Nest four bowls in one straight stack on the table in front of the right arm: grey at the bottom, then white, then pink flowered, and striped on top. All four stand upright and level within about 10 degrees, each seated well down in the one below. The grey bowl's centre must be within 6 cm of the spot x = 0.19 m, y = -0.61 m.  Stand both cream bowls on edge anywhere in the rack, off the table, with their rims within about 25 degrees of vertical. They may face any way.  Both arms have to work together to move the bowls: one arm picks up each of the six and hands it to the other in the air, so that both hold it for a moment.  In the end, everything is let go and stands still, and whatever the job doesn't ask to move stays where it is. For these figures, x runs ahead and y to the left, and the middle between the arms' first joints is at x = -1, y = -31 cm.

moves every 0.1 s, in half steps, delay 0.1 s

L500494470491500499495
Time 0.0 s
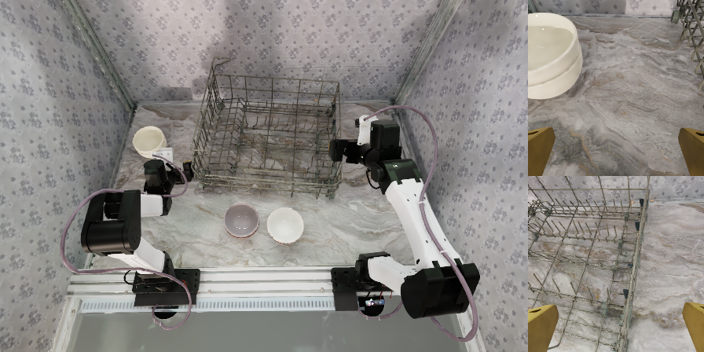C560 R564673381483563576598513512093 L421716393497548588600498505093

L501488441484502497495
L503480416478502497490
L508480406473502496490
L512498399466504495490
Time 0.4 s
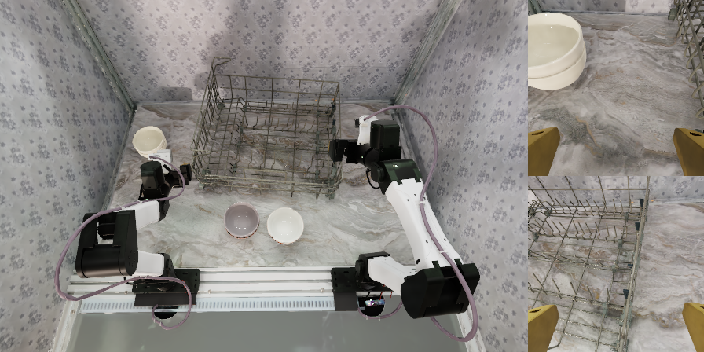C560 R564673381483563576598513512093 L421709385497550586600497506081

L516518391459504493490
L532526394455506492490
L547524397455506492490
L556518405455504492490
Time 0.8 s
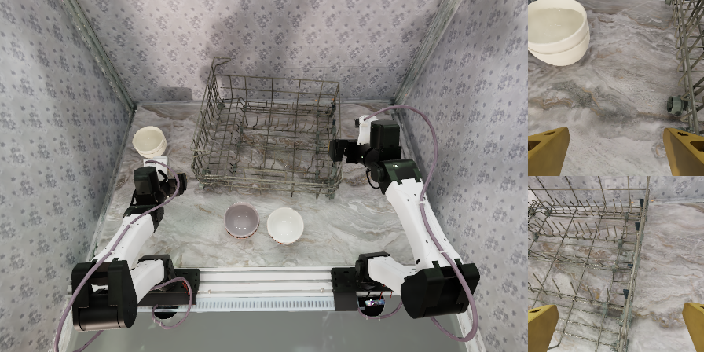C560 R564673381483563576598513512093 L425708371500563578600496504067

L563500417462502494490
L558488429467496496490
L558488434470492498490
L555488439472490499490
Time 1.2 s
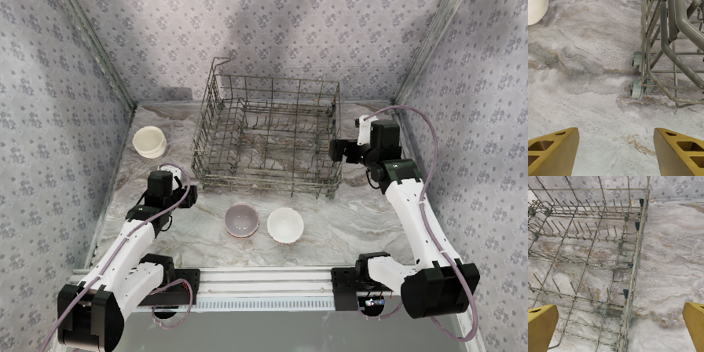C560 R564673381483563576598513512093 L438708360507575565600493497052

L555486445475486500490
L553484450475484502490
L555484456477484501490
L553488457478484503493
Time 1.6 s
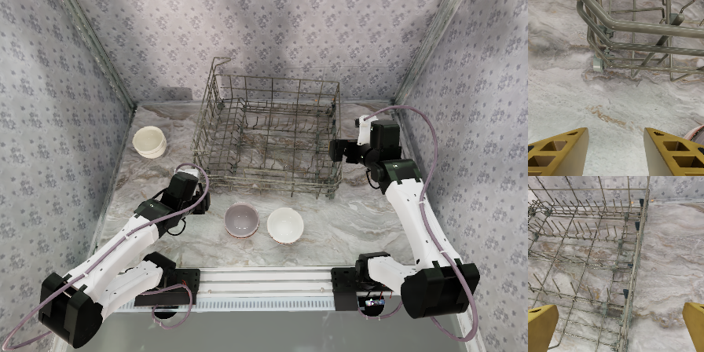C560 R564673381483563576598513512093 L452705352510582556599491496037

L548488461480484503500
L528486471486484503500
L518484479491484503500
L514488480491486505500
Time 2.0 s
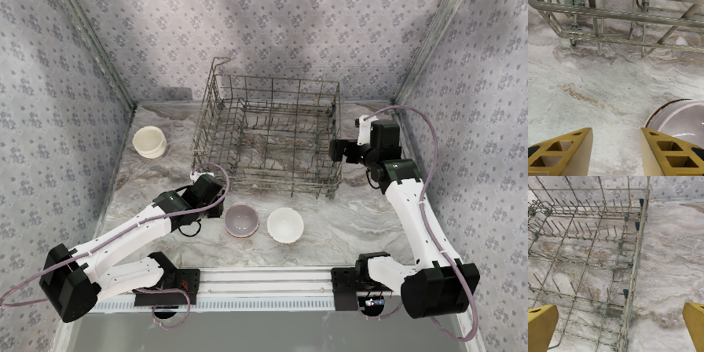C560 R564673381483563576598513512093 L461705347509587548600491499034

L519488481491490505500
L518488483493492504500
L511486488495492504500
L507488489496492506500
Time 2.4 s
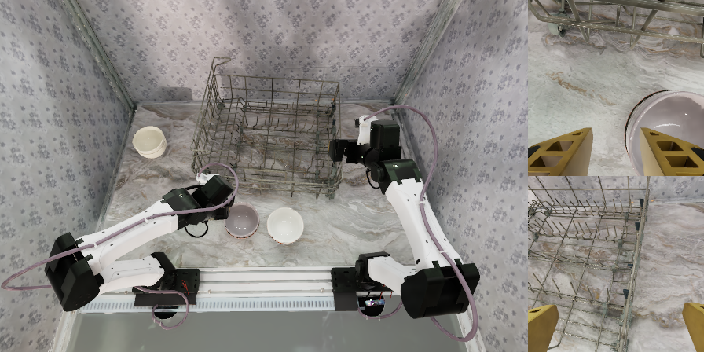C560 R564673381483563576598513512093 L466705345508589544600490501034

L506488492496494506500
L506488492496494506500
L504488492496496506500
L503488490498496505500
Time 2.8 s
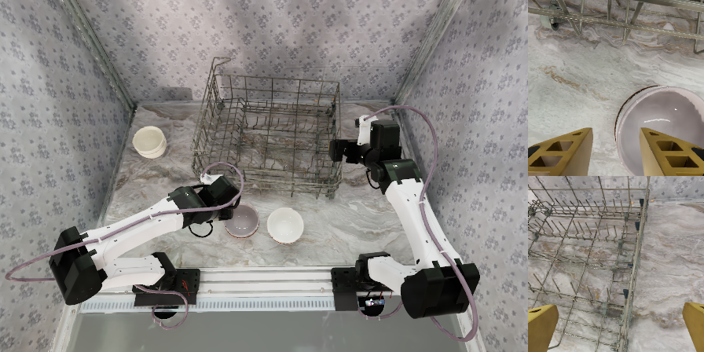C560 R564673381483563576598513512093 L468704344508590542600490502034

L499490492498496505500
L496492493498496507500
L492492496500496506500
L490492497500498506500
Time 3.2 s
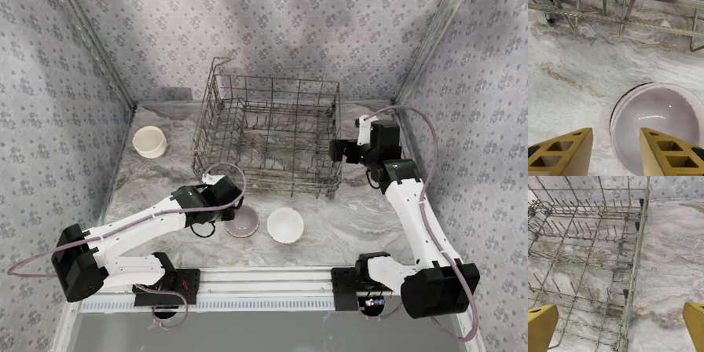C560 R564673381483563576598513512093 L470704343508591541599490503034

L491490499500498506500
L491490499500498506500
L491492499
L491496499
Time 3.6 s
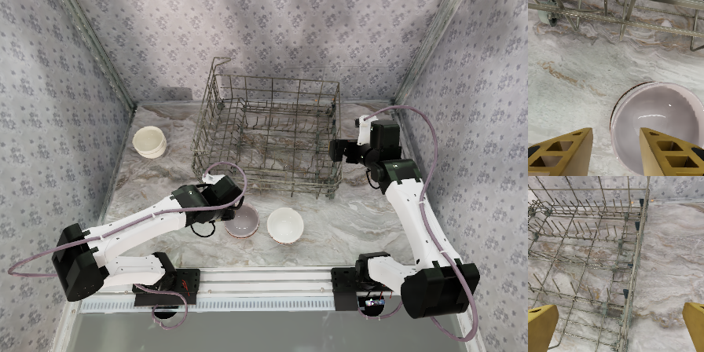C560 R564673381483563576598513512093 L469703343507591541600491503034

L494500500
hold
hold
hold
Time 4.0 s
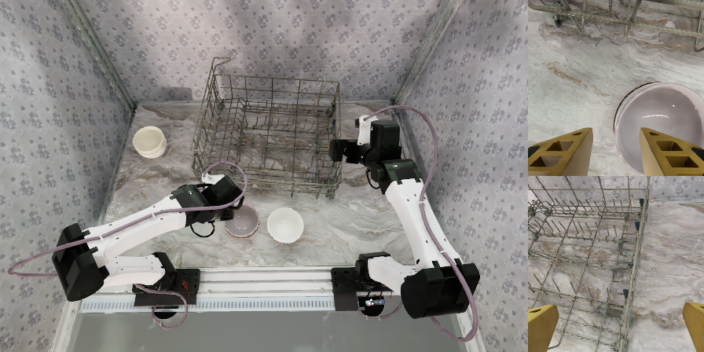C560 R564673381483563576598513512093 L468703343505591541600493504034

hold
L503516497510514503500
L506532494517528507500
L506556494520532508500
L506566500521530506500
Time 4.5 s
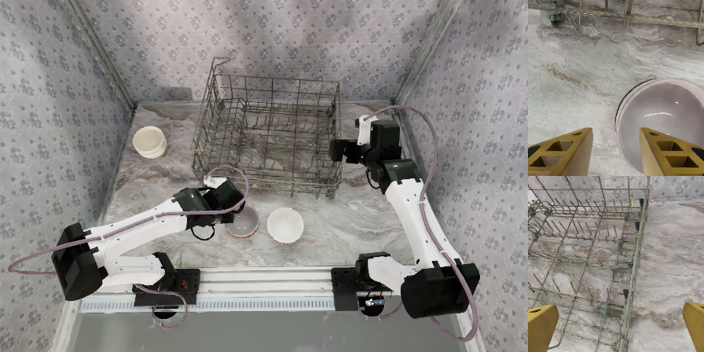C560 R564673381483563576598513512093 L468708341504590543600498495034

L513554513519520500500
L518540517515514495500
L518520517512508492500
L515514512509506495500
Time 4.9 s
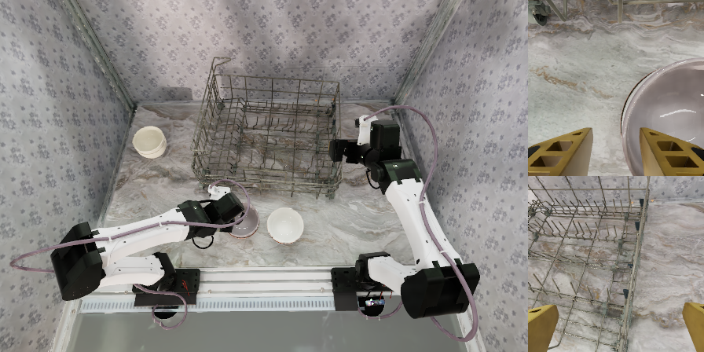C560 R564673381483563576598513512093 L469715341506588547599499489034

L507512508506506498495
L504512505504506499495
L501514502502506499490
L500514500502504499490
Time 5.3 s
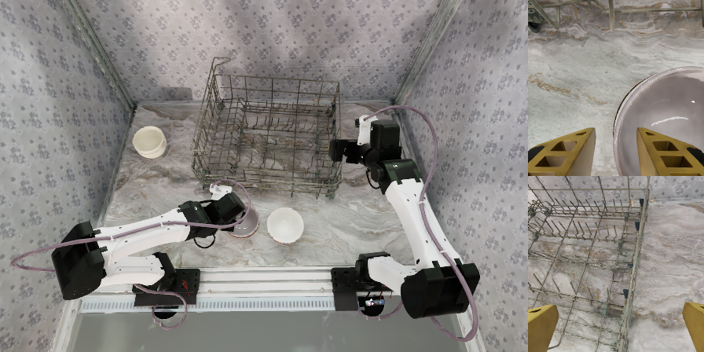C560 R564673381483563576598513512093 L470715342508587549599498488028

L500510500502502499490
L503504501502502499490
L503500501502502499490
L500500500500500500492
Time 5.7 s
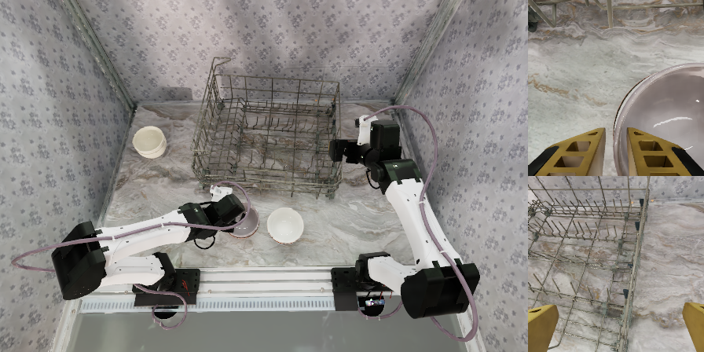C560 R564673381483563576598513512093 L470716342508587549599498486013

L497502499500500500494
L497502499500500500495
L497502499498500501495
hold
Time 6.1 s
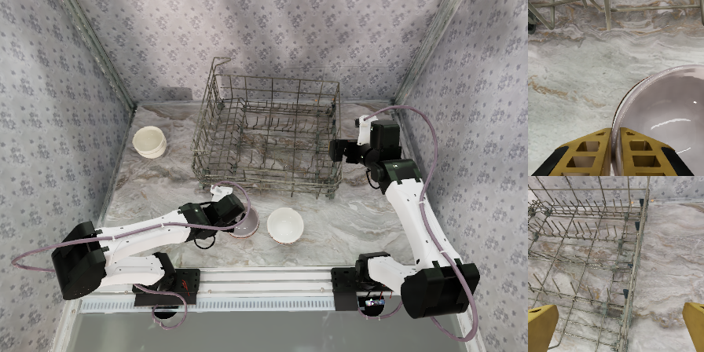C560 R564673381483563576598513512093 L470716342509586550599498486005

hold
R495492485499496496495 L499480496498500501505
R490486470499492490495 L499458496
R488480460498490488490 L499428498
R487470456501488485490 L503398501
R490464459503488484493 L510378505504500494500
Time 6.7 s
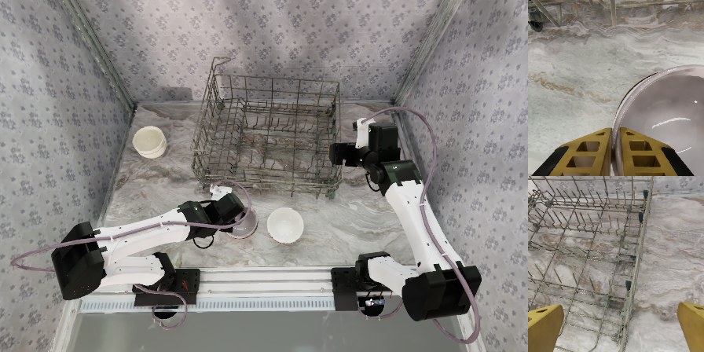C560 R562673377482566573598511515080 L469712342505588547599502485005

R497466472504492488500 L510404505506500492500
R497468473504492488492 L525418500508500493500
R496468470502492487495 L542428494511500494500
R492464465504490486500 L566414496514502491500
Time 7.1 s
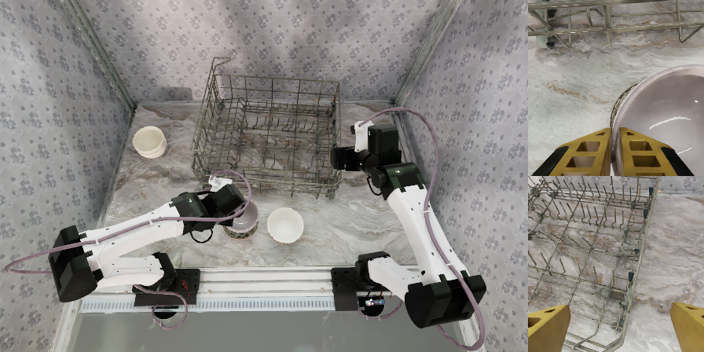C560 R561672373482568571598507519072 L472701341508587549598501482005

R497464472504492488500 L555428507513496489500
R499468471504492488495 L558436510515492489500
R499470471504492488495 L562442508518492490500
R495468466504490486492 L582438506521494488500
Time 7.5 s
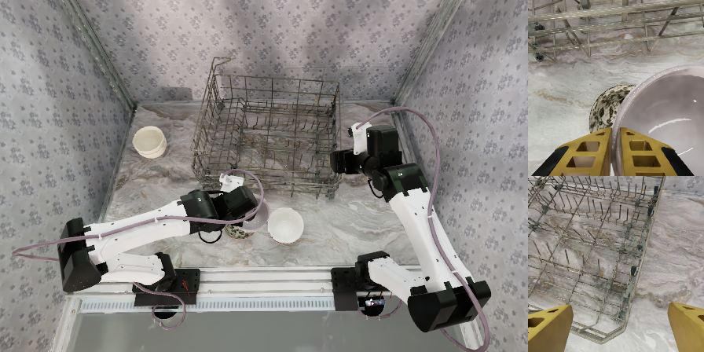C560 R560669370481568570597504522070 L480695340510585552598501479005

R497468472504492488495 L570440508520494485500
R499466471504492488490 L570438512520492483500
R498468469504492488492 L575434515521492482500
R496468463504492486500 L592428515523494482500
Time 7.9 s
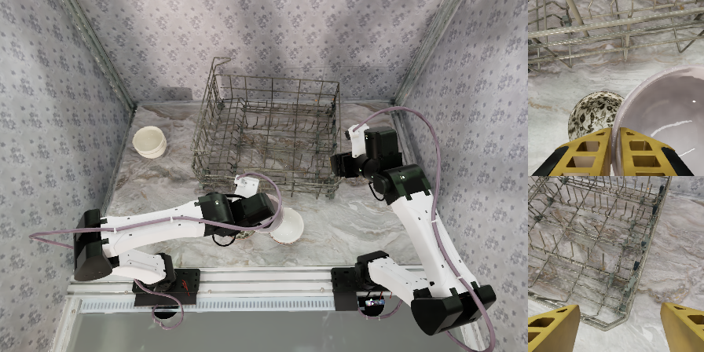C560 R558667366481570569596499527056 L492691340513581558597502477005

R498470469504494488500 L576436512521494482500
R500470470504494488495 L573436515521494482500
R504472469504494486495 L577432520523492482500
R500468464504492486495 L594424523525494479500
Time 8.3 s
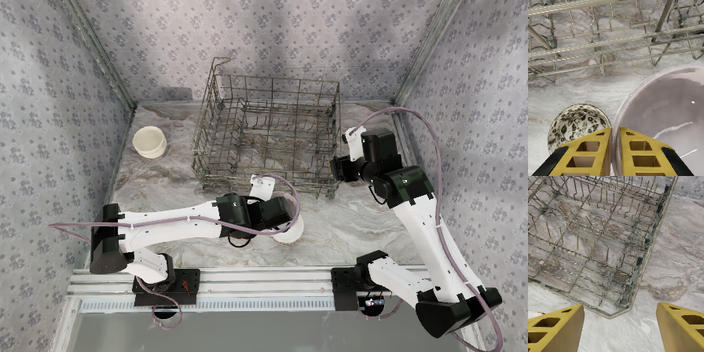C560 R556665362481571568595495531052 L502687340515576563597502474005

R502470470504494488500 L577432520521494480500
R502470470504494488491 L572432531521496480500
R504474467502494489492 L574430543521496482500
R500472464502492487500 L584424549522498484500
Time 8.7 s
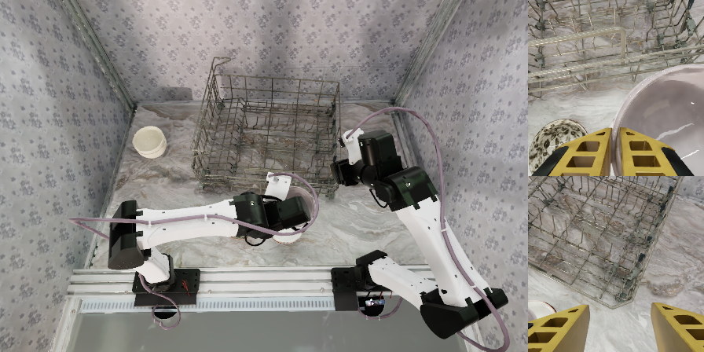C560 R555663358482572567593492535044 L511683341517573566596502473005

R505474471502494489500 L572430545520498483500
R507474472505496490495 L555436549518498485500
R509478476503498490495 L540440554517496488500
R507478477503496490494 L535440560517496488500
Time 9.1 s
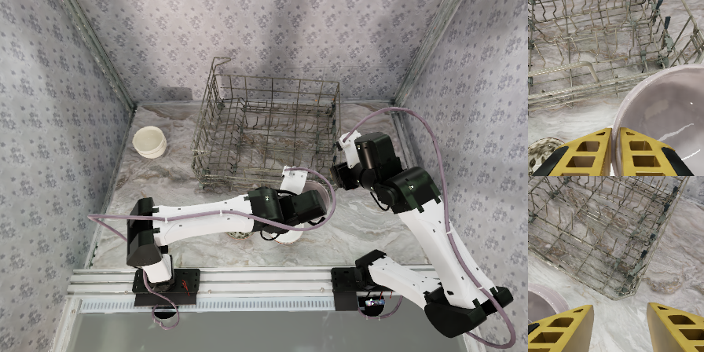C560 R554662354482573565591488539037 L521679345520569569595503470005

R508476480504498492500 L533444559514494487500
R509480482504500494500 L529446549514496487500
R507482485504500494500 L529446543512496485500
R508482487504500494500 L528448539512496485500
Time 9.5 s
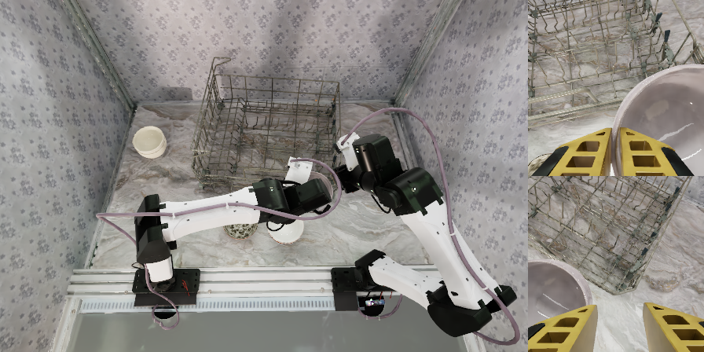C560 R553661353482574565590485541034 L523677350519568571595505470005

R508480487505500496500 L528450539511496483500
R508478487 L527452537511494483500
R506480487 L527452537511494483500
R507480489 L526452533511494482500
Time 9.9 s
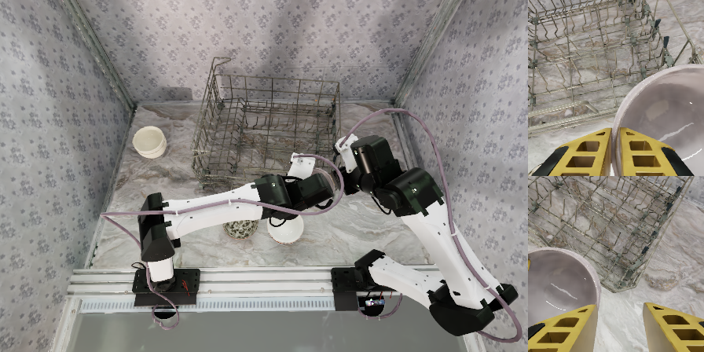C560 R553660351483574565589484542034 L525676353519567571595506469005

R509480490 L520454529509494482500
R510480492 L519454525509494482500
R511480494 L518454523509494482500
R509484495 L518456523509494482500
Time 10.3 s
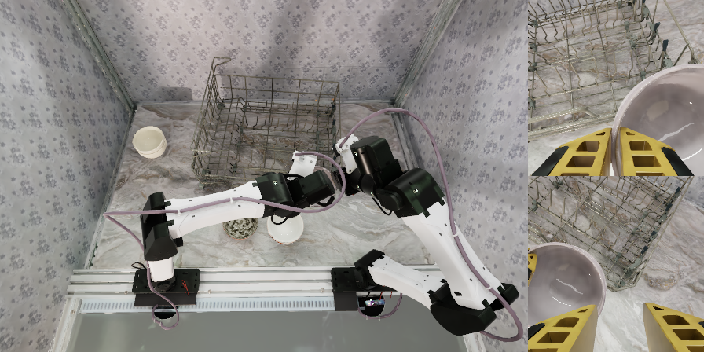C560 R553659351483574565589483542034 L525675354519567572595506469005

R505492496 L518458521509494482500
L515464520507494485500
L511474513506496487500
L507486508504496492500
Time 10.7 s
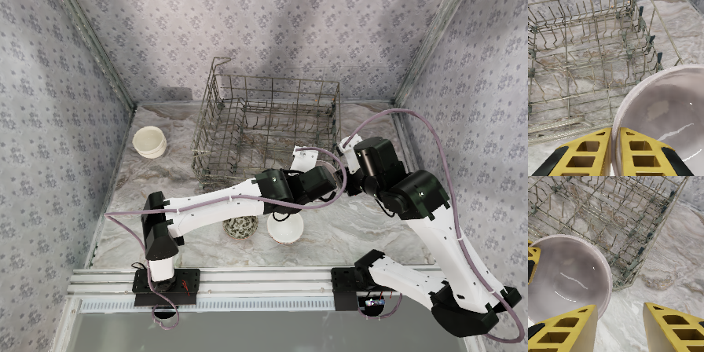C560 R554658350484573566590483541034 L527671356522564574596501471005

L503496503
hold
hold
hold
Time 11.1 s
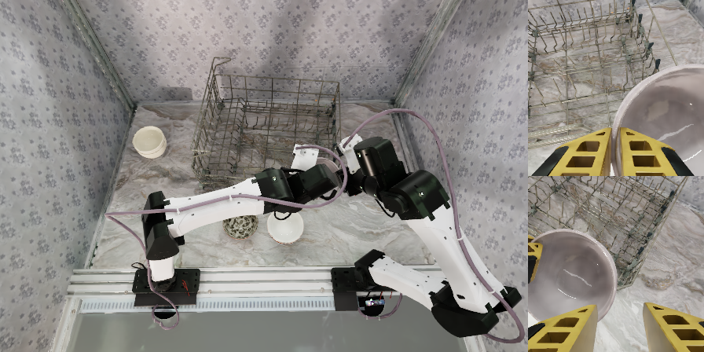C560 R554658350484573567590483541034 L528670357522563575596501471005

hold
R491524518
R486546532497498499500
R483558542
R479556545
R479540543503496503500
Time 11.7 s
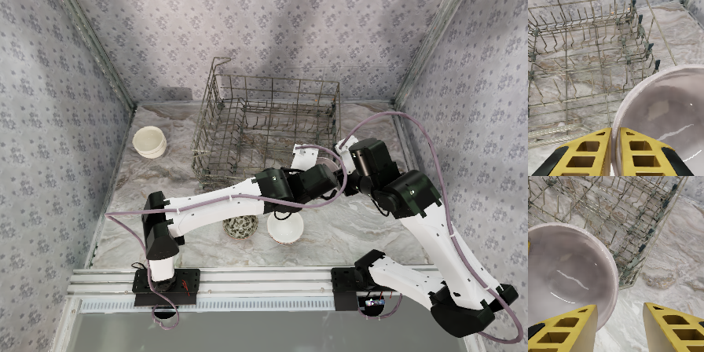C560 R554664353486574565590482540034 L528670357522563575596500472005

R477532539503494503500
R481522530503494503500
R483520525501494504500
R485518518501492504495
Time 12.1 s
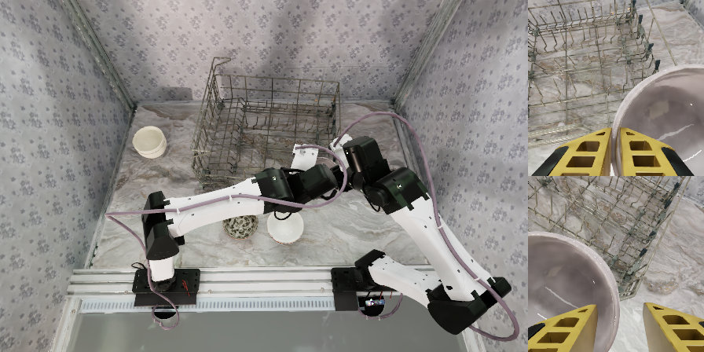C560 R552667357486574566590482539034 L528670357522563575596500472005

R489516512501494502495
R488514508501492502490
R490514508500494500490
R489514506498494501490
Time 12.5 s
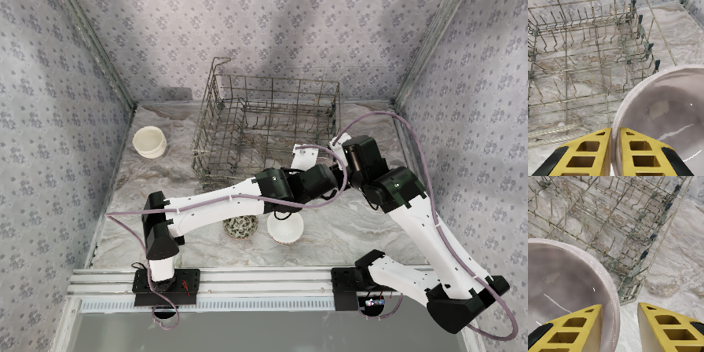C560 R552667358486573566590482539021 L528670357522563575596500472005

R491516505498494501490
R491514505498494501491
R495510504500496500493
R497502503500498500495
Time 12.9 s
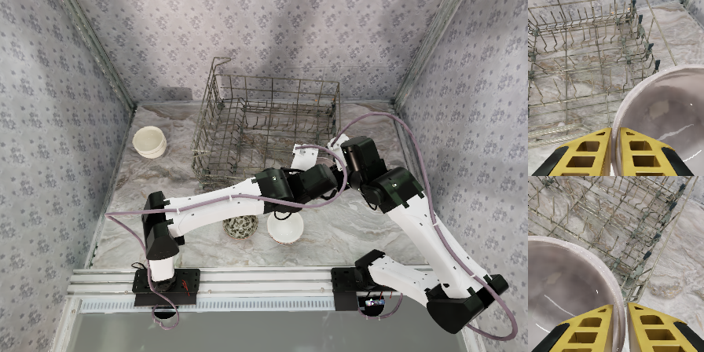C560 R551669359485574566590482541008 L528670357522563575596500472005

R499500503500498500495
R498500501500498500495
hold
hold
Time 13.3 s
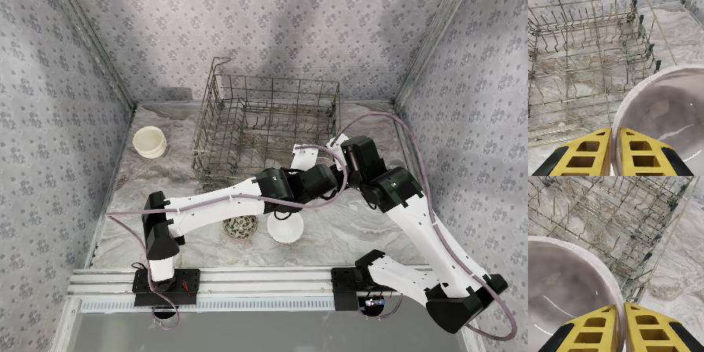C560 R551669359484574566589482541005 L528670357521563575596500472005

R498500501501500502505
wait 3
L500500500500502500523
L501500497500502500523
R500496500 L499504498499502503515
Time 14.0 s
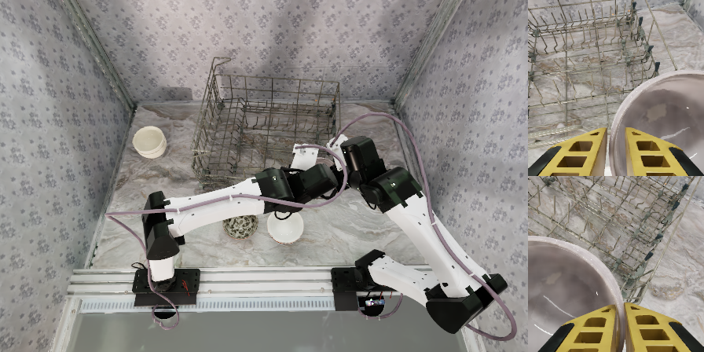C560 R551671359484575564589483543005 L529669357523561576596498472026

R501488502 L492510494498502507500
R501486502 L490512495496502508500
R501486502 L490512495496502508500
R503486503 L489510493496502508500
R503488503 L489508491498502507500
R501488502 L483490468498502507500
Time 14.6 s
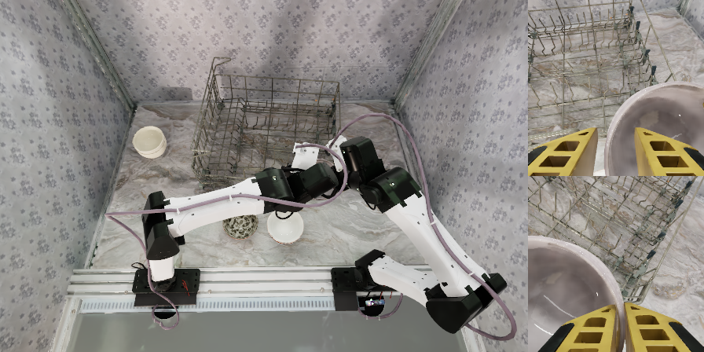C560 R551671359484575564589483543005 L529669357523561576596498472027

R501488502 L478470446498504507500
R501488502 L476464447
R503488501 L476460441498514507500
R501492502 L471466445498524511500
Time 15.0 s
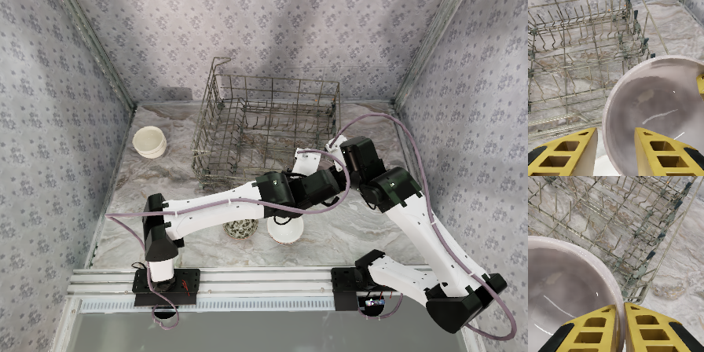C560 R550670359483574565589483543005 L528668351524564573595502468027

R514506487496504501500 L473484450496534518500
R526520472490508501500 L481506450492544526500
R536534456485510501500 L487530449490550533500
R541550446479510501500 L493544449489554535500
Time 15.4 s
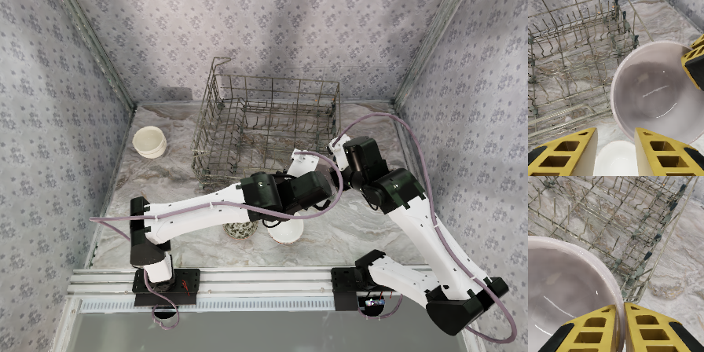C560 R553668357484573567591484539005 L525664346530566569588508454027

R541568440472510499500 L495550447489556535505
R540576438468510498500 L494548445488556532505
R538578437466508499500 L493552443489556529500
R538578437466506501500 L493558441488556527500
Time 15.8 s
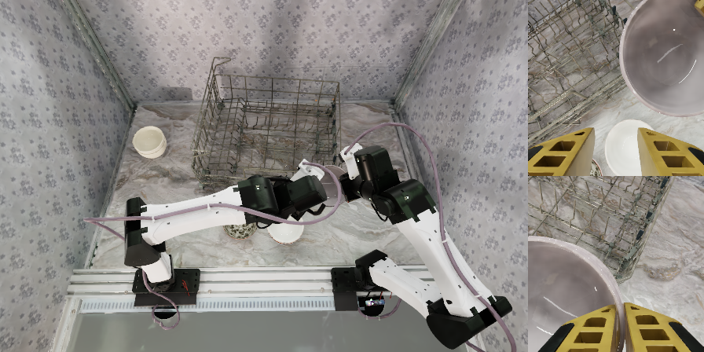C560 R560673351488577563594488533005 L524671340533575557572519434031

R536578439469506502500 L494570439489554525500
R533578442469504502500 L500576437488554521500
R518568454473498501500 L505556447491544511500
R514564461473496501500 L510554448492540507500
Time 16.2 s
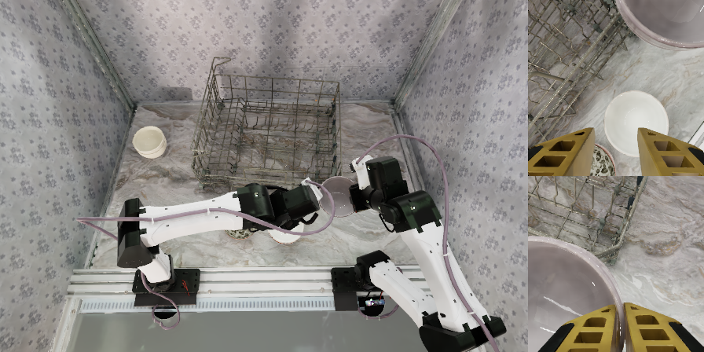C560 R567679345492581558597492525005 L521684333531583545552525418031

R511564465475494502500 L510556448493538504500
R514566466476494504500 L507564447491536505500
R508560468480492503500 L509548457492530503500
R501552472482490504500 L512538462494526500500
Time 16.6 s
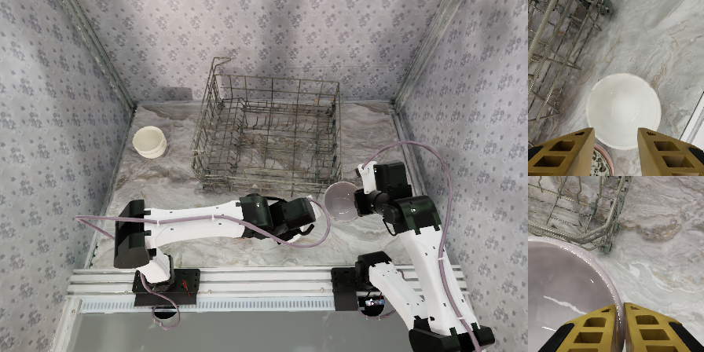C560 R571684343493584554598495521005 L519694328531587538537526411031

R498550475482488504500 L513532464495524498500
R497550478482488504500 L509536463493522498500
R497546480484490503500 L507534464494520500500
R494544481485488505500 L506526468493516498500
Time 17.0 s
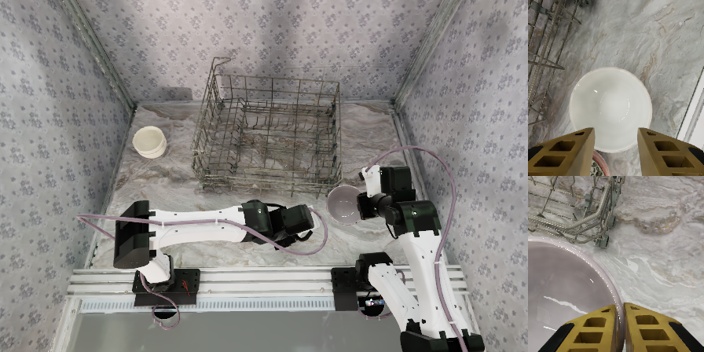C560 R572687342492584553598496521005 L520698325532588535530526408031

R492540482487490505500 L507522472495514498500
R492538484487490505500 L506522473493514498500
R490536484487490505500 L506522473494514500500
R491536486487490506500 L506522473494512500500
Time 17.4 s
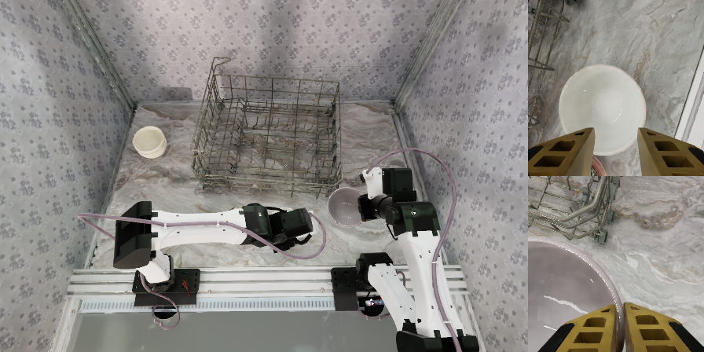C560 R573688341492585552598496521005 L520701324533589533526525407031

R491536486487490506500 L504526473494512500500
R489536487489490506500 L502524476494510500500
R487532487489488504500 L501520478494508500500
R485530488489490506500 L504514480495508498500
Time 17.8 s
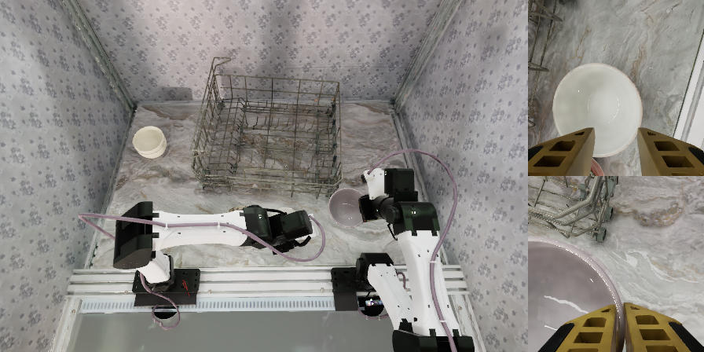C560 R574690341492586551598497521005 L520703323533589532523525406031

R485528488491490505500 L504514482495508498500
R485528488491490505500 L504514482495506498500
R487528487491490505500 L504512482495506498500
R488522489491492503500 L503508484496504499500
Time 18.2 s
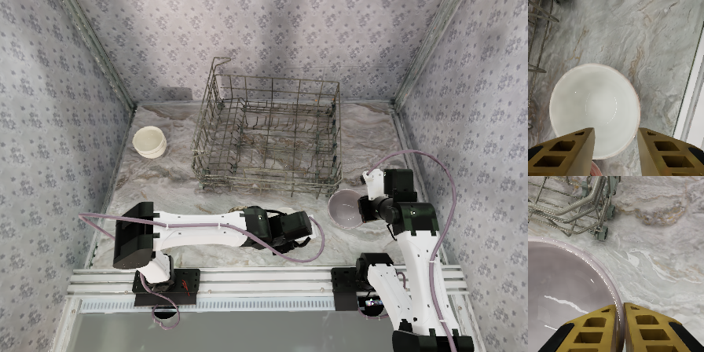C560 R573692341490586549597498523005 L520704322534589531522525405031

R491512492494494502500 L502504489
R496508495 L501500496
R498506494
R499506496
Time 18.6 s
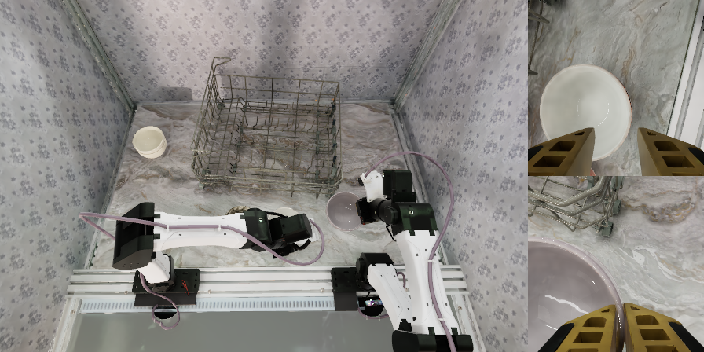C560 R573693340488587548597499525005 L520704320534589529520523405031

R499504496
R501504497
R501504497
R501504497
R501504497
R501502497
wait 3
R525516506492506501500 L503508497502500499500
R550530517484510503500 L507516496504500501500
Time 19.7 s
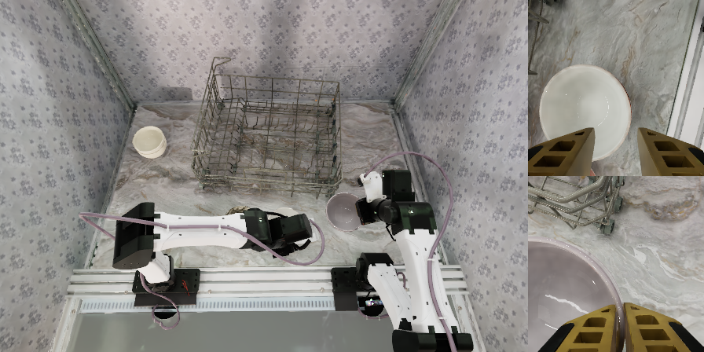C560 R573693340488587547597500525005 L520705320534589529520523405031

R568542526480512503500 L512522492507500502500
R565546529480506505500 L517524494509500501500
R558542533487500505500 L517532501511498501500
R555536538491500503500 L513540506511496502500
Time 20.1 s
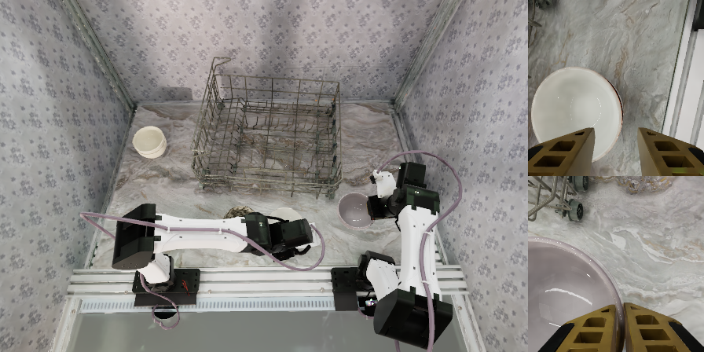C560 R585702342491594532599506512005 L522706318536589529518524405031

R545548533494498502500 L510546511512494504500
R533560529498498501500 L509546514510494503500
R518566521504496501500 L508546518509494501500
R507572515506496500500 L506546519507494502500
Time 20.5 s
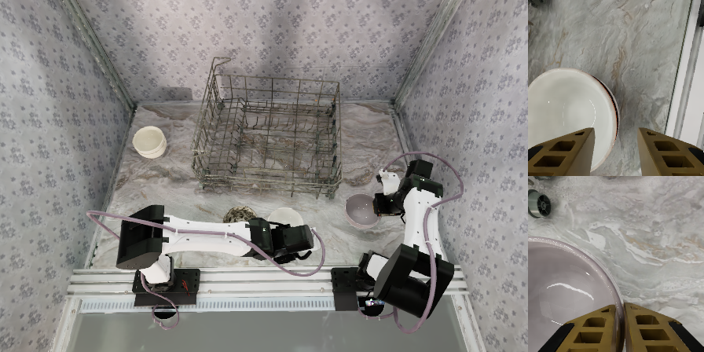C560 R591713345490596525599508509005 L522711318535588531517527405031

R503554514508496499500 L506540519507494502500
R503534516510496499500 L507534521507494502500
R504522518510498499500 L505530520507496502500
R503522514508498499500 L503528520507496502500
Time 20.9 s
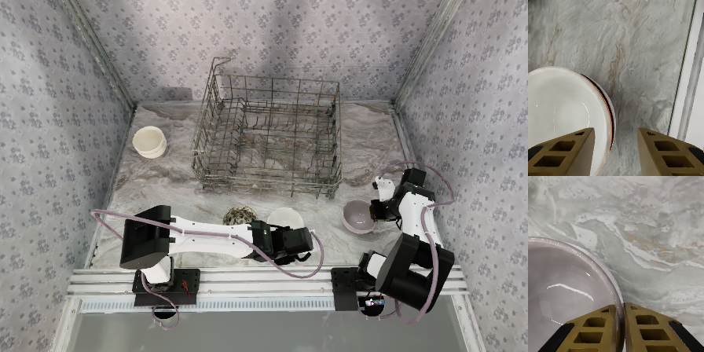C560 R592721346490596527599507510005 L522715318536588531518527405031

R499516509 L502526518506496504500
R498508505 L502522518506496504500
R497504503 L502520518506496504495
R496504499 L500518519506496504495
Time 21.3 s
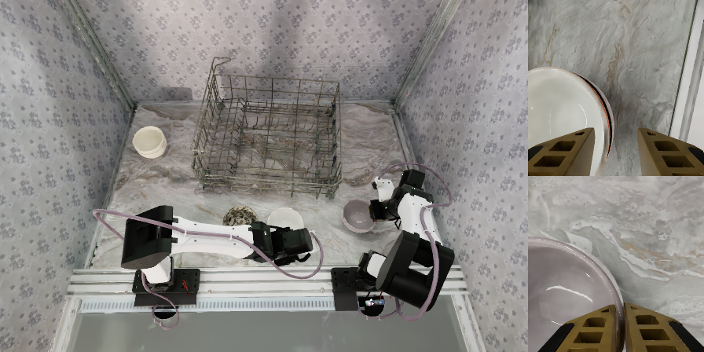C560 R592722347491595529599506510005 L523716318536588531518527405031

R496504499 L499518517506496504490
R497504499 L499518517506496504490
R497504497 L497516516506496504490
R497504497 L498508513505496502490
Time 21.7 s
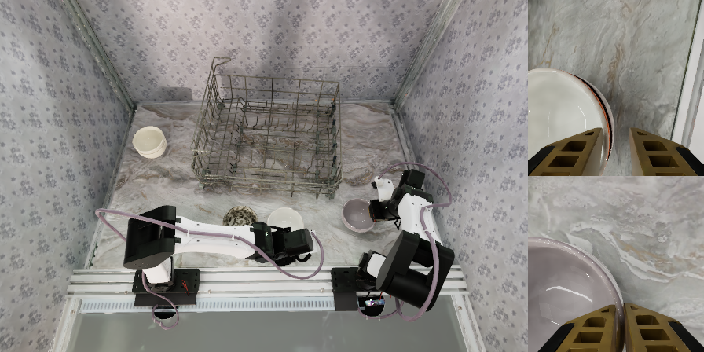C560 R592722347490595529599507511005 L523718319535588533518528406016

R497504497 L499502509503498501492
R499504496 L499500504501500502494
R499502496 L500502500500500500495
R499502496 L501502497498502501495
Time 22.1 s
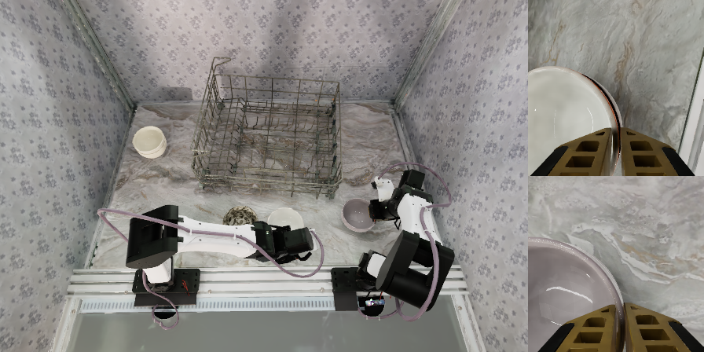C560 R592722348490595530599507511005 L522718321534587535520530407004

R499502496 L501502496
R499502496 L501502496
R499502496 L501502496
R499502496498500501521 L501492496498502501505
R499502496498500501521 L501484496
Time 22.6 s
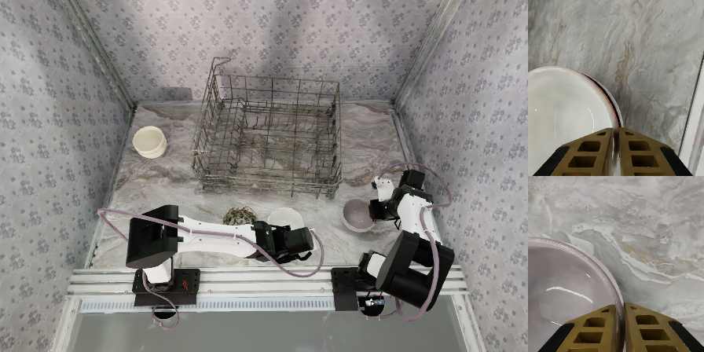C560 R592722347490595530599507511012 L522718321534587535519530407004

R501502496498500501513 L501464496
L501444496
R502476499 L502414495
R504454501 L506388498
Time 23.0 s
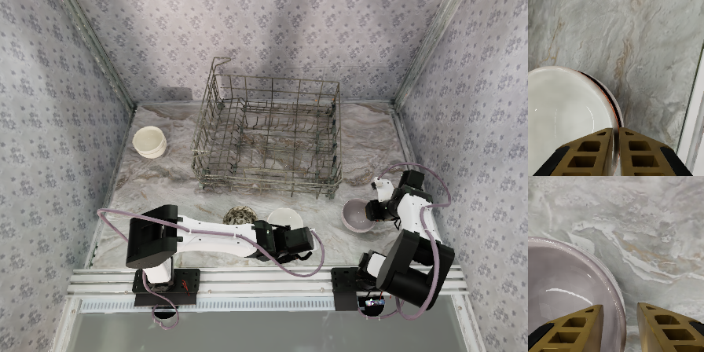C560 R592723347489595529599508511025 L522716320531589534518529406004

R500408500503496501500 L516372503503506497500
R496368506507494502500 L521368506506512498500
R474370498512486504500 L523386507508516499500
R450392483510480509500 L520414508510518503500
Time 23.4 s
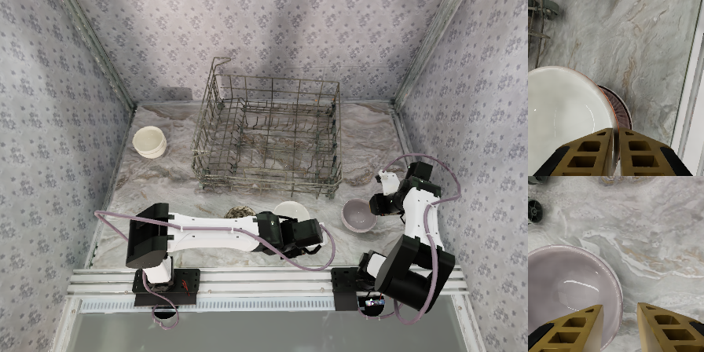C560 R592707350489594533599507514025 L527700320534588534514530406004

R433418470505476513500 L516442509510520509500
R445442476502480512500 L510464509506514511500
R447436482508478510505 L514464510507516508500
R444428483512478511505 L518456511508516506500
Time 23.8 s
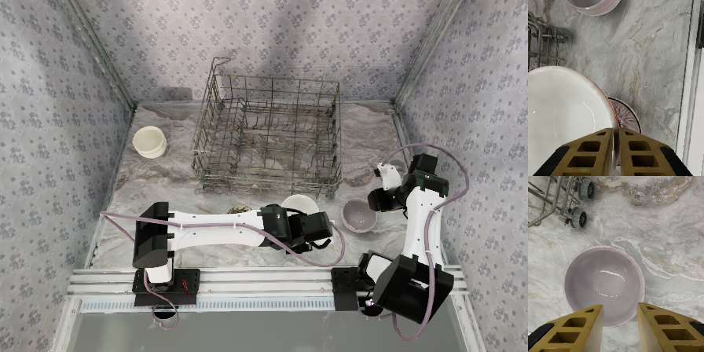C560 R585699346480593532596513523027 L530697321532589533505534406004

R434414486517472511500 L529448511508520504500
R450428490513480508500 L524452509506516500500
R449432488512480511500 L522454509507516502500
R444432483510478511500 L520456510508516504500
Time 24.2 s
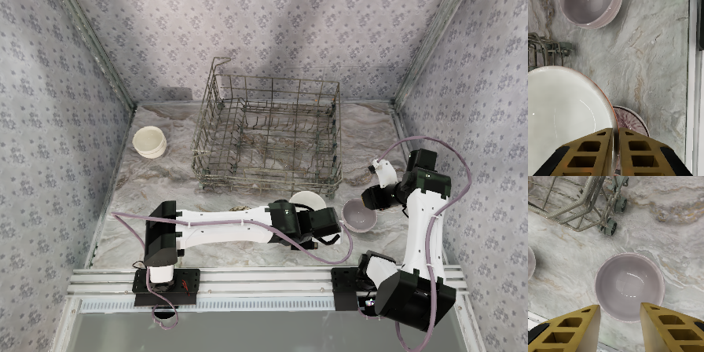C560 R577690345472590534593515535030 L534694322532589533496536407004

R438422485515476512500 L527454510508518504500
R449430488514480510500 L520456510506514500500
R457438485513484508500 L515458507506514500500
R461446486511486507500 L511458507504512501500
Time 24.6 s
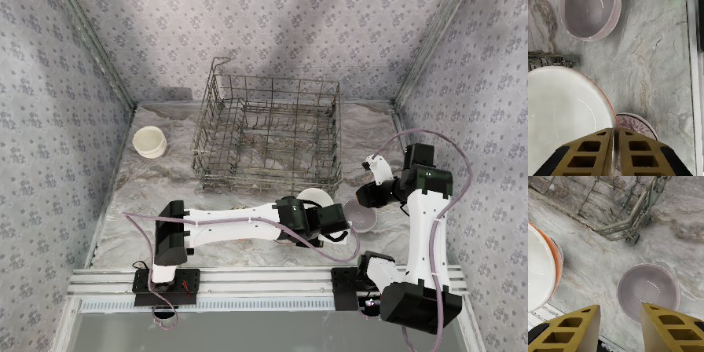C560 R570681344464587535587518545030 L538692323532589533487538409004

R462448488511486507500 L515458507504510501500
R467450490511488507500 L513460508504508499500
R473456490509492508500 L509462508504508499500
R476460491508494506500 L506464504504506499500
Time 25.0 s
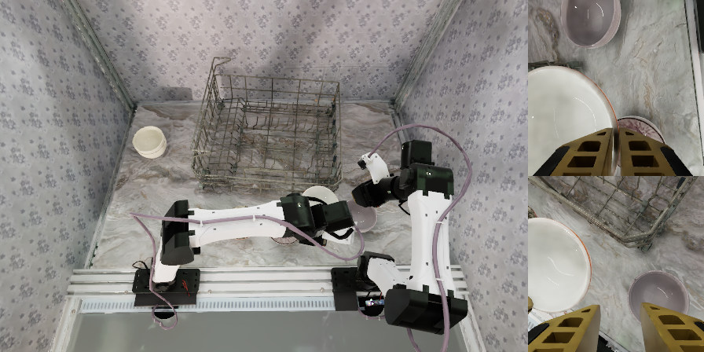C560 R565677343460585535583518552030 L541691324532589533482539410004

R478462493508494506500 L506464504503506497500
R479464494508494506500 L508464504503504497500
R481464494508496506500 L506464504503504497500
R481464494508496506500 L508464506502504495500
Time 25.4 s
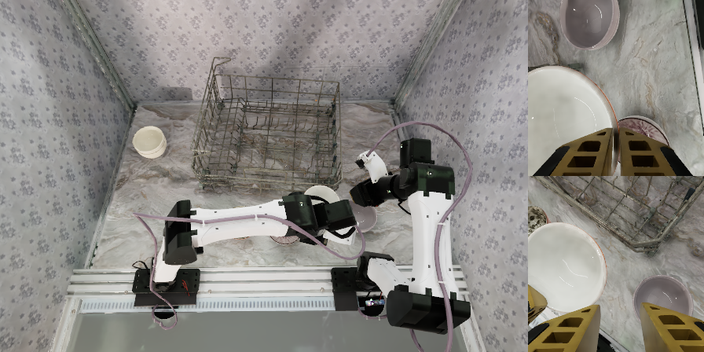C560 R563674343457584535581519556030 L542690324531589532479540411004

R485468494508498504500 L506464504502502495500
R489472498506500504500 L504466505502502495500
R492478496505502502500 L503466503502500493500
R492478496505502502500 L501468504502500493500
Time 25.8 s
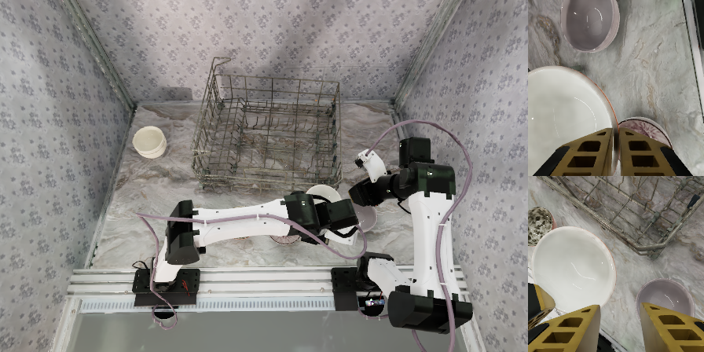C560 R562673343456583535580518557030 L542690324531589532477540411004

R493478498505502502500 L501468504502500493500
R495478498505502502500 L501468504502500493500
R495482498 L501468504502498493500
R497490497 L501472504500498494500
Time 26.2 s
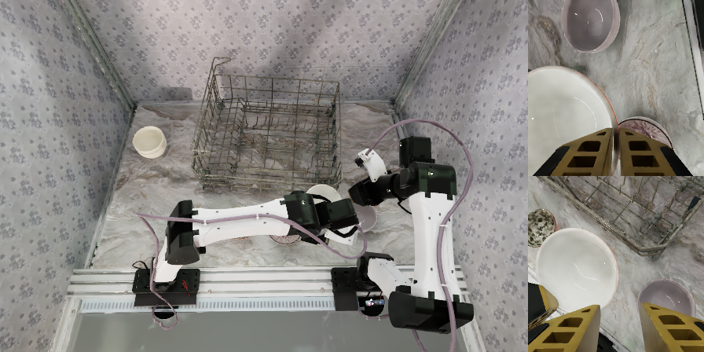C560 R562671342456582536580518557030 L542688325532589533477541412004

R497494497 L499480503
L496486501
L496490499
L497490499
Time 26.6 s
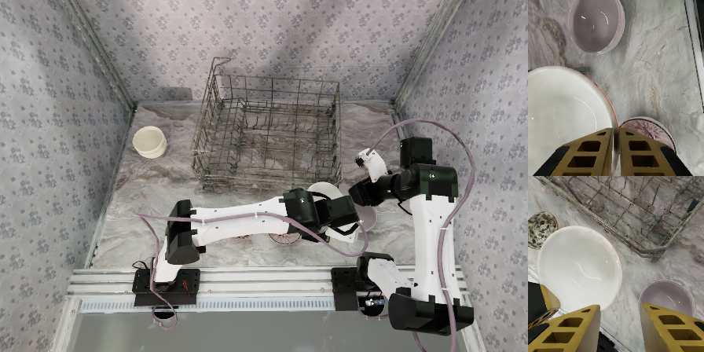C560 R561670342456582536580519556030 L542687325532589533478541411004

L499490498
L499490498
L501490497
L501490497
L500490500
L500490500
L500492500
L500494500
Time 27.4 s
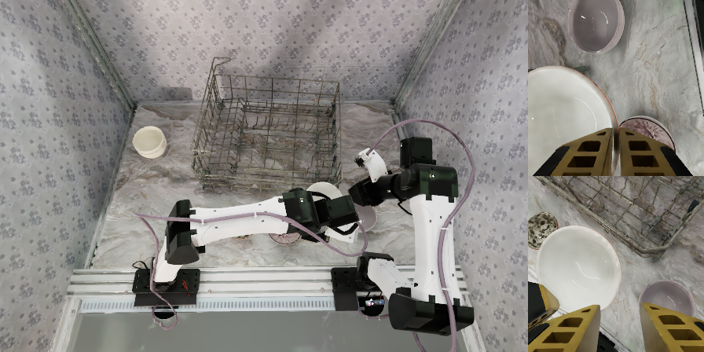C560 R561670342455582536580519556030 L542686325533589533478541411004

hold
hold
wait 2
R487526511504498505500
R472548522505498509500
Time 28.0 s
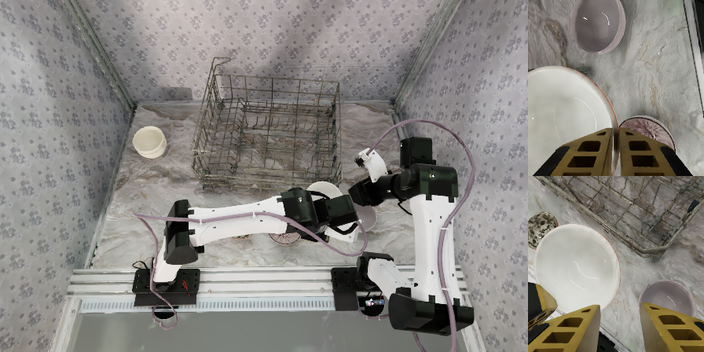C560 R561670342455582536580519557030 L542686325533588533478541411004

R474550522505500509500
R477544531506502506500
R478538541508506506500
R479538539508504504500
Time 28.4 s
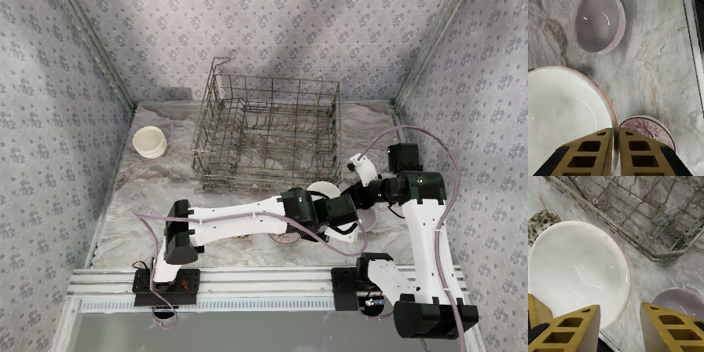C560 R556678343451580534577522560030 L542686325533588533478541411004

R484536535507506502500
R495524534508508499500
R499522528506508498500
R504516524505508496495
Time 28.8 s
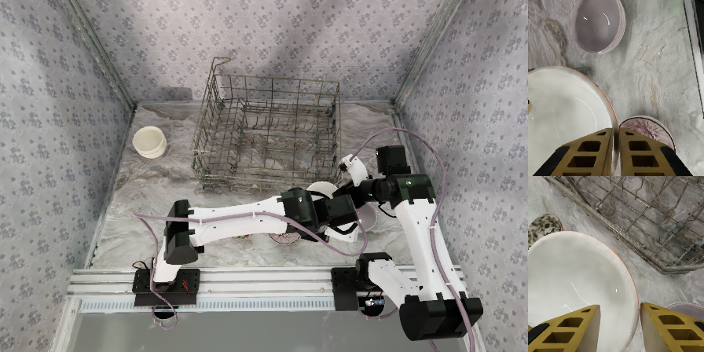C560 R552681346448578535576524560030 L542686325533588533478541411004

R508516518504508494495
R510516516502508495490
R511518513502508495490
R510518511502506495490
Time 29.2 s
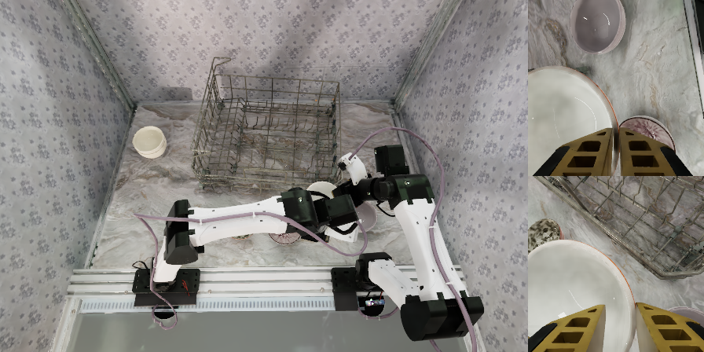C560 R552682347449578537577522559017 L542686325533588533479541411004

R507516508501504497491
R506512506501504497493
R503506503501502497495
R503504501499502498495
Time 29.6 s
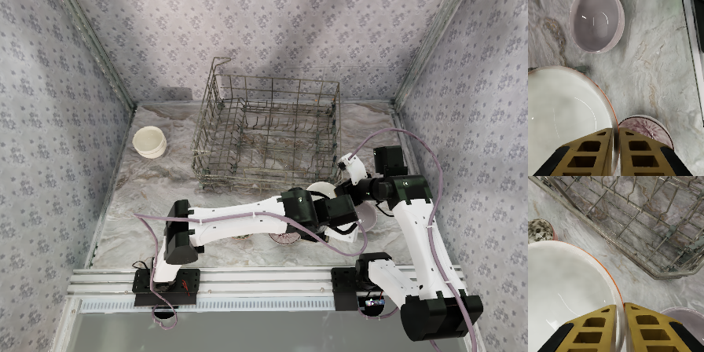C560 R553683348451578538578521559005 L542686325533589532479540411004

hold
hold
R502502499499502498505
hold
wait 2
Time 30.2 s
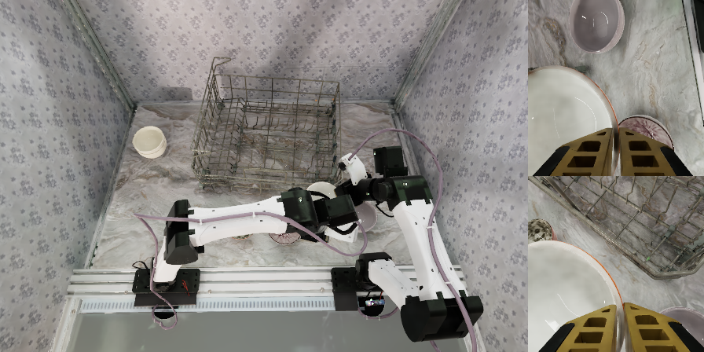C560 R553683348451579538579521558005 L542686325533589532478540411004

hold
L503500501502500499524
L504500501502500499524
L500502500503500501515
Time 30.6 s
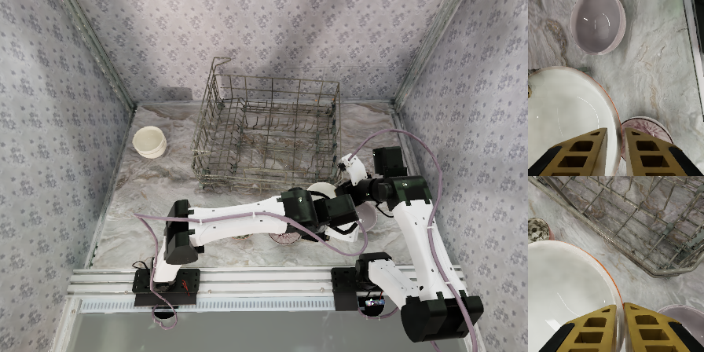C560 R554685348454580538580520557005 L543685325535588533480542411026

R494490502502496506500 L493506498
R494490502502496506500 L490508497500502506500
R494490502502496506500 L490508495498502507500
R492490501502496506500 L489506493498502505500
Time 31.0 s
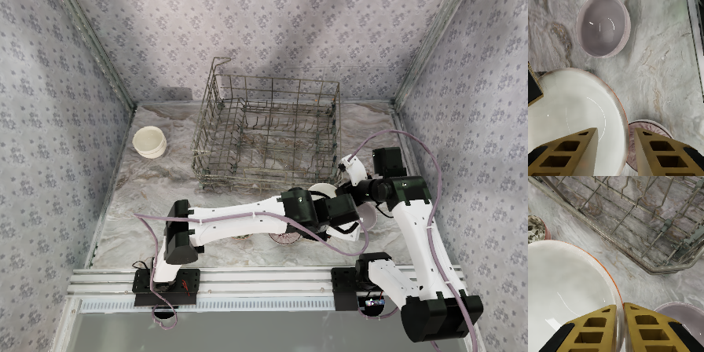C560 R554685348454580538580520557005 L543685326536587534480543412026

R492490501502496506500 L489502493
R494490502 L478476484
R496492501 L466450474
R499492503 L466450474
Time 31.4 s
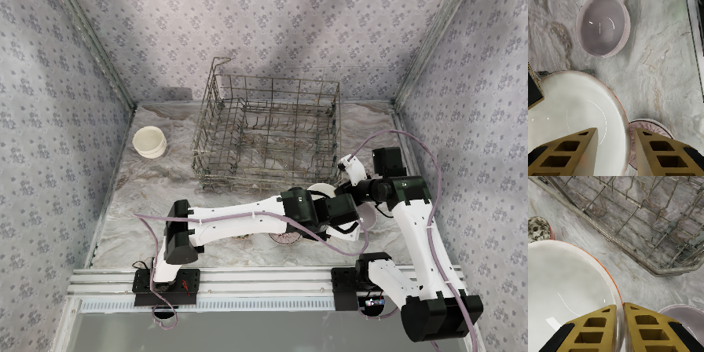C560 R553685347451579537579522558005 L543683325535587534480542412026

R501492502 L443464481494486500500
R501494502 L423492486490474497500
R508500497499504498500 L408526497485462493500
R515506493495508498500 L414546508483454489500
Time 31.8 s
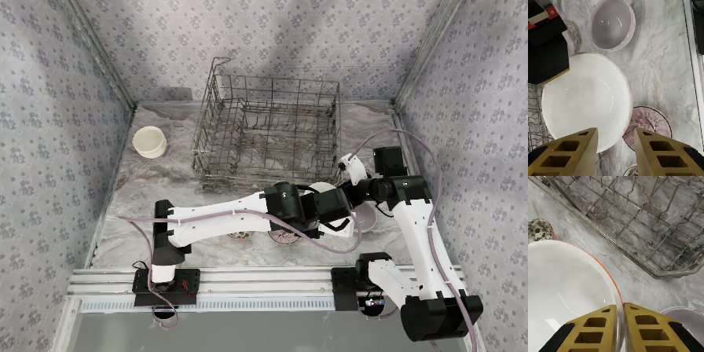C560 R553684348451579538579521558005 L535675324537586535486542410026

R522510490492512496500 L430552517483450480500
R525512487492512494500 L441552526483446476500
R525512485490514495500 L441550533482444472500
R526514483490514495500 L443546532484444472500
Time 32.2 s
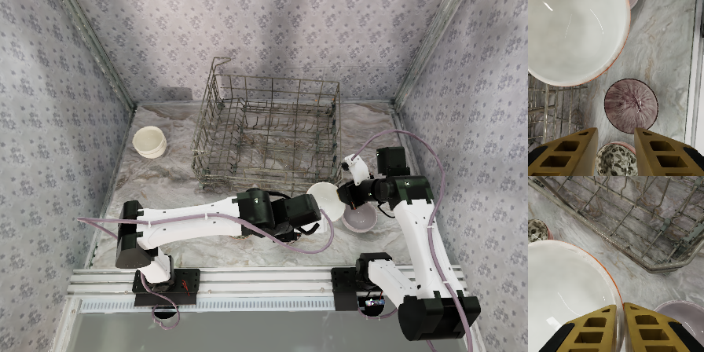C560 R555684347453580538581523554005 L521682325535587536508536407026

R528514482491514492500 L443544532483446470500
R530514481491516492500 L443546530484446472500
R529516480489516493500 L440548529484446472500
R532520481489516491500 L441550526484446472500
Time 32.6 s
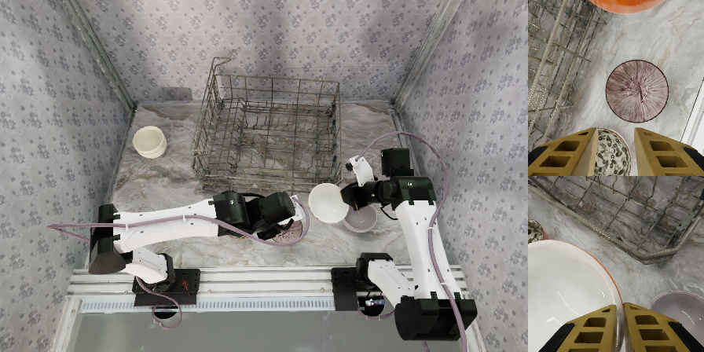C560 R558685346455581538584524548005 L508688330536584540538526411026

R533522478487516492500 L439550527482446472500
R533522478487516492500 L440550529482446472500
R532524476486516490500 L438550529482446472505
R530524475486514490500 L439552525482448472505
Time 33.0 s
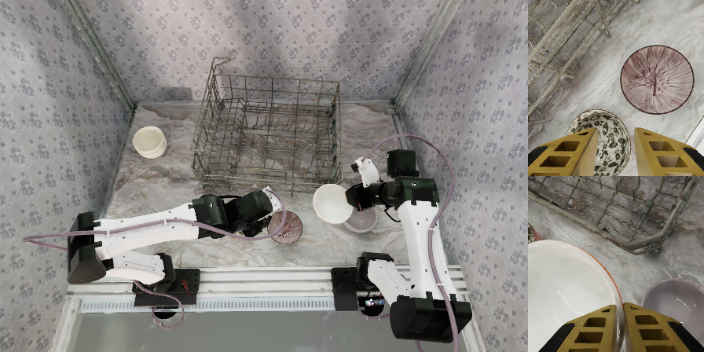C560 R562686345459583538588525541005 L496693334536582544562514423028

R530524475486514490500 L438554521482450472500
R531526475486516490500 L438554521480450473500
R531526475486516490500 L439554519480452473500
R531528473484514491500 L441554518478452472500
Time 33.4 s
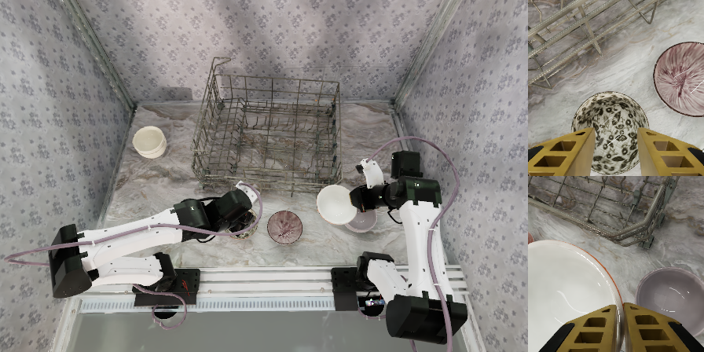C560 R566687344462585538591525534005 L484699339533580549581502442031

R530528471484514491500 L446554514478456474500
R526530472484512491500 L453550510479462475500
R522528471485510493500 L464546506482470479500
R516526473485508493500 L481538500486480484500
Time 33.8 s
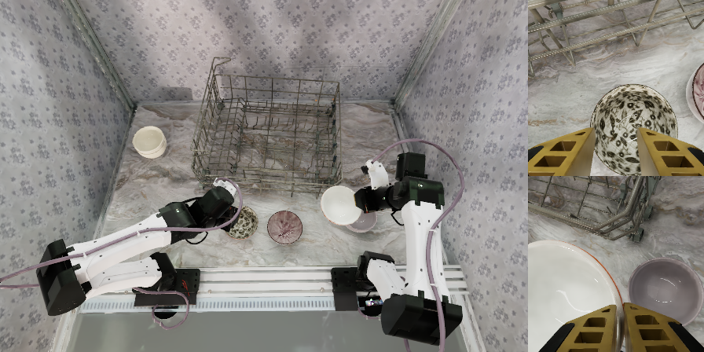C560 R569688343466586538593525528005 L474704343531580552592490461031

R516526473485506494500 L487534498487484486500
R514526474487506494500 L489532498487486487500
R515526476487506494500 L485534499487486487500
R511526477487504494500 L484534497488488489500
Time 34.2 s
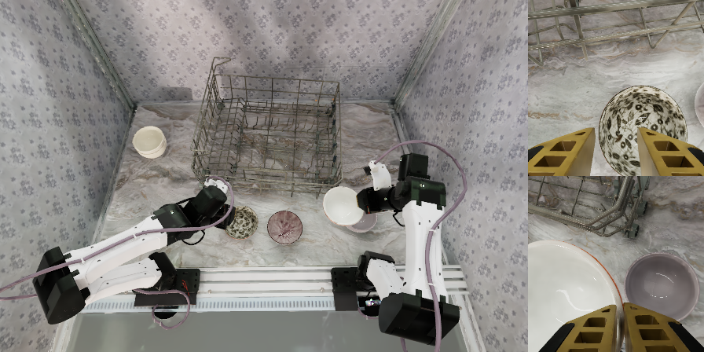C560 R570688343467587537594525525005 L471705344531579553594484469031

R511526475485504494500 L488534496489490491500
R511528475485504494500 L488532496489490491500
R512528475485506494500 L490532495489490491500
R512528475485506494500 L490532495487490492500
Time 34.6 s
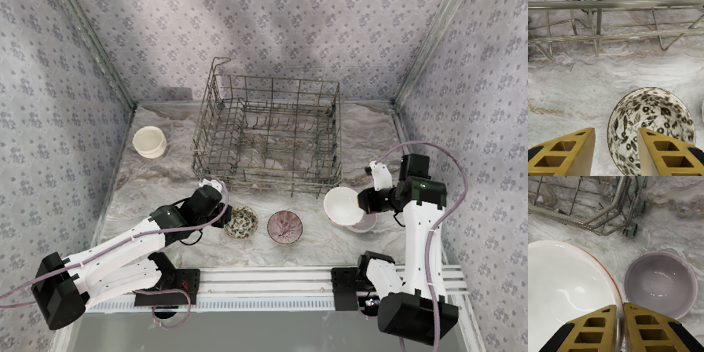C560 R571688342467587537594525524005 L469707345530579553595482474031

R511528475485504494500 L496530493489494493500
R507526477485502494500 L499528492490498495500
R507526477487502494500 L501528489490500495500
R507526477487502494500 L501526491490500497500
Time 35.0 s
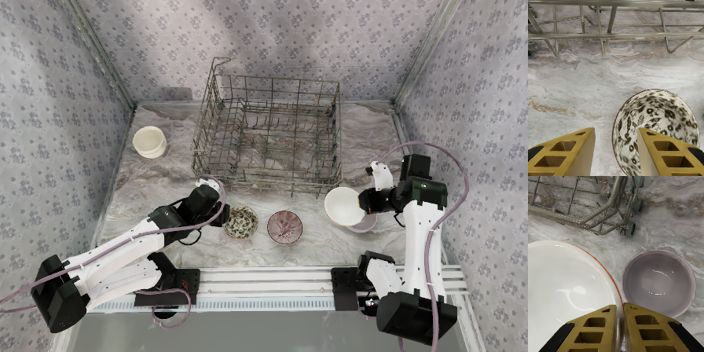C560 R571688342468587537594525523005 L468707345530579553595479477031

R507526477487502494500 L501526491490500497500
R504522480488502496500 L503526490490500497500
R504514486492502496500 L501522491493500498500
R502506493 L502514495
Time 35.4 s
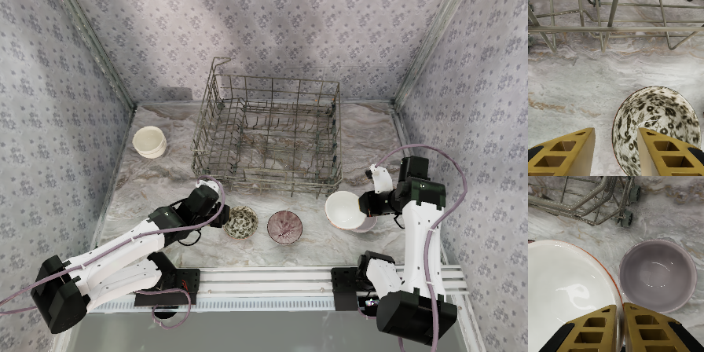C560 R572691340470589533595524521005 L467709344531580552595478477031

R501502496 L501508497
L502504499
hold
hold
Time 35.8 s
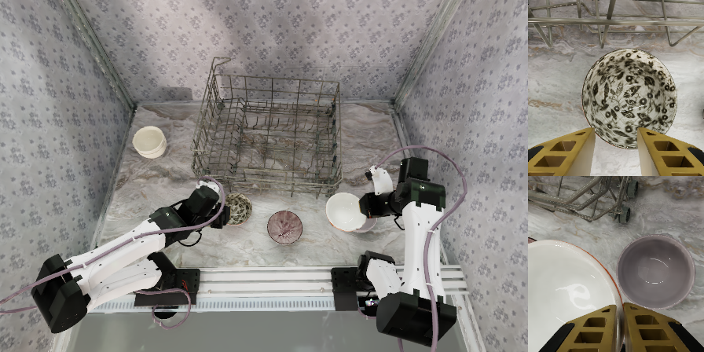C560 R573691339471590533595523521005 L468710344531580550595477478031

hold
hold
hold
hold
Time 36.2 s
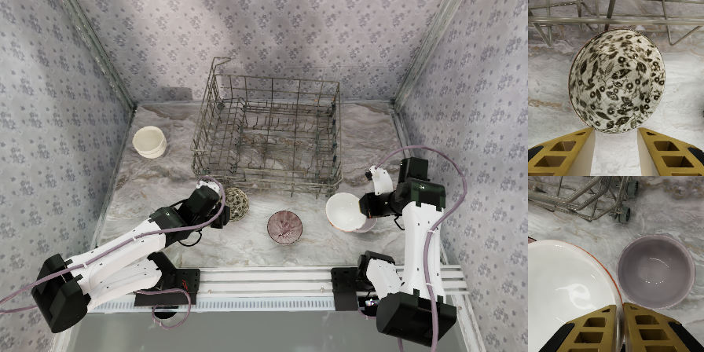C560 R573692339471590533595523521005 L468710344531580550595477478031

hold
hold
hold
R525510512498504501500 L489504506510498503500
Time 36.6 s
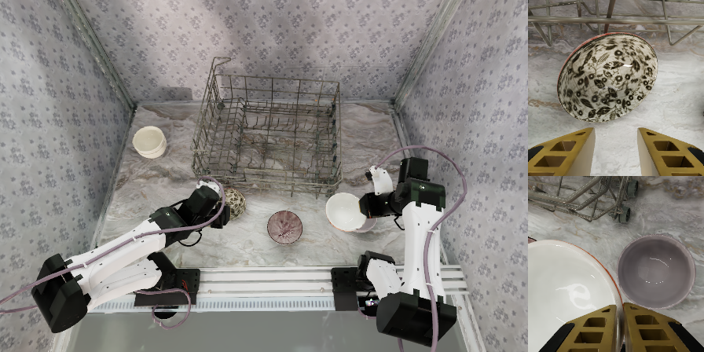C560 R573692339471590533595523521005 L468710344531581550595477478031

R553518524496508501500 L479508512519496506500
R570524531494510500500 L472506516527492510500
R572530539496506499500 L469494525537490511500
R572526545501502497500 L469486534544492510500
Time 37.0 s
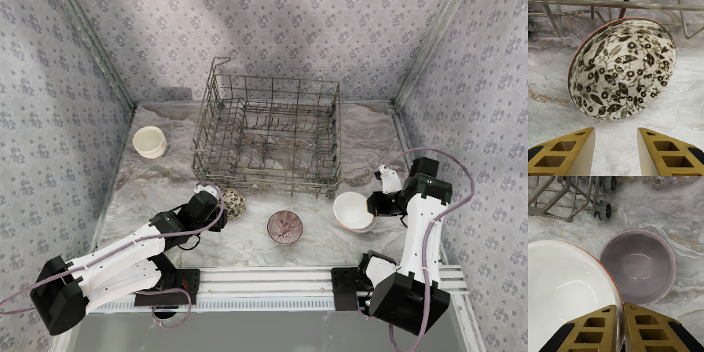C560 R582696341473592527596526509005 L464714344527579555596481479031

R569520548505502496500 L469484534542492511500
R557534542509500495500 L465488541547490514500
R542548536511496494500 L465490546551490514500
R528560526511496494500 L476500553542492513500
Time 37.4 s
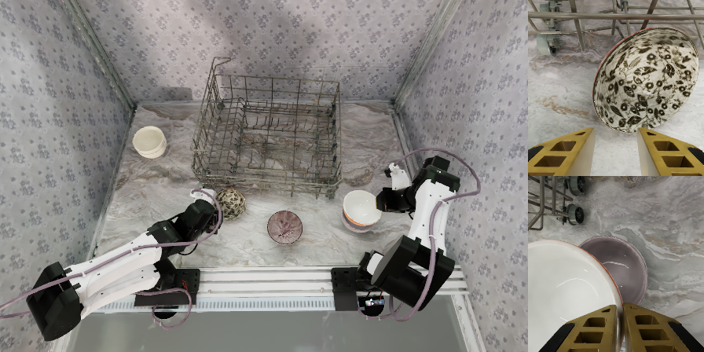C560 R589702345474593527597525505005 L460717346522571567597489480031

R517570518508496497500 L491498560534494507500
R514554516508496497500 L507488563528496501500
R515538518509496497500 L505496559521496499500
R515526520509496497500 L509490550518498498500
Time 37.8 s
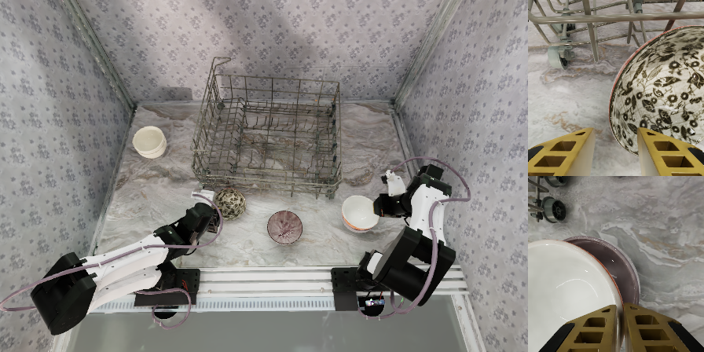C560 R590712345474593527597525506005 L458722352517566574598496481031

R510526516508496497500 L510486543518500496500
R506520511504496499500 L513480532515502495500
R504512507 L510482522511502496500
R506506506 L507482515509502497495
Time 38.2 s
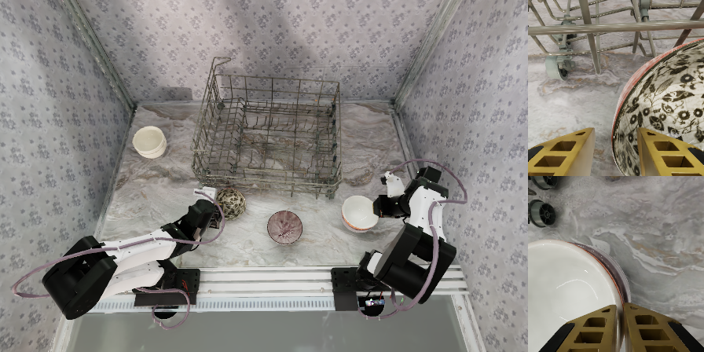C560 R591715347476593529597523506005 L459723356517562577598496481031

R506504504 L504486511508502497495
R503506503 L501490510506500500490
R503504503 L501492508504500501490
R501504504 L500494506503500501490
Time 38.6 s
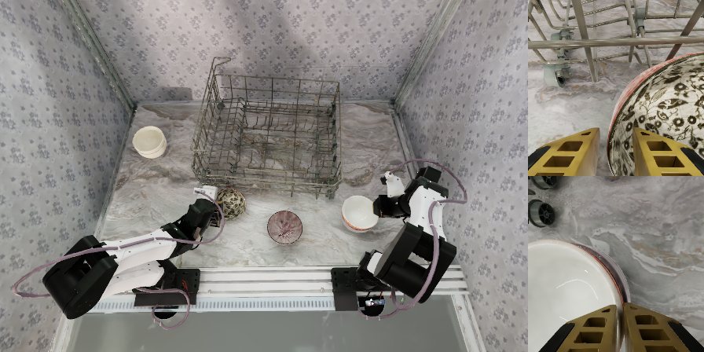C560 R591715347476593529597524507005 L459722357518561578598496481021

R501502504 L498494505503500501490
L499494504503500501492
L501496502502500499494
L501496502502500499495
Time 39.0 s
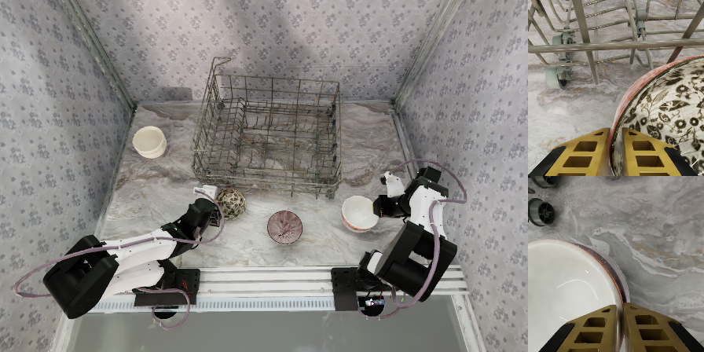C560 R591715347475592529597524508005 L459722358517560578598497481005

L501496502500500500495
L501496502500500500495
L501496502500500500495
R503500501502500499521 L502490489500500500505
R502500499502500499521 L503482478
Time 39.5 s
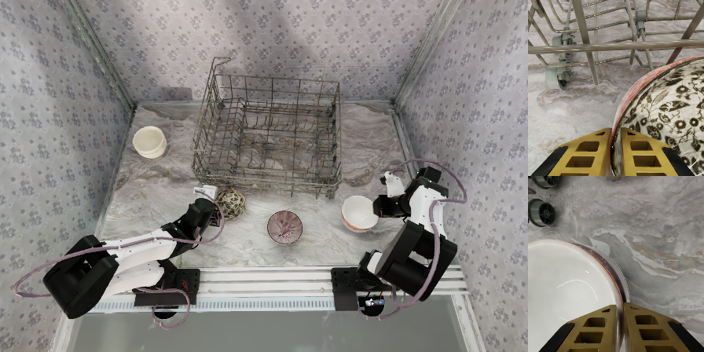C560 R592715348475592529597524508012 L459722357517560578598497481005

R499500498500500500513 L505464458
R498502494 L507446447
R498500494 L507426458501492497500
R498500494 L504412473501488497500
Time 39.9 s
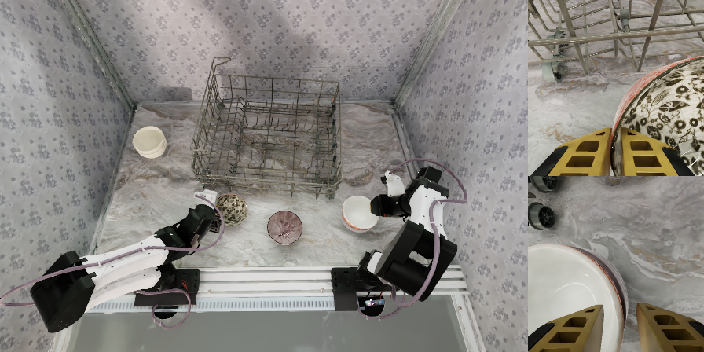C560 R592715348475592530597524508025 L462716349523560577597497474005

R499500496 L498416488500484500500
R505480496 L514416485498486501500
R510458499 L531412479496488499500
R508428499500498500500 L551428476497490497500
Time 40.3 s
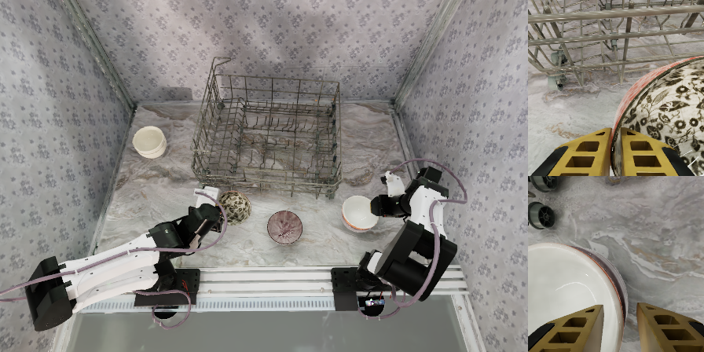C560 R592715347475592530597524508025 L467702347523560576597495474005

R504406501503496497500 L557452481496488495500
R496402495503494497500 L553476482494486496500
R467410484505490496500 L553480488494486494500
R444418479506484494500 L561468492496486489500
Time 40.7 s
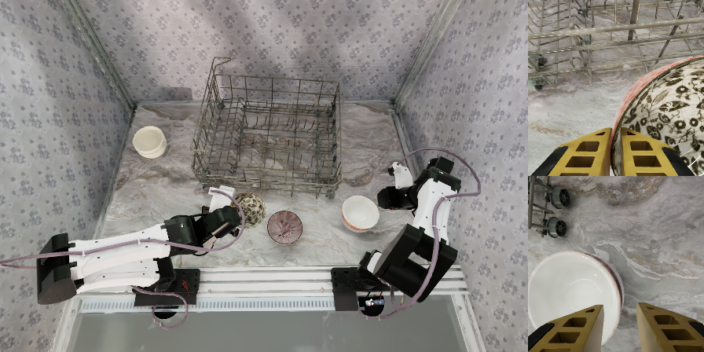C560 R594703350477592533597521510025 L477700343523565573596496473005

R426424476508480493500 L570460493497488486500
R447444482504488494500 L547466497500488487500
R454446484506492494500 L546468499498490488500
R451446485508492491500 L549468502494492489500
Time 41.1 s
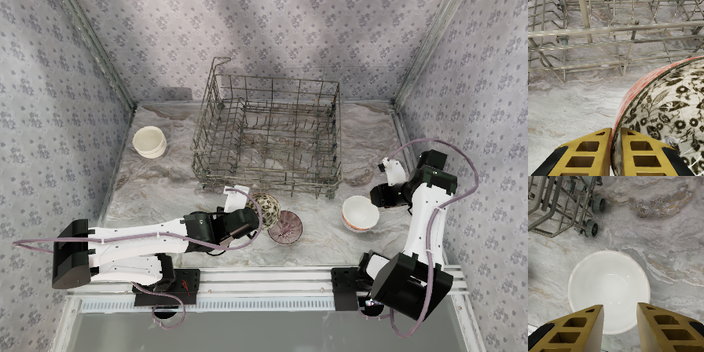C560 R584693348476590536596517524025 L487697341525567570596490475005

R438434485511488488500 L570464501490494489500
R460444488509496489500 L556468498492496488500
R466446488509500489506 L558470495487498487500
R464446487508500487506 L558472495483500489500
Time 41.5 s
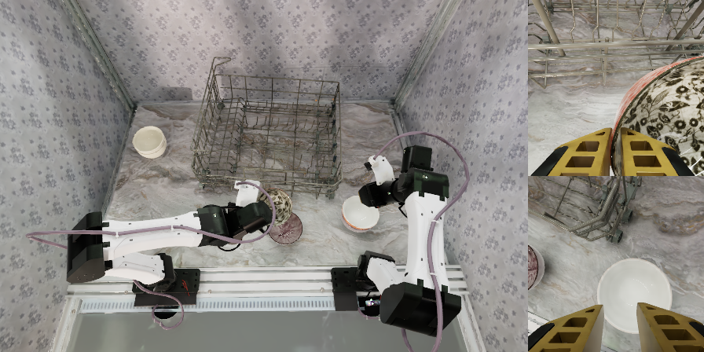C560 R574686346474589538593512535026 L496694343527568568596486476005

R447434488513494483500 L576468500479502488500
R470444491513500487500 L556474498483500489500
R475444494514504487500 L553476501482500489500
R473444494514504485500 L553476505478498491500
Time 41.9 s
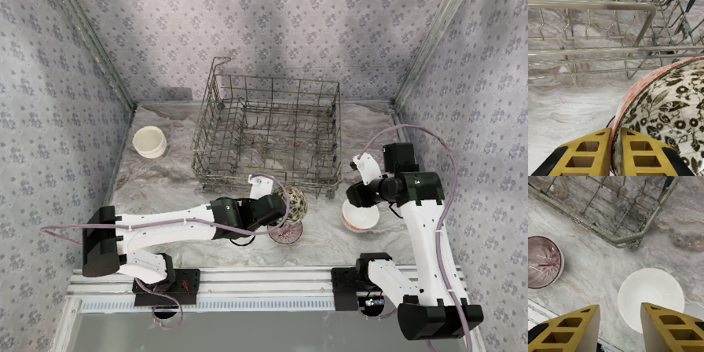C560 R565679345474588539589506545030 L507690342532572561594479474005

R456434494518498485500 L563472510475498489500
R474444498515504489500 L551474506480498490500
R489452504513512489500 L538480500480498492500
R493458504513512489500 L531484498481498494500
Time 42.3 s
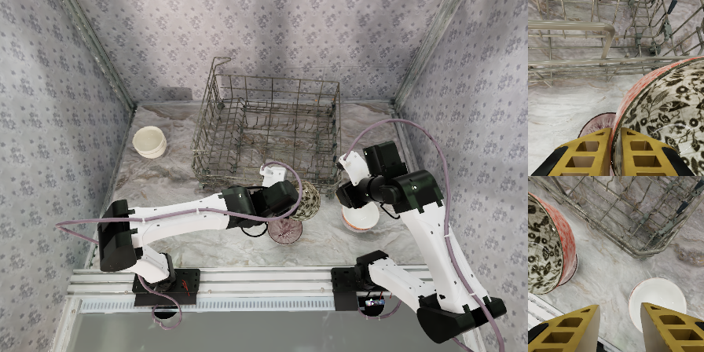C560 R556672342475587543585498553030 L516687344537576553593473475005

R489456506514508491500 L532484502484498495500
R492460507514508491500 L530486502485498494500
R497464510512510492500 L525486500488498496500
R499468509513510494500 L521488499488496496500
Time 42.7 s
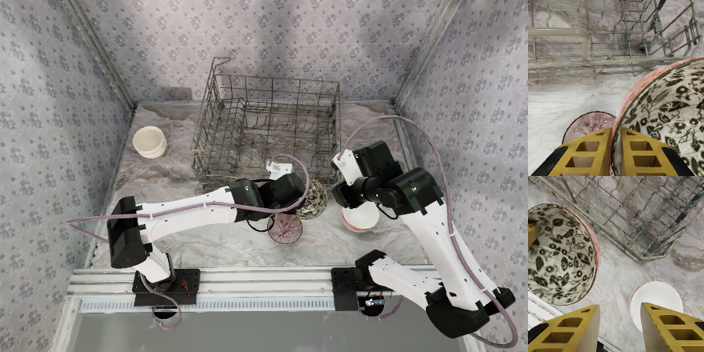C560 R552668341476586545583494556030 L520686344538578549592470476005

R501468510511510494500 L519488500490496495500
R501468510511510496500 L518488502490496495500
R499466511513508495500 L518488502490496495500
R499468511513508495500 L518486502492496494500
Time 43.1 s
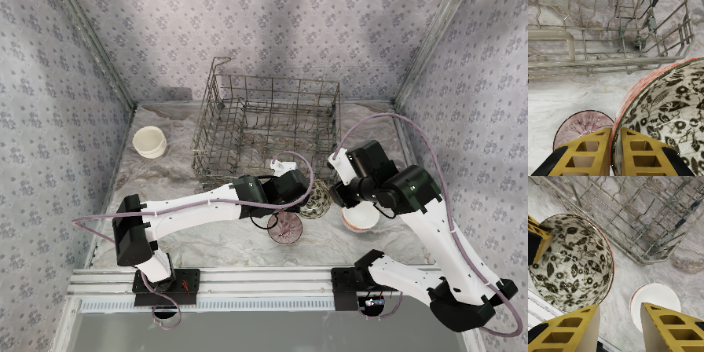C560 R550666341477586545582492557030 L523685344540580546592468476005

R504472511511510496500 L513488502492496496500
R508476512510512499500 L509490501495496498500
R511478513510512499500 L506492500495494498500
R510478511510510499500 L504494501495494498500
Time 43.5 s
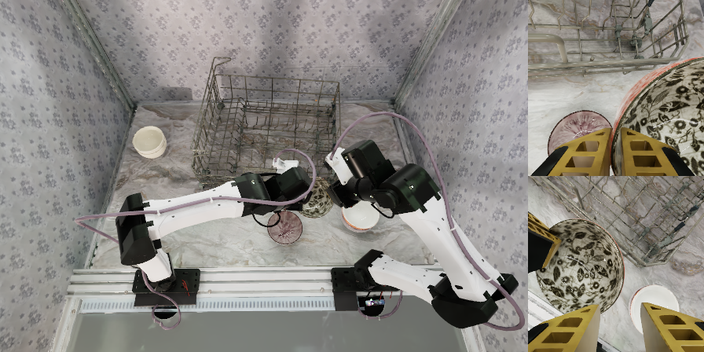C560 R549665341478586546581490557030 L524684345540580544591467477005

R510478511510510499500 L504492501497494497500
R508478510510510499500 L505492502497496497500
R507482508508508499500 L505492502
R506490506506506500500 L503496501
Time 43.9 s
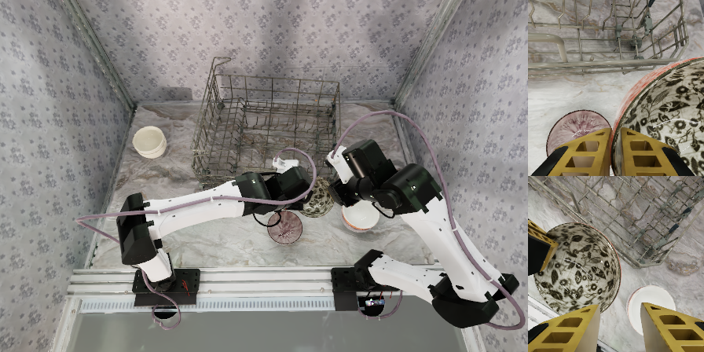C560 R550663342479584550583488555030 L525683345541580544591466478005

R504496505
hold
hold
hold
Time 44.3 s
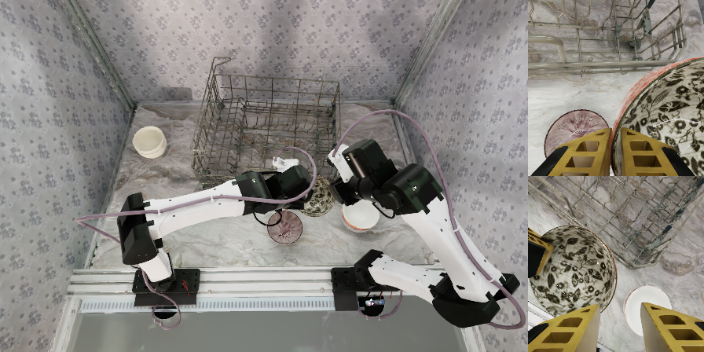C560 R550663342481584551584487553030 L525683345541580543591465479005

hold
R487524513499496504500
R479548526500496506500
R474562534498494507500
R470558536501494508500
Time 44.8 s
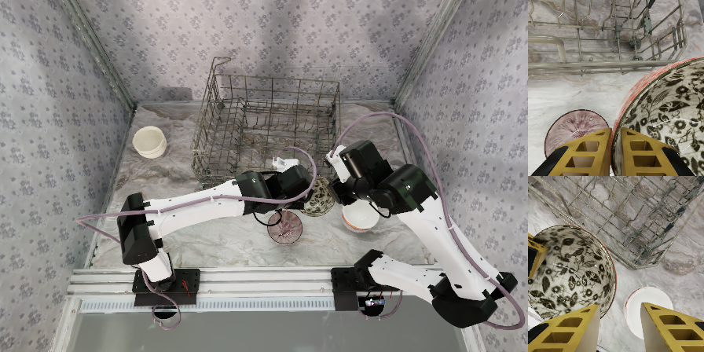C560 R550668344482585550584487552030 L525683345540580543591465479005

R469536532506492511500
R471528527505490509500
R475520521504492507500
R480516517502492506500
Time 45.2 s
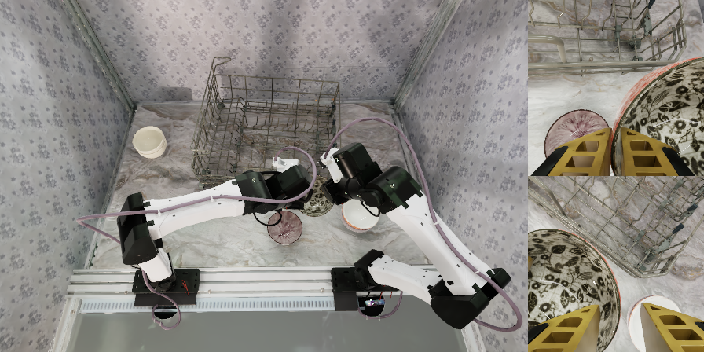C560 R548674348481584550585488552030 L525683345540580543591465479005

R483514512501492504495
R485514507499492504495
R489514504499492503490
R491514503499492503490
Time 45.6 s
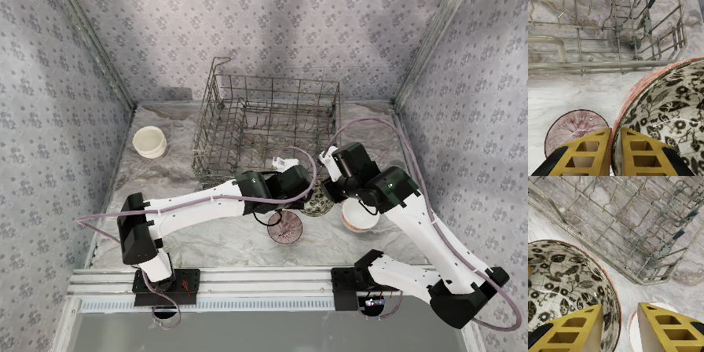C560 R547674349480583551585488552022 L525683345540580543591465479005

R491512503499494503490
R490512501497494503491
R492508501499494503493
R494504500499496503495
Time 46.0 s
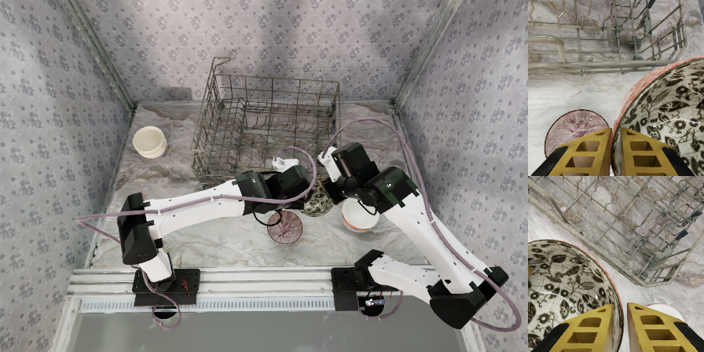C560 R546675350479584551584489553008 L525683345540580543591465479005

R496504501500496500495
hold
hold
hold
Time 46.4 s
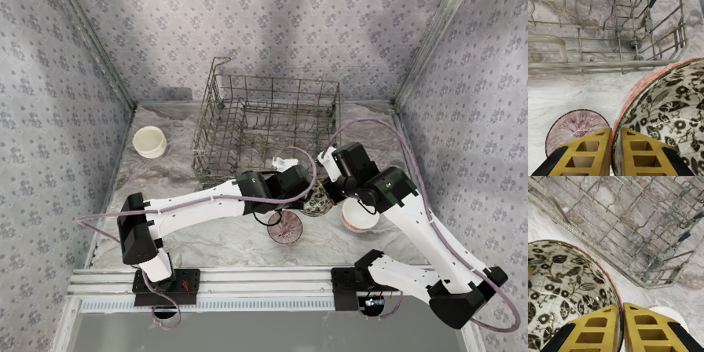C560 R546676350478583550583490554004 L525683345540581543592465479005

R497502499500500500505
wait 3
L504498499500500500523
L504498499500500500523
L502498499500500500514
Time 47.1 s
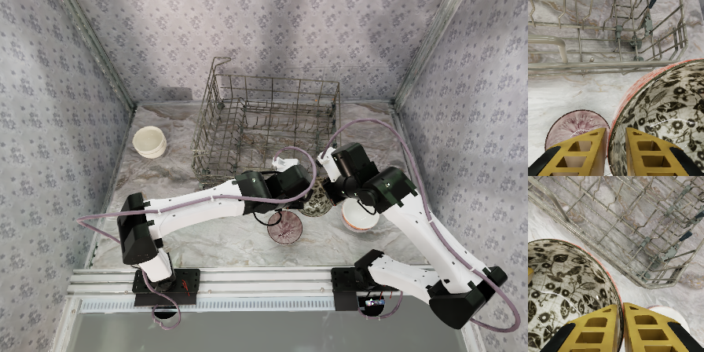C560 R546677350478584549583490554004 L525683345541580544591465479027

R501490502 L497502497
R501490502 L497506497
R501490502 L495506498
R501490502 L494504496
R499490503 L494502496
R499490503 L488492489
R499490503 L484482484
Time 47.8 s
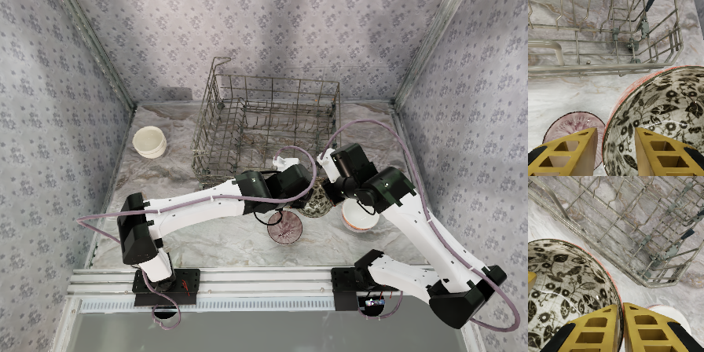C560 R546677350478584549583490555004 L525682345542580544591464479027

R499490503 L473468475
R498490501 L461454467
R520510489492510507500 L448478459498500507500
R538528476482520510500 L436502456497500510500
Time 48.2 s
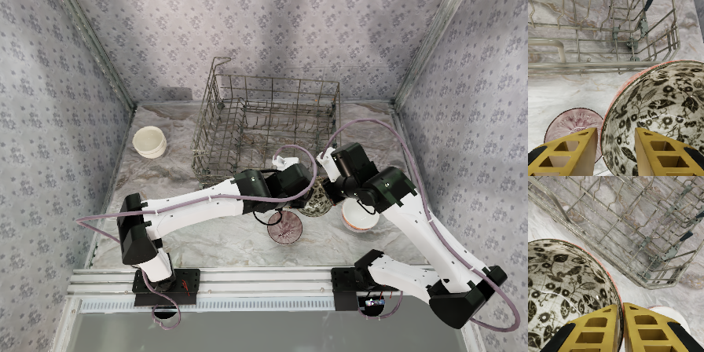C560 R546676350478584550583490555004 L524679343541580543591464479027

R556544466475528513500 L433540464496498514500
R562562453467530513500 L434578468496498518500
R542560456468520511500 L450570477498498518500
R538560456467520513500 L460564482500498513505
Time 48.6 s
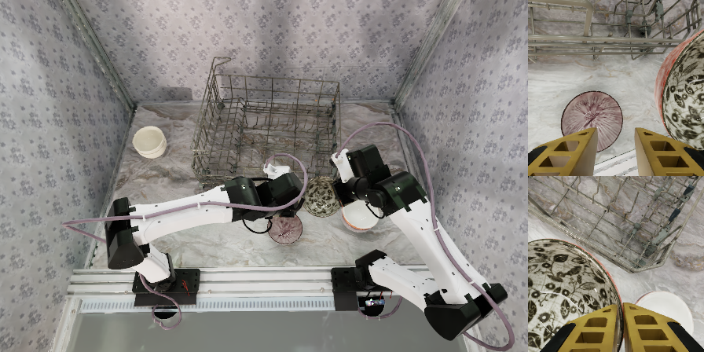C560 R555680348480586547591499540004 L516688338535585539594471481027

R540558455467520515500 L466556488503500508505
R533552459471518514500 L468546492502500506500
R535548459471516514500 L466548495503500508500
R529544461472512516500 L470540500502500506500
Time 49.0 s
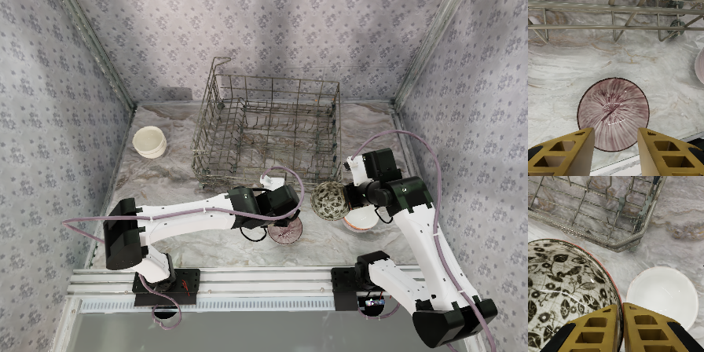C560 R561684345481588543595507529004 L513696336531587538595475481031

R531544462472512516500 L466546499503502508500
R517538464477504512500 L470530500502502506500
R507534464479500513500 L473524503503504508500
R504534467479498513500 L473520507503504508500
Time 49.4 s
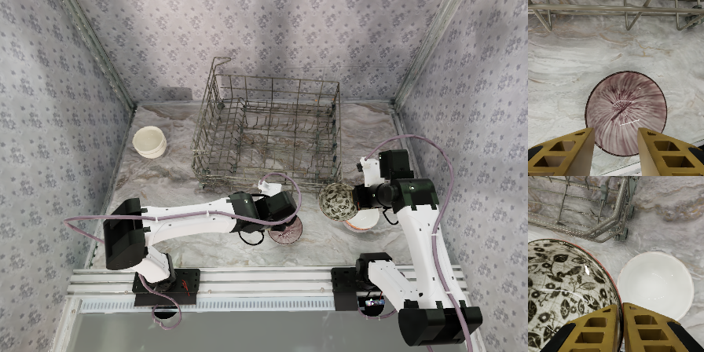C560 R568686344481590539597513518004 L510703335528588537596477481031

R508534468479502513500 L469526508503504509500
R504534469479500513500 L467530507501504510500
R500534468479498513500 L468528505501504510500
R498532469479498513500 L470526506501506510500
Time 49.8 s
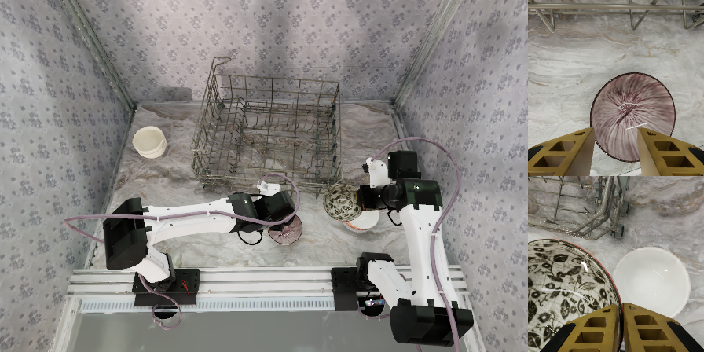C560 R571687343480590539598516514004 L509706337527589537596479480031

R498532469479500513500 L470526504499506511500
R496532470479500513500 L470526504499504511500
R494532470479498513500 L473526501499504511500
R488530472481496513500 L474524498499504509500
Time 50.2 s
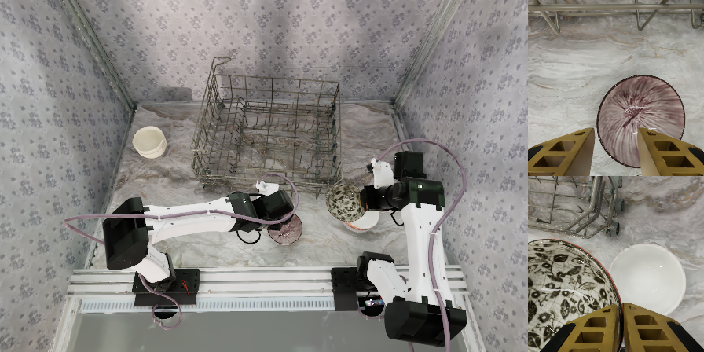C560 R573687343479590538598518511004 L508707338526589538596481479031

R486528471481496513500 L476522498499504509500
R484528472483496512500 L476520498499504509500
R484528472483496512500 L478518497499502509500
R484528472483496512500 L478518497499502509500
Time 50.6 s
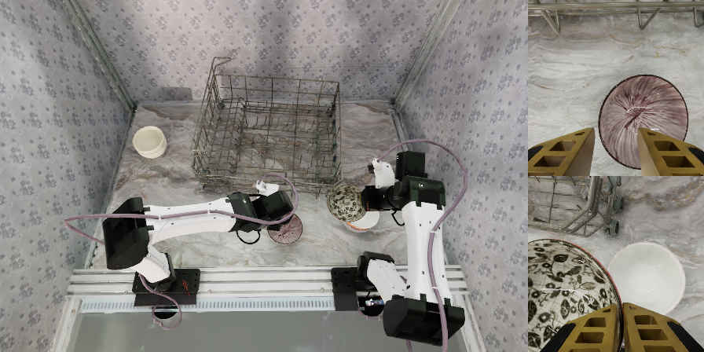C560 R573688342478591536598519511004 L507707338526589538596481479031

R485522475486496509500 L478518497498502507500
R490512484490498508500 L480516498498502507500
R495506491495498504500 L487508498
R497502497 L496498499
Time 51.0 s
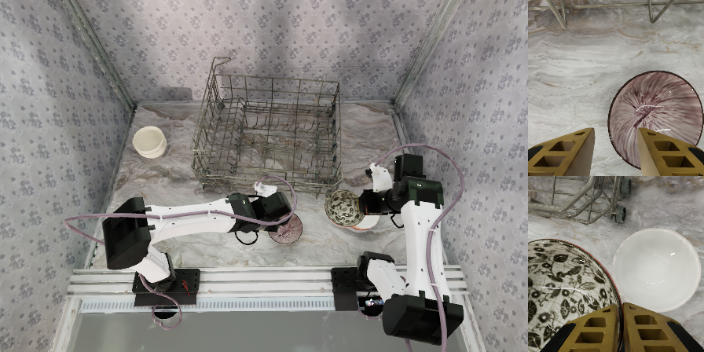C560 R572691339474592531597524511004 L505710338523590537596484478031

L497498497
L497498497
L497498499
L497496499
L497496499
L497496499
L497496499
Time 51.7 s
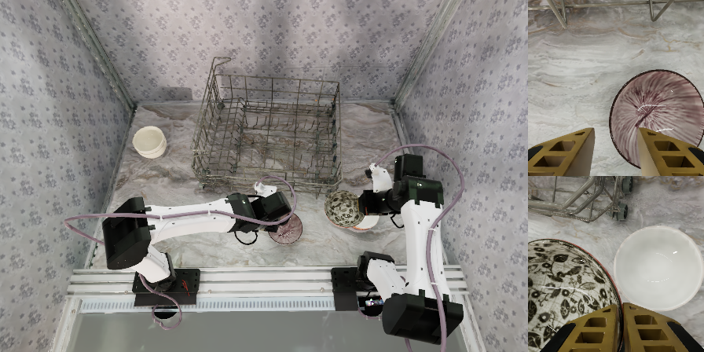C560 R572691339474592530596524511004 L505710337523590537596484478031

hold
hold
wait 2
R529506511 L498512501
R556512523497502499500 L497520503
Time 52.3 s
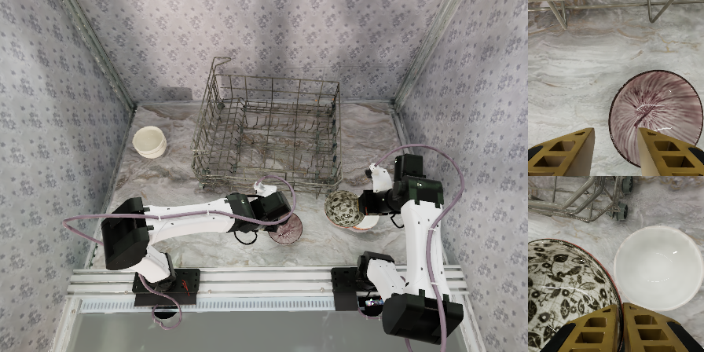C560 R572691339474592530596524511004 L505710337524590537596484478031

R572516531 L499526503
R571516535501494497500 L506528506503500497500
R569510542509488497500 L515528507504500494500
R564502546515488495500 L518526509504500492500
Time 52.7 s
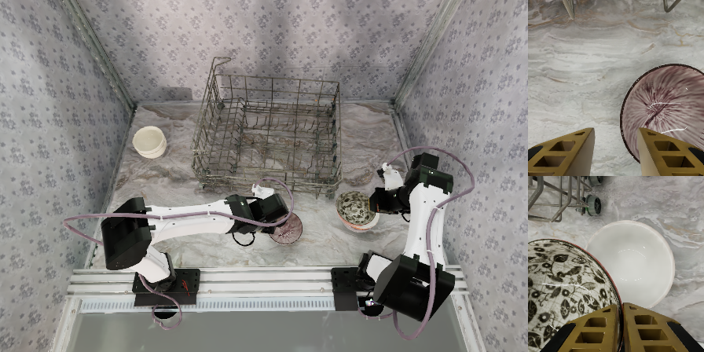C560 R584698342473594522596527502004 L502714337521591536597486478031

R548516541515488495500 L522528509504502494500
R531534534515488495500 L522534509504500494500
R517550524513490495500 L522538509
R507564515508492497500 L522542507
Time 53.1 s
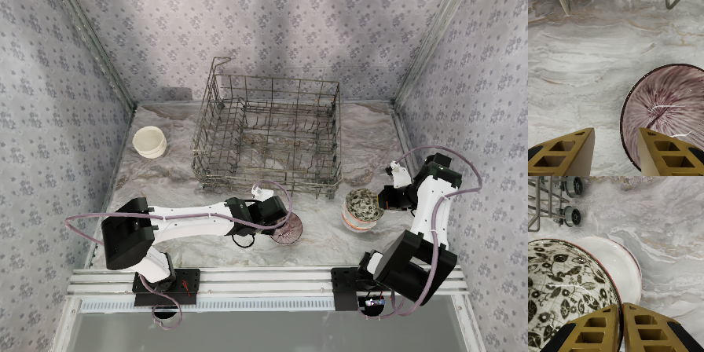C560 R590702346474593525597525506004 L503716337523590537596484478031

R505550515508494497500 L522538507
R506534519509496497500 L521532506
R508522518509498497500 L521528506
R504524511508498499500 L518528504
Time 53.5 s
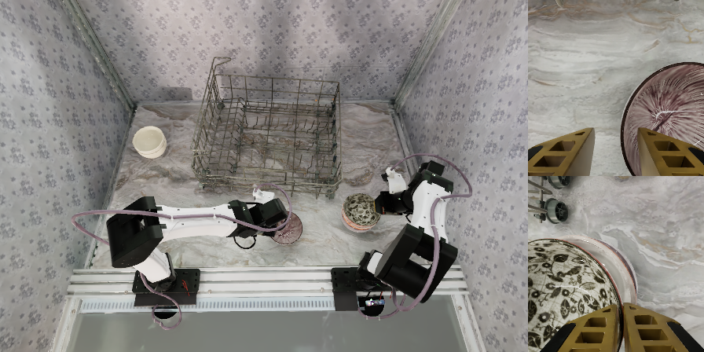C560 R591710346474593526597524508004 L504720337523590537596484478031

R503516509506498500500 L516524505
R500510506 L514522504
R498504505 L514518504502500499495
R497502503 L513518502502500499495
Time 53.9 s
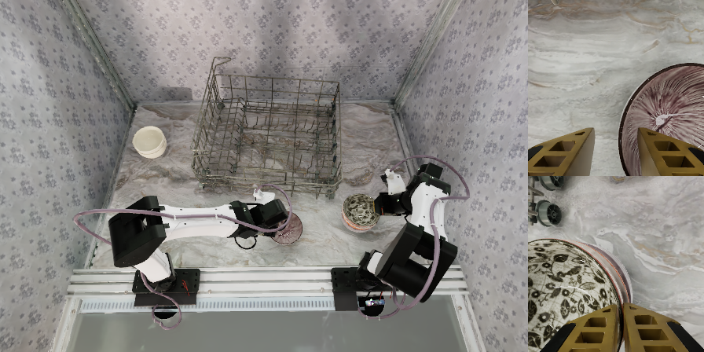C560 R591712347475593527597524508004 L504721338524590537596483478030

R497502503 L511518502502500499490
R497502503 L511518502502500499490
R496502501 L509514501500500500490
L507506502502500499490
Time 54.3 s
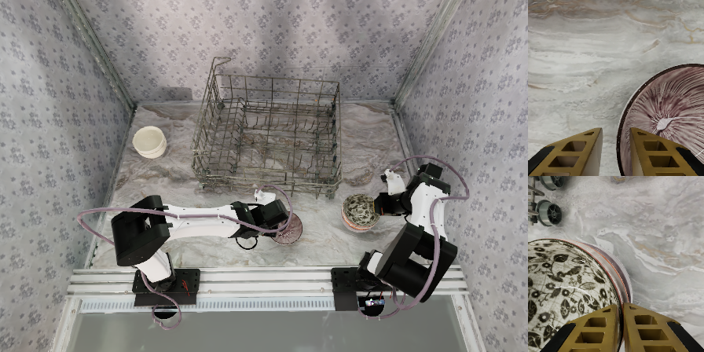C560 R591712347475593528597524509004 L505723338524590537596484478016

L507500502502500499492
L504498501502500499494
L501500502500500500495
L498500501501500502495
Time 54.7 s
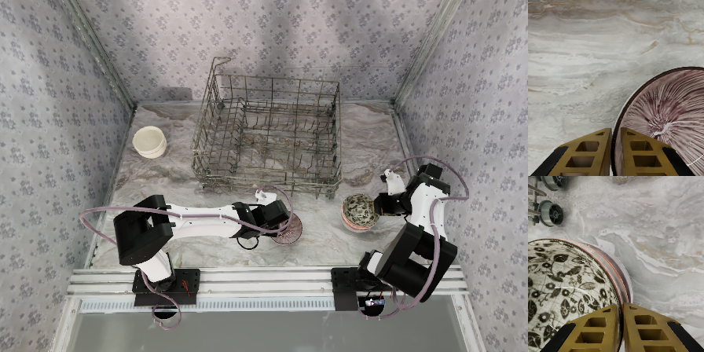C560 R591712347474592528597524509004 L506723338525589537596483478005

hold
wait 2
R500500500498500501522 L498486501501500502505
R500500500498500501522 L498472501
R503500501499500498514 L498442501
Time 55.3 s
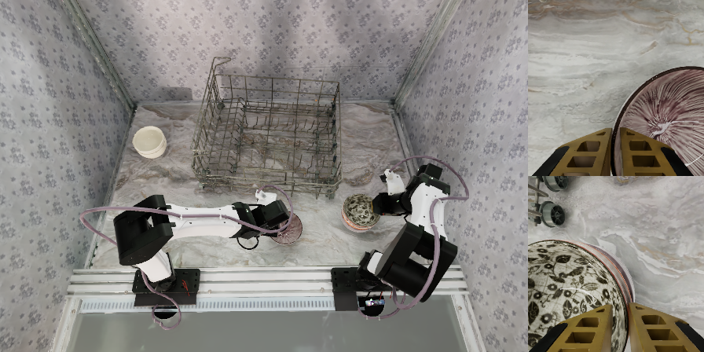C560 R590713347473592528596526509025 L506723338524590537596483478004

R506500500 L500412500
R506498500 L505410502
R506498500 L509392497506500492500
R506498498 L507382489509500490500
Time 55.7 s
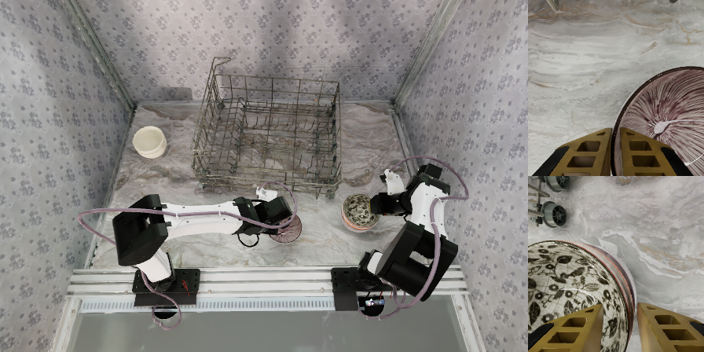C560 R590713348472592528596526509025 L505717338520591536597487478004

R506498500 L507384485509500490500
R511476501 L514382459515502489500
R517454501 L516386435521502488500
R514424497502498495500 L529398437526502489500
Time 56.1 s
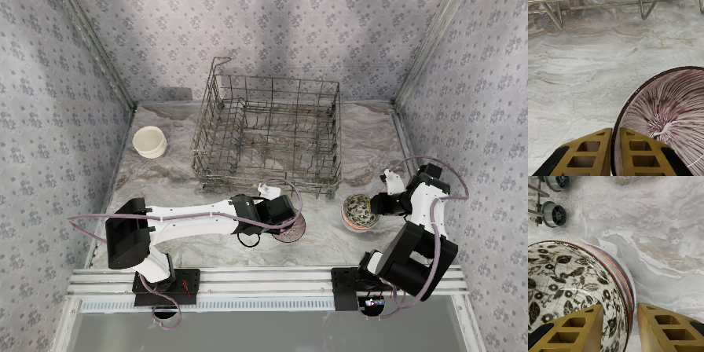C560 R591711348473592529596525509025 L508705332522589540596488473004

R507408489505494496500 L540406457528500488500
R492404477503492497500 L548412486529494486500
R487432473500494500500 L533434504524490490500
R464444464506490498500 L539456523521492493500
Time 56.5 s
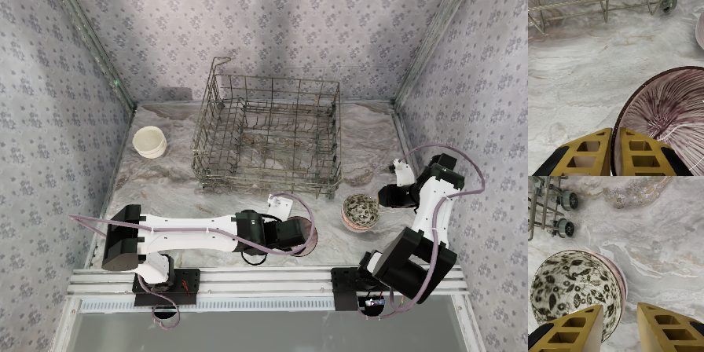C560 R593699349476591533597521512025 L514696324527584547594488467004

R446450453512486498500 L549464532518494496500
R432440449520482495500 L567460541519498494500
R444458460514484497500 L554458534516498490500
R438464462513482500506 L553458539518500490500
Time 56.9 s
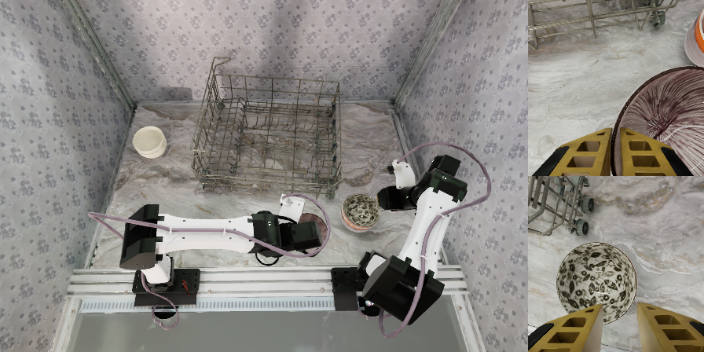C560 R587689343481589542597512520025 L523695326525581552594492467004

R437464462513482502506 L561456549518500490500
R431456460517480501500 L574456557519500487500
R443460464515484501500 L560458552517500488500
R452464470513488502500 L552458546516500486500
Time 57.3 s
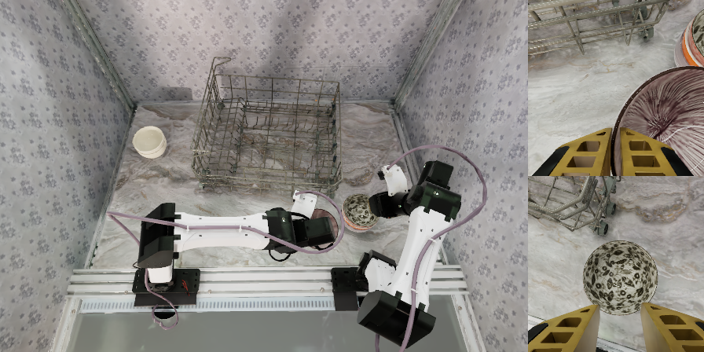C560 R579683338479586547595506530031 L530695331525579556594495465004

R458466476511492502500 L548454541514500487500
R462464481511492502500 L552452541514498485500
R468464481511496501500 L548454541514498485500
R476468485509498501500 L540456537514498485500
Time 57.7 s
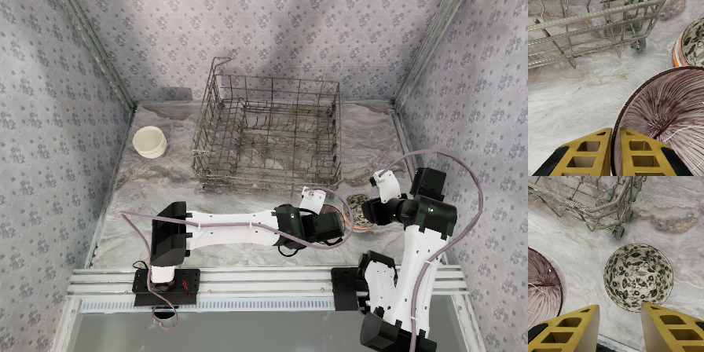C560 R573680335476583551593504537031 L535695334526578557593496464004

R481474487508500499500 L534458533513498487500
R488476489506504500500 L534456533512496485500
R490476489508504497500 L534456533512496485500
R492476490508504497500 L530458532512496485500
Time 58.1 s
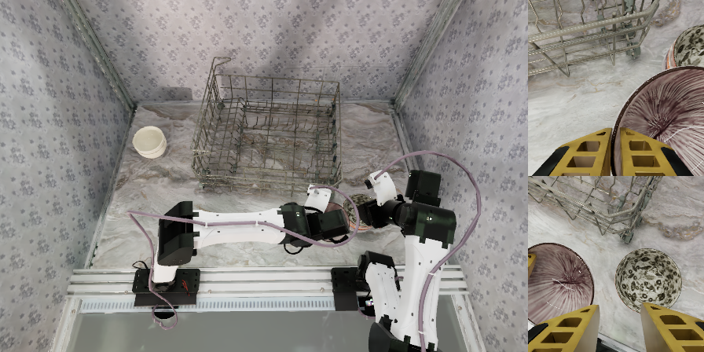C560 R570678333474582552592503540031 L538695335526577558593497463004

R492476490509504497500 L528458533510496486500
R501478496508506497500 L525458530510496486500
R504480499506508498500 L522456526510496486500
R507482502506508498500 L517458524510496486500
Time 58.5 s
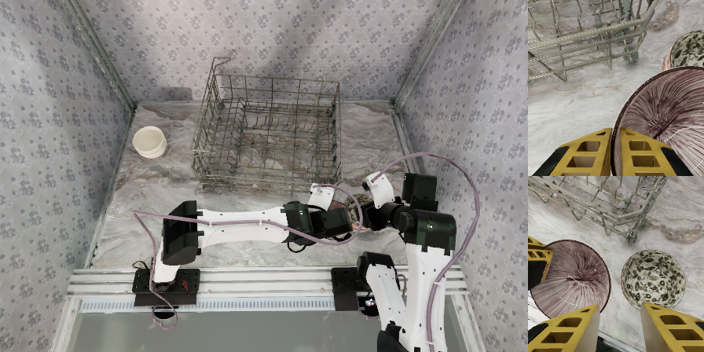C560 R568677332474581553591502541031 L540695336526576559593497463004

R504484501506506498500 L517458524508496487500
R504486501506504498500 L516458522507496485500
R504484501506504498500 L516460522507496485500
R503486501504504499500 L513464519508496487500
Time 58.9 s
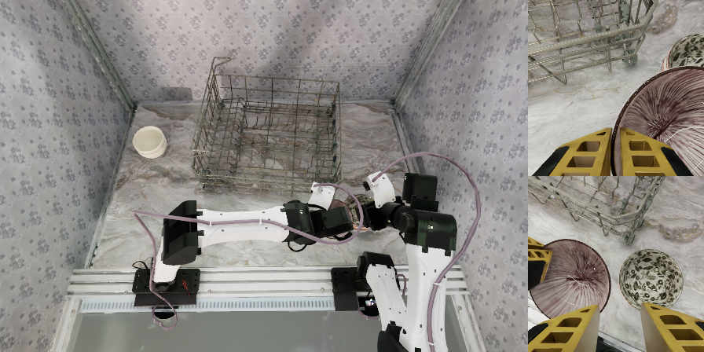C560 R568676332475581554592501540031 L540693338527575560593496463004

R503492501 L511472513505498490500
L508478506504500492500
L505486502
L500492500
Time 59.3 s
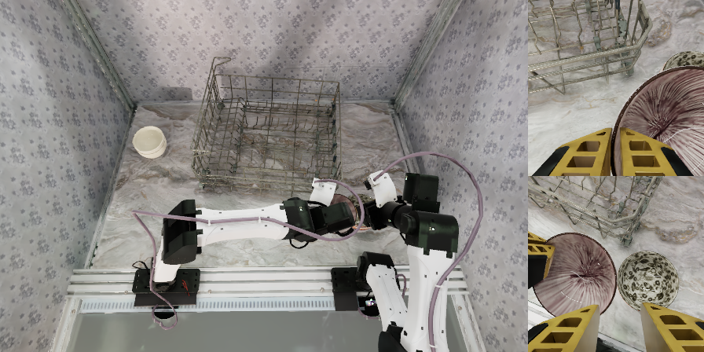C560 R569675332476580555592501539031 L542690339529573562593493464004

L497494499
L497494499
L497494499
L497496499
L497496499
L497496499
L497496499
L497496499
L497496499
L497496499
L497496499
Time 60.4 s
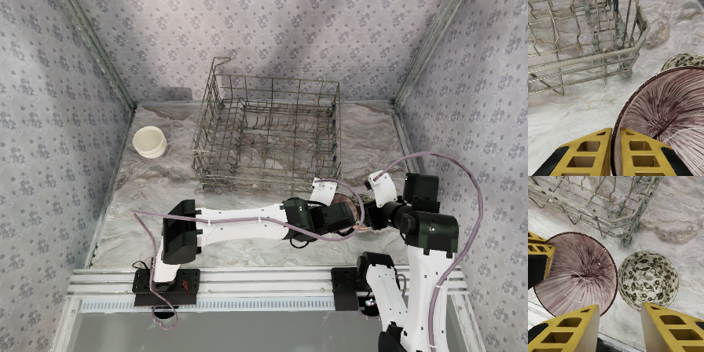C560 R569675332476580555592501539031 L542690339530572562593493464004

hold
hold
L497504499
L497504499
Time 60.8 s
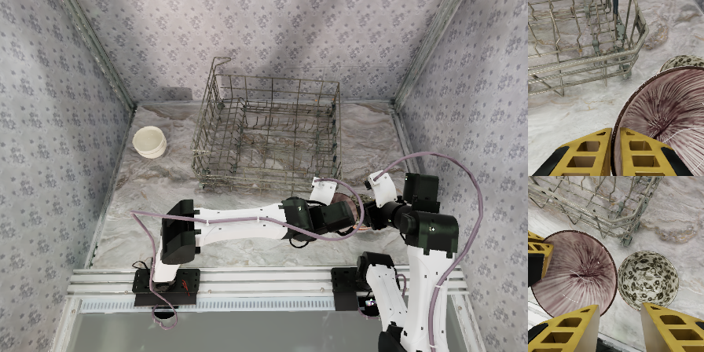C560 R569675332476580555592501539031 L542689339530572563593492464004

R491520510502500499500 L497504499
R485536518504500501500 L497504499
R483548525 L497504499
R495540534506508500500 L497504499
R498526539508510499500 L497504499
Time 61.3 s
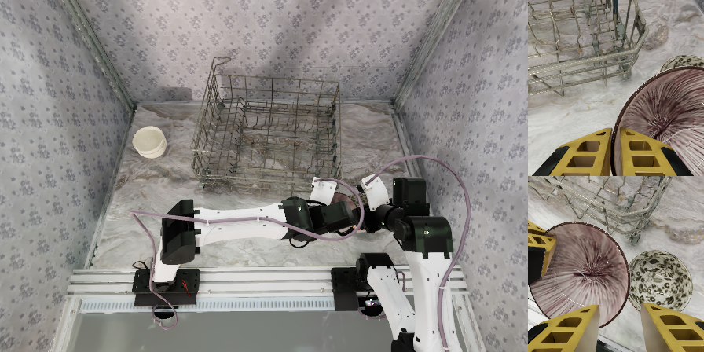C560 R565682333474581553591501542031 L542689339530572563593492464004

R500518536508510499500 L497504499
R500514530508508499500 L497504499
R501514527506506500500 L500504500
R500514523506506500500
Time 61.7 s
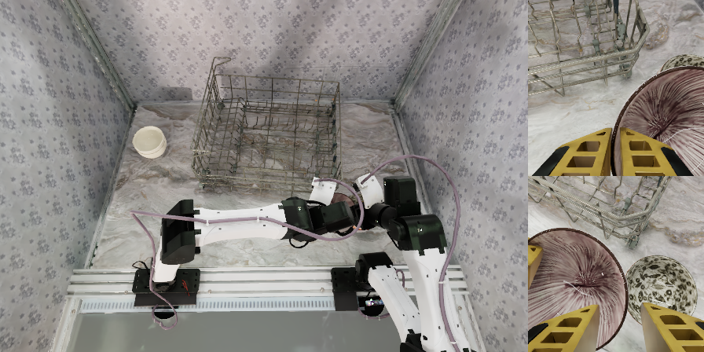C560 R565685336475580555591500541031 L542689339530572562593493464004

R498514524504504501500
R498510520
R498510520
R498512518
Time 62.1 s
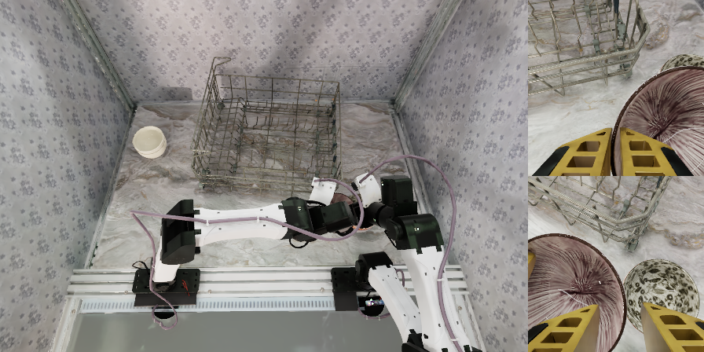C560 R565686338475579556592500540031 L542689339530572562593493464004

R499512515502502499495
R500508513502502499495
R499506511502502499490
R501506510502502499490
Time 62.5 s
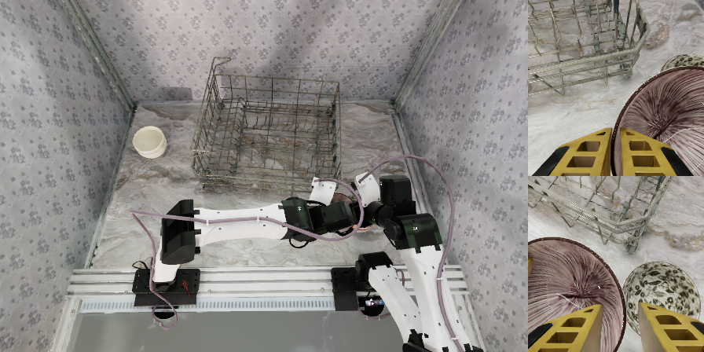C560 R564686338475579556592500540025 L542689339530572562593493464004

R501508510500502500490
R501506508500502500491
R500502506500502500492
R501502504499502498494
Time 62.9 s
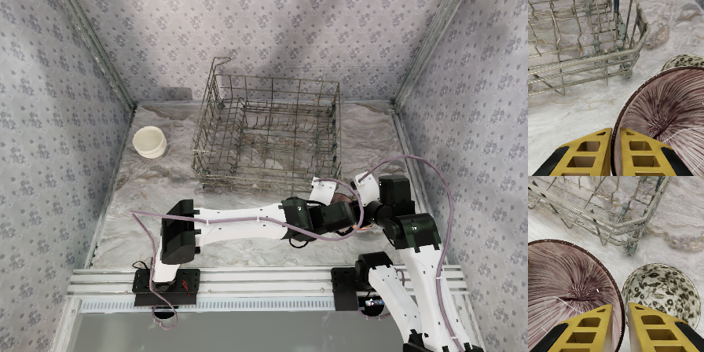C560 R564687339476578557592500539007 L542689340530572563593493464004

R501504502499500498495
hold
hold
hold
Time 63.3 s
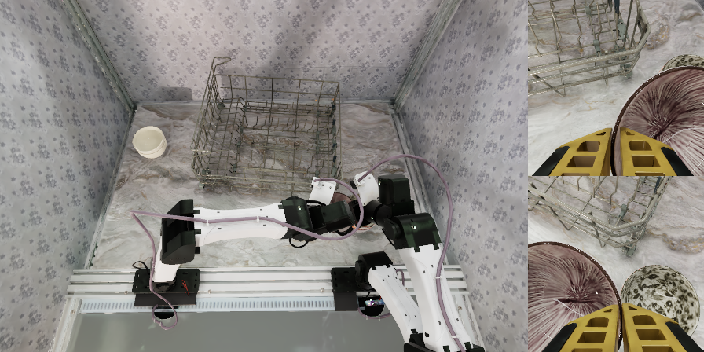C560 R564687340476578557592500539002 L542689340530572563593493464004

R502504499497500499505
hold
hold
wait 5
L501500497500500500524
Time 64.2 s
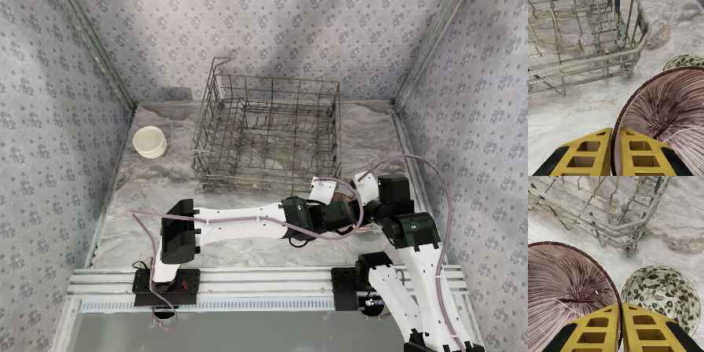C560 R564687340476578557592500539002 L542690340530572562593493464004

L502500499500500500524
L500502500500500500515
R493486498505498502500 L496508499
R494484500508498504500 L496510499
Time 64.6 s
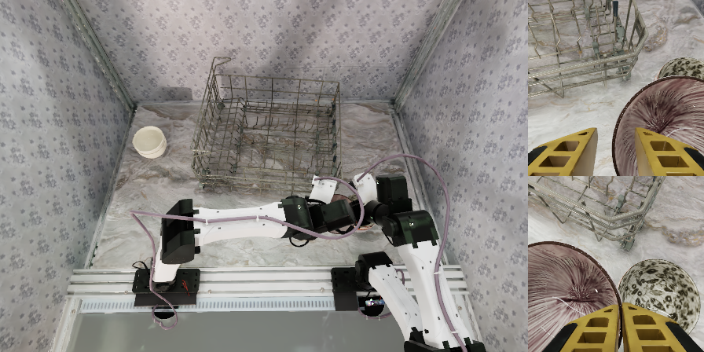C560 R565689340479581555593499538002 L542688340531572563593492464027

R494484500508498504500 L496510499
R494484502506498504500 L495506498
R494488502506498504500 L494504496
R494488502 L484484478
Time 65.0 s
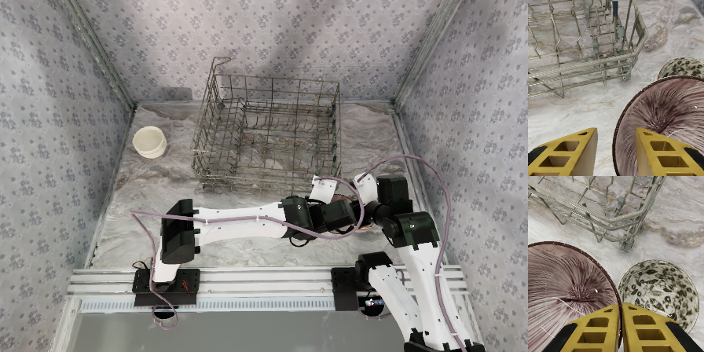C560 R565689339478580556592498538002 L542688340531572563593492464027

R494488502 L474462460
R494490502 L471460459
R494492502 L445456468504498501500
R497492503 L420456487508494497500
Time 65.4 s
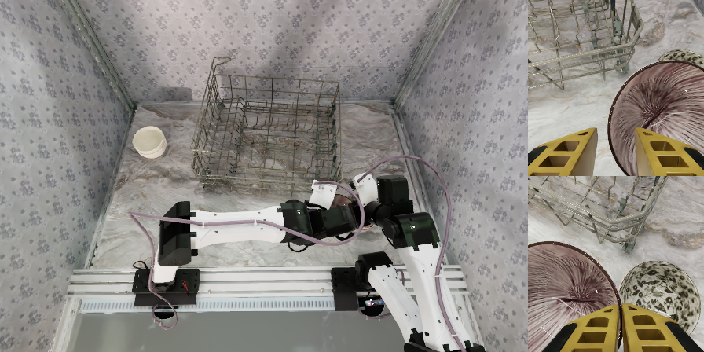C560 R565688339477580556592499539002 L541685335532572561592491463027

R499492503 L406468498508492499500
R501494504500502500500 L406484509510492499500
R505496502498504501500 L411498518510492499500
R507498502496504499500 L408508523512492498500
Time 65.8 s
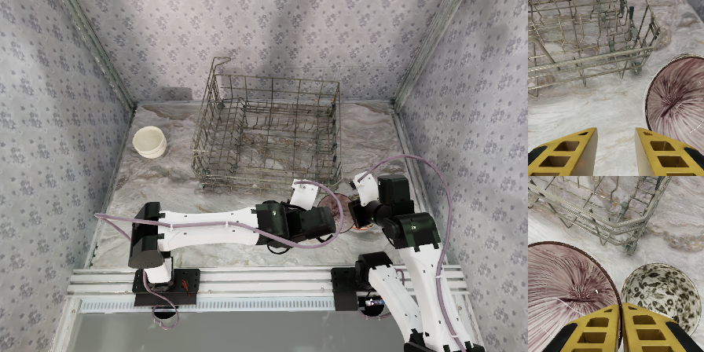C560 R564687339476579557592500539002 L528681334532570564593491465027

R507502502494504500500 L438502521509494497500
R506506498491504499500 L438496528511494494500
R508510497487504500500 L433496531513496494500
R509512495485504501500 L412504532514496497500
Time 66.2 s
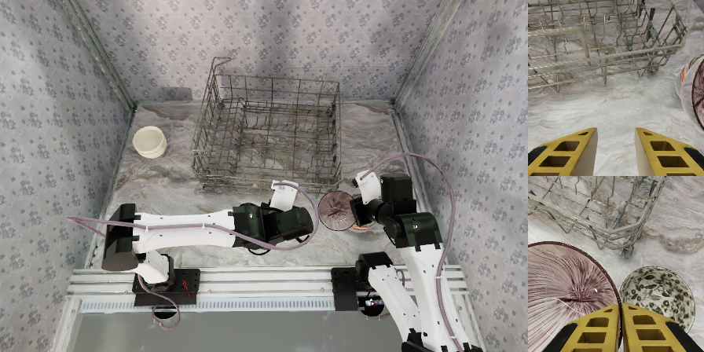C560 R565685340477578558593500537002 L517682336531567567594489467027

R507512496487504500500 L433498527512496498500
R504512494487502500500 L438494528513496495500
R504512492487502500500 L433500527514496497500
R506510494485502501500 L413510530515496499500
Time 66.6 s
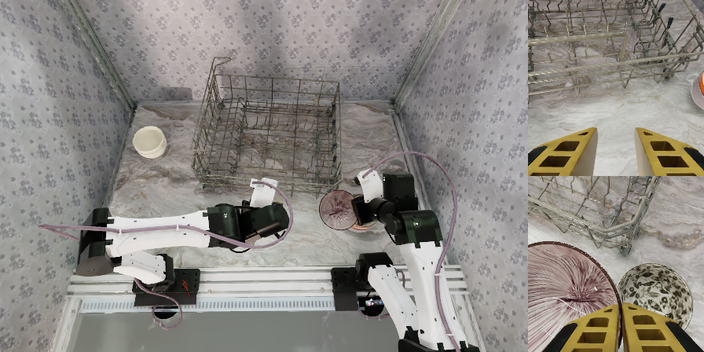C560 R566685340478579557594502535002 L504683339532563571594488468027

R504512494487502500500 L435502526512496498500
R504512494487502500500 L439498525512498498500
R504512492485502501500 L435502526512498498500
R506510494485504501500 L416512526513496500500
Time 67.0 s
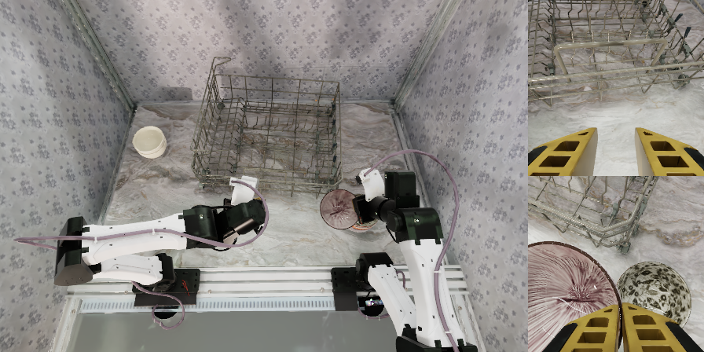C560 R567685340478580555594503533002 L492683343532559575595486471027

R506512494485504501500 L437506519510498499500
R506514492485502501500 L445506519508502499500
R505514490485502501500 L441510520508502499500
R506512492485502501500 L426518523506502500500
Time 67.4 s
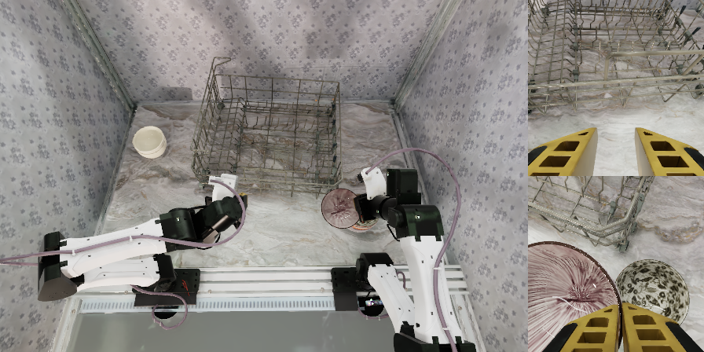C560 R568684341479582554595504531002 L479683347529554579596486474027

R504512492485502501500 L448512514504504501500
R504512492485502501500 L455512515504506501505
R503512490485502501500 L453516516502508499505
R505512490484504501500 L432522523502504499500
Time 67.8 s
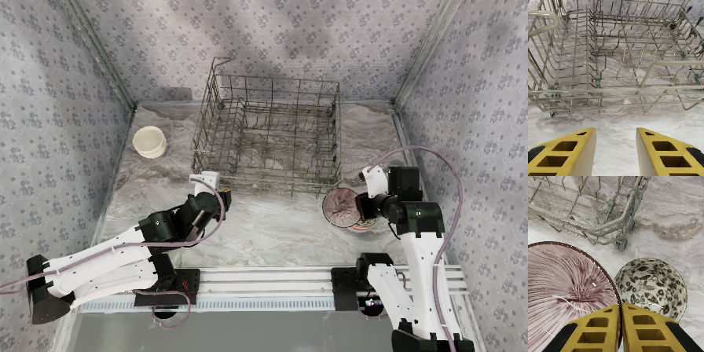C560 R569684341480583552595505529002 L467684351526551582597485479031

R505514490485502501500 L456514515502508499500
R505514490485504501500 L467514513500512500500
R505514490484504501500 L464516519499514498500
R505512490484504501500 L445522525497510499500
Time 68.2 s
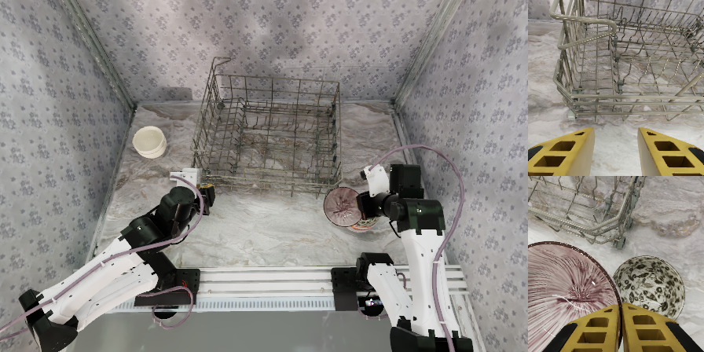C560 R570683341480584551596506528002 L455685355522550584597483484031

R505512490484504501500 L467516515499512498500
R504514488484502501500 L478510516501518497500
R504514488484504503500 L478510522501518496500
R504514488484504503500 L454516533499510496500
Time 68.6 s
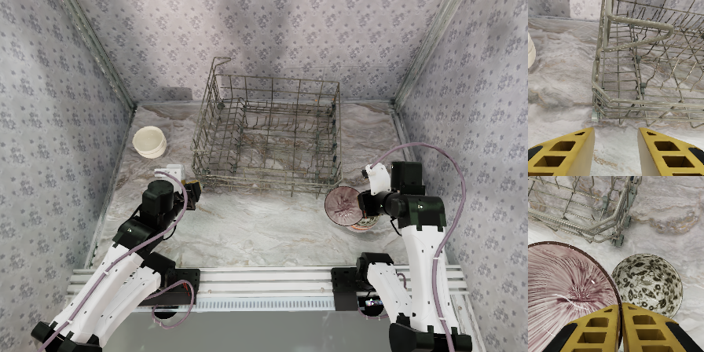C560 R570683341481585550596507526002 L445686358519550585598482489031

R502514489484502503500 L475512525499514496500
R502514487484502501500 L484514529497518497500
R504514488484502501500 L478512535497516497500
R504514488484504501500 L459510546497510497500
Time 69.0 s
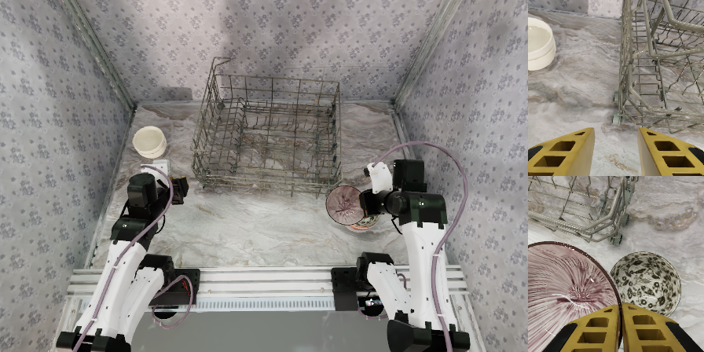C560 R571683341481586548597508523002 L434690363515555582598481495031

R504514488484502503500 L472496537503512497500
R504514486484502503500 L475480544505512496500
R504514486482504504500 L469472553508510497500
R502512487482502502500 L452472563506504498500
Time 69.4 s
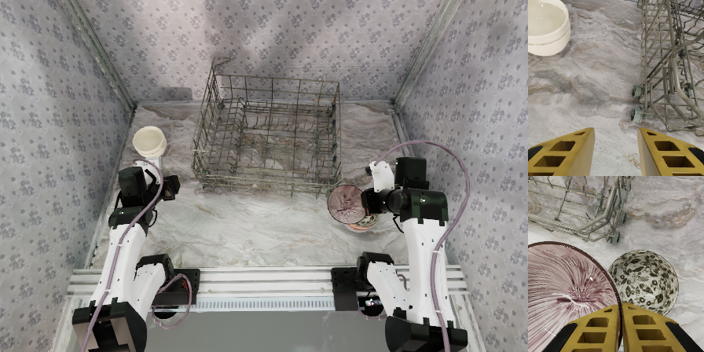C560 R573682341482587547597509521002 L425694367512560579598479501031

R501514485482502504500 L467478551506506498500
R503514484482502504500 L469484551502504499500
R503514484482504504500 L464484557500502500500
R501512485482502504500 L447484569496498499500
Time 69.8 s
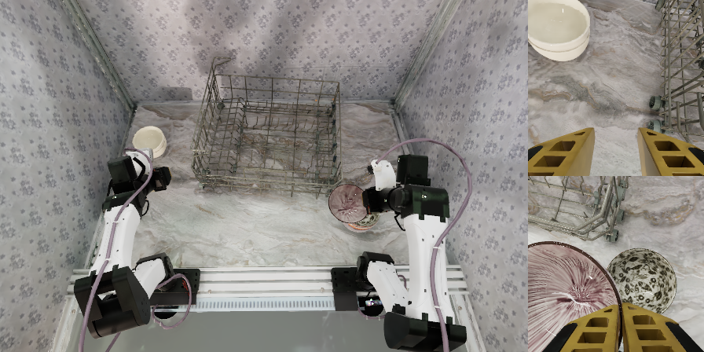C560 R573682341482588545598510519002 L417696374509565575597479507031

R499514485484502503500 L459488554
R501516485482502504500 L459492552496498499500
R502514482482504504500 L457496555489494499500
R503514484480504505500 L445502567483490499500
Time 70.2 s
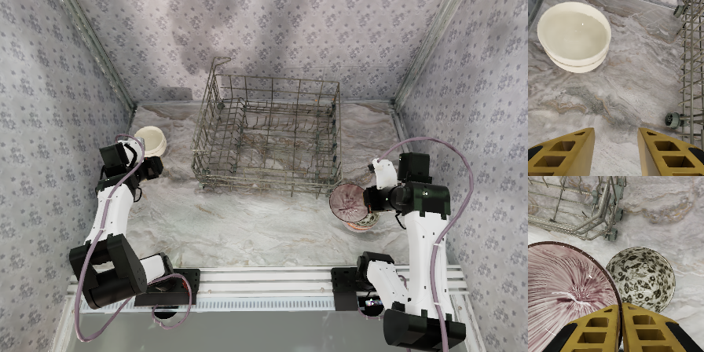C560 R574682342483588543598511517002 L409695384506569573597479512031

R501514483482502504500 L457510546485492499500
R501514483482502504500 L453520537480488498500
R501514483482502504500 L449524536476486498500
R502512482480504505500 L438524553472482497500
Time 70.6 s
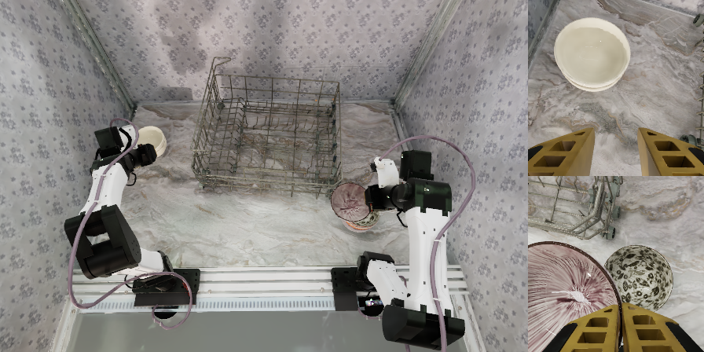C560 R575681342483589542598511515002 L402696392501573568597481518031

R501514483482502504500 L451524536476486498500
R500516481480502505500 L453528529473484496500
R500516481480502505500 L451532529471482495500
R502514480480504505500 L443532543468480494500
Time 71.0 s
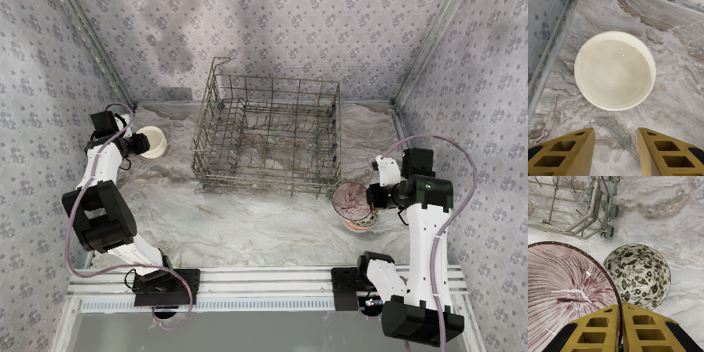C560 R576681342483590540598512513002 L393696402495580560595485527031

R500514481482504504500 L452534527473482494500
R500514481482502504500 L460536514472484493500
R499514479482502504500 L468536505474486492500
R500514481482502504500 L468532511477486493500
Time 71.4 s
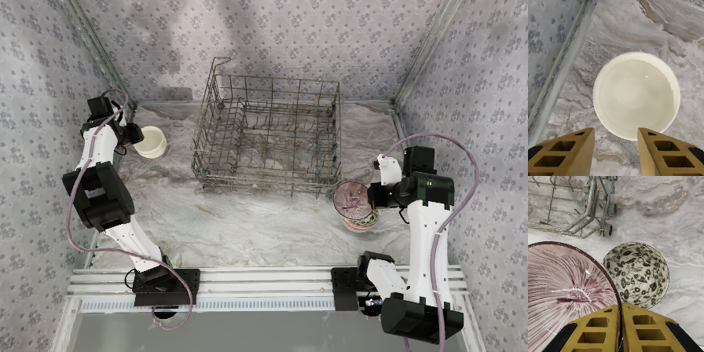C560 R576681342484591539598513512002 L387698408491584553593488535031

R500516481482502504500 L473536507478488493500
R497516480482502504500 L477534501478490493500
R497516480482502504500 L480532498480492492500
R497514480482502504500 L482532496483492493500
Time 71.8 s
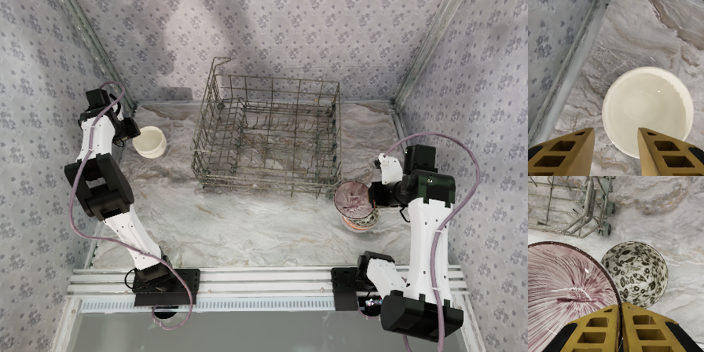C560 R577681342484591537599514510002 L382699413488587547591490540031

R498512482487502505500 L484532495483492493500
R500508487491502503500 L486532496483492493500
R499504492494502502500 L485532499485492493500
R499504496 L489532493485494493500
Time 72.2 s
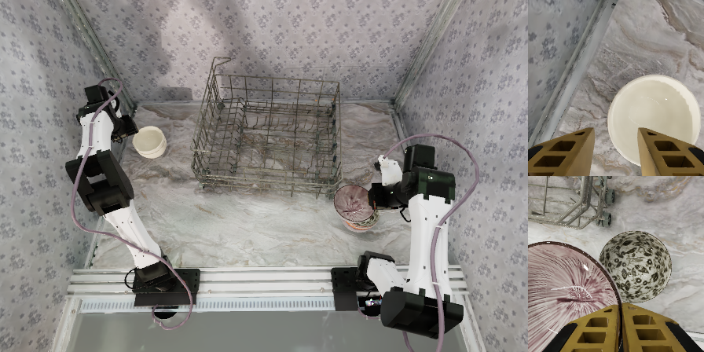C560 R577682340483593532598515508002 L380699414487588545590492542031

L492532490487496492500
L495530487487496494500
L496528489489496493500
L496528489491498492500
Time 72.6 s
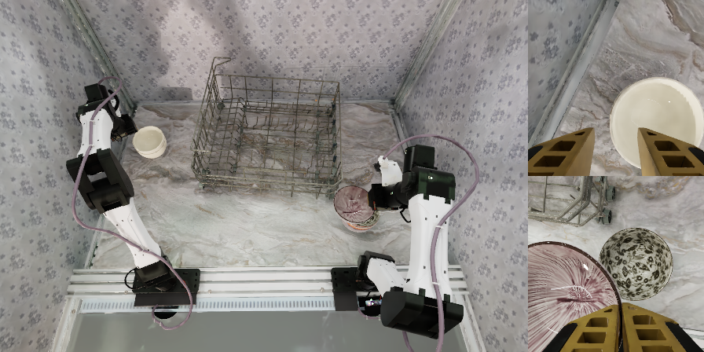C560 R577682339483593531598516508002 L380700415487589543590492544031

L497528491491498492500
L497524492492498494500
L502516495494500496500
L504506499
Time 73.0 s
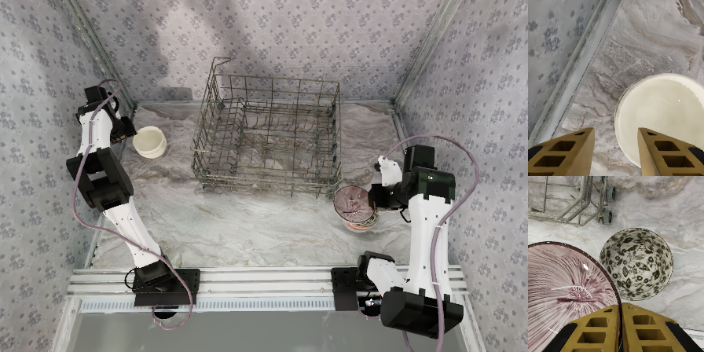C560 R577682339482593531598516508002 L379704413488591539589493545031

L504498501
L503496501
L503496501
L501496502
L501496502
L503496501
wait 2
R523512513 L503506501506500500500
R547526526501500502500 L503514501509500501500
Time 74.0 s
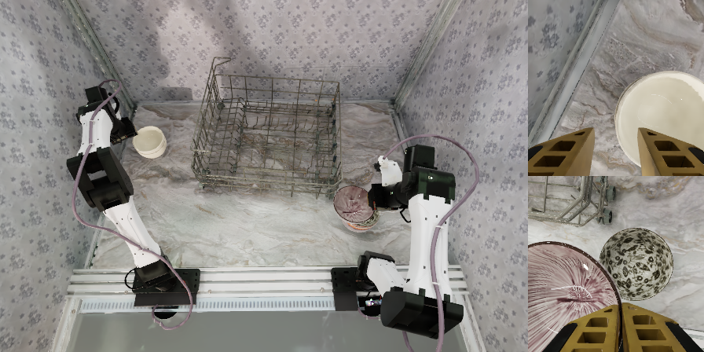C560 R577682340482593531598516508002 L379704413488592538589493545031

R560534534 L502520499513500500500
R560546539503490501500 L503514503518500502500
R553554539504486501500 L499498511523500505500
R543546532506486500500 L495480516525500506500
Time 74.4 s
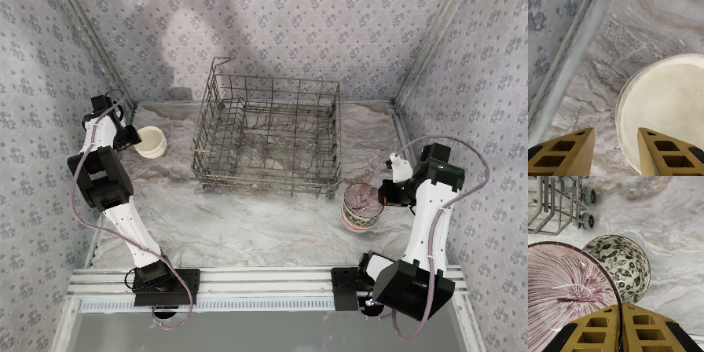C560 R588689345481594528598519503002 L380713411490593537589492545031

R525552523506488500500 L494476519525500506500
R511562515506490500500 L494480519525500506500
R503572508504492501500 L496490514520498504500
R502572506504494499500 L496494514516498505500
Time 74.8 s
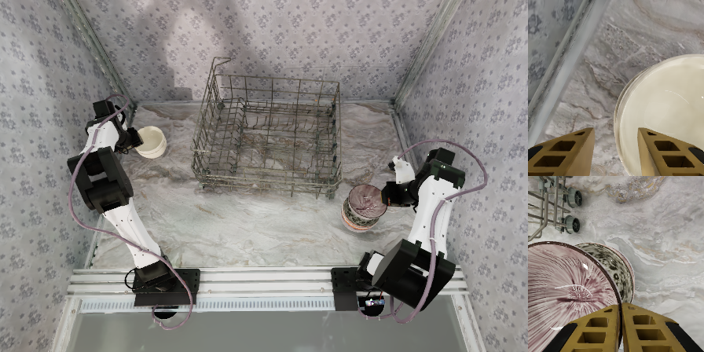C560 R591698347479594529598520506002 L380715412489590542589490544031

R503554508506494498500 L497492516516498503500
R503540508506496498500 L499494515514500504500
R501532508506496498500 L500496513511500502500
R499532504 L501498510510500503500
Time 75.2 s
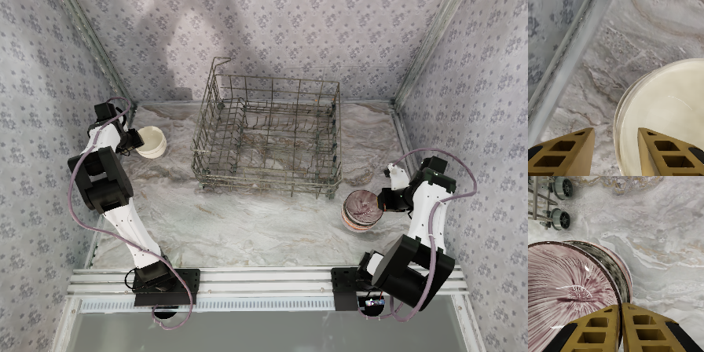C560 R591705347480593530598519508002 L380716413488589544589490545031

R498524501 L503498508509500501500
R497516499 L502500506507500502500
R497510499 L504498505507500502495
R495510498 L504496505507500502495
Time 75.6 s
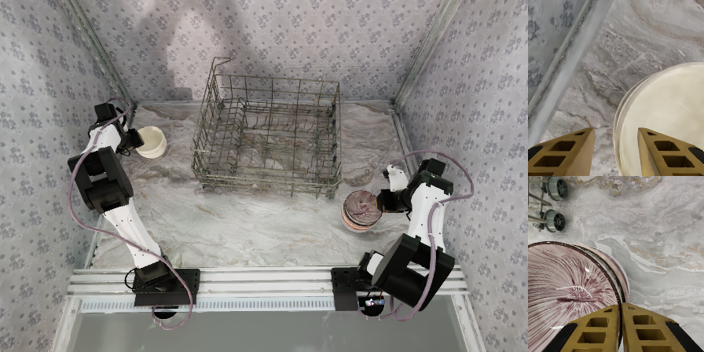C560 R592706348480593531598518508002 L380716413488588545589489544031

R494512496 L503498503507500502490
R494512496 L503498503506500500490
R494508496 L503494503506500500490
R497504499 L503486508507500502490
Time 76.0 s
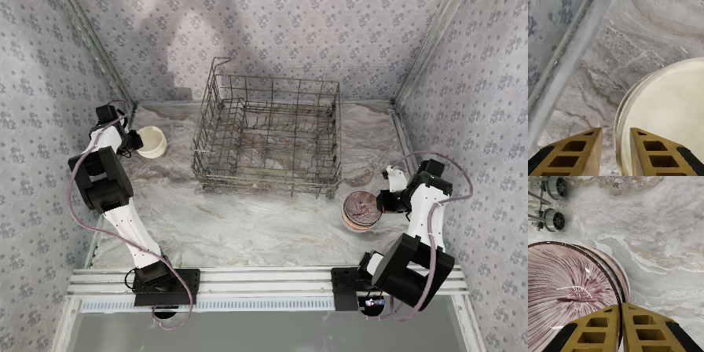C560 R591707347480593531598519509002 L380718413488588546589489545016

L502484506505500502491
L501484504503500503494
L498488501501500502495
L497490499501500502495
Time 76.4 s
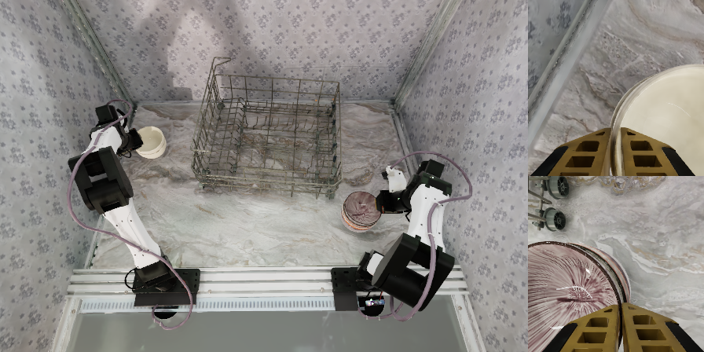C560 R591707348479593531598519509002 L380717414488587547589488544005

L497490499501500502495
L500490500
R499502498498500501524 L499476498501500502505
R499502498498500501524 L497464499
R501502497498500501514 L497438499
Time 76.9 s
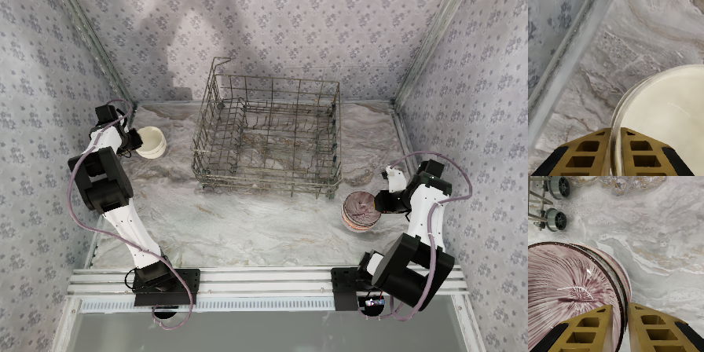C560 R591707348479593531598519509025 L380716413488587547589488545005

R501502497 L497418503
L500396506
L502384506505500502500
L503412503
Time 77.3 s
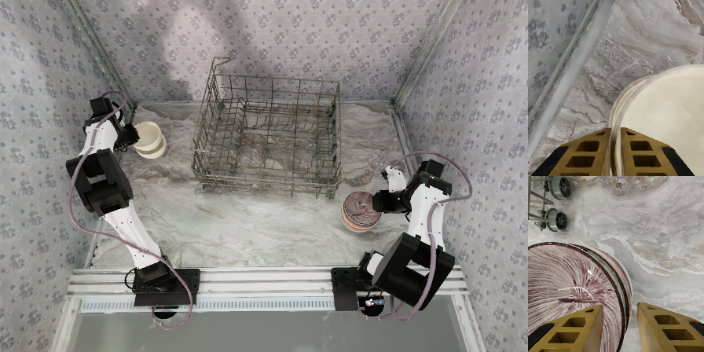C560 R591708348478593531598520509025 L380705414488587547589488545005

R506478498 L517418494507502502500
R510456499 L532424489509504501500
R504414507503498497500 L548418486516506503500
R494382513507494496500 L561410488522506503500
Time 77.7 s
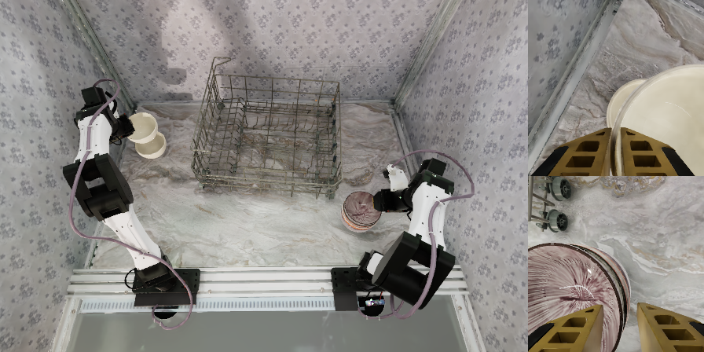C560 R592703349479592532598518510025 L382693412487585551589488543005

R462398517509490495500 L559422488522506503500
R434428516509486497500 L550438498520504502500
R417456516509486497500 L539450504520502502500
R446464510509496497500 L524470509515500501500
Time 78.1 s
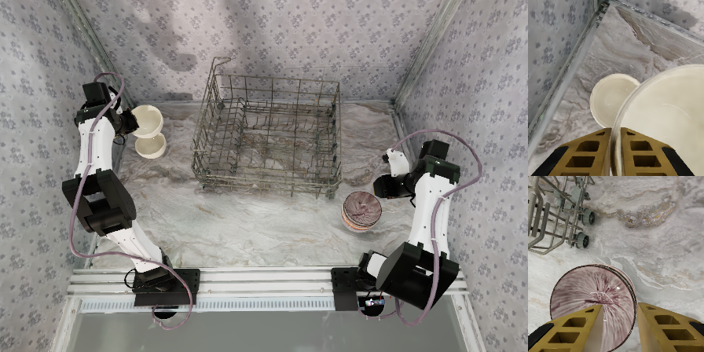C560 R586691354478591536597515520025 L391682408488581558591486539005

R456458519515500493500 L525464511518500502500
R457454527518500490500 L525454512520500504500
R442446541525494487500 L534442512525502504500
R462448538526500489500 L527446516522502503500
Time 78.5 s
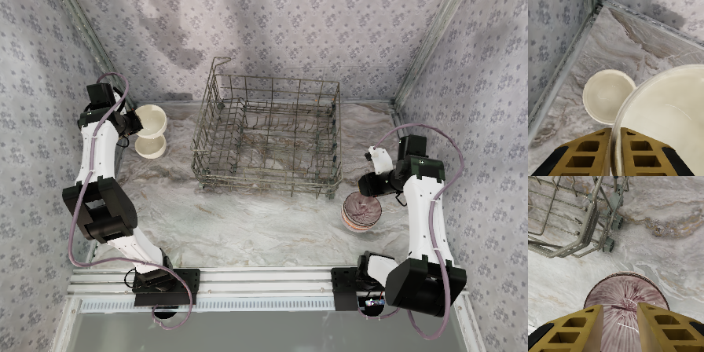C560 R573688355475590535594514532025 L397678405488578561592485537005

R466446543528502490500 L525444517524502502500
R462442549530502490500 L527446516524500502500
R443434555534496488500 L532444514525502504500
R462440549531502492500 L527450516522502503500
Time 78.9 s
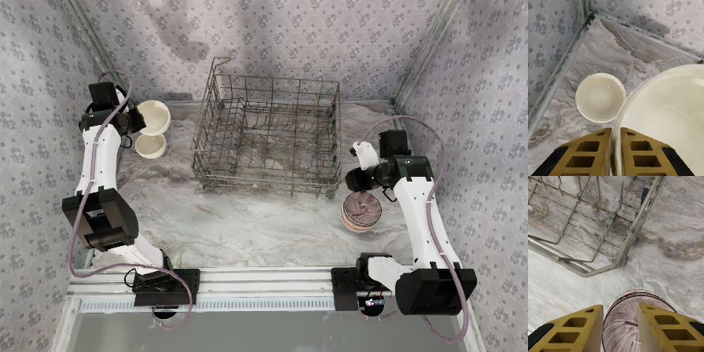C560 R563683359475588541591508540025 L402672404489575566593484534005

R463442553531504492500 L527444516525500504500
R458444557529502492500 L527444516527500504500
R441438562533496491500 L534440514527500504500
R458444557530502494500 L525446519524500502500
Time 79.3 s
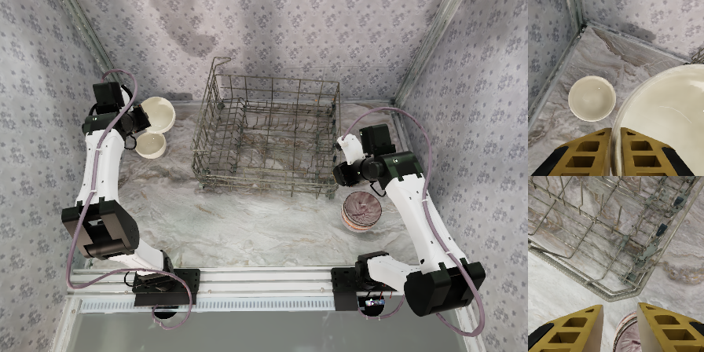C560 R554679363474585546588501548025 L407667402489571570594483531005

R461442558532502495500 L526442521526500502500
R455438560534502495500 L527444518527500504500
R437430564536496494500 L537440515528500503500
R454438556533500497500 L529446518526500502500
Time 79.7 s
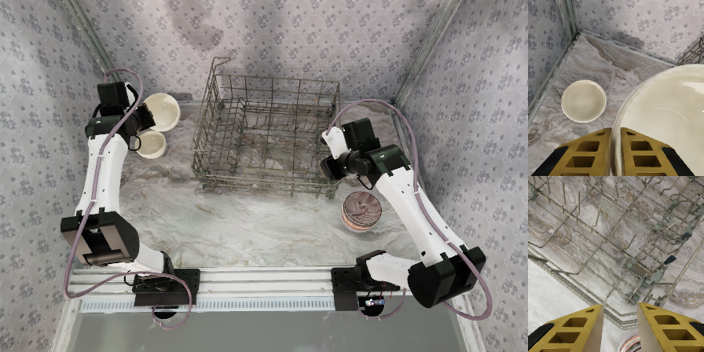C560 R545675368474582551584494554025 L413662400490566574594483528005

R454436558533502497505 L530442519528500503500
R450434557533500497505 L530442521528498503500
R431426564537494498500 L540442518528500503500
R449436555534498499500 L532446519528500501500
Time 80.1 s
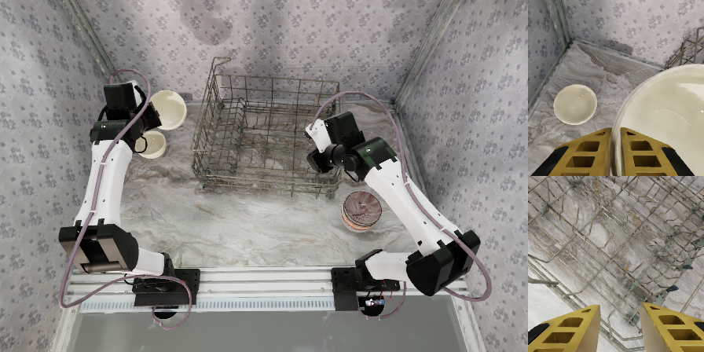C560 R536671373472579555580487559030 L419657399491562578595483524005

R450434553534498499500 L532446519530498500500
R445430555535496499500 L534446520530498502500
R428422562539492497500 L547444520532498502500
R446432552534494499500 L536448524530498500500
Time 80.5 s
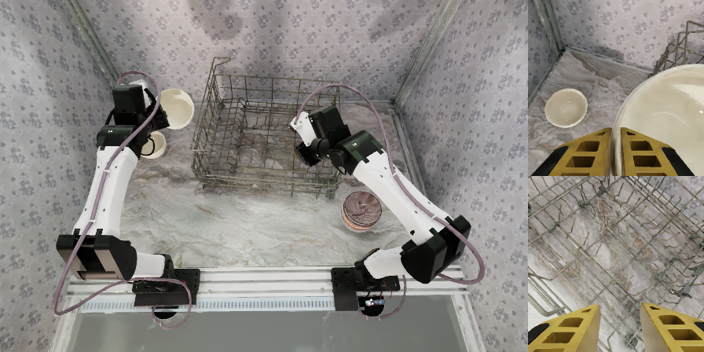C560 R526667378470575560575480563030 L426654398493557582596483520005

R446432552534494499500 L535450522530496500500
R442428553535494499500 L537454523532496500500
R425420559539490497500 L549456521532498502500
R443430549534494499500 L539456523529498499500
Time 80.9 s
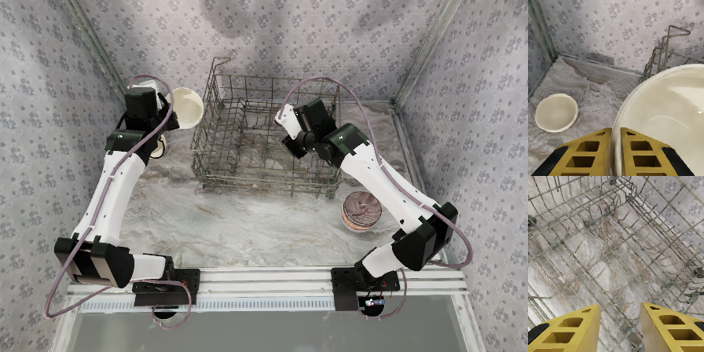C560 R518663382468571563571474566030 L432653397493553585597484518005

R445432548534494499500 L537460528531496498500
R441428550536494500500 L537466528533494497500
R426420555538490500500 L549474526533496497500
R440430548532494502500 L539468527528496497500
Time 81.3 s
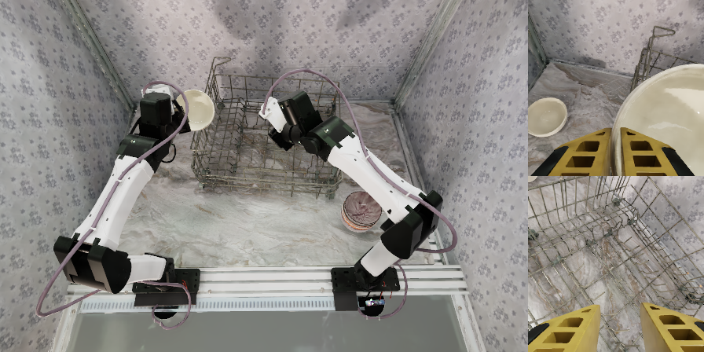C560 R507658388464565567563464569030 L441655397495548587598486513005

R442430547532494502500 L535464528530494494500
R440428548534492499500 L536466530532494493500
R428424550536490500500 L546478529532496493500
R440434541532492502500 L541480526528496495500
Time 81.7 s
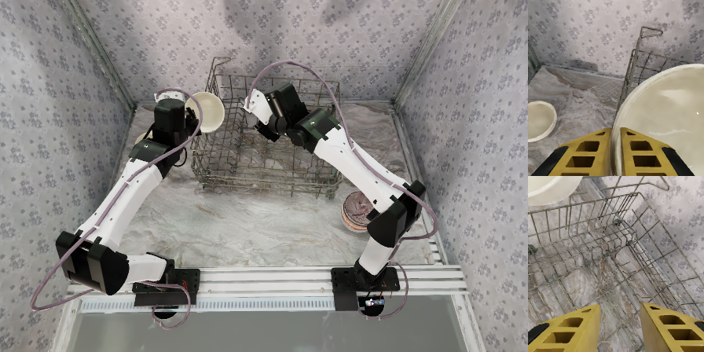C560 R497653393460560569556457570030 L448657397496544590599487510005

R449440536528494501500 L535474528527494493500
R457440534526496502500 L527468531527492493500
R458438533527498504500 L527472531525494492500
R465450527522498503500 L525480530523494492500
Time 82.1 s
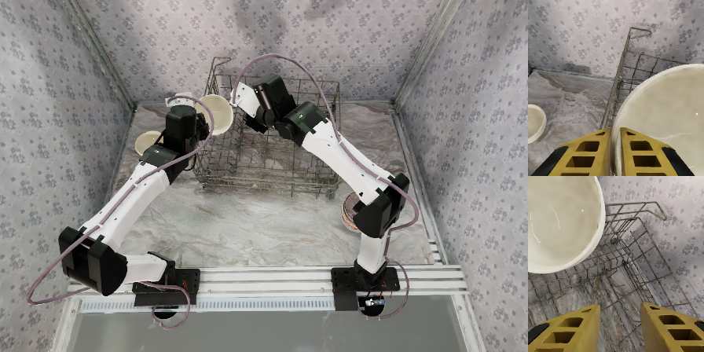C560 R490649397456555571551451570030 L453657397497539592599487509005

R470456523520500502500 L523484530521494493500
R474458524518502504500 L520486529519494494500
R477460518518502502500 L520486529516494492500
R480464517516502503500 L520486529516494492500
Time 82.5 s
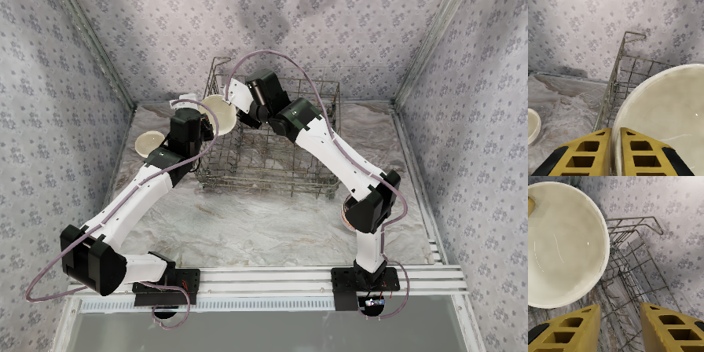C560 R487647399455553571549448570030 L455657397498537593599487508005

R480462517516502503500 L521490531515494493500
R480464517516504503500 L520492529515494493500
R486468513514504504500 L516492528515494493500
R491472510511504502500 L513490527513494494500
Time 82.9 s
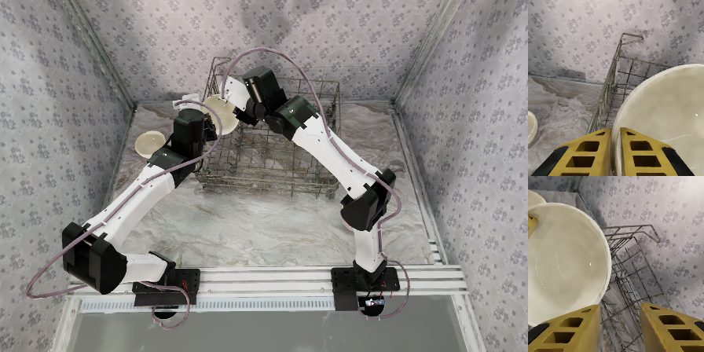C560 R484645400453551572547445569030 L456658397498535593599487508005

R495474510510506503500 L512488528513494494500
R495474510510506505500 L512486528513494494500
R497476510510506505500 L512486528513496494500
R497480510508506504500 L512484528513496494500
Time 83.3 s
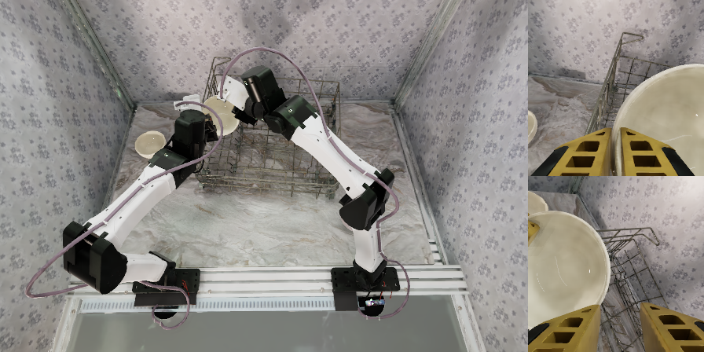C560 R483645400453550573547444569030 L457659398497535594599487508005

R497480510508506504500 L510482524513496494500
R494480508508504504500 L506476517513496494500
R498486505506504504500 L503472509513498494500
R498490505504502505500 L502474506511498494500
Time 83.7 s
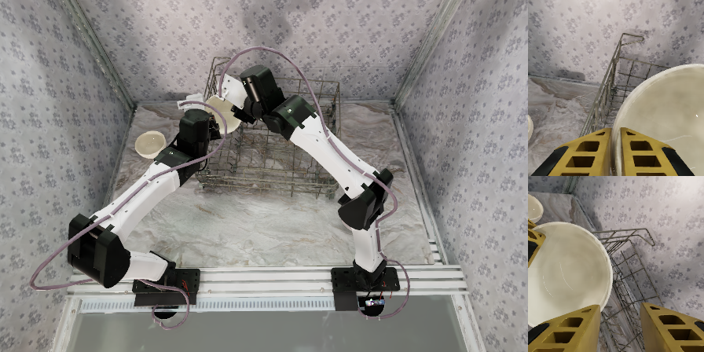C560 R483643401455548575548443566030 L458659401496533594599486509005

R499492503 L501482504507500496500
L501490502
L500494500
hold
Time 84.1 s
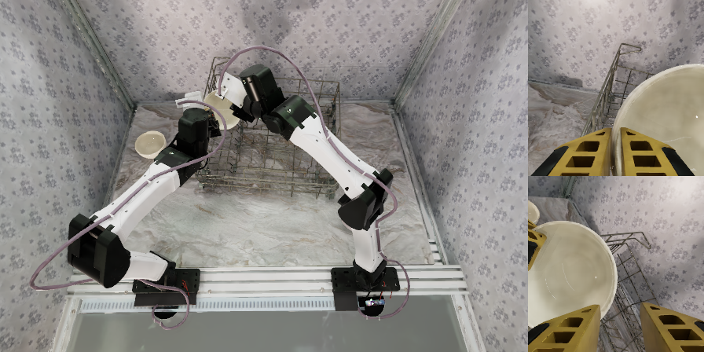C560 R483642402454546576549442565030 L458657401496530595598483509005

hold
hold
hold
hold
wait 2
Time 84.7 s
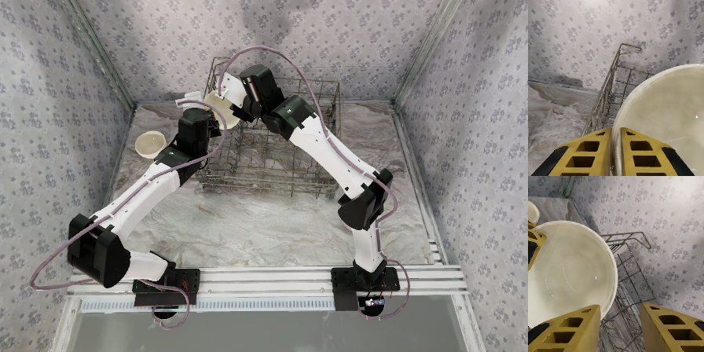C560 R483642402454547576549442565030 L458657401496530595598483509005

hold
hold
hold
R502496499
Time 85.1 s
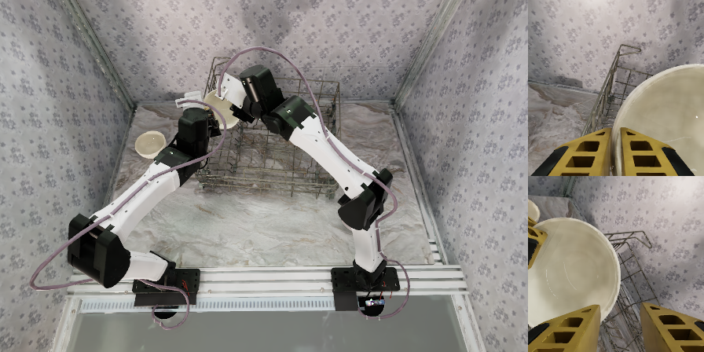C560 R483643402454547575549443566030 L458656401496529595598483509005

hold
R502496499
R484504516501498502500
R467512534501496504500
R460516545
R459528548
R467534539
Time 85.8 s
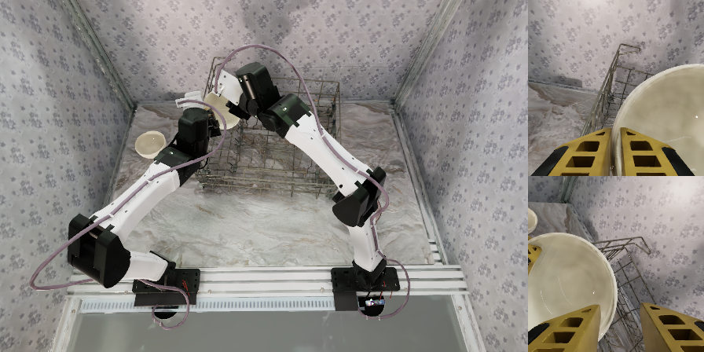C560 R478643406453545576550443565030 L458657401496530595598483509005

R477526533
R486516526
R490512520
R493514515499496498495
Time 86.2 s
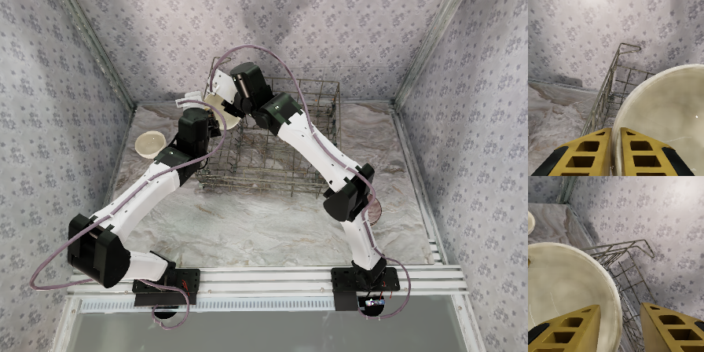C560 R476645409453545576550443565030 L458657401496530595598483509005

R492516513499496498495
R492518513499496496490
R492518513499498496490
R494518513499498496490
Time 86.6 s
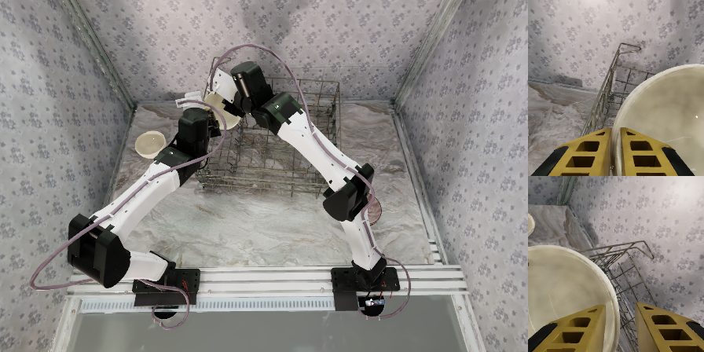C560 R476645409452544576550443565017 L458657401496530595598483509005

R493518511499498496491
R494518508499498496493
R498510507499498496495
R502504506501500497495
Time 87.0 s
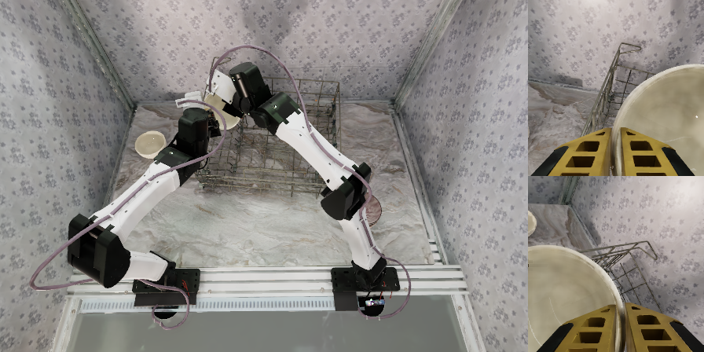C560 R475647410452545575549443566006 L458657401496530595598484509005

R504502505500500500495
R504502505
R504502505499502503505
R504502505
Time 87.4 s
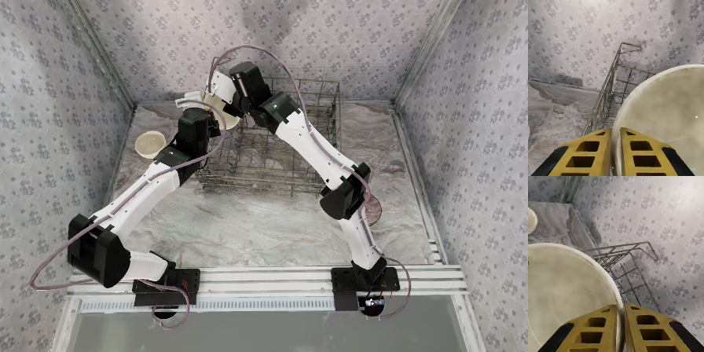C560 R475647410451546574547442567005 L458657401496530595598484509005

R504502505
R503502503
L500498500500500500523
L502498499502500499523
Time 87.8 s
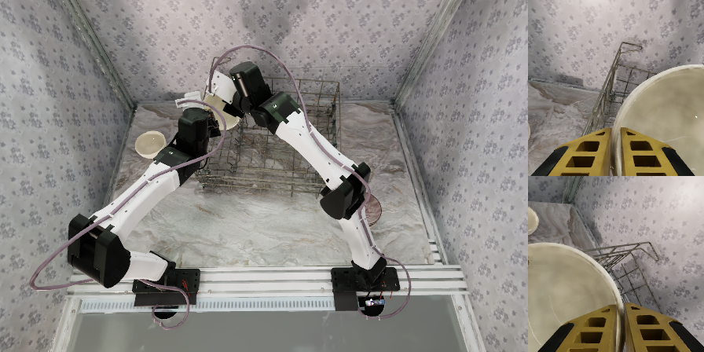C560 R475648410451547574547443567004 L457656401496530595598483510013

R500490500 L502502499500500500514
R493476492506500504500 L502526499493500504500
R493474492506500504500 L503538501487500506500
R496474493507500502500 L503540501487500506500
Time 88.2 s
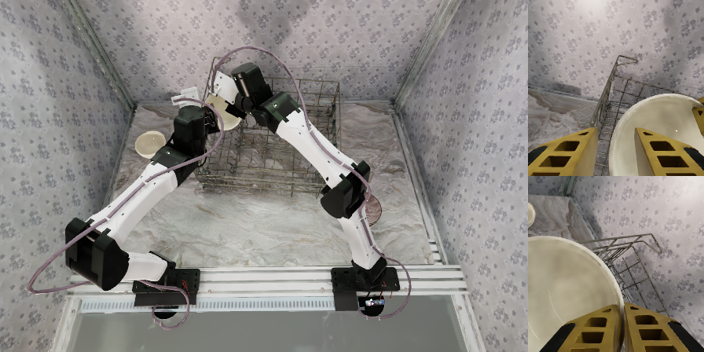C560 R476650412453548574548444568004 L457651401497525597598480509027

R496474493507500502500 L504538499487500506500
R496474493505498502500 L502536495489500506500
R496476493505498502500 L504526467489500506500
R497480497 L500514439491500505500
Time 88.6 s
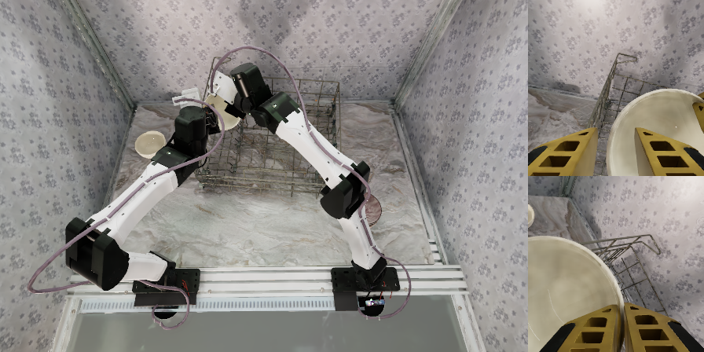C560 R476648411453547575549444566004 L459653400498527596598481508027

R499494498 L496510440491498505500
L455510450487492505500
L419522468481486506500
R500506500 L416534476477486508500
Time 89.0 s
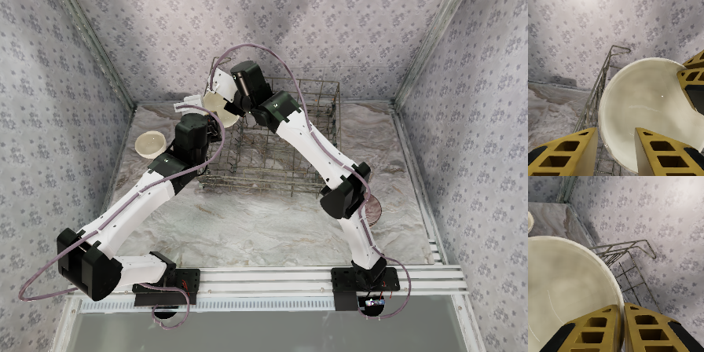C560 R476647411452545575549443566004 L458653393499530595598482507027

R518512504505498490500 L409540487475486506500
R539520508509494484500 L414544495472490505500
R556526510513494477500 L411546501470492504500
R553494505514494487500 L437532500478496503500
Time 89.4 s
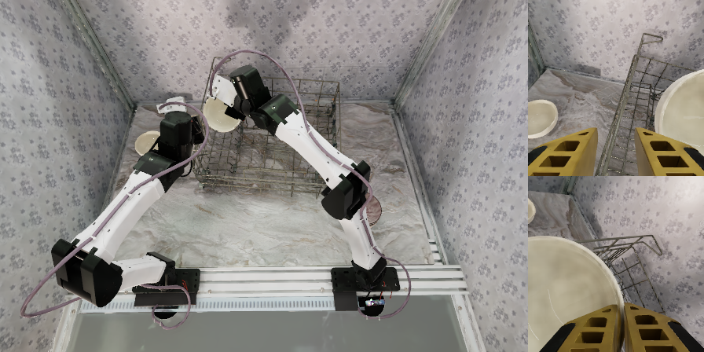C560 R477657411455552573541440569004 L443658393489541590597486519027

R558454510523494492500 L442526503478500503500
R560438509528492495500 L439528508476500504500
R567448505528488490500 L420534514472496505500
R554456503523490492500 L440530510479498505500
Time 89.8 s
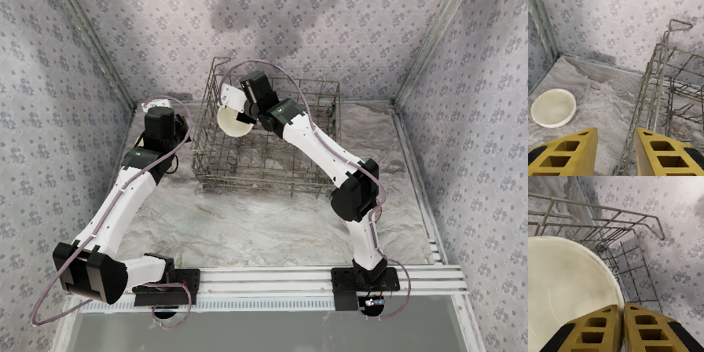C560 R484658413458552575535433566004 L434661394486549586596487523027

R551470506522490490500 L446538508477502506505
R550478504521488488500 L442540509476502504505
R558486503522486484500 L425542515473498503500
R546476499518488490500 L444532510478500503500
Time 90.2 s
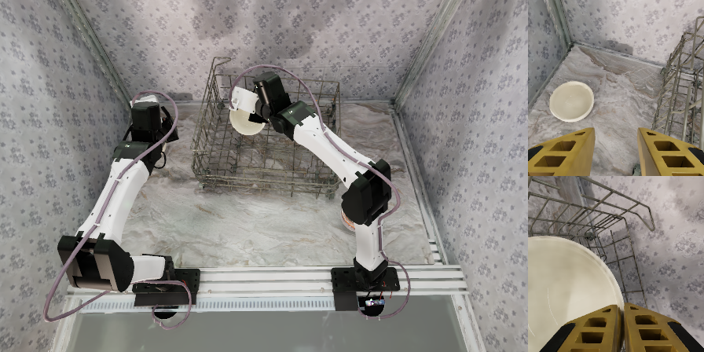C560 R492660415461550577526426562004 L423666396483557580595490528031

R549468502522488490500 L448536509477502501500
R551468502524486490500 L447540512477502501500
R559478499523484486500 L427548516475498500500
R546474499520488489500 L444542510479500501500
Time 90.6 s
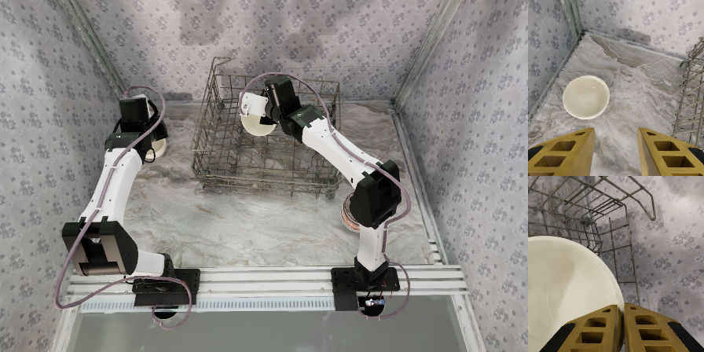C560 R501663416463550578515420558004 L412673400480566572594493533031

R547474501521488488500 L451546510478500499500
R547478501523486486500 L449546513480500496500
R556484498522484484500 L435554520477498495500
R544478498520486489500 L446546510480500496500
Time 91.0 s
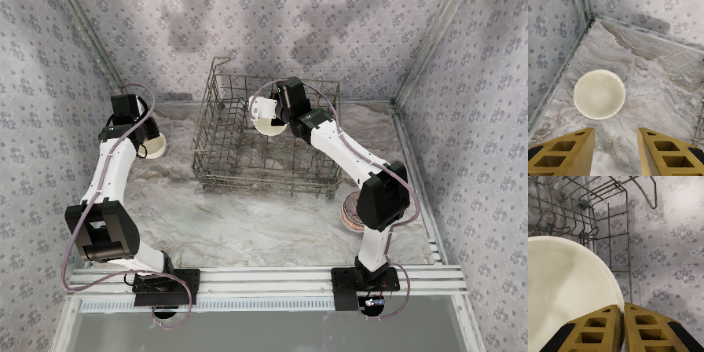C560 R507665418464549580507416554004 L405679402480572566593494535031

R549476500521488488500 L453552510479500494500
R546476499523486486500 L455554511480500492500
R554482498523484482500 L443562519478498491500
R543478496519486487500 L455556509480500492500
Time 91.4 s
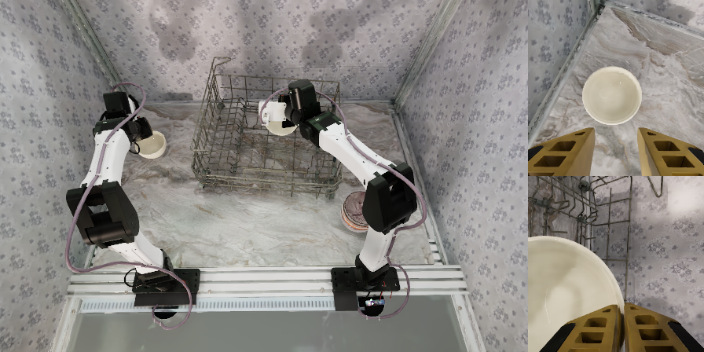C560 R515668420466548581497413550004 L397686406480578559592494538031

R546480499521486487500 L458558508480500490500
R546482497523486486500 L459558510480500490500
R549486496524484483500 L449562517479498488500
R543482496521486487500 L456560507480498490500
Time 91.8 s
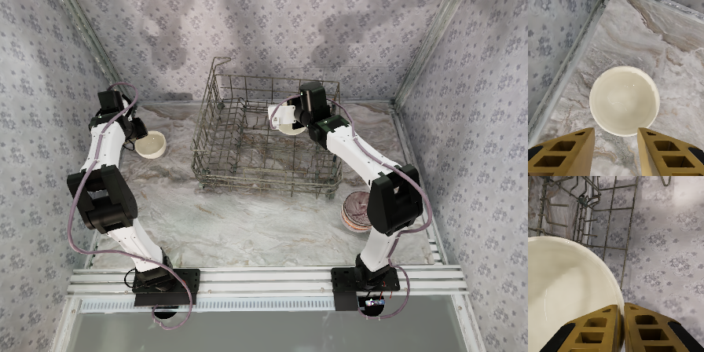C560 R523671421468546582486411544004 L389695411482583552591493542031

R537476498521486488500 L464558500480500490500
R528472495520486489500 L472548497482500491500
R525474492518486492500 L473542501485500493500
R525474492516488492500 L473542496485500493500
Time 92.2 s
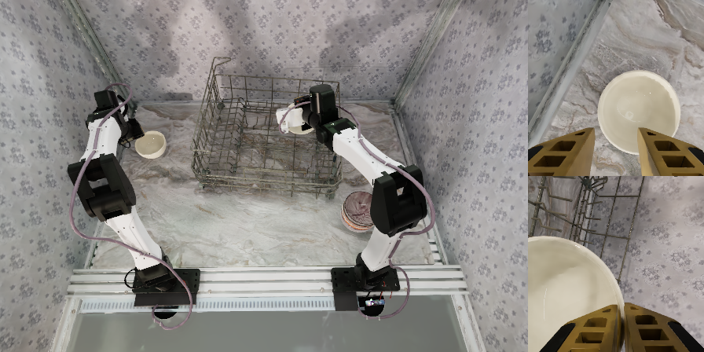C560 R528672423468545584478411539004 L384701413484587547589493544031

R522476490515490495500 L476540491485500493500
R520476489513490495500 L480536490487502492500
R517476488514492497500 L482532489487502492500
R517474488512492498500 L484532491487502494500
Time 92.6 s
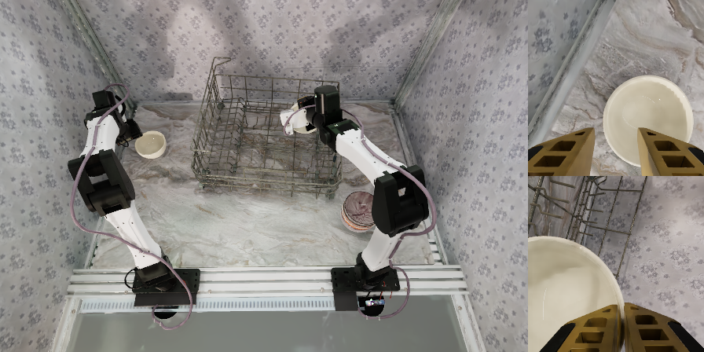C560 R531673423469544584473411537004 L382705414485588544589492545031

R517474488512492498500 L484532491487500494500
R518474490512492498500 L483534489487500494500
R513474487513492500500 L485530488487502494500
R510474486511492501500 L489526485489502493500
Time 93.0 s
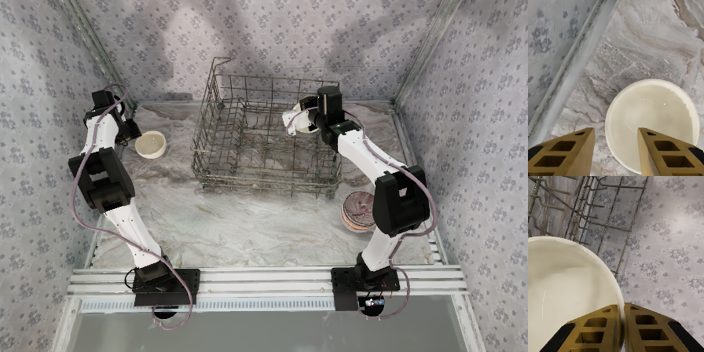C560 R533674424469543585471411535004 L380707415486589543589492546031

R506474485509492501500 L490522484490502495500
R506472485510494503500 L494520483490502495500
R506470485510494503500 L492520484490502495500
R506472487510494503500 L492520484490502495500
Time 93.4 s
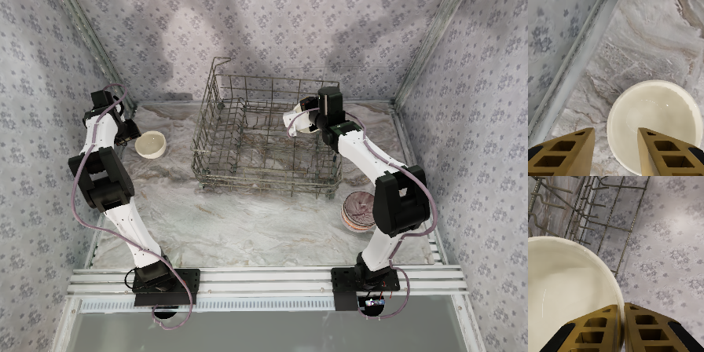C560 R533674423468543585470411534004 L380707415487590542589492546031

R505474490508496504500 L493518485492502496500
R502482495505498502500 L498514488495500498500
R499496498 L502506495
R499506498 L503504497
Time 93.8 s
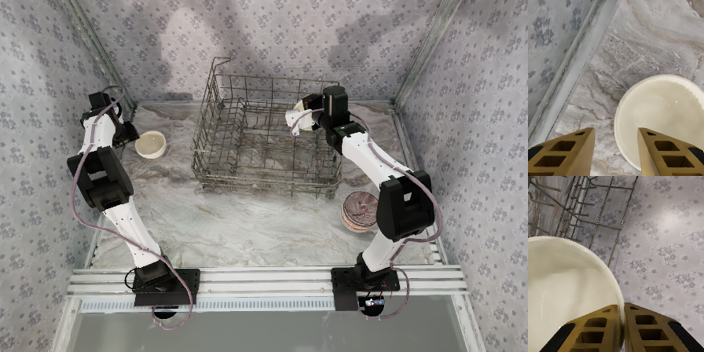C560 R534669422466538586471409529004 L379709413488591539589492546031

R499510498 L503504497
R500508500 L504504499
R500506500 L502504499
R500506500 L502504499
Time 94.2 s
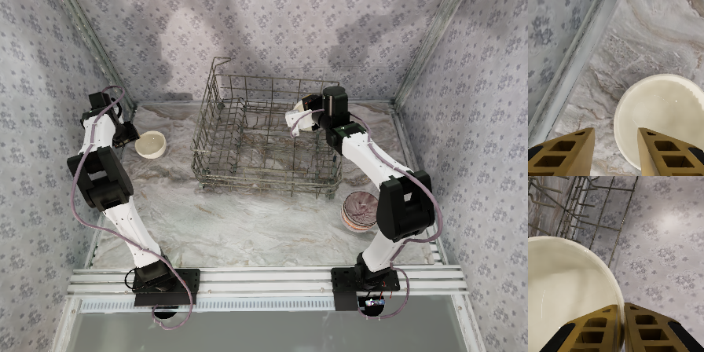C560 R534669422466539586471409530004 L379709413488591539589492546031

R500504500 L502504499
R500504500 L502502499
R500504500 L502504499
R500504500 L502504499
R501506502 L501504497
R503504501 L502502499
R503504501
R500504500
R500504500
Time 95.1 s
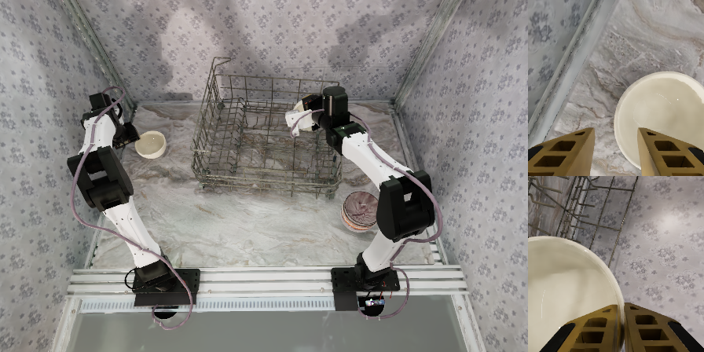C560 R534669422466539586471409530004 L379709413488591539589492546031

R500530494504496494500 L501510502
R501556485510494492500 L501524502505500502500
R499574484510494492500 L501534502505500502500
R496560489515494495500 L499530509510500503500
R494528502521496499500 L494514519515500506500
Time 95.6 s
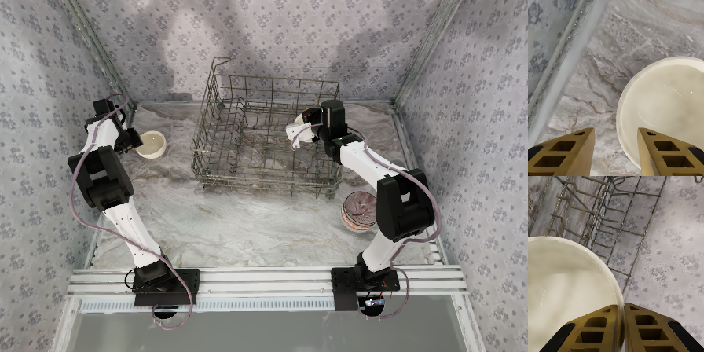C560 R535683419466542584466411531004 L380717410490593536588492546031

R494534506515498501500 L493512523515500506500
R494546508511498502500 L495510523513500506500
R493560511507498502500 L495510523512500504500
R492560509 L496510520510500503500
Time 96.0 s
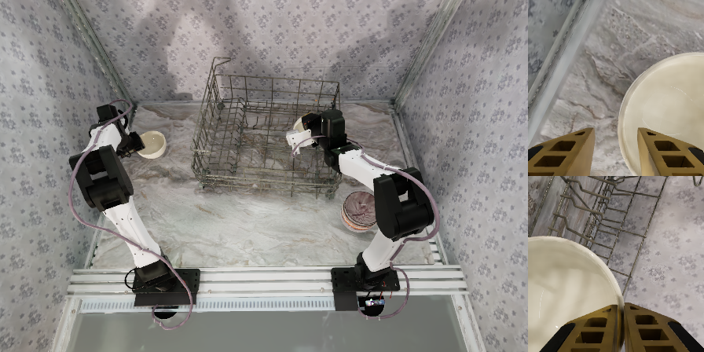C560 R535688419465536586466409525004 L380720411488592539589492546031

R494552508 L498512518508500504500
R495544504 L499512517507500502500
R495546504 L499514515
R497540503 L501512515
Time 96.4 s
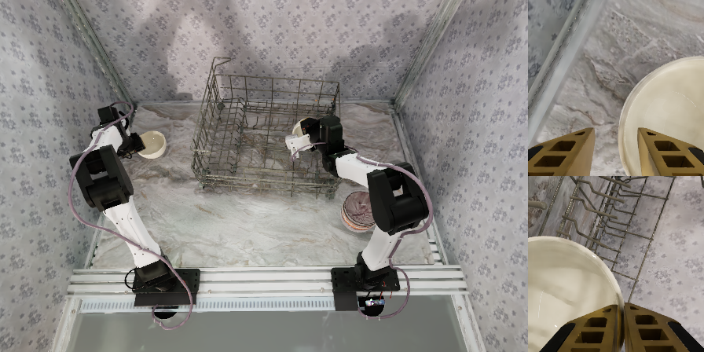C560 R535692419465535587467409523004 L379722411488591540589492546031

R496534501 L500508513
R496528501 L502504512505500502495
R498526501 L502502512504500501495
R498526501 L502500512504500501490
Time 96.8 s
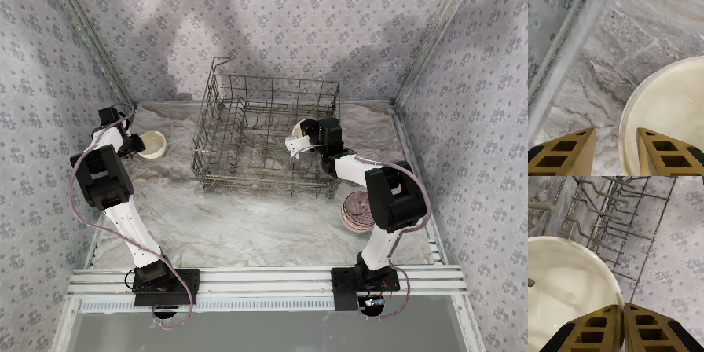C560 R534694419465534587466409523004 L379723412488591540589492546027

R496526499 L502498512504500501490
R496524499 L501500510503500501490
R497518499 L501500508503500501490
R497512497 L499500504503500501492
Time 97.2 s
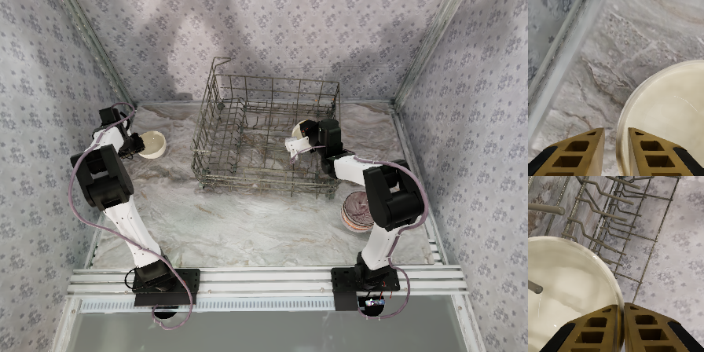C560 R534696420465534587466409522004 L380723413488590541589492545012

R499510496 L498500501500498500494
R499508496 L496500499500498500495
R499508496 L497500497498498501495
R499508496 L497500497498498501495
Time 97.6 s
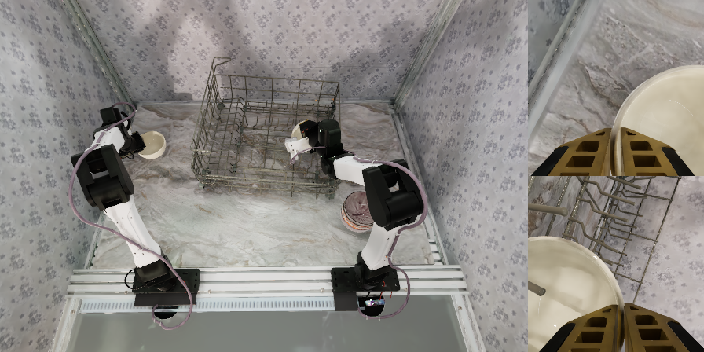C560 R534696420465534587466408522004 L380723413488590542589491545005

R499508496
R499508496496500499515 L497486497498498501505
R499508496496500499515 L497470499
R499506498497500499510 L497442499
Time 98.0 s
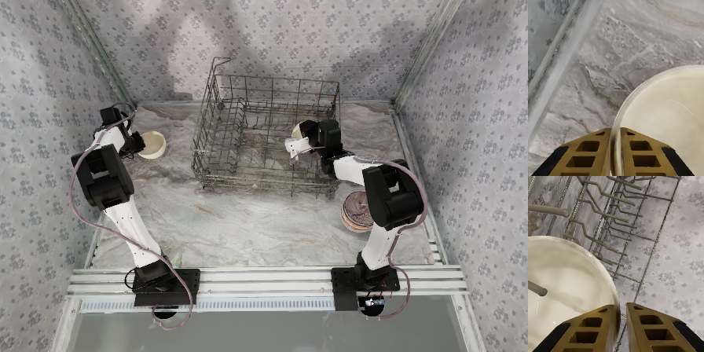C560 R534696420465534587466409522018 L380723413488590542589491545005

R499506498 L497412499
R499506498 L496406506
R502502487 L500390506508500504500
R502498474 L508380499510500505500
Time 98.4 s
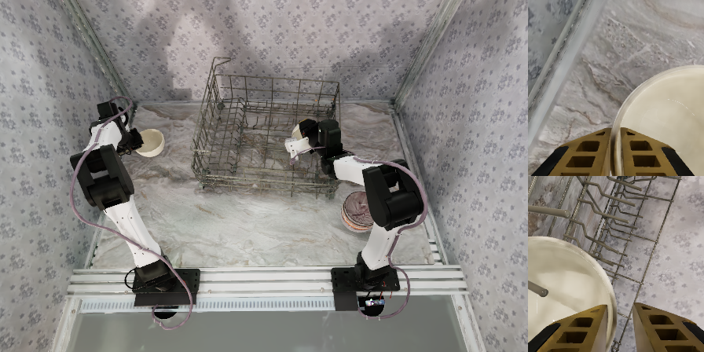C560 R534696419465535587466409523019 L380717413489592539589492546005

R503496465 L511370496512502504500
R504476461 L525356494520502508500
R506458462505502502500 L540340493527504512500
R506458475507502502500 L535356497527504512500
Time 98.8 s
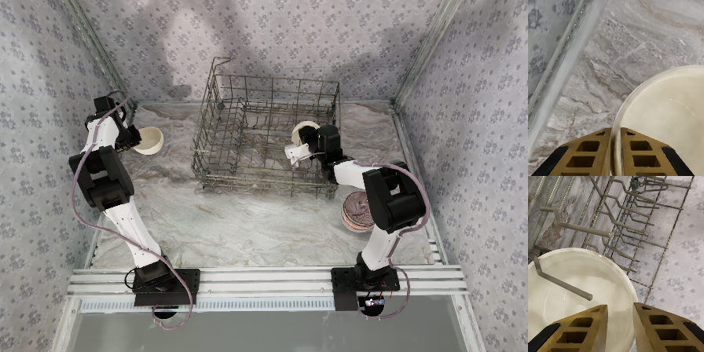C560 R534699414464538585465410525019 L382711411489592537589492546005

R507468478 L537372492527504510500
R509446471 L546382480525502511500
R510416461 L562376471527504510500
R500376458496506508500 L576352470534504514500
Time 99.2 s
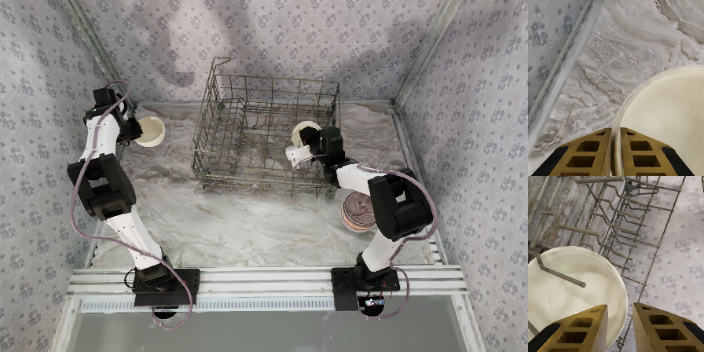C560 R534695411463537585466409524019 L388699410487589545590492543005

R500402470496506508500 L554364484534504512500
R494404475487508513500 L550362481538502512500
R492436477479510518508 L542376481534500512500
R486444471474512524508 L547378476534500512500
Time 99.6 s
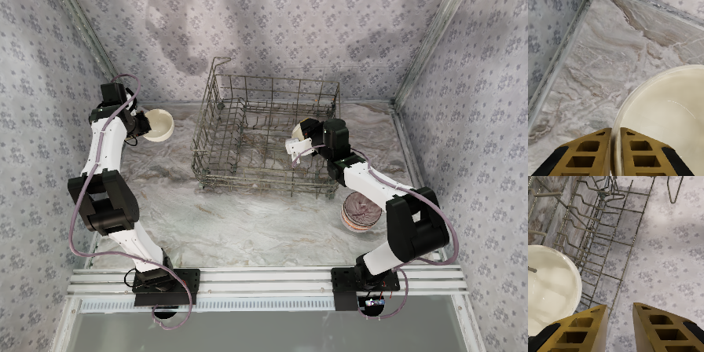C560 R532680406460535585471407525021 L399685407486583554592491538005

R484446472477512525500 L549372483535500511500
R481450475475514527500 L550370479537502511500
R476448481476514529500 L547372478537500511500
R475448481478514529500 L544380474535500511500
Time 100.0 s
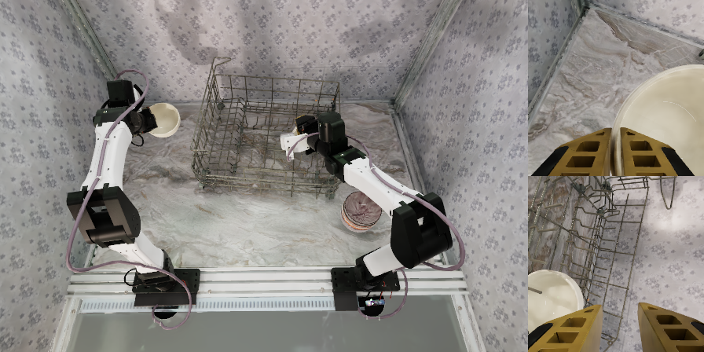C560 R525674402456541580485409539026 L409673404485577562594491534005

R468446486478514529506 L546378474535500511500
R460446488475514527506 L550378473537500511500
R458450493477514527500 L545380472537498509500
R449460498475514525500 L549382471539498508500
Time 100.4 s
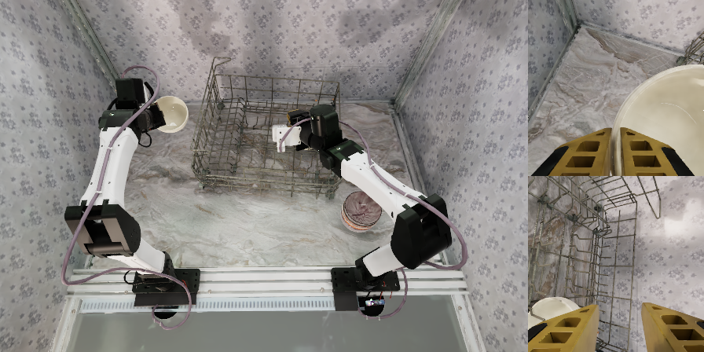C560 R518666400452541578498411546032 L417665402485571569595492530005

R444474502470516525500 L551382470539498508500
R444474504470516523500 L547384471539498508500
R442468505472516524500 L552394474542500507500
R442464505472516524500 L553400476544500504500
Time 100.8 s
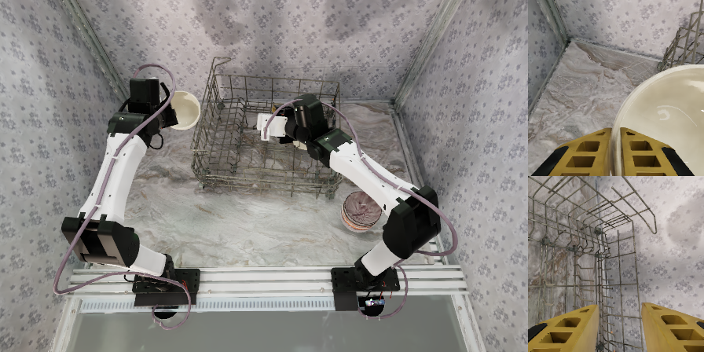C560 R505660400447544573513419558032 L430657399486564575597494524005

R439464506472516524500 L556402479547502503500
R434466505472516524500 L552422493548504498500
R435468507472516522500 L546440504549502494500
R439470508473514520500 L537454509545502491500
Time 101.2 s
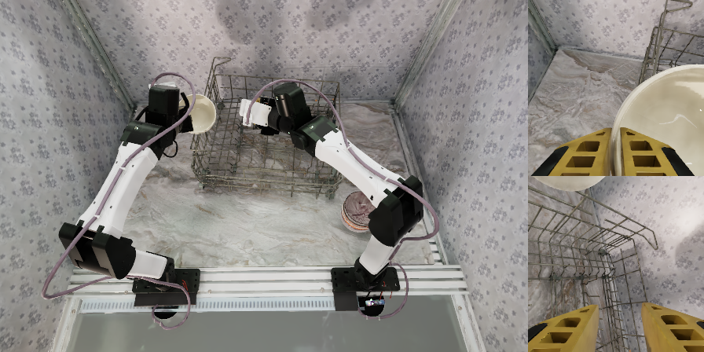C560 R493654400444544570524428565032 L440657396489560579598496517005

R462480507477514514500 L525442512544500492500
R472486503480512511500 L520432514545500489500
R478490503482512508500 L515422514546498486500
R474486505486512509500 L515424512544500487500
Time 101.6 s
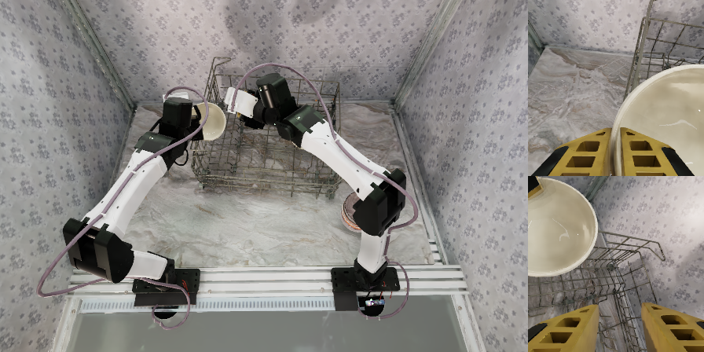C560 R484650401441545567533438571032 L446665397492558581599496513005

R479490505487510506500 L514424510542500488500
R485492505489510504500 L511418509542498488500
R489492506492510503500 L511414509540498488500
R493494504492508503500 L509412508540498488500
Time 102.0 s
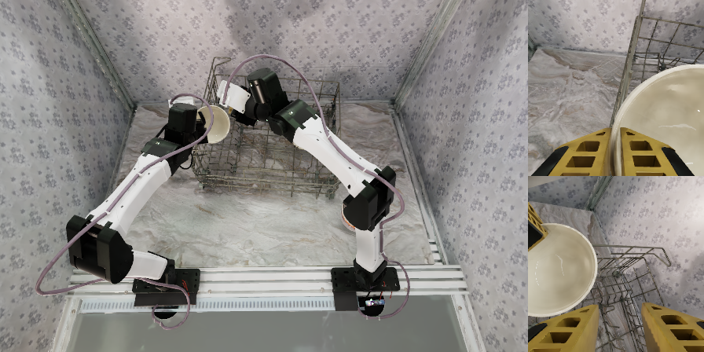C560 R479647401439546565537444574032 L448669398494556583599494510005

R492496503494508502500 L507414508538498487500
R491494505494508502500 L504420507536498488500
R489492506496508501500 L506420506536498488500
R496494506497506499500 L504418505536498488500
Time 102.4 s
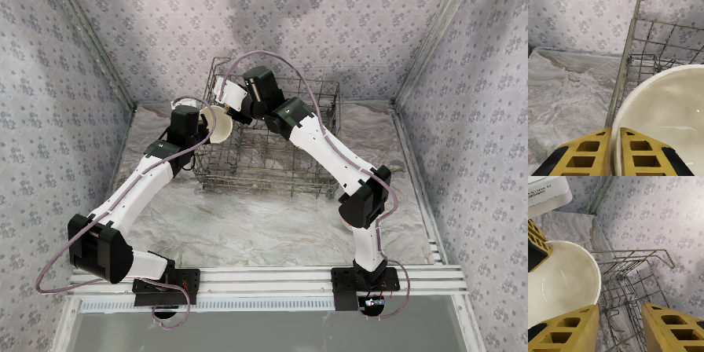C560 R476646401439546564540448575032 L450670399496554584599493509005

R502498506497506497500 L504414505534498488500
R508500506499506496500 L499410504534496488500
R508500506499506496500 L499408504534496488500
R508502506501506496500 L499408504534496488500
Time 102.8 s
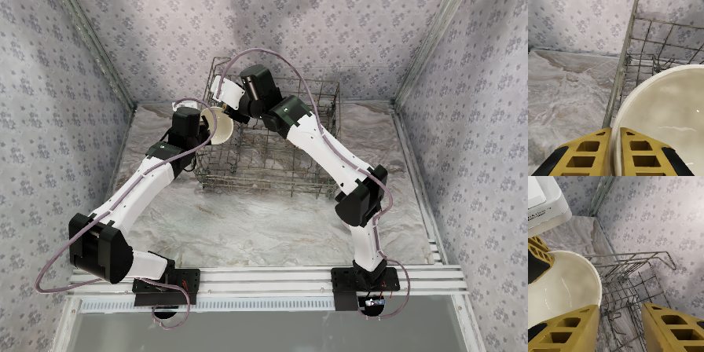C560 R475646401439546564540449576032 L450671399496554584599493509005

R508500506501506496500 L499410504534496488500
R506500506501506497500 L499416503532496489500
R504498505 L498432505527496491500
L498458507517498494500
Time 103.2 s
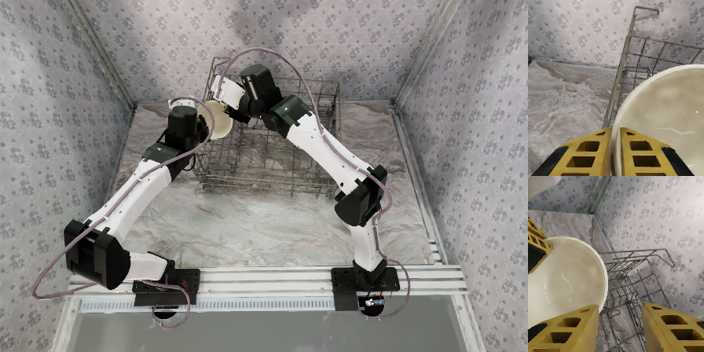C560 R476646402440547565541448575032 L450663398497546589599489509005

L501484508508500497500
L502500506
L501504504
L501506502
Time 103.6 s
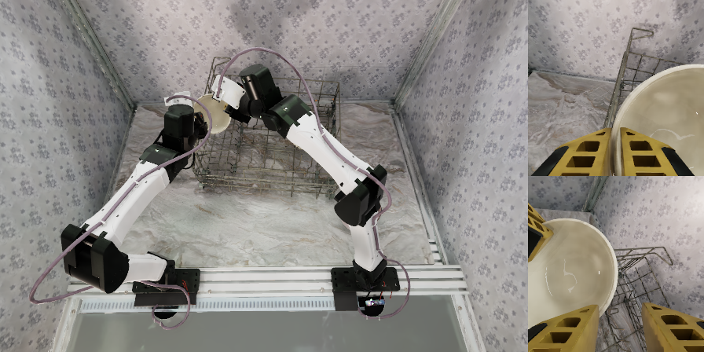C560 R476646402441547566542448575032 L450659399497540592599487509005

L501506502
L501506502
L501506502
L501506502
L503506501
L503506501
L503506501
L503506501
L503506501
L503506501
L503506501
L502504499
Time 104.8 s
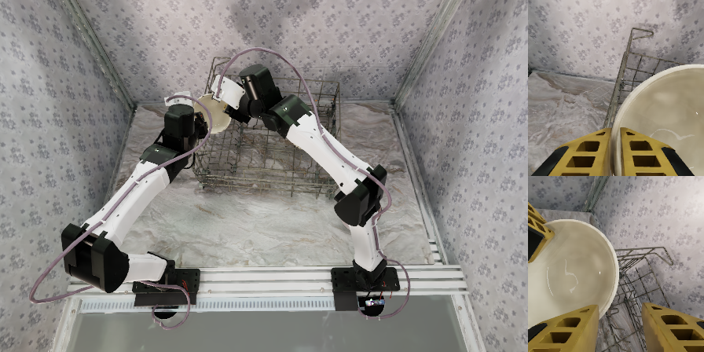C560 R476646402441547566542448575032 L450659399497540592599487509005

hold
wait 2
R479506513
R458514525
R453524531
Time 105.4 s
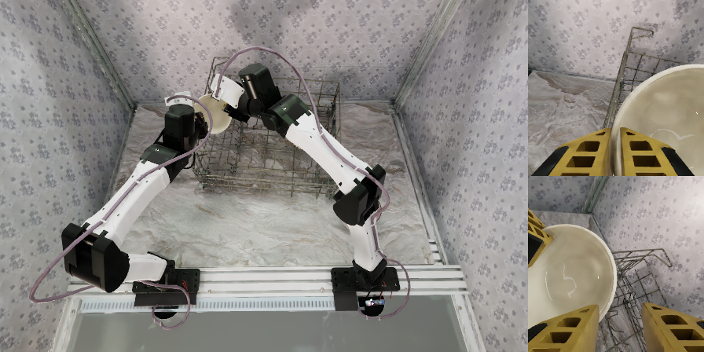C560 R473644404440544567543447574032 L451659399497540591599487509005

R463540527496500495500
R482538521496500493500
R491524518
R498514513
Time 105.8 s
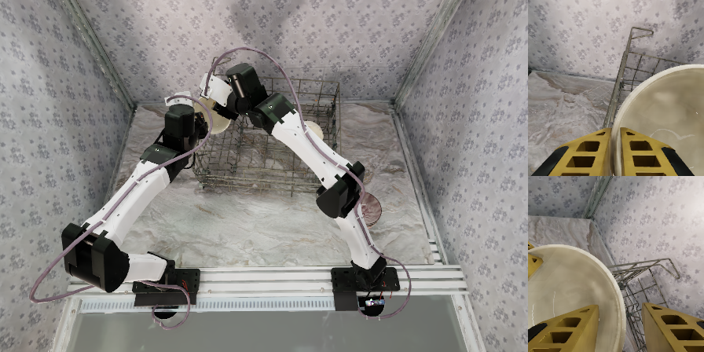C560 R466650408440546565541448575032 L451659399498540591599487509005

R501510510
R504512507497502497495
R506514504496502495495
R508514504496502495490
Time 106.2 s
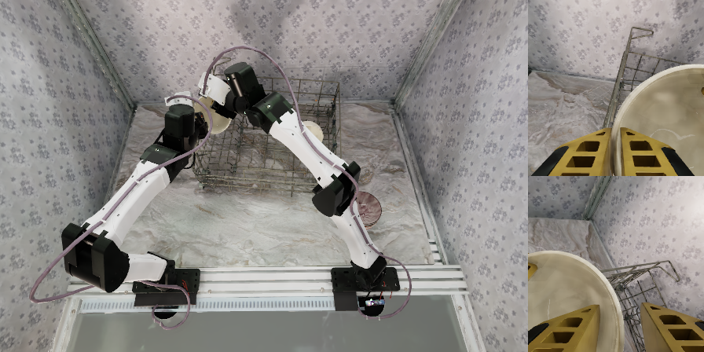C560 R466649409439545566542448574028 L451659399498540591599487509005

R508514504496502495490
R508514504496502495490
R508512504499502496490
R506508504499502498492
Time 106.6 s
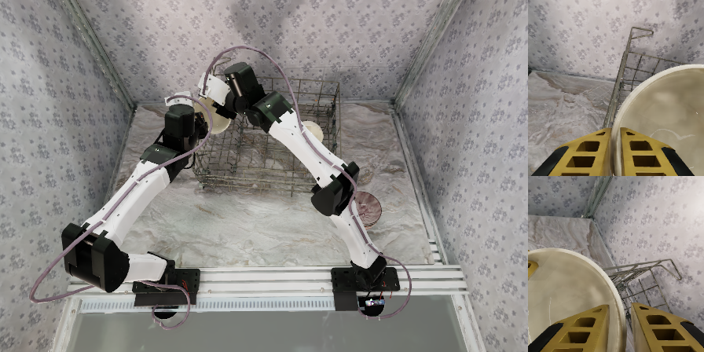C560 R466650409440546565541448575012 L451659399498540591599487509005

R506506504499502498494
R505498502500500500495
R504498501502500499495
R501498497502498499495 L500496500
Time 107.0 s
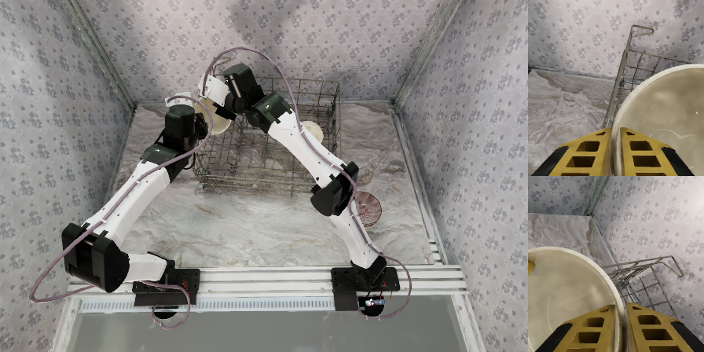C560 R466651409441547566542449575007 L451660399498541591599487509005

R501498497502498499495 L500496500
R503494497502498499495 L501492502
R505490496502498499505 L501488502
R506490498 L501488502
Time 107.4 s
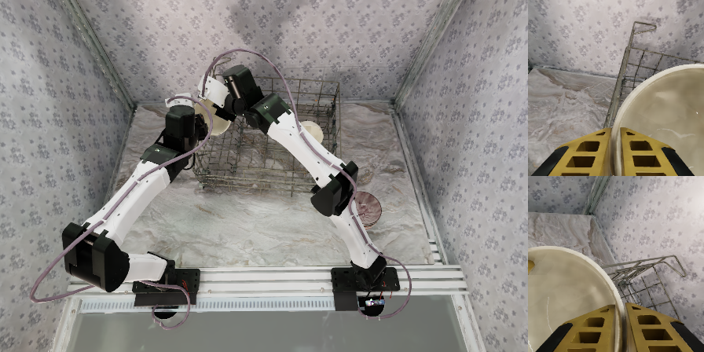C560 R465653409441548565542449575007 L450661399497542591599487509005

R506488498 L503488503
R506490498 L501488504
R506490498 L501488502504500499523
R506490498 L501488502504500499523
R501486497 L500494500500500500515
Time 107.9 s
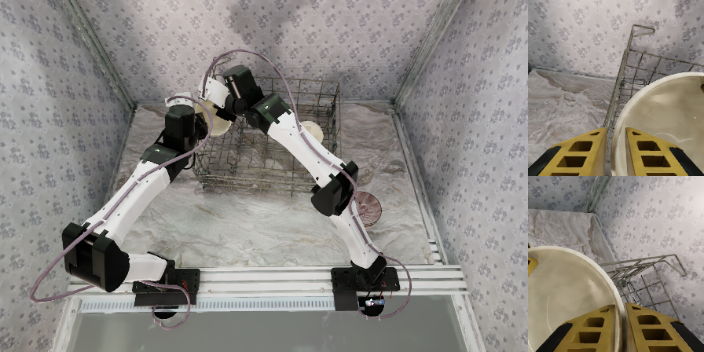C560 R467655409443551564539448576007 L451659400498539592599485509026

R493472498505500509500 L498506494
R489468498506500511500 L498512494493500504500
R489468499506500511500 L497516492491500505500
R492468501506500511500 L497518491491500505500
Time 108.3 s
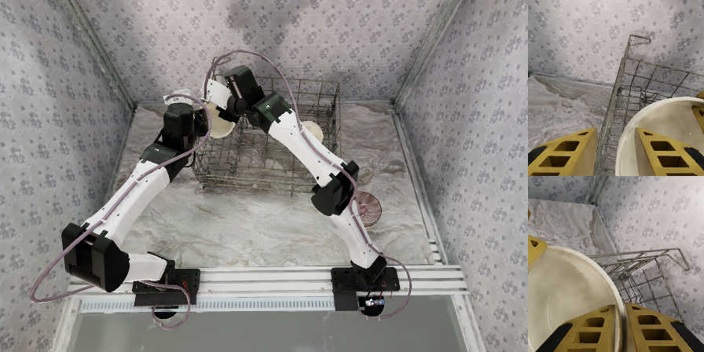C560 R468655409443552564539448576007 L451657400498537593599485508027

R494470502506500511500 L496516489492500503500
R494476502503500509500 L498506475492500503500
R494482500503500508500 L500498462
R496486499502500506500 L498492444494504500500
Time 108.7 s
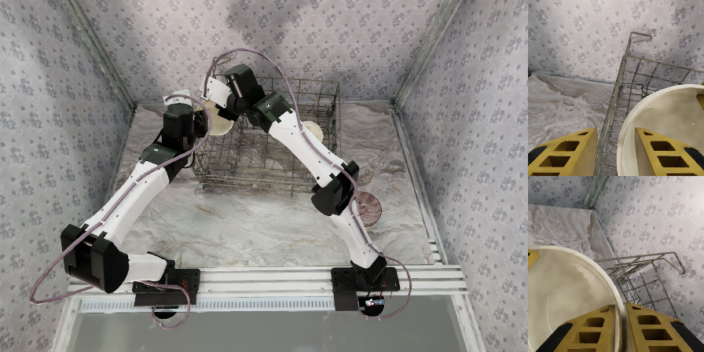C560 R467653410442549565540448575007 L451657398498539592599486508027

R498492501 L496490432491506499500
R520508508509496490500 L486500441486514496500
R539522516520492478500 L485518455479524494500
R558532522528488465500 L486532471474534492500
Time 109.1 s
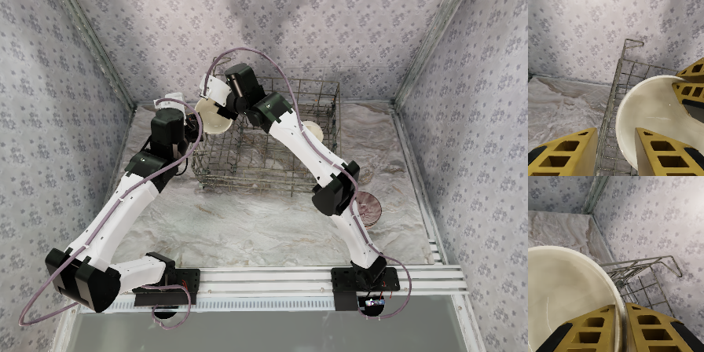C560 R467654410442549565538446575007 L449650389505537593598483502027

R569524529538486462500 L483536480474536492500
R570512538544484462500 L492528482475542489500
R568512532545482459500 L500520481479546488500
R563514529545480457500 L502516482480548486500
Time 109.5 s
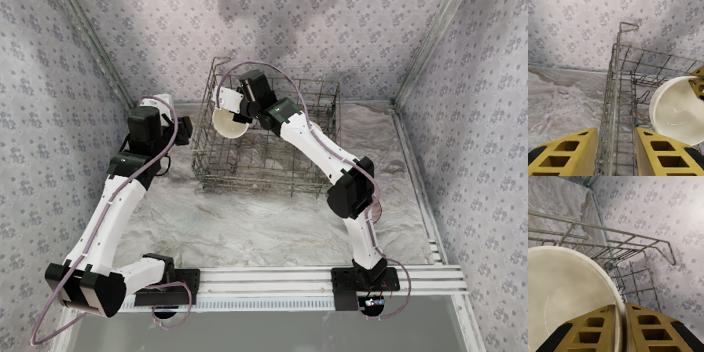C560 R479660415447549569523430568007 L443652388519545587597478491027

R560518526544478455500 L505518484478550486500
R562522527544478455500 L506526485476550485500
R564524527541480454500 L506532485473550484500
R544514519533484466500 L512536485477540487500
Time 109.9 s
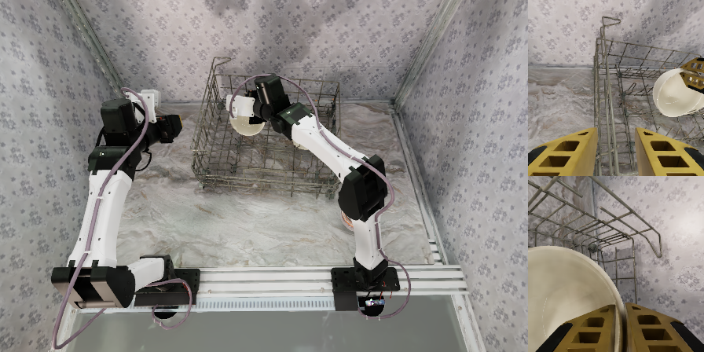C560 R489665419450547572502417556007 L439650387537547580592471475027

R539510516531484468500 L511534483478538486500
R535508511530484471500 L511530482481536487500
R539514508528486469500 L502528487481532487500
R527510506521488476500 L504528488482524489500
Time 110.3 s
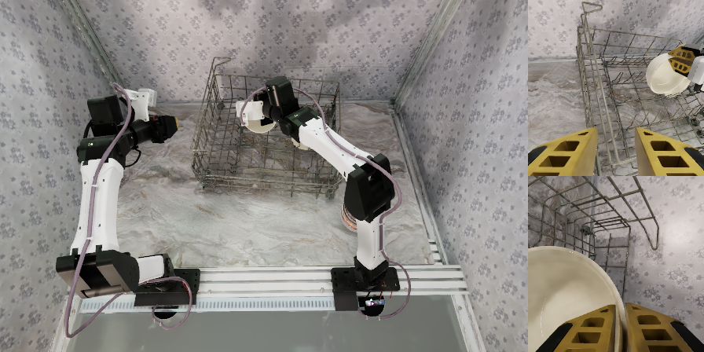C560 R494668422451544575489411545007 L438650386549549572587467463027

R528508507518492479500 L508528487482522489500
R527508506516492480500 L506528487482520489500
R527512504514492480500 L501526489483518489500
R527512504514492480500 L501530491481516487500
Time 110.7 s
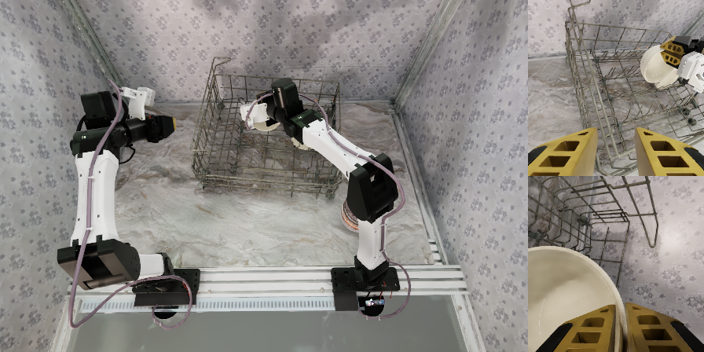C560 R497669423451542576482410539007 L438650386555550567583465457027

R527512504513494481500 L502530489481514487500
R526512502513494481500 L503526490483514487500
R525512500513494481500 L501526489483514489500
R520510497511494483500 L501524491483512489500
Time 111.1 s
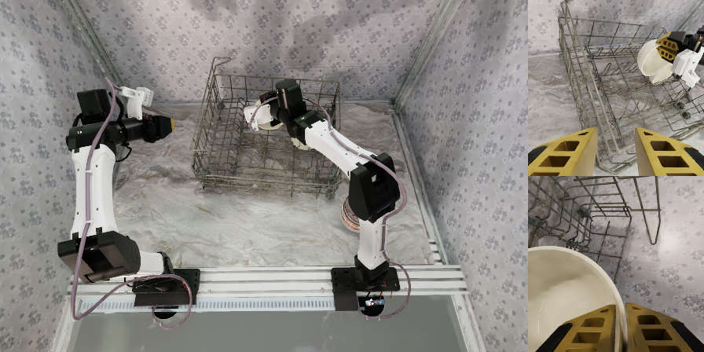C560 R499670425452541577476409534007 L437650385559550563581463454027

R516508497508496487500 L504526492483510489500
R511506496505496490500 L506526492483506489500
R511504496504498492500 L504526492484504491500
R511506494504498492500 L502524495486504490500
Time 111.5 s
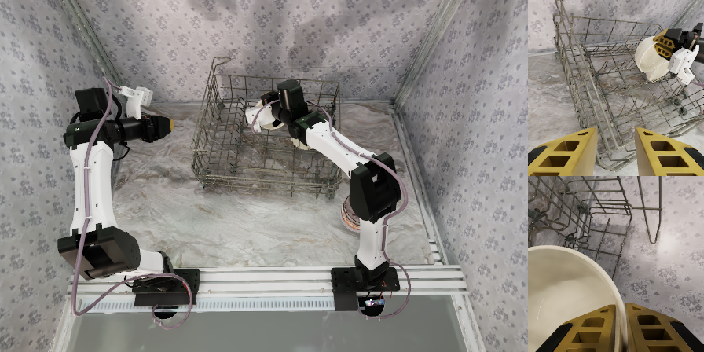C560 R500670425452541578474409532007 L437650385561551561579462452027

R513506495503498490500 L501522497487504492500
R511506496502498493500 L501514497492502494500
R508504497 L503506497495502498500
R504506499 L503498497
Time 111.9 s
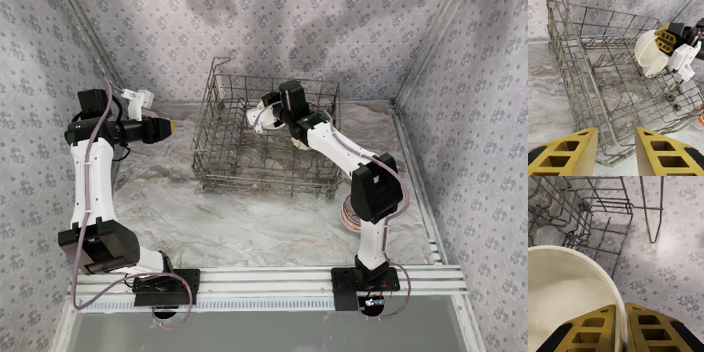C560 R502670425452541578471409530007 L438654384564552557577456454027

R499506498
R497504499
R497504499
R497504499
R499504498
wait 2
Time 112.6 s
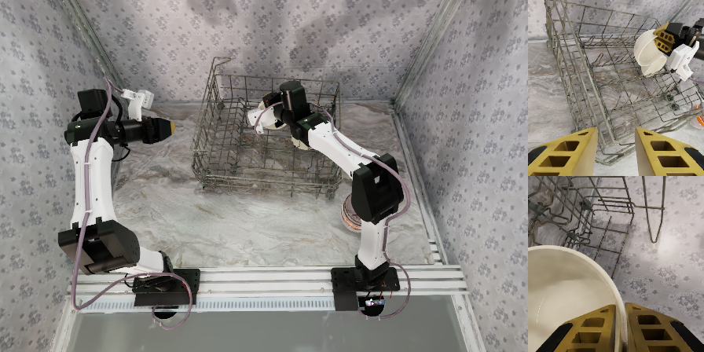C560 R502671424452541578470409530007 L438653384564552556577456454027

hold
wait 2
R499526498504504505500
R498554494508506512500
R499572496509508514500
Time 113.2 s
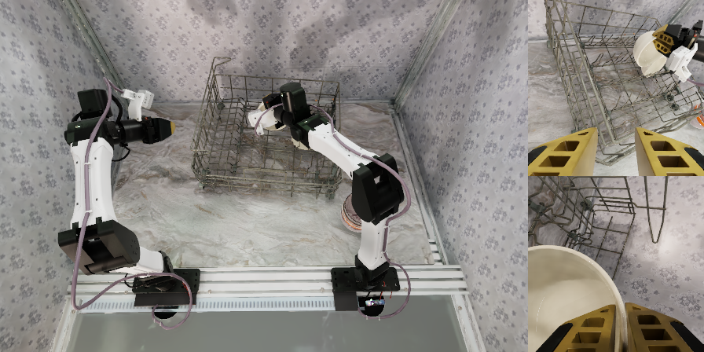C560 R502675423452540578471409529007 L438653384564552556577456454027

R498566505509508514500
R492542513511508515500
R492550513508506510500
R490546514504506507500
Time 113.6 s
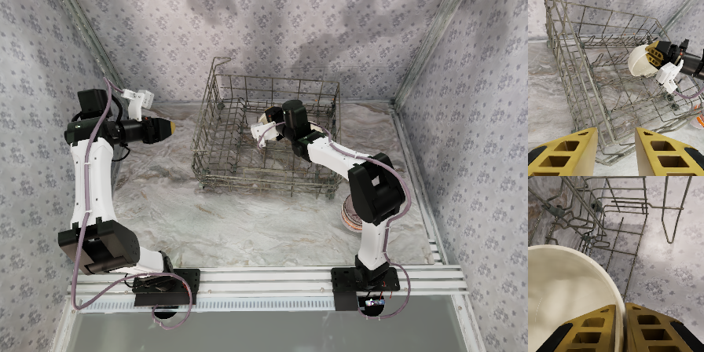C560 R503683422451535580475407526007 L438653384564552556577456454027

R490558514501506504500
R492570513497506503500
R493578511494506502500
R492574509494506500500
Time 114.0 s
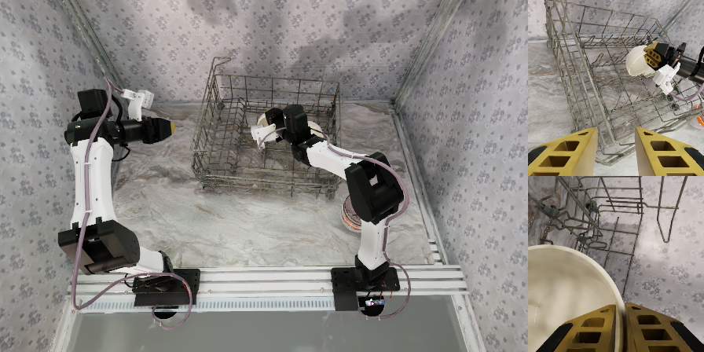C560 R503685422451532581477405523007 L438653384564552556577456454027

R492568509494506500500
R492560509496506499500
R494562508494506500500
R494566508493506498500
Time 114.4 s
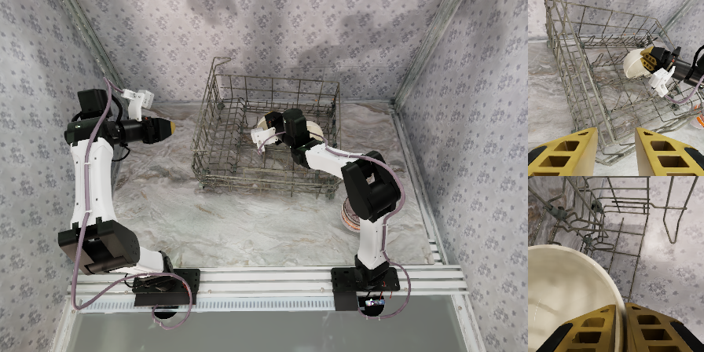C560 R503689422450531581478405523007 L438653384564552556577456454027

R494568508493506498500
R496570508493506498500
R496564508493506498500
R496560508493506498500
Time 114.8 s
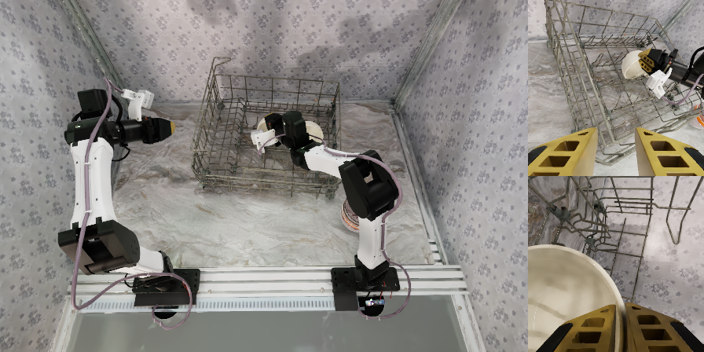C560 R503691423450531581478405522007 L438653384564552556577456454027

R496556506491506499500
R498554505491506499500
R498554505491506499500
R498554505490506497500
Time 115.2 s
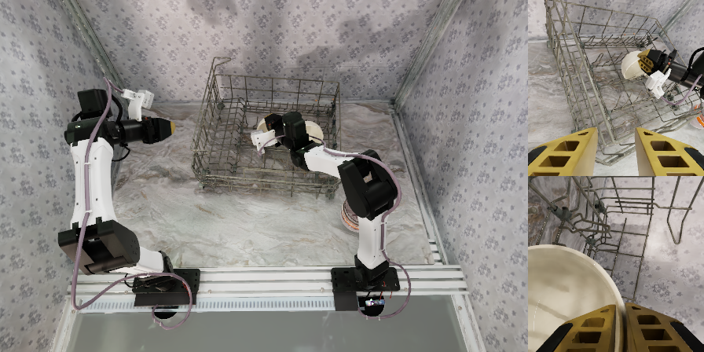C560 R502692423450531581479405523007 L438653384564552556577456454027

R498550505492504496500
R498538501492502496500
R497524497493500498500
R496514495493498498500
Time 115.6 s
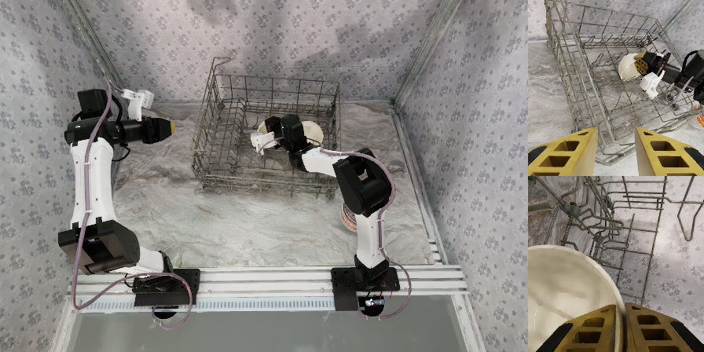C560 R503697424453532583479405524007 L438653384564552556577456454027

R496512493495498498500
R496512493
R496512493495498498514
R496512493496498499513
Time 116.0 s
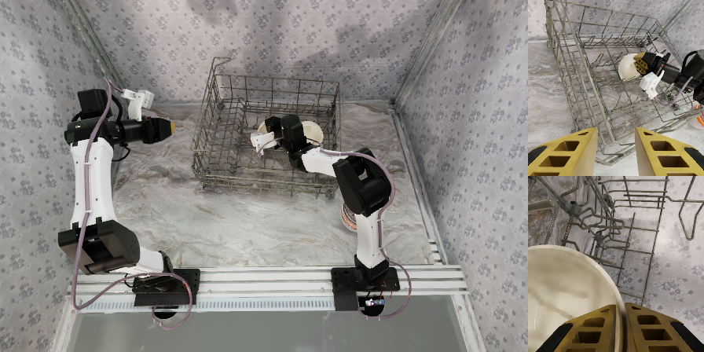C560 R503697424454532583478405525009 L438653384564552556577456454027

R498510494496498499508
R504508501
R510508503
R510508503
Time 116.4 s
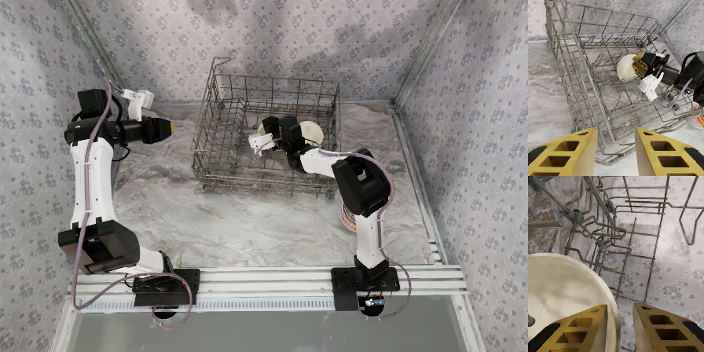C560 R501697423452533582478406525019 L438653384564552556577456454027

R508504487
R507500470495498498500
R510492456
R513472451
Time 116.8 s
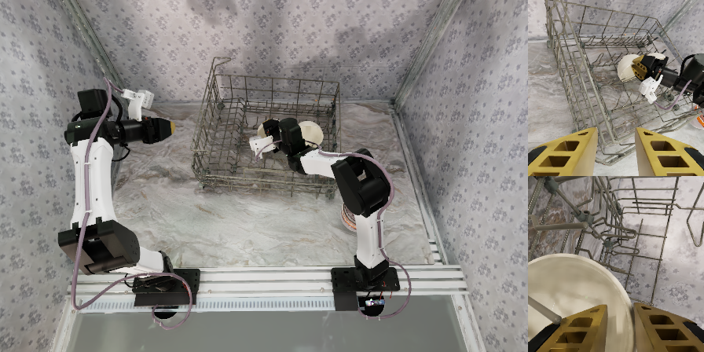C560 R502700421452535581477406527019 L438653384564552556577456454027

R510456444
R506440443
R506402456
R508368468505504502500
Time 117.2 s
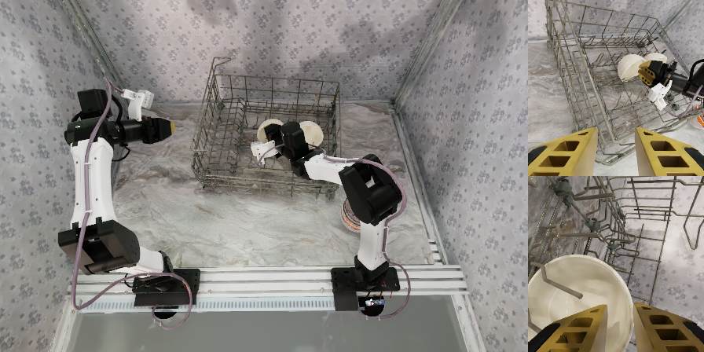C560 R502695413451538579476407529019 L438653384564552556577456454027

R519346481505504502500
R527332491507506502500
R525374494507506502500
R523426492504506499500
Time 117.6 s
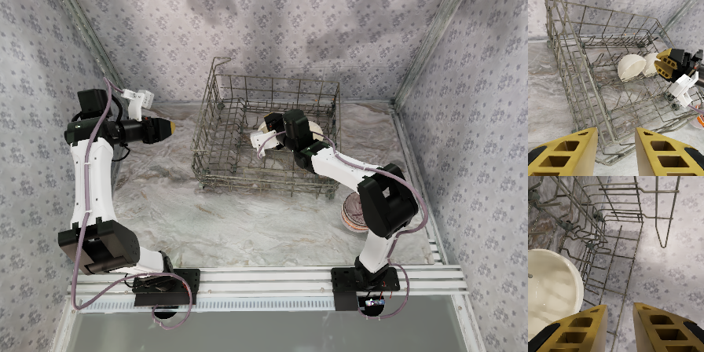C560 R503677411450535579477406527019 L438653384564552556577456454027

R517470494
R515482499
R513472502
R511464502507504502500
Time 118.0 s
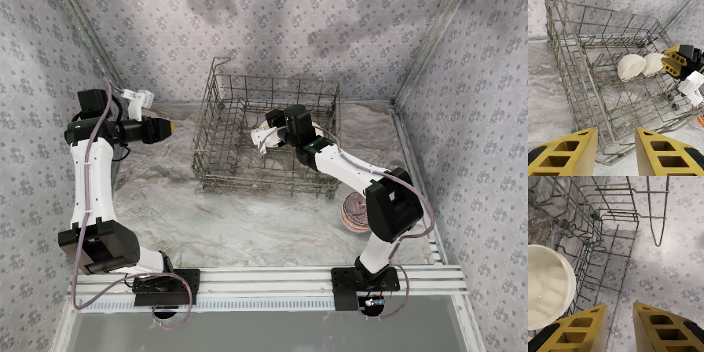C560 R504675409451538578476408530019 L438653384564552556577456454027

R510462505507504502500
R510462503508504504500
R508466504508504504500
R506480500
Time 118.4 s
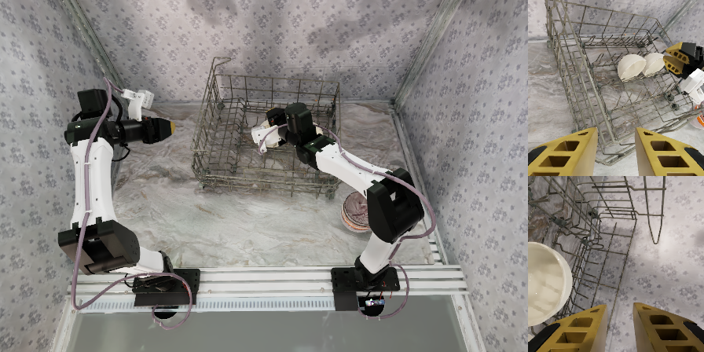C560 R505672410452536580477407528019 L438653384564552556577456454027

R503492501
hold
hold
hold
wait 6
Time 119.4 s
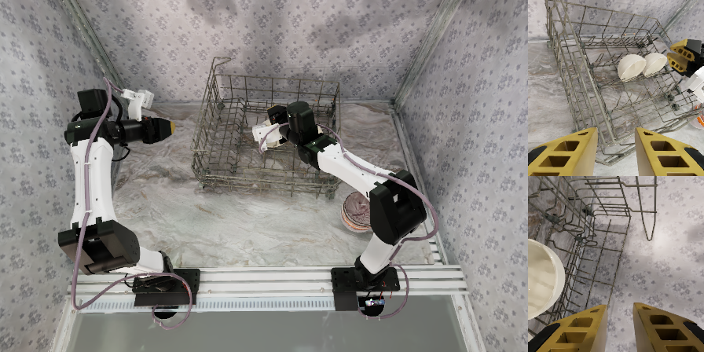C560 R505670410452535580478406527019 L438653384564552557577456454027

R498504501
R498504501
R498506501
R498506501
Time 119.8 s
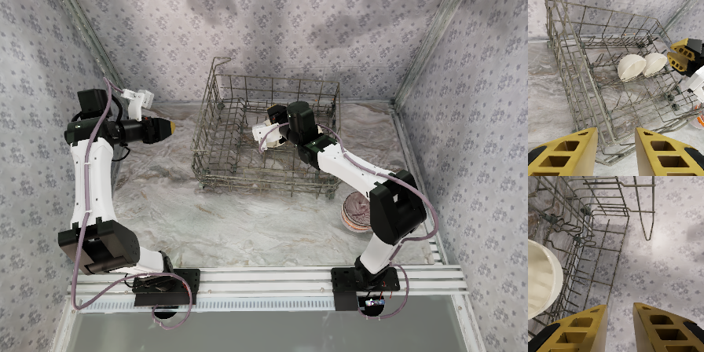C560 R505670410452534581478406527019 L438653384564552557577456454027

R500506500
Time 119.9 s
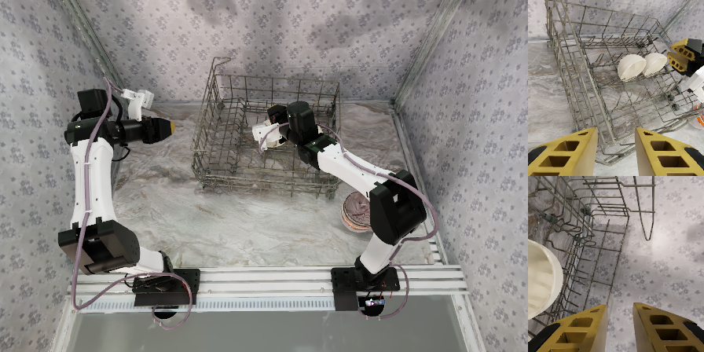C560 R505670410452534581478406527019 L438653384564552557577456454027

done
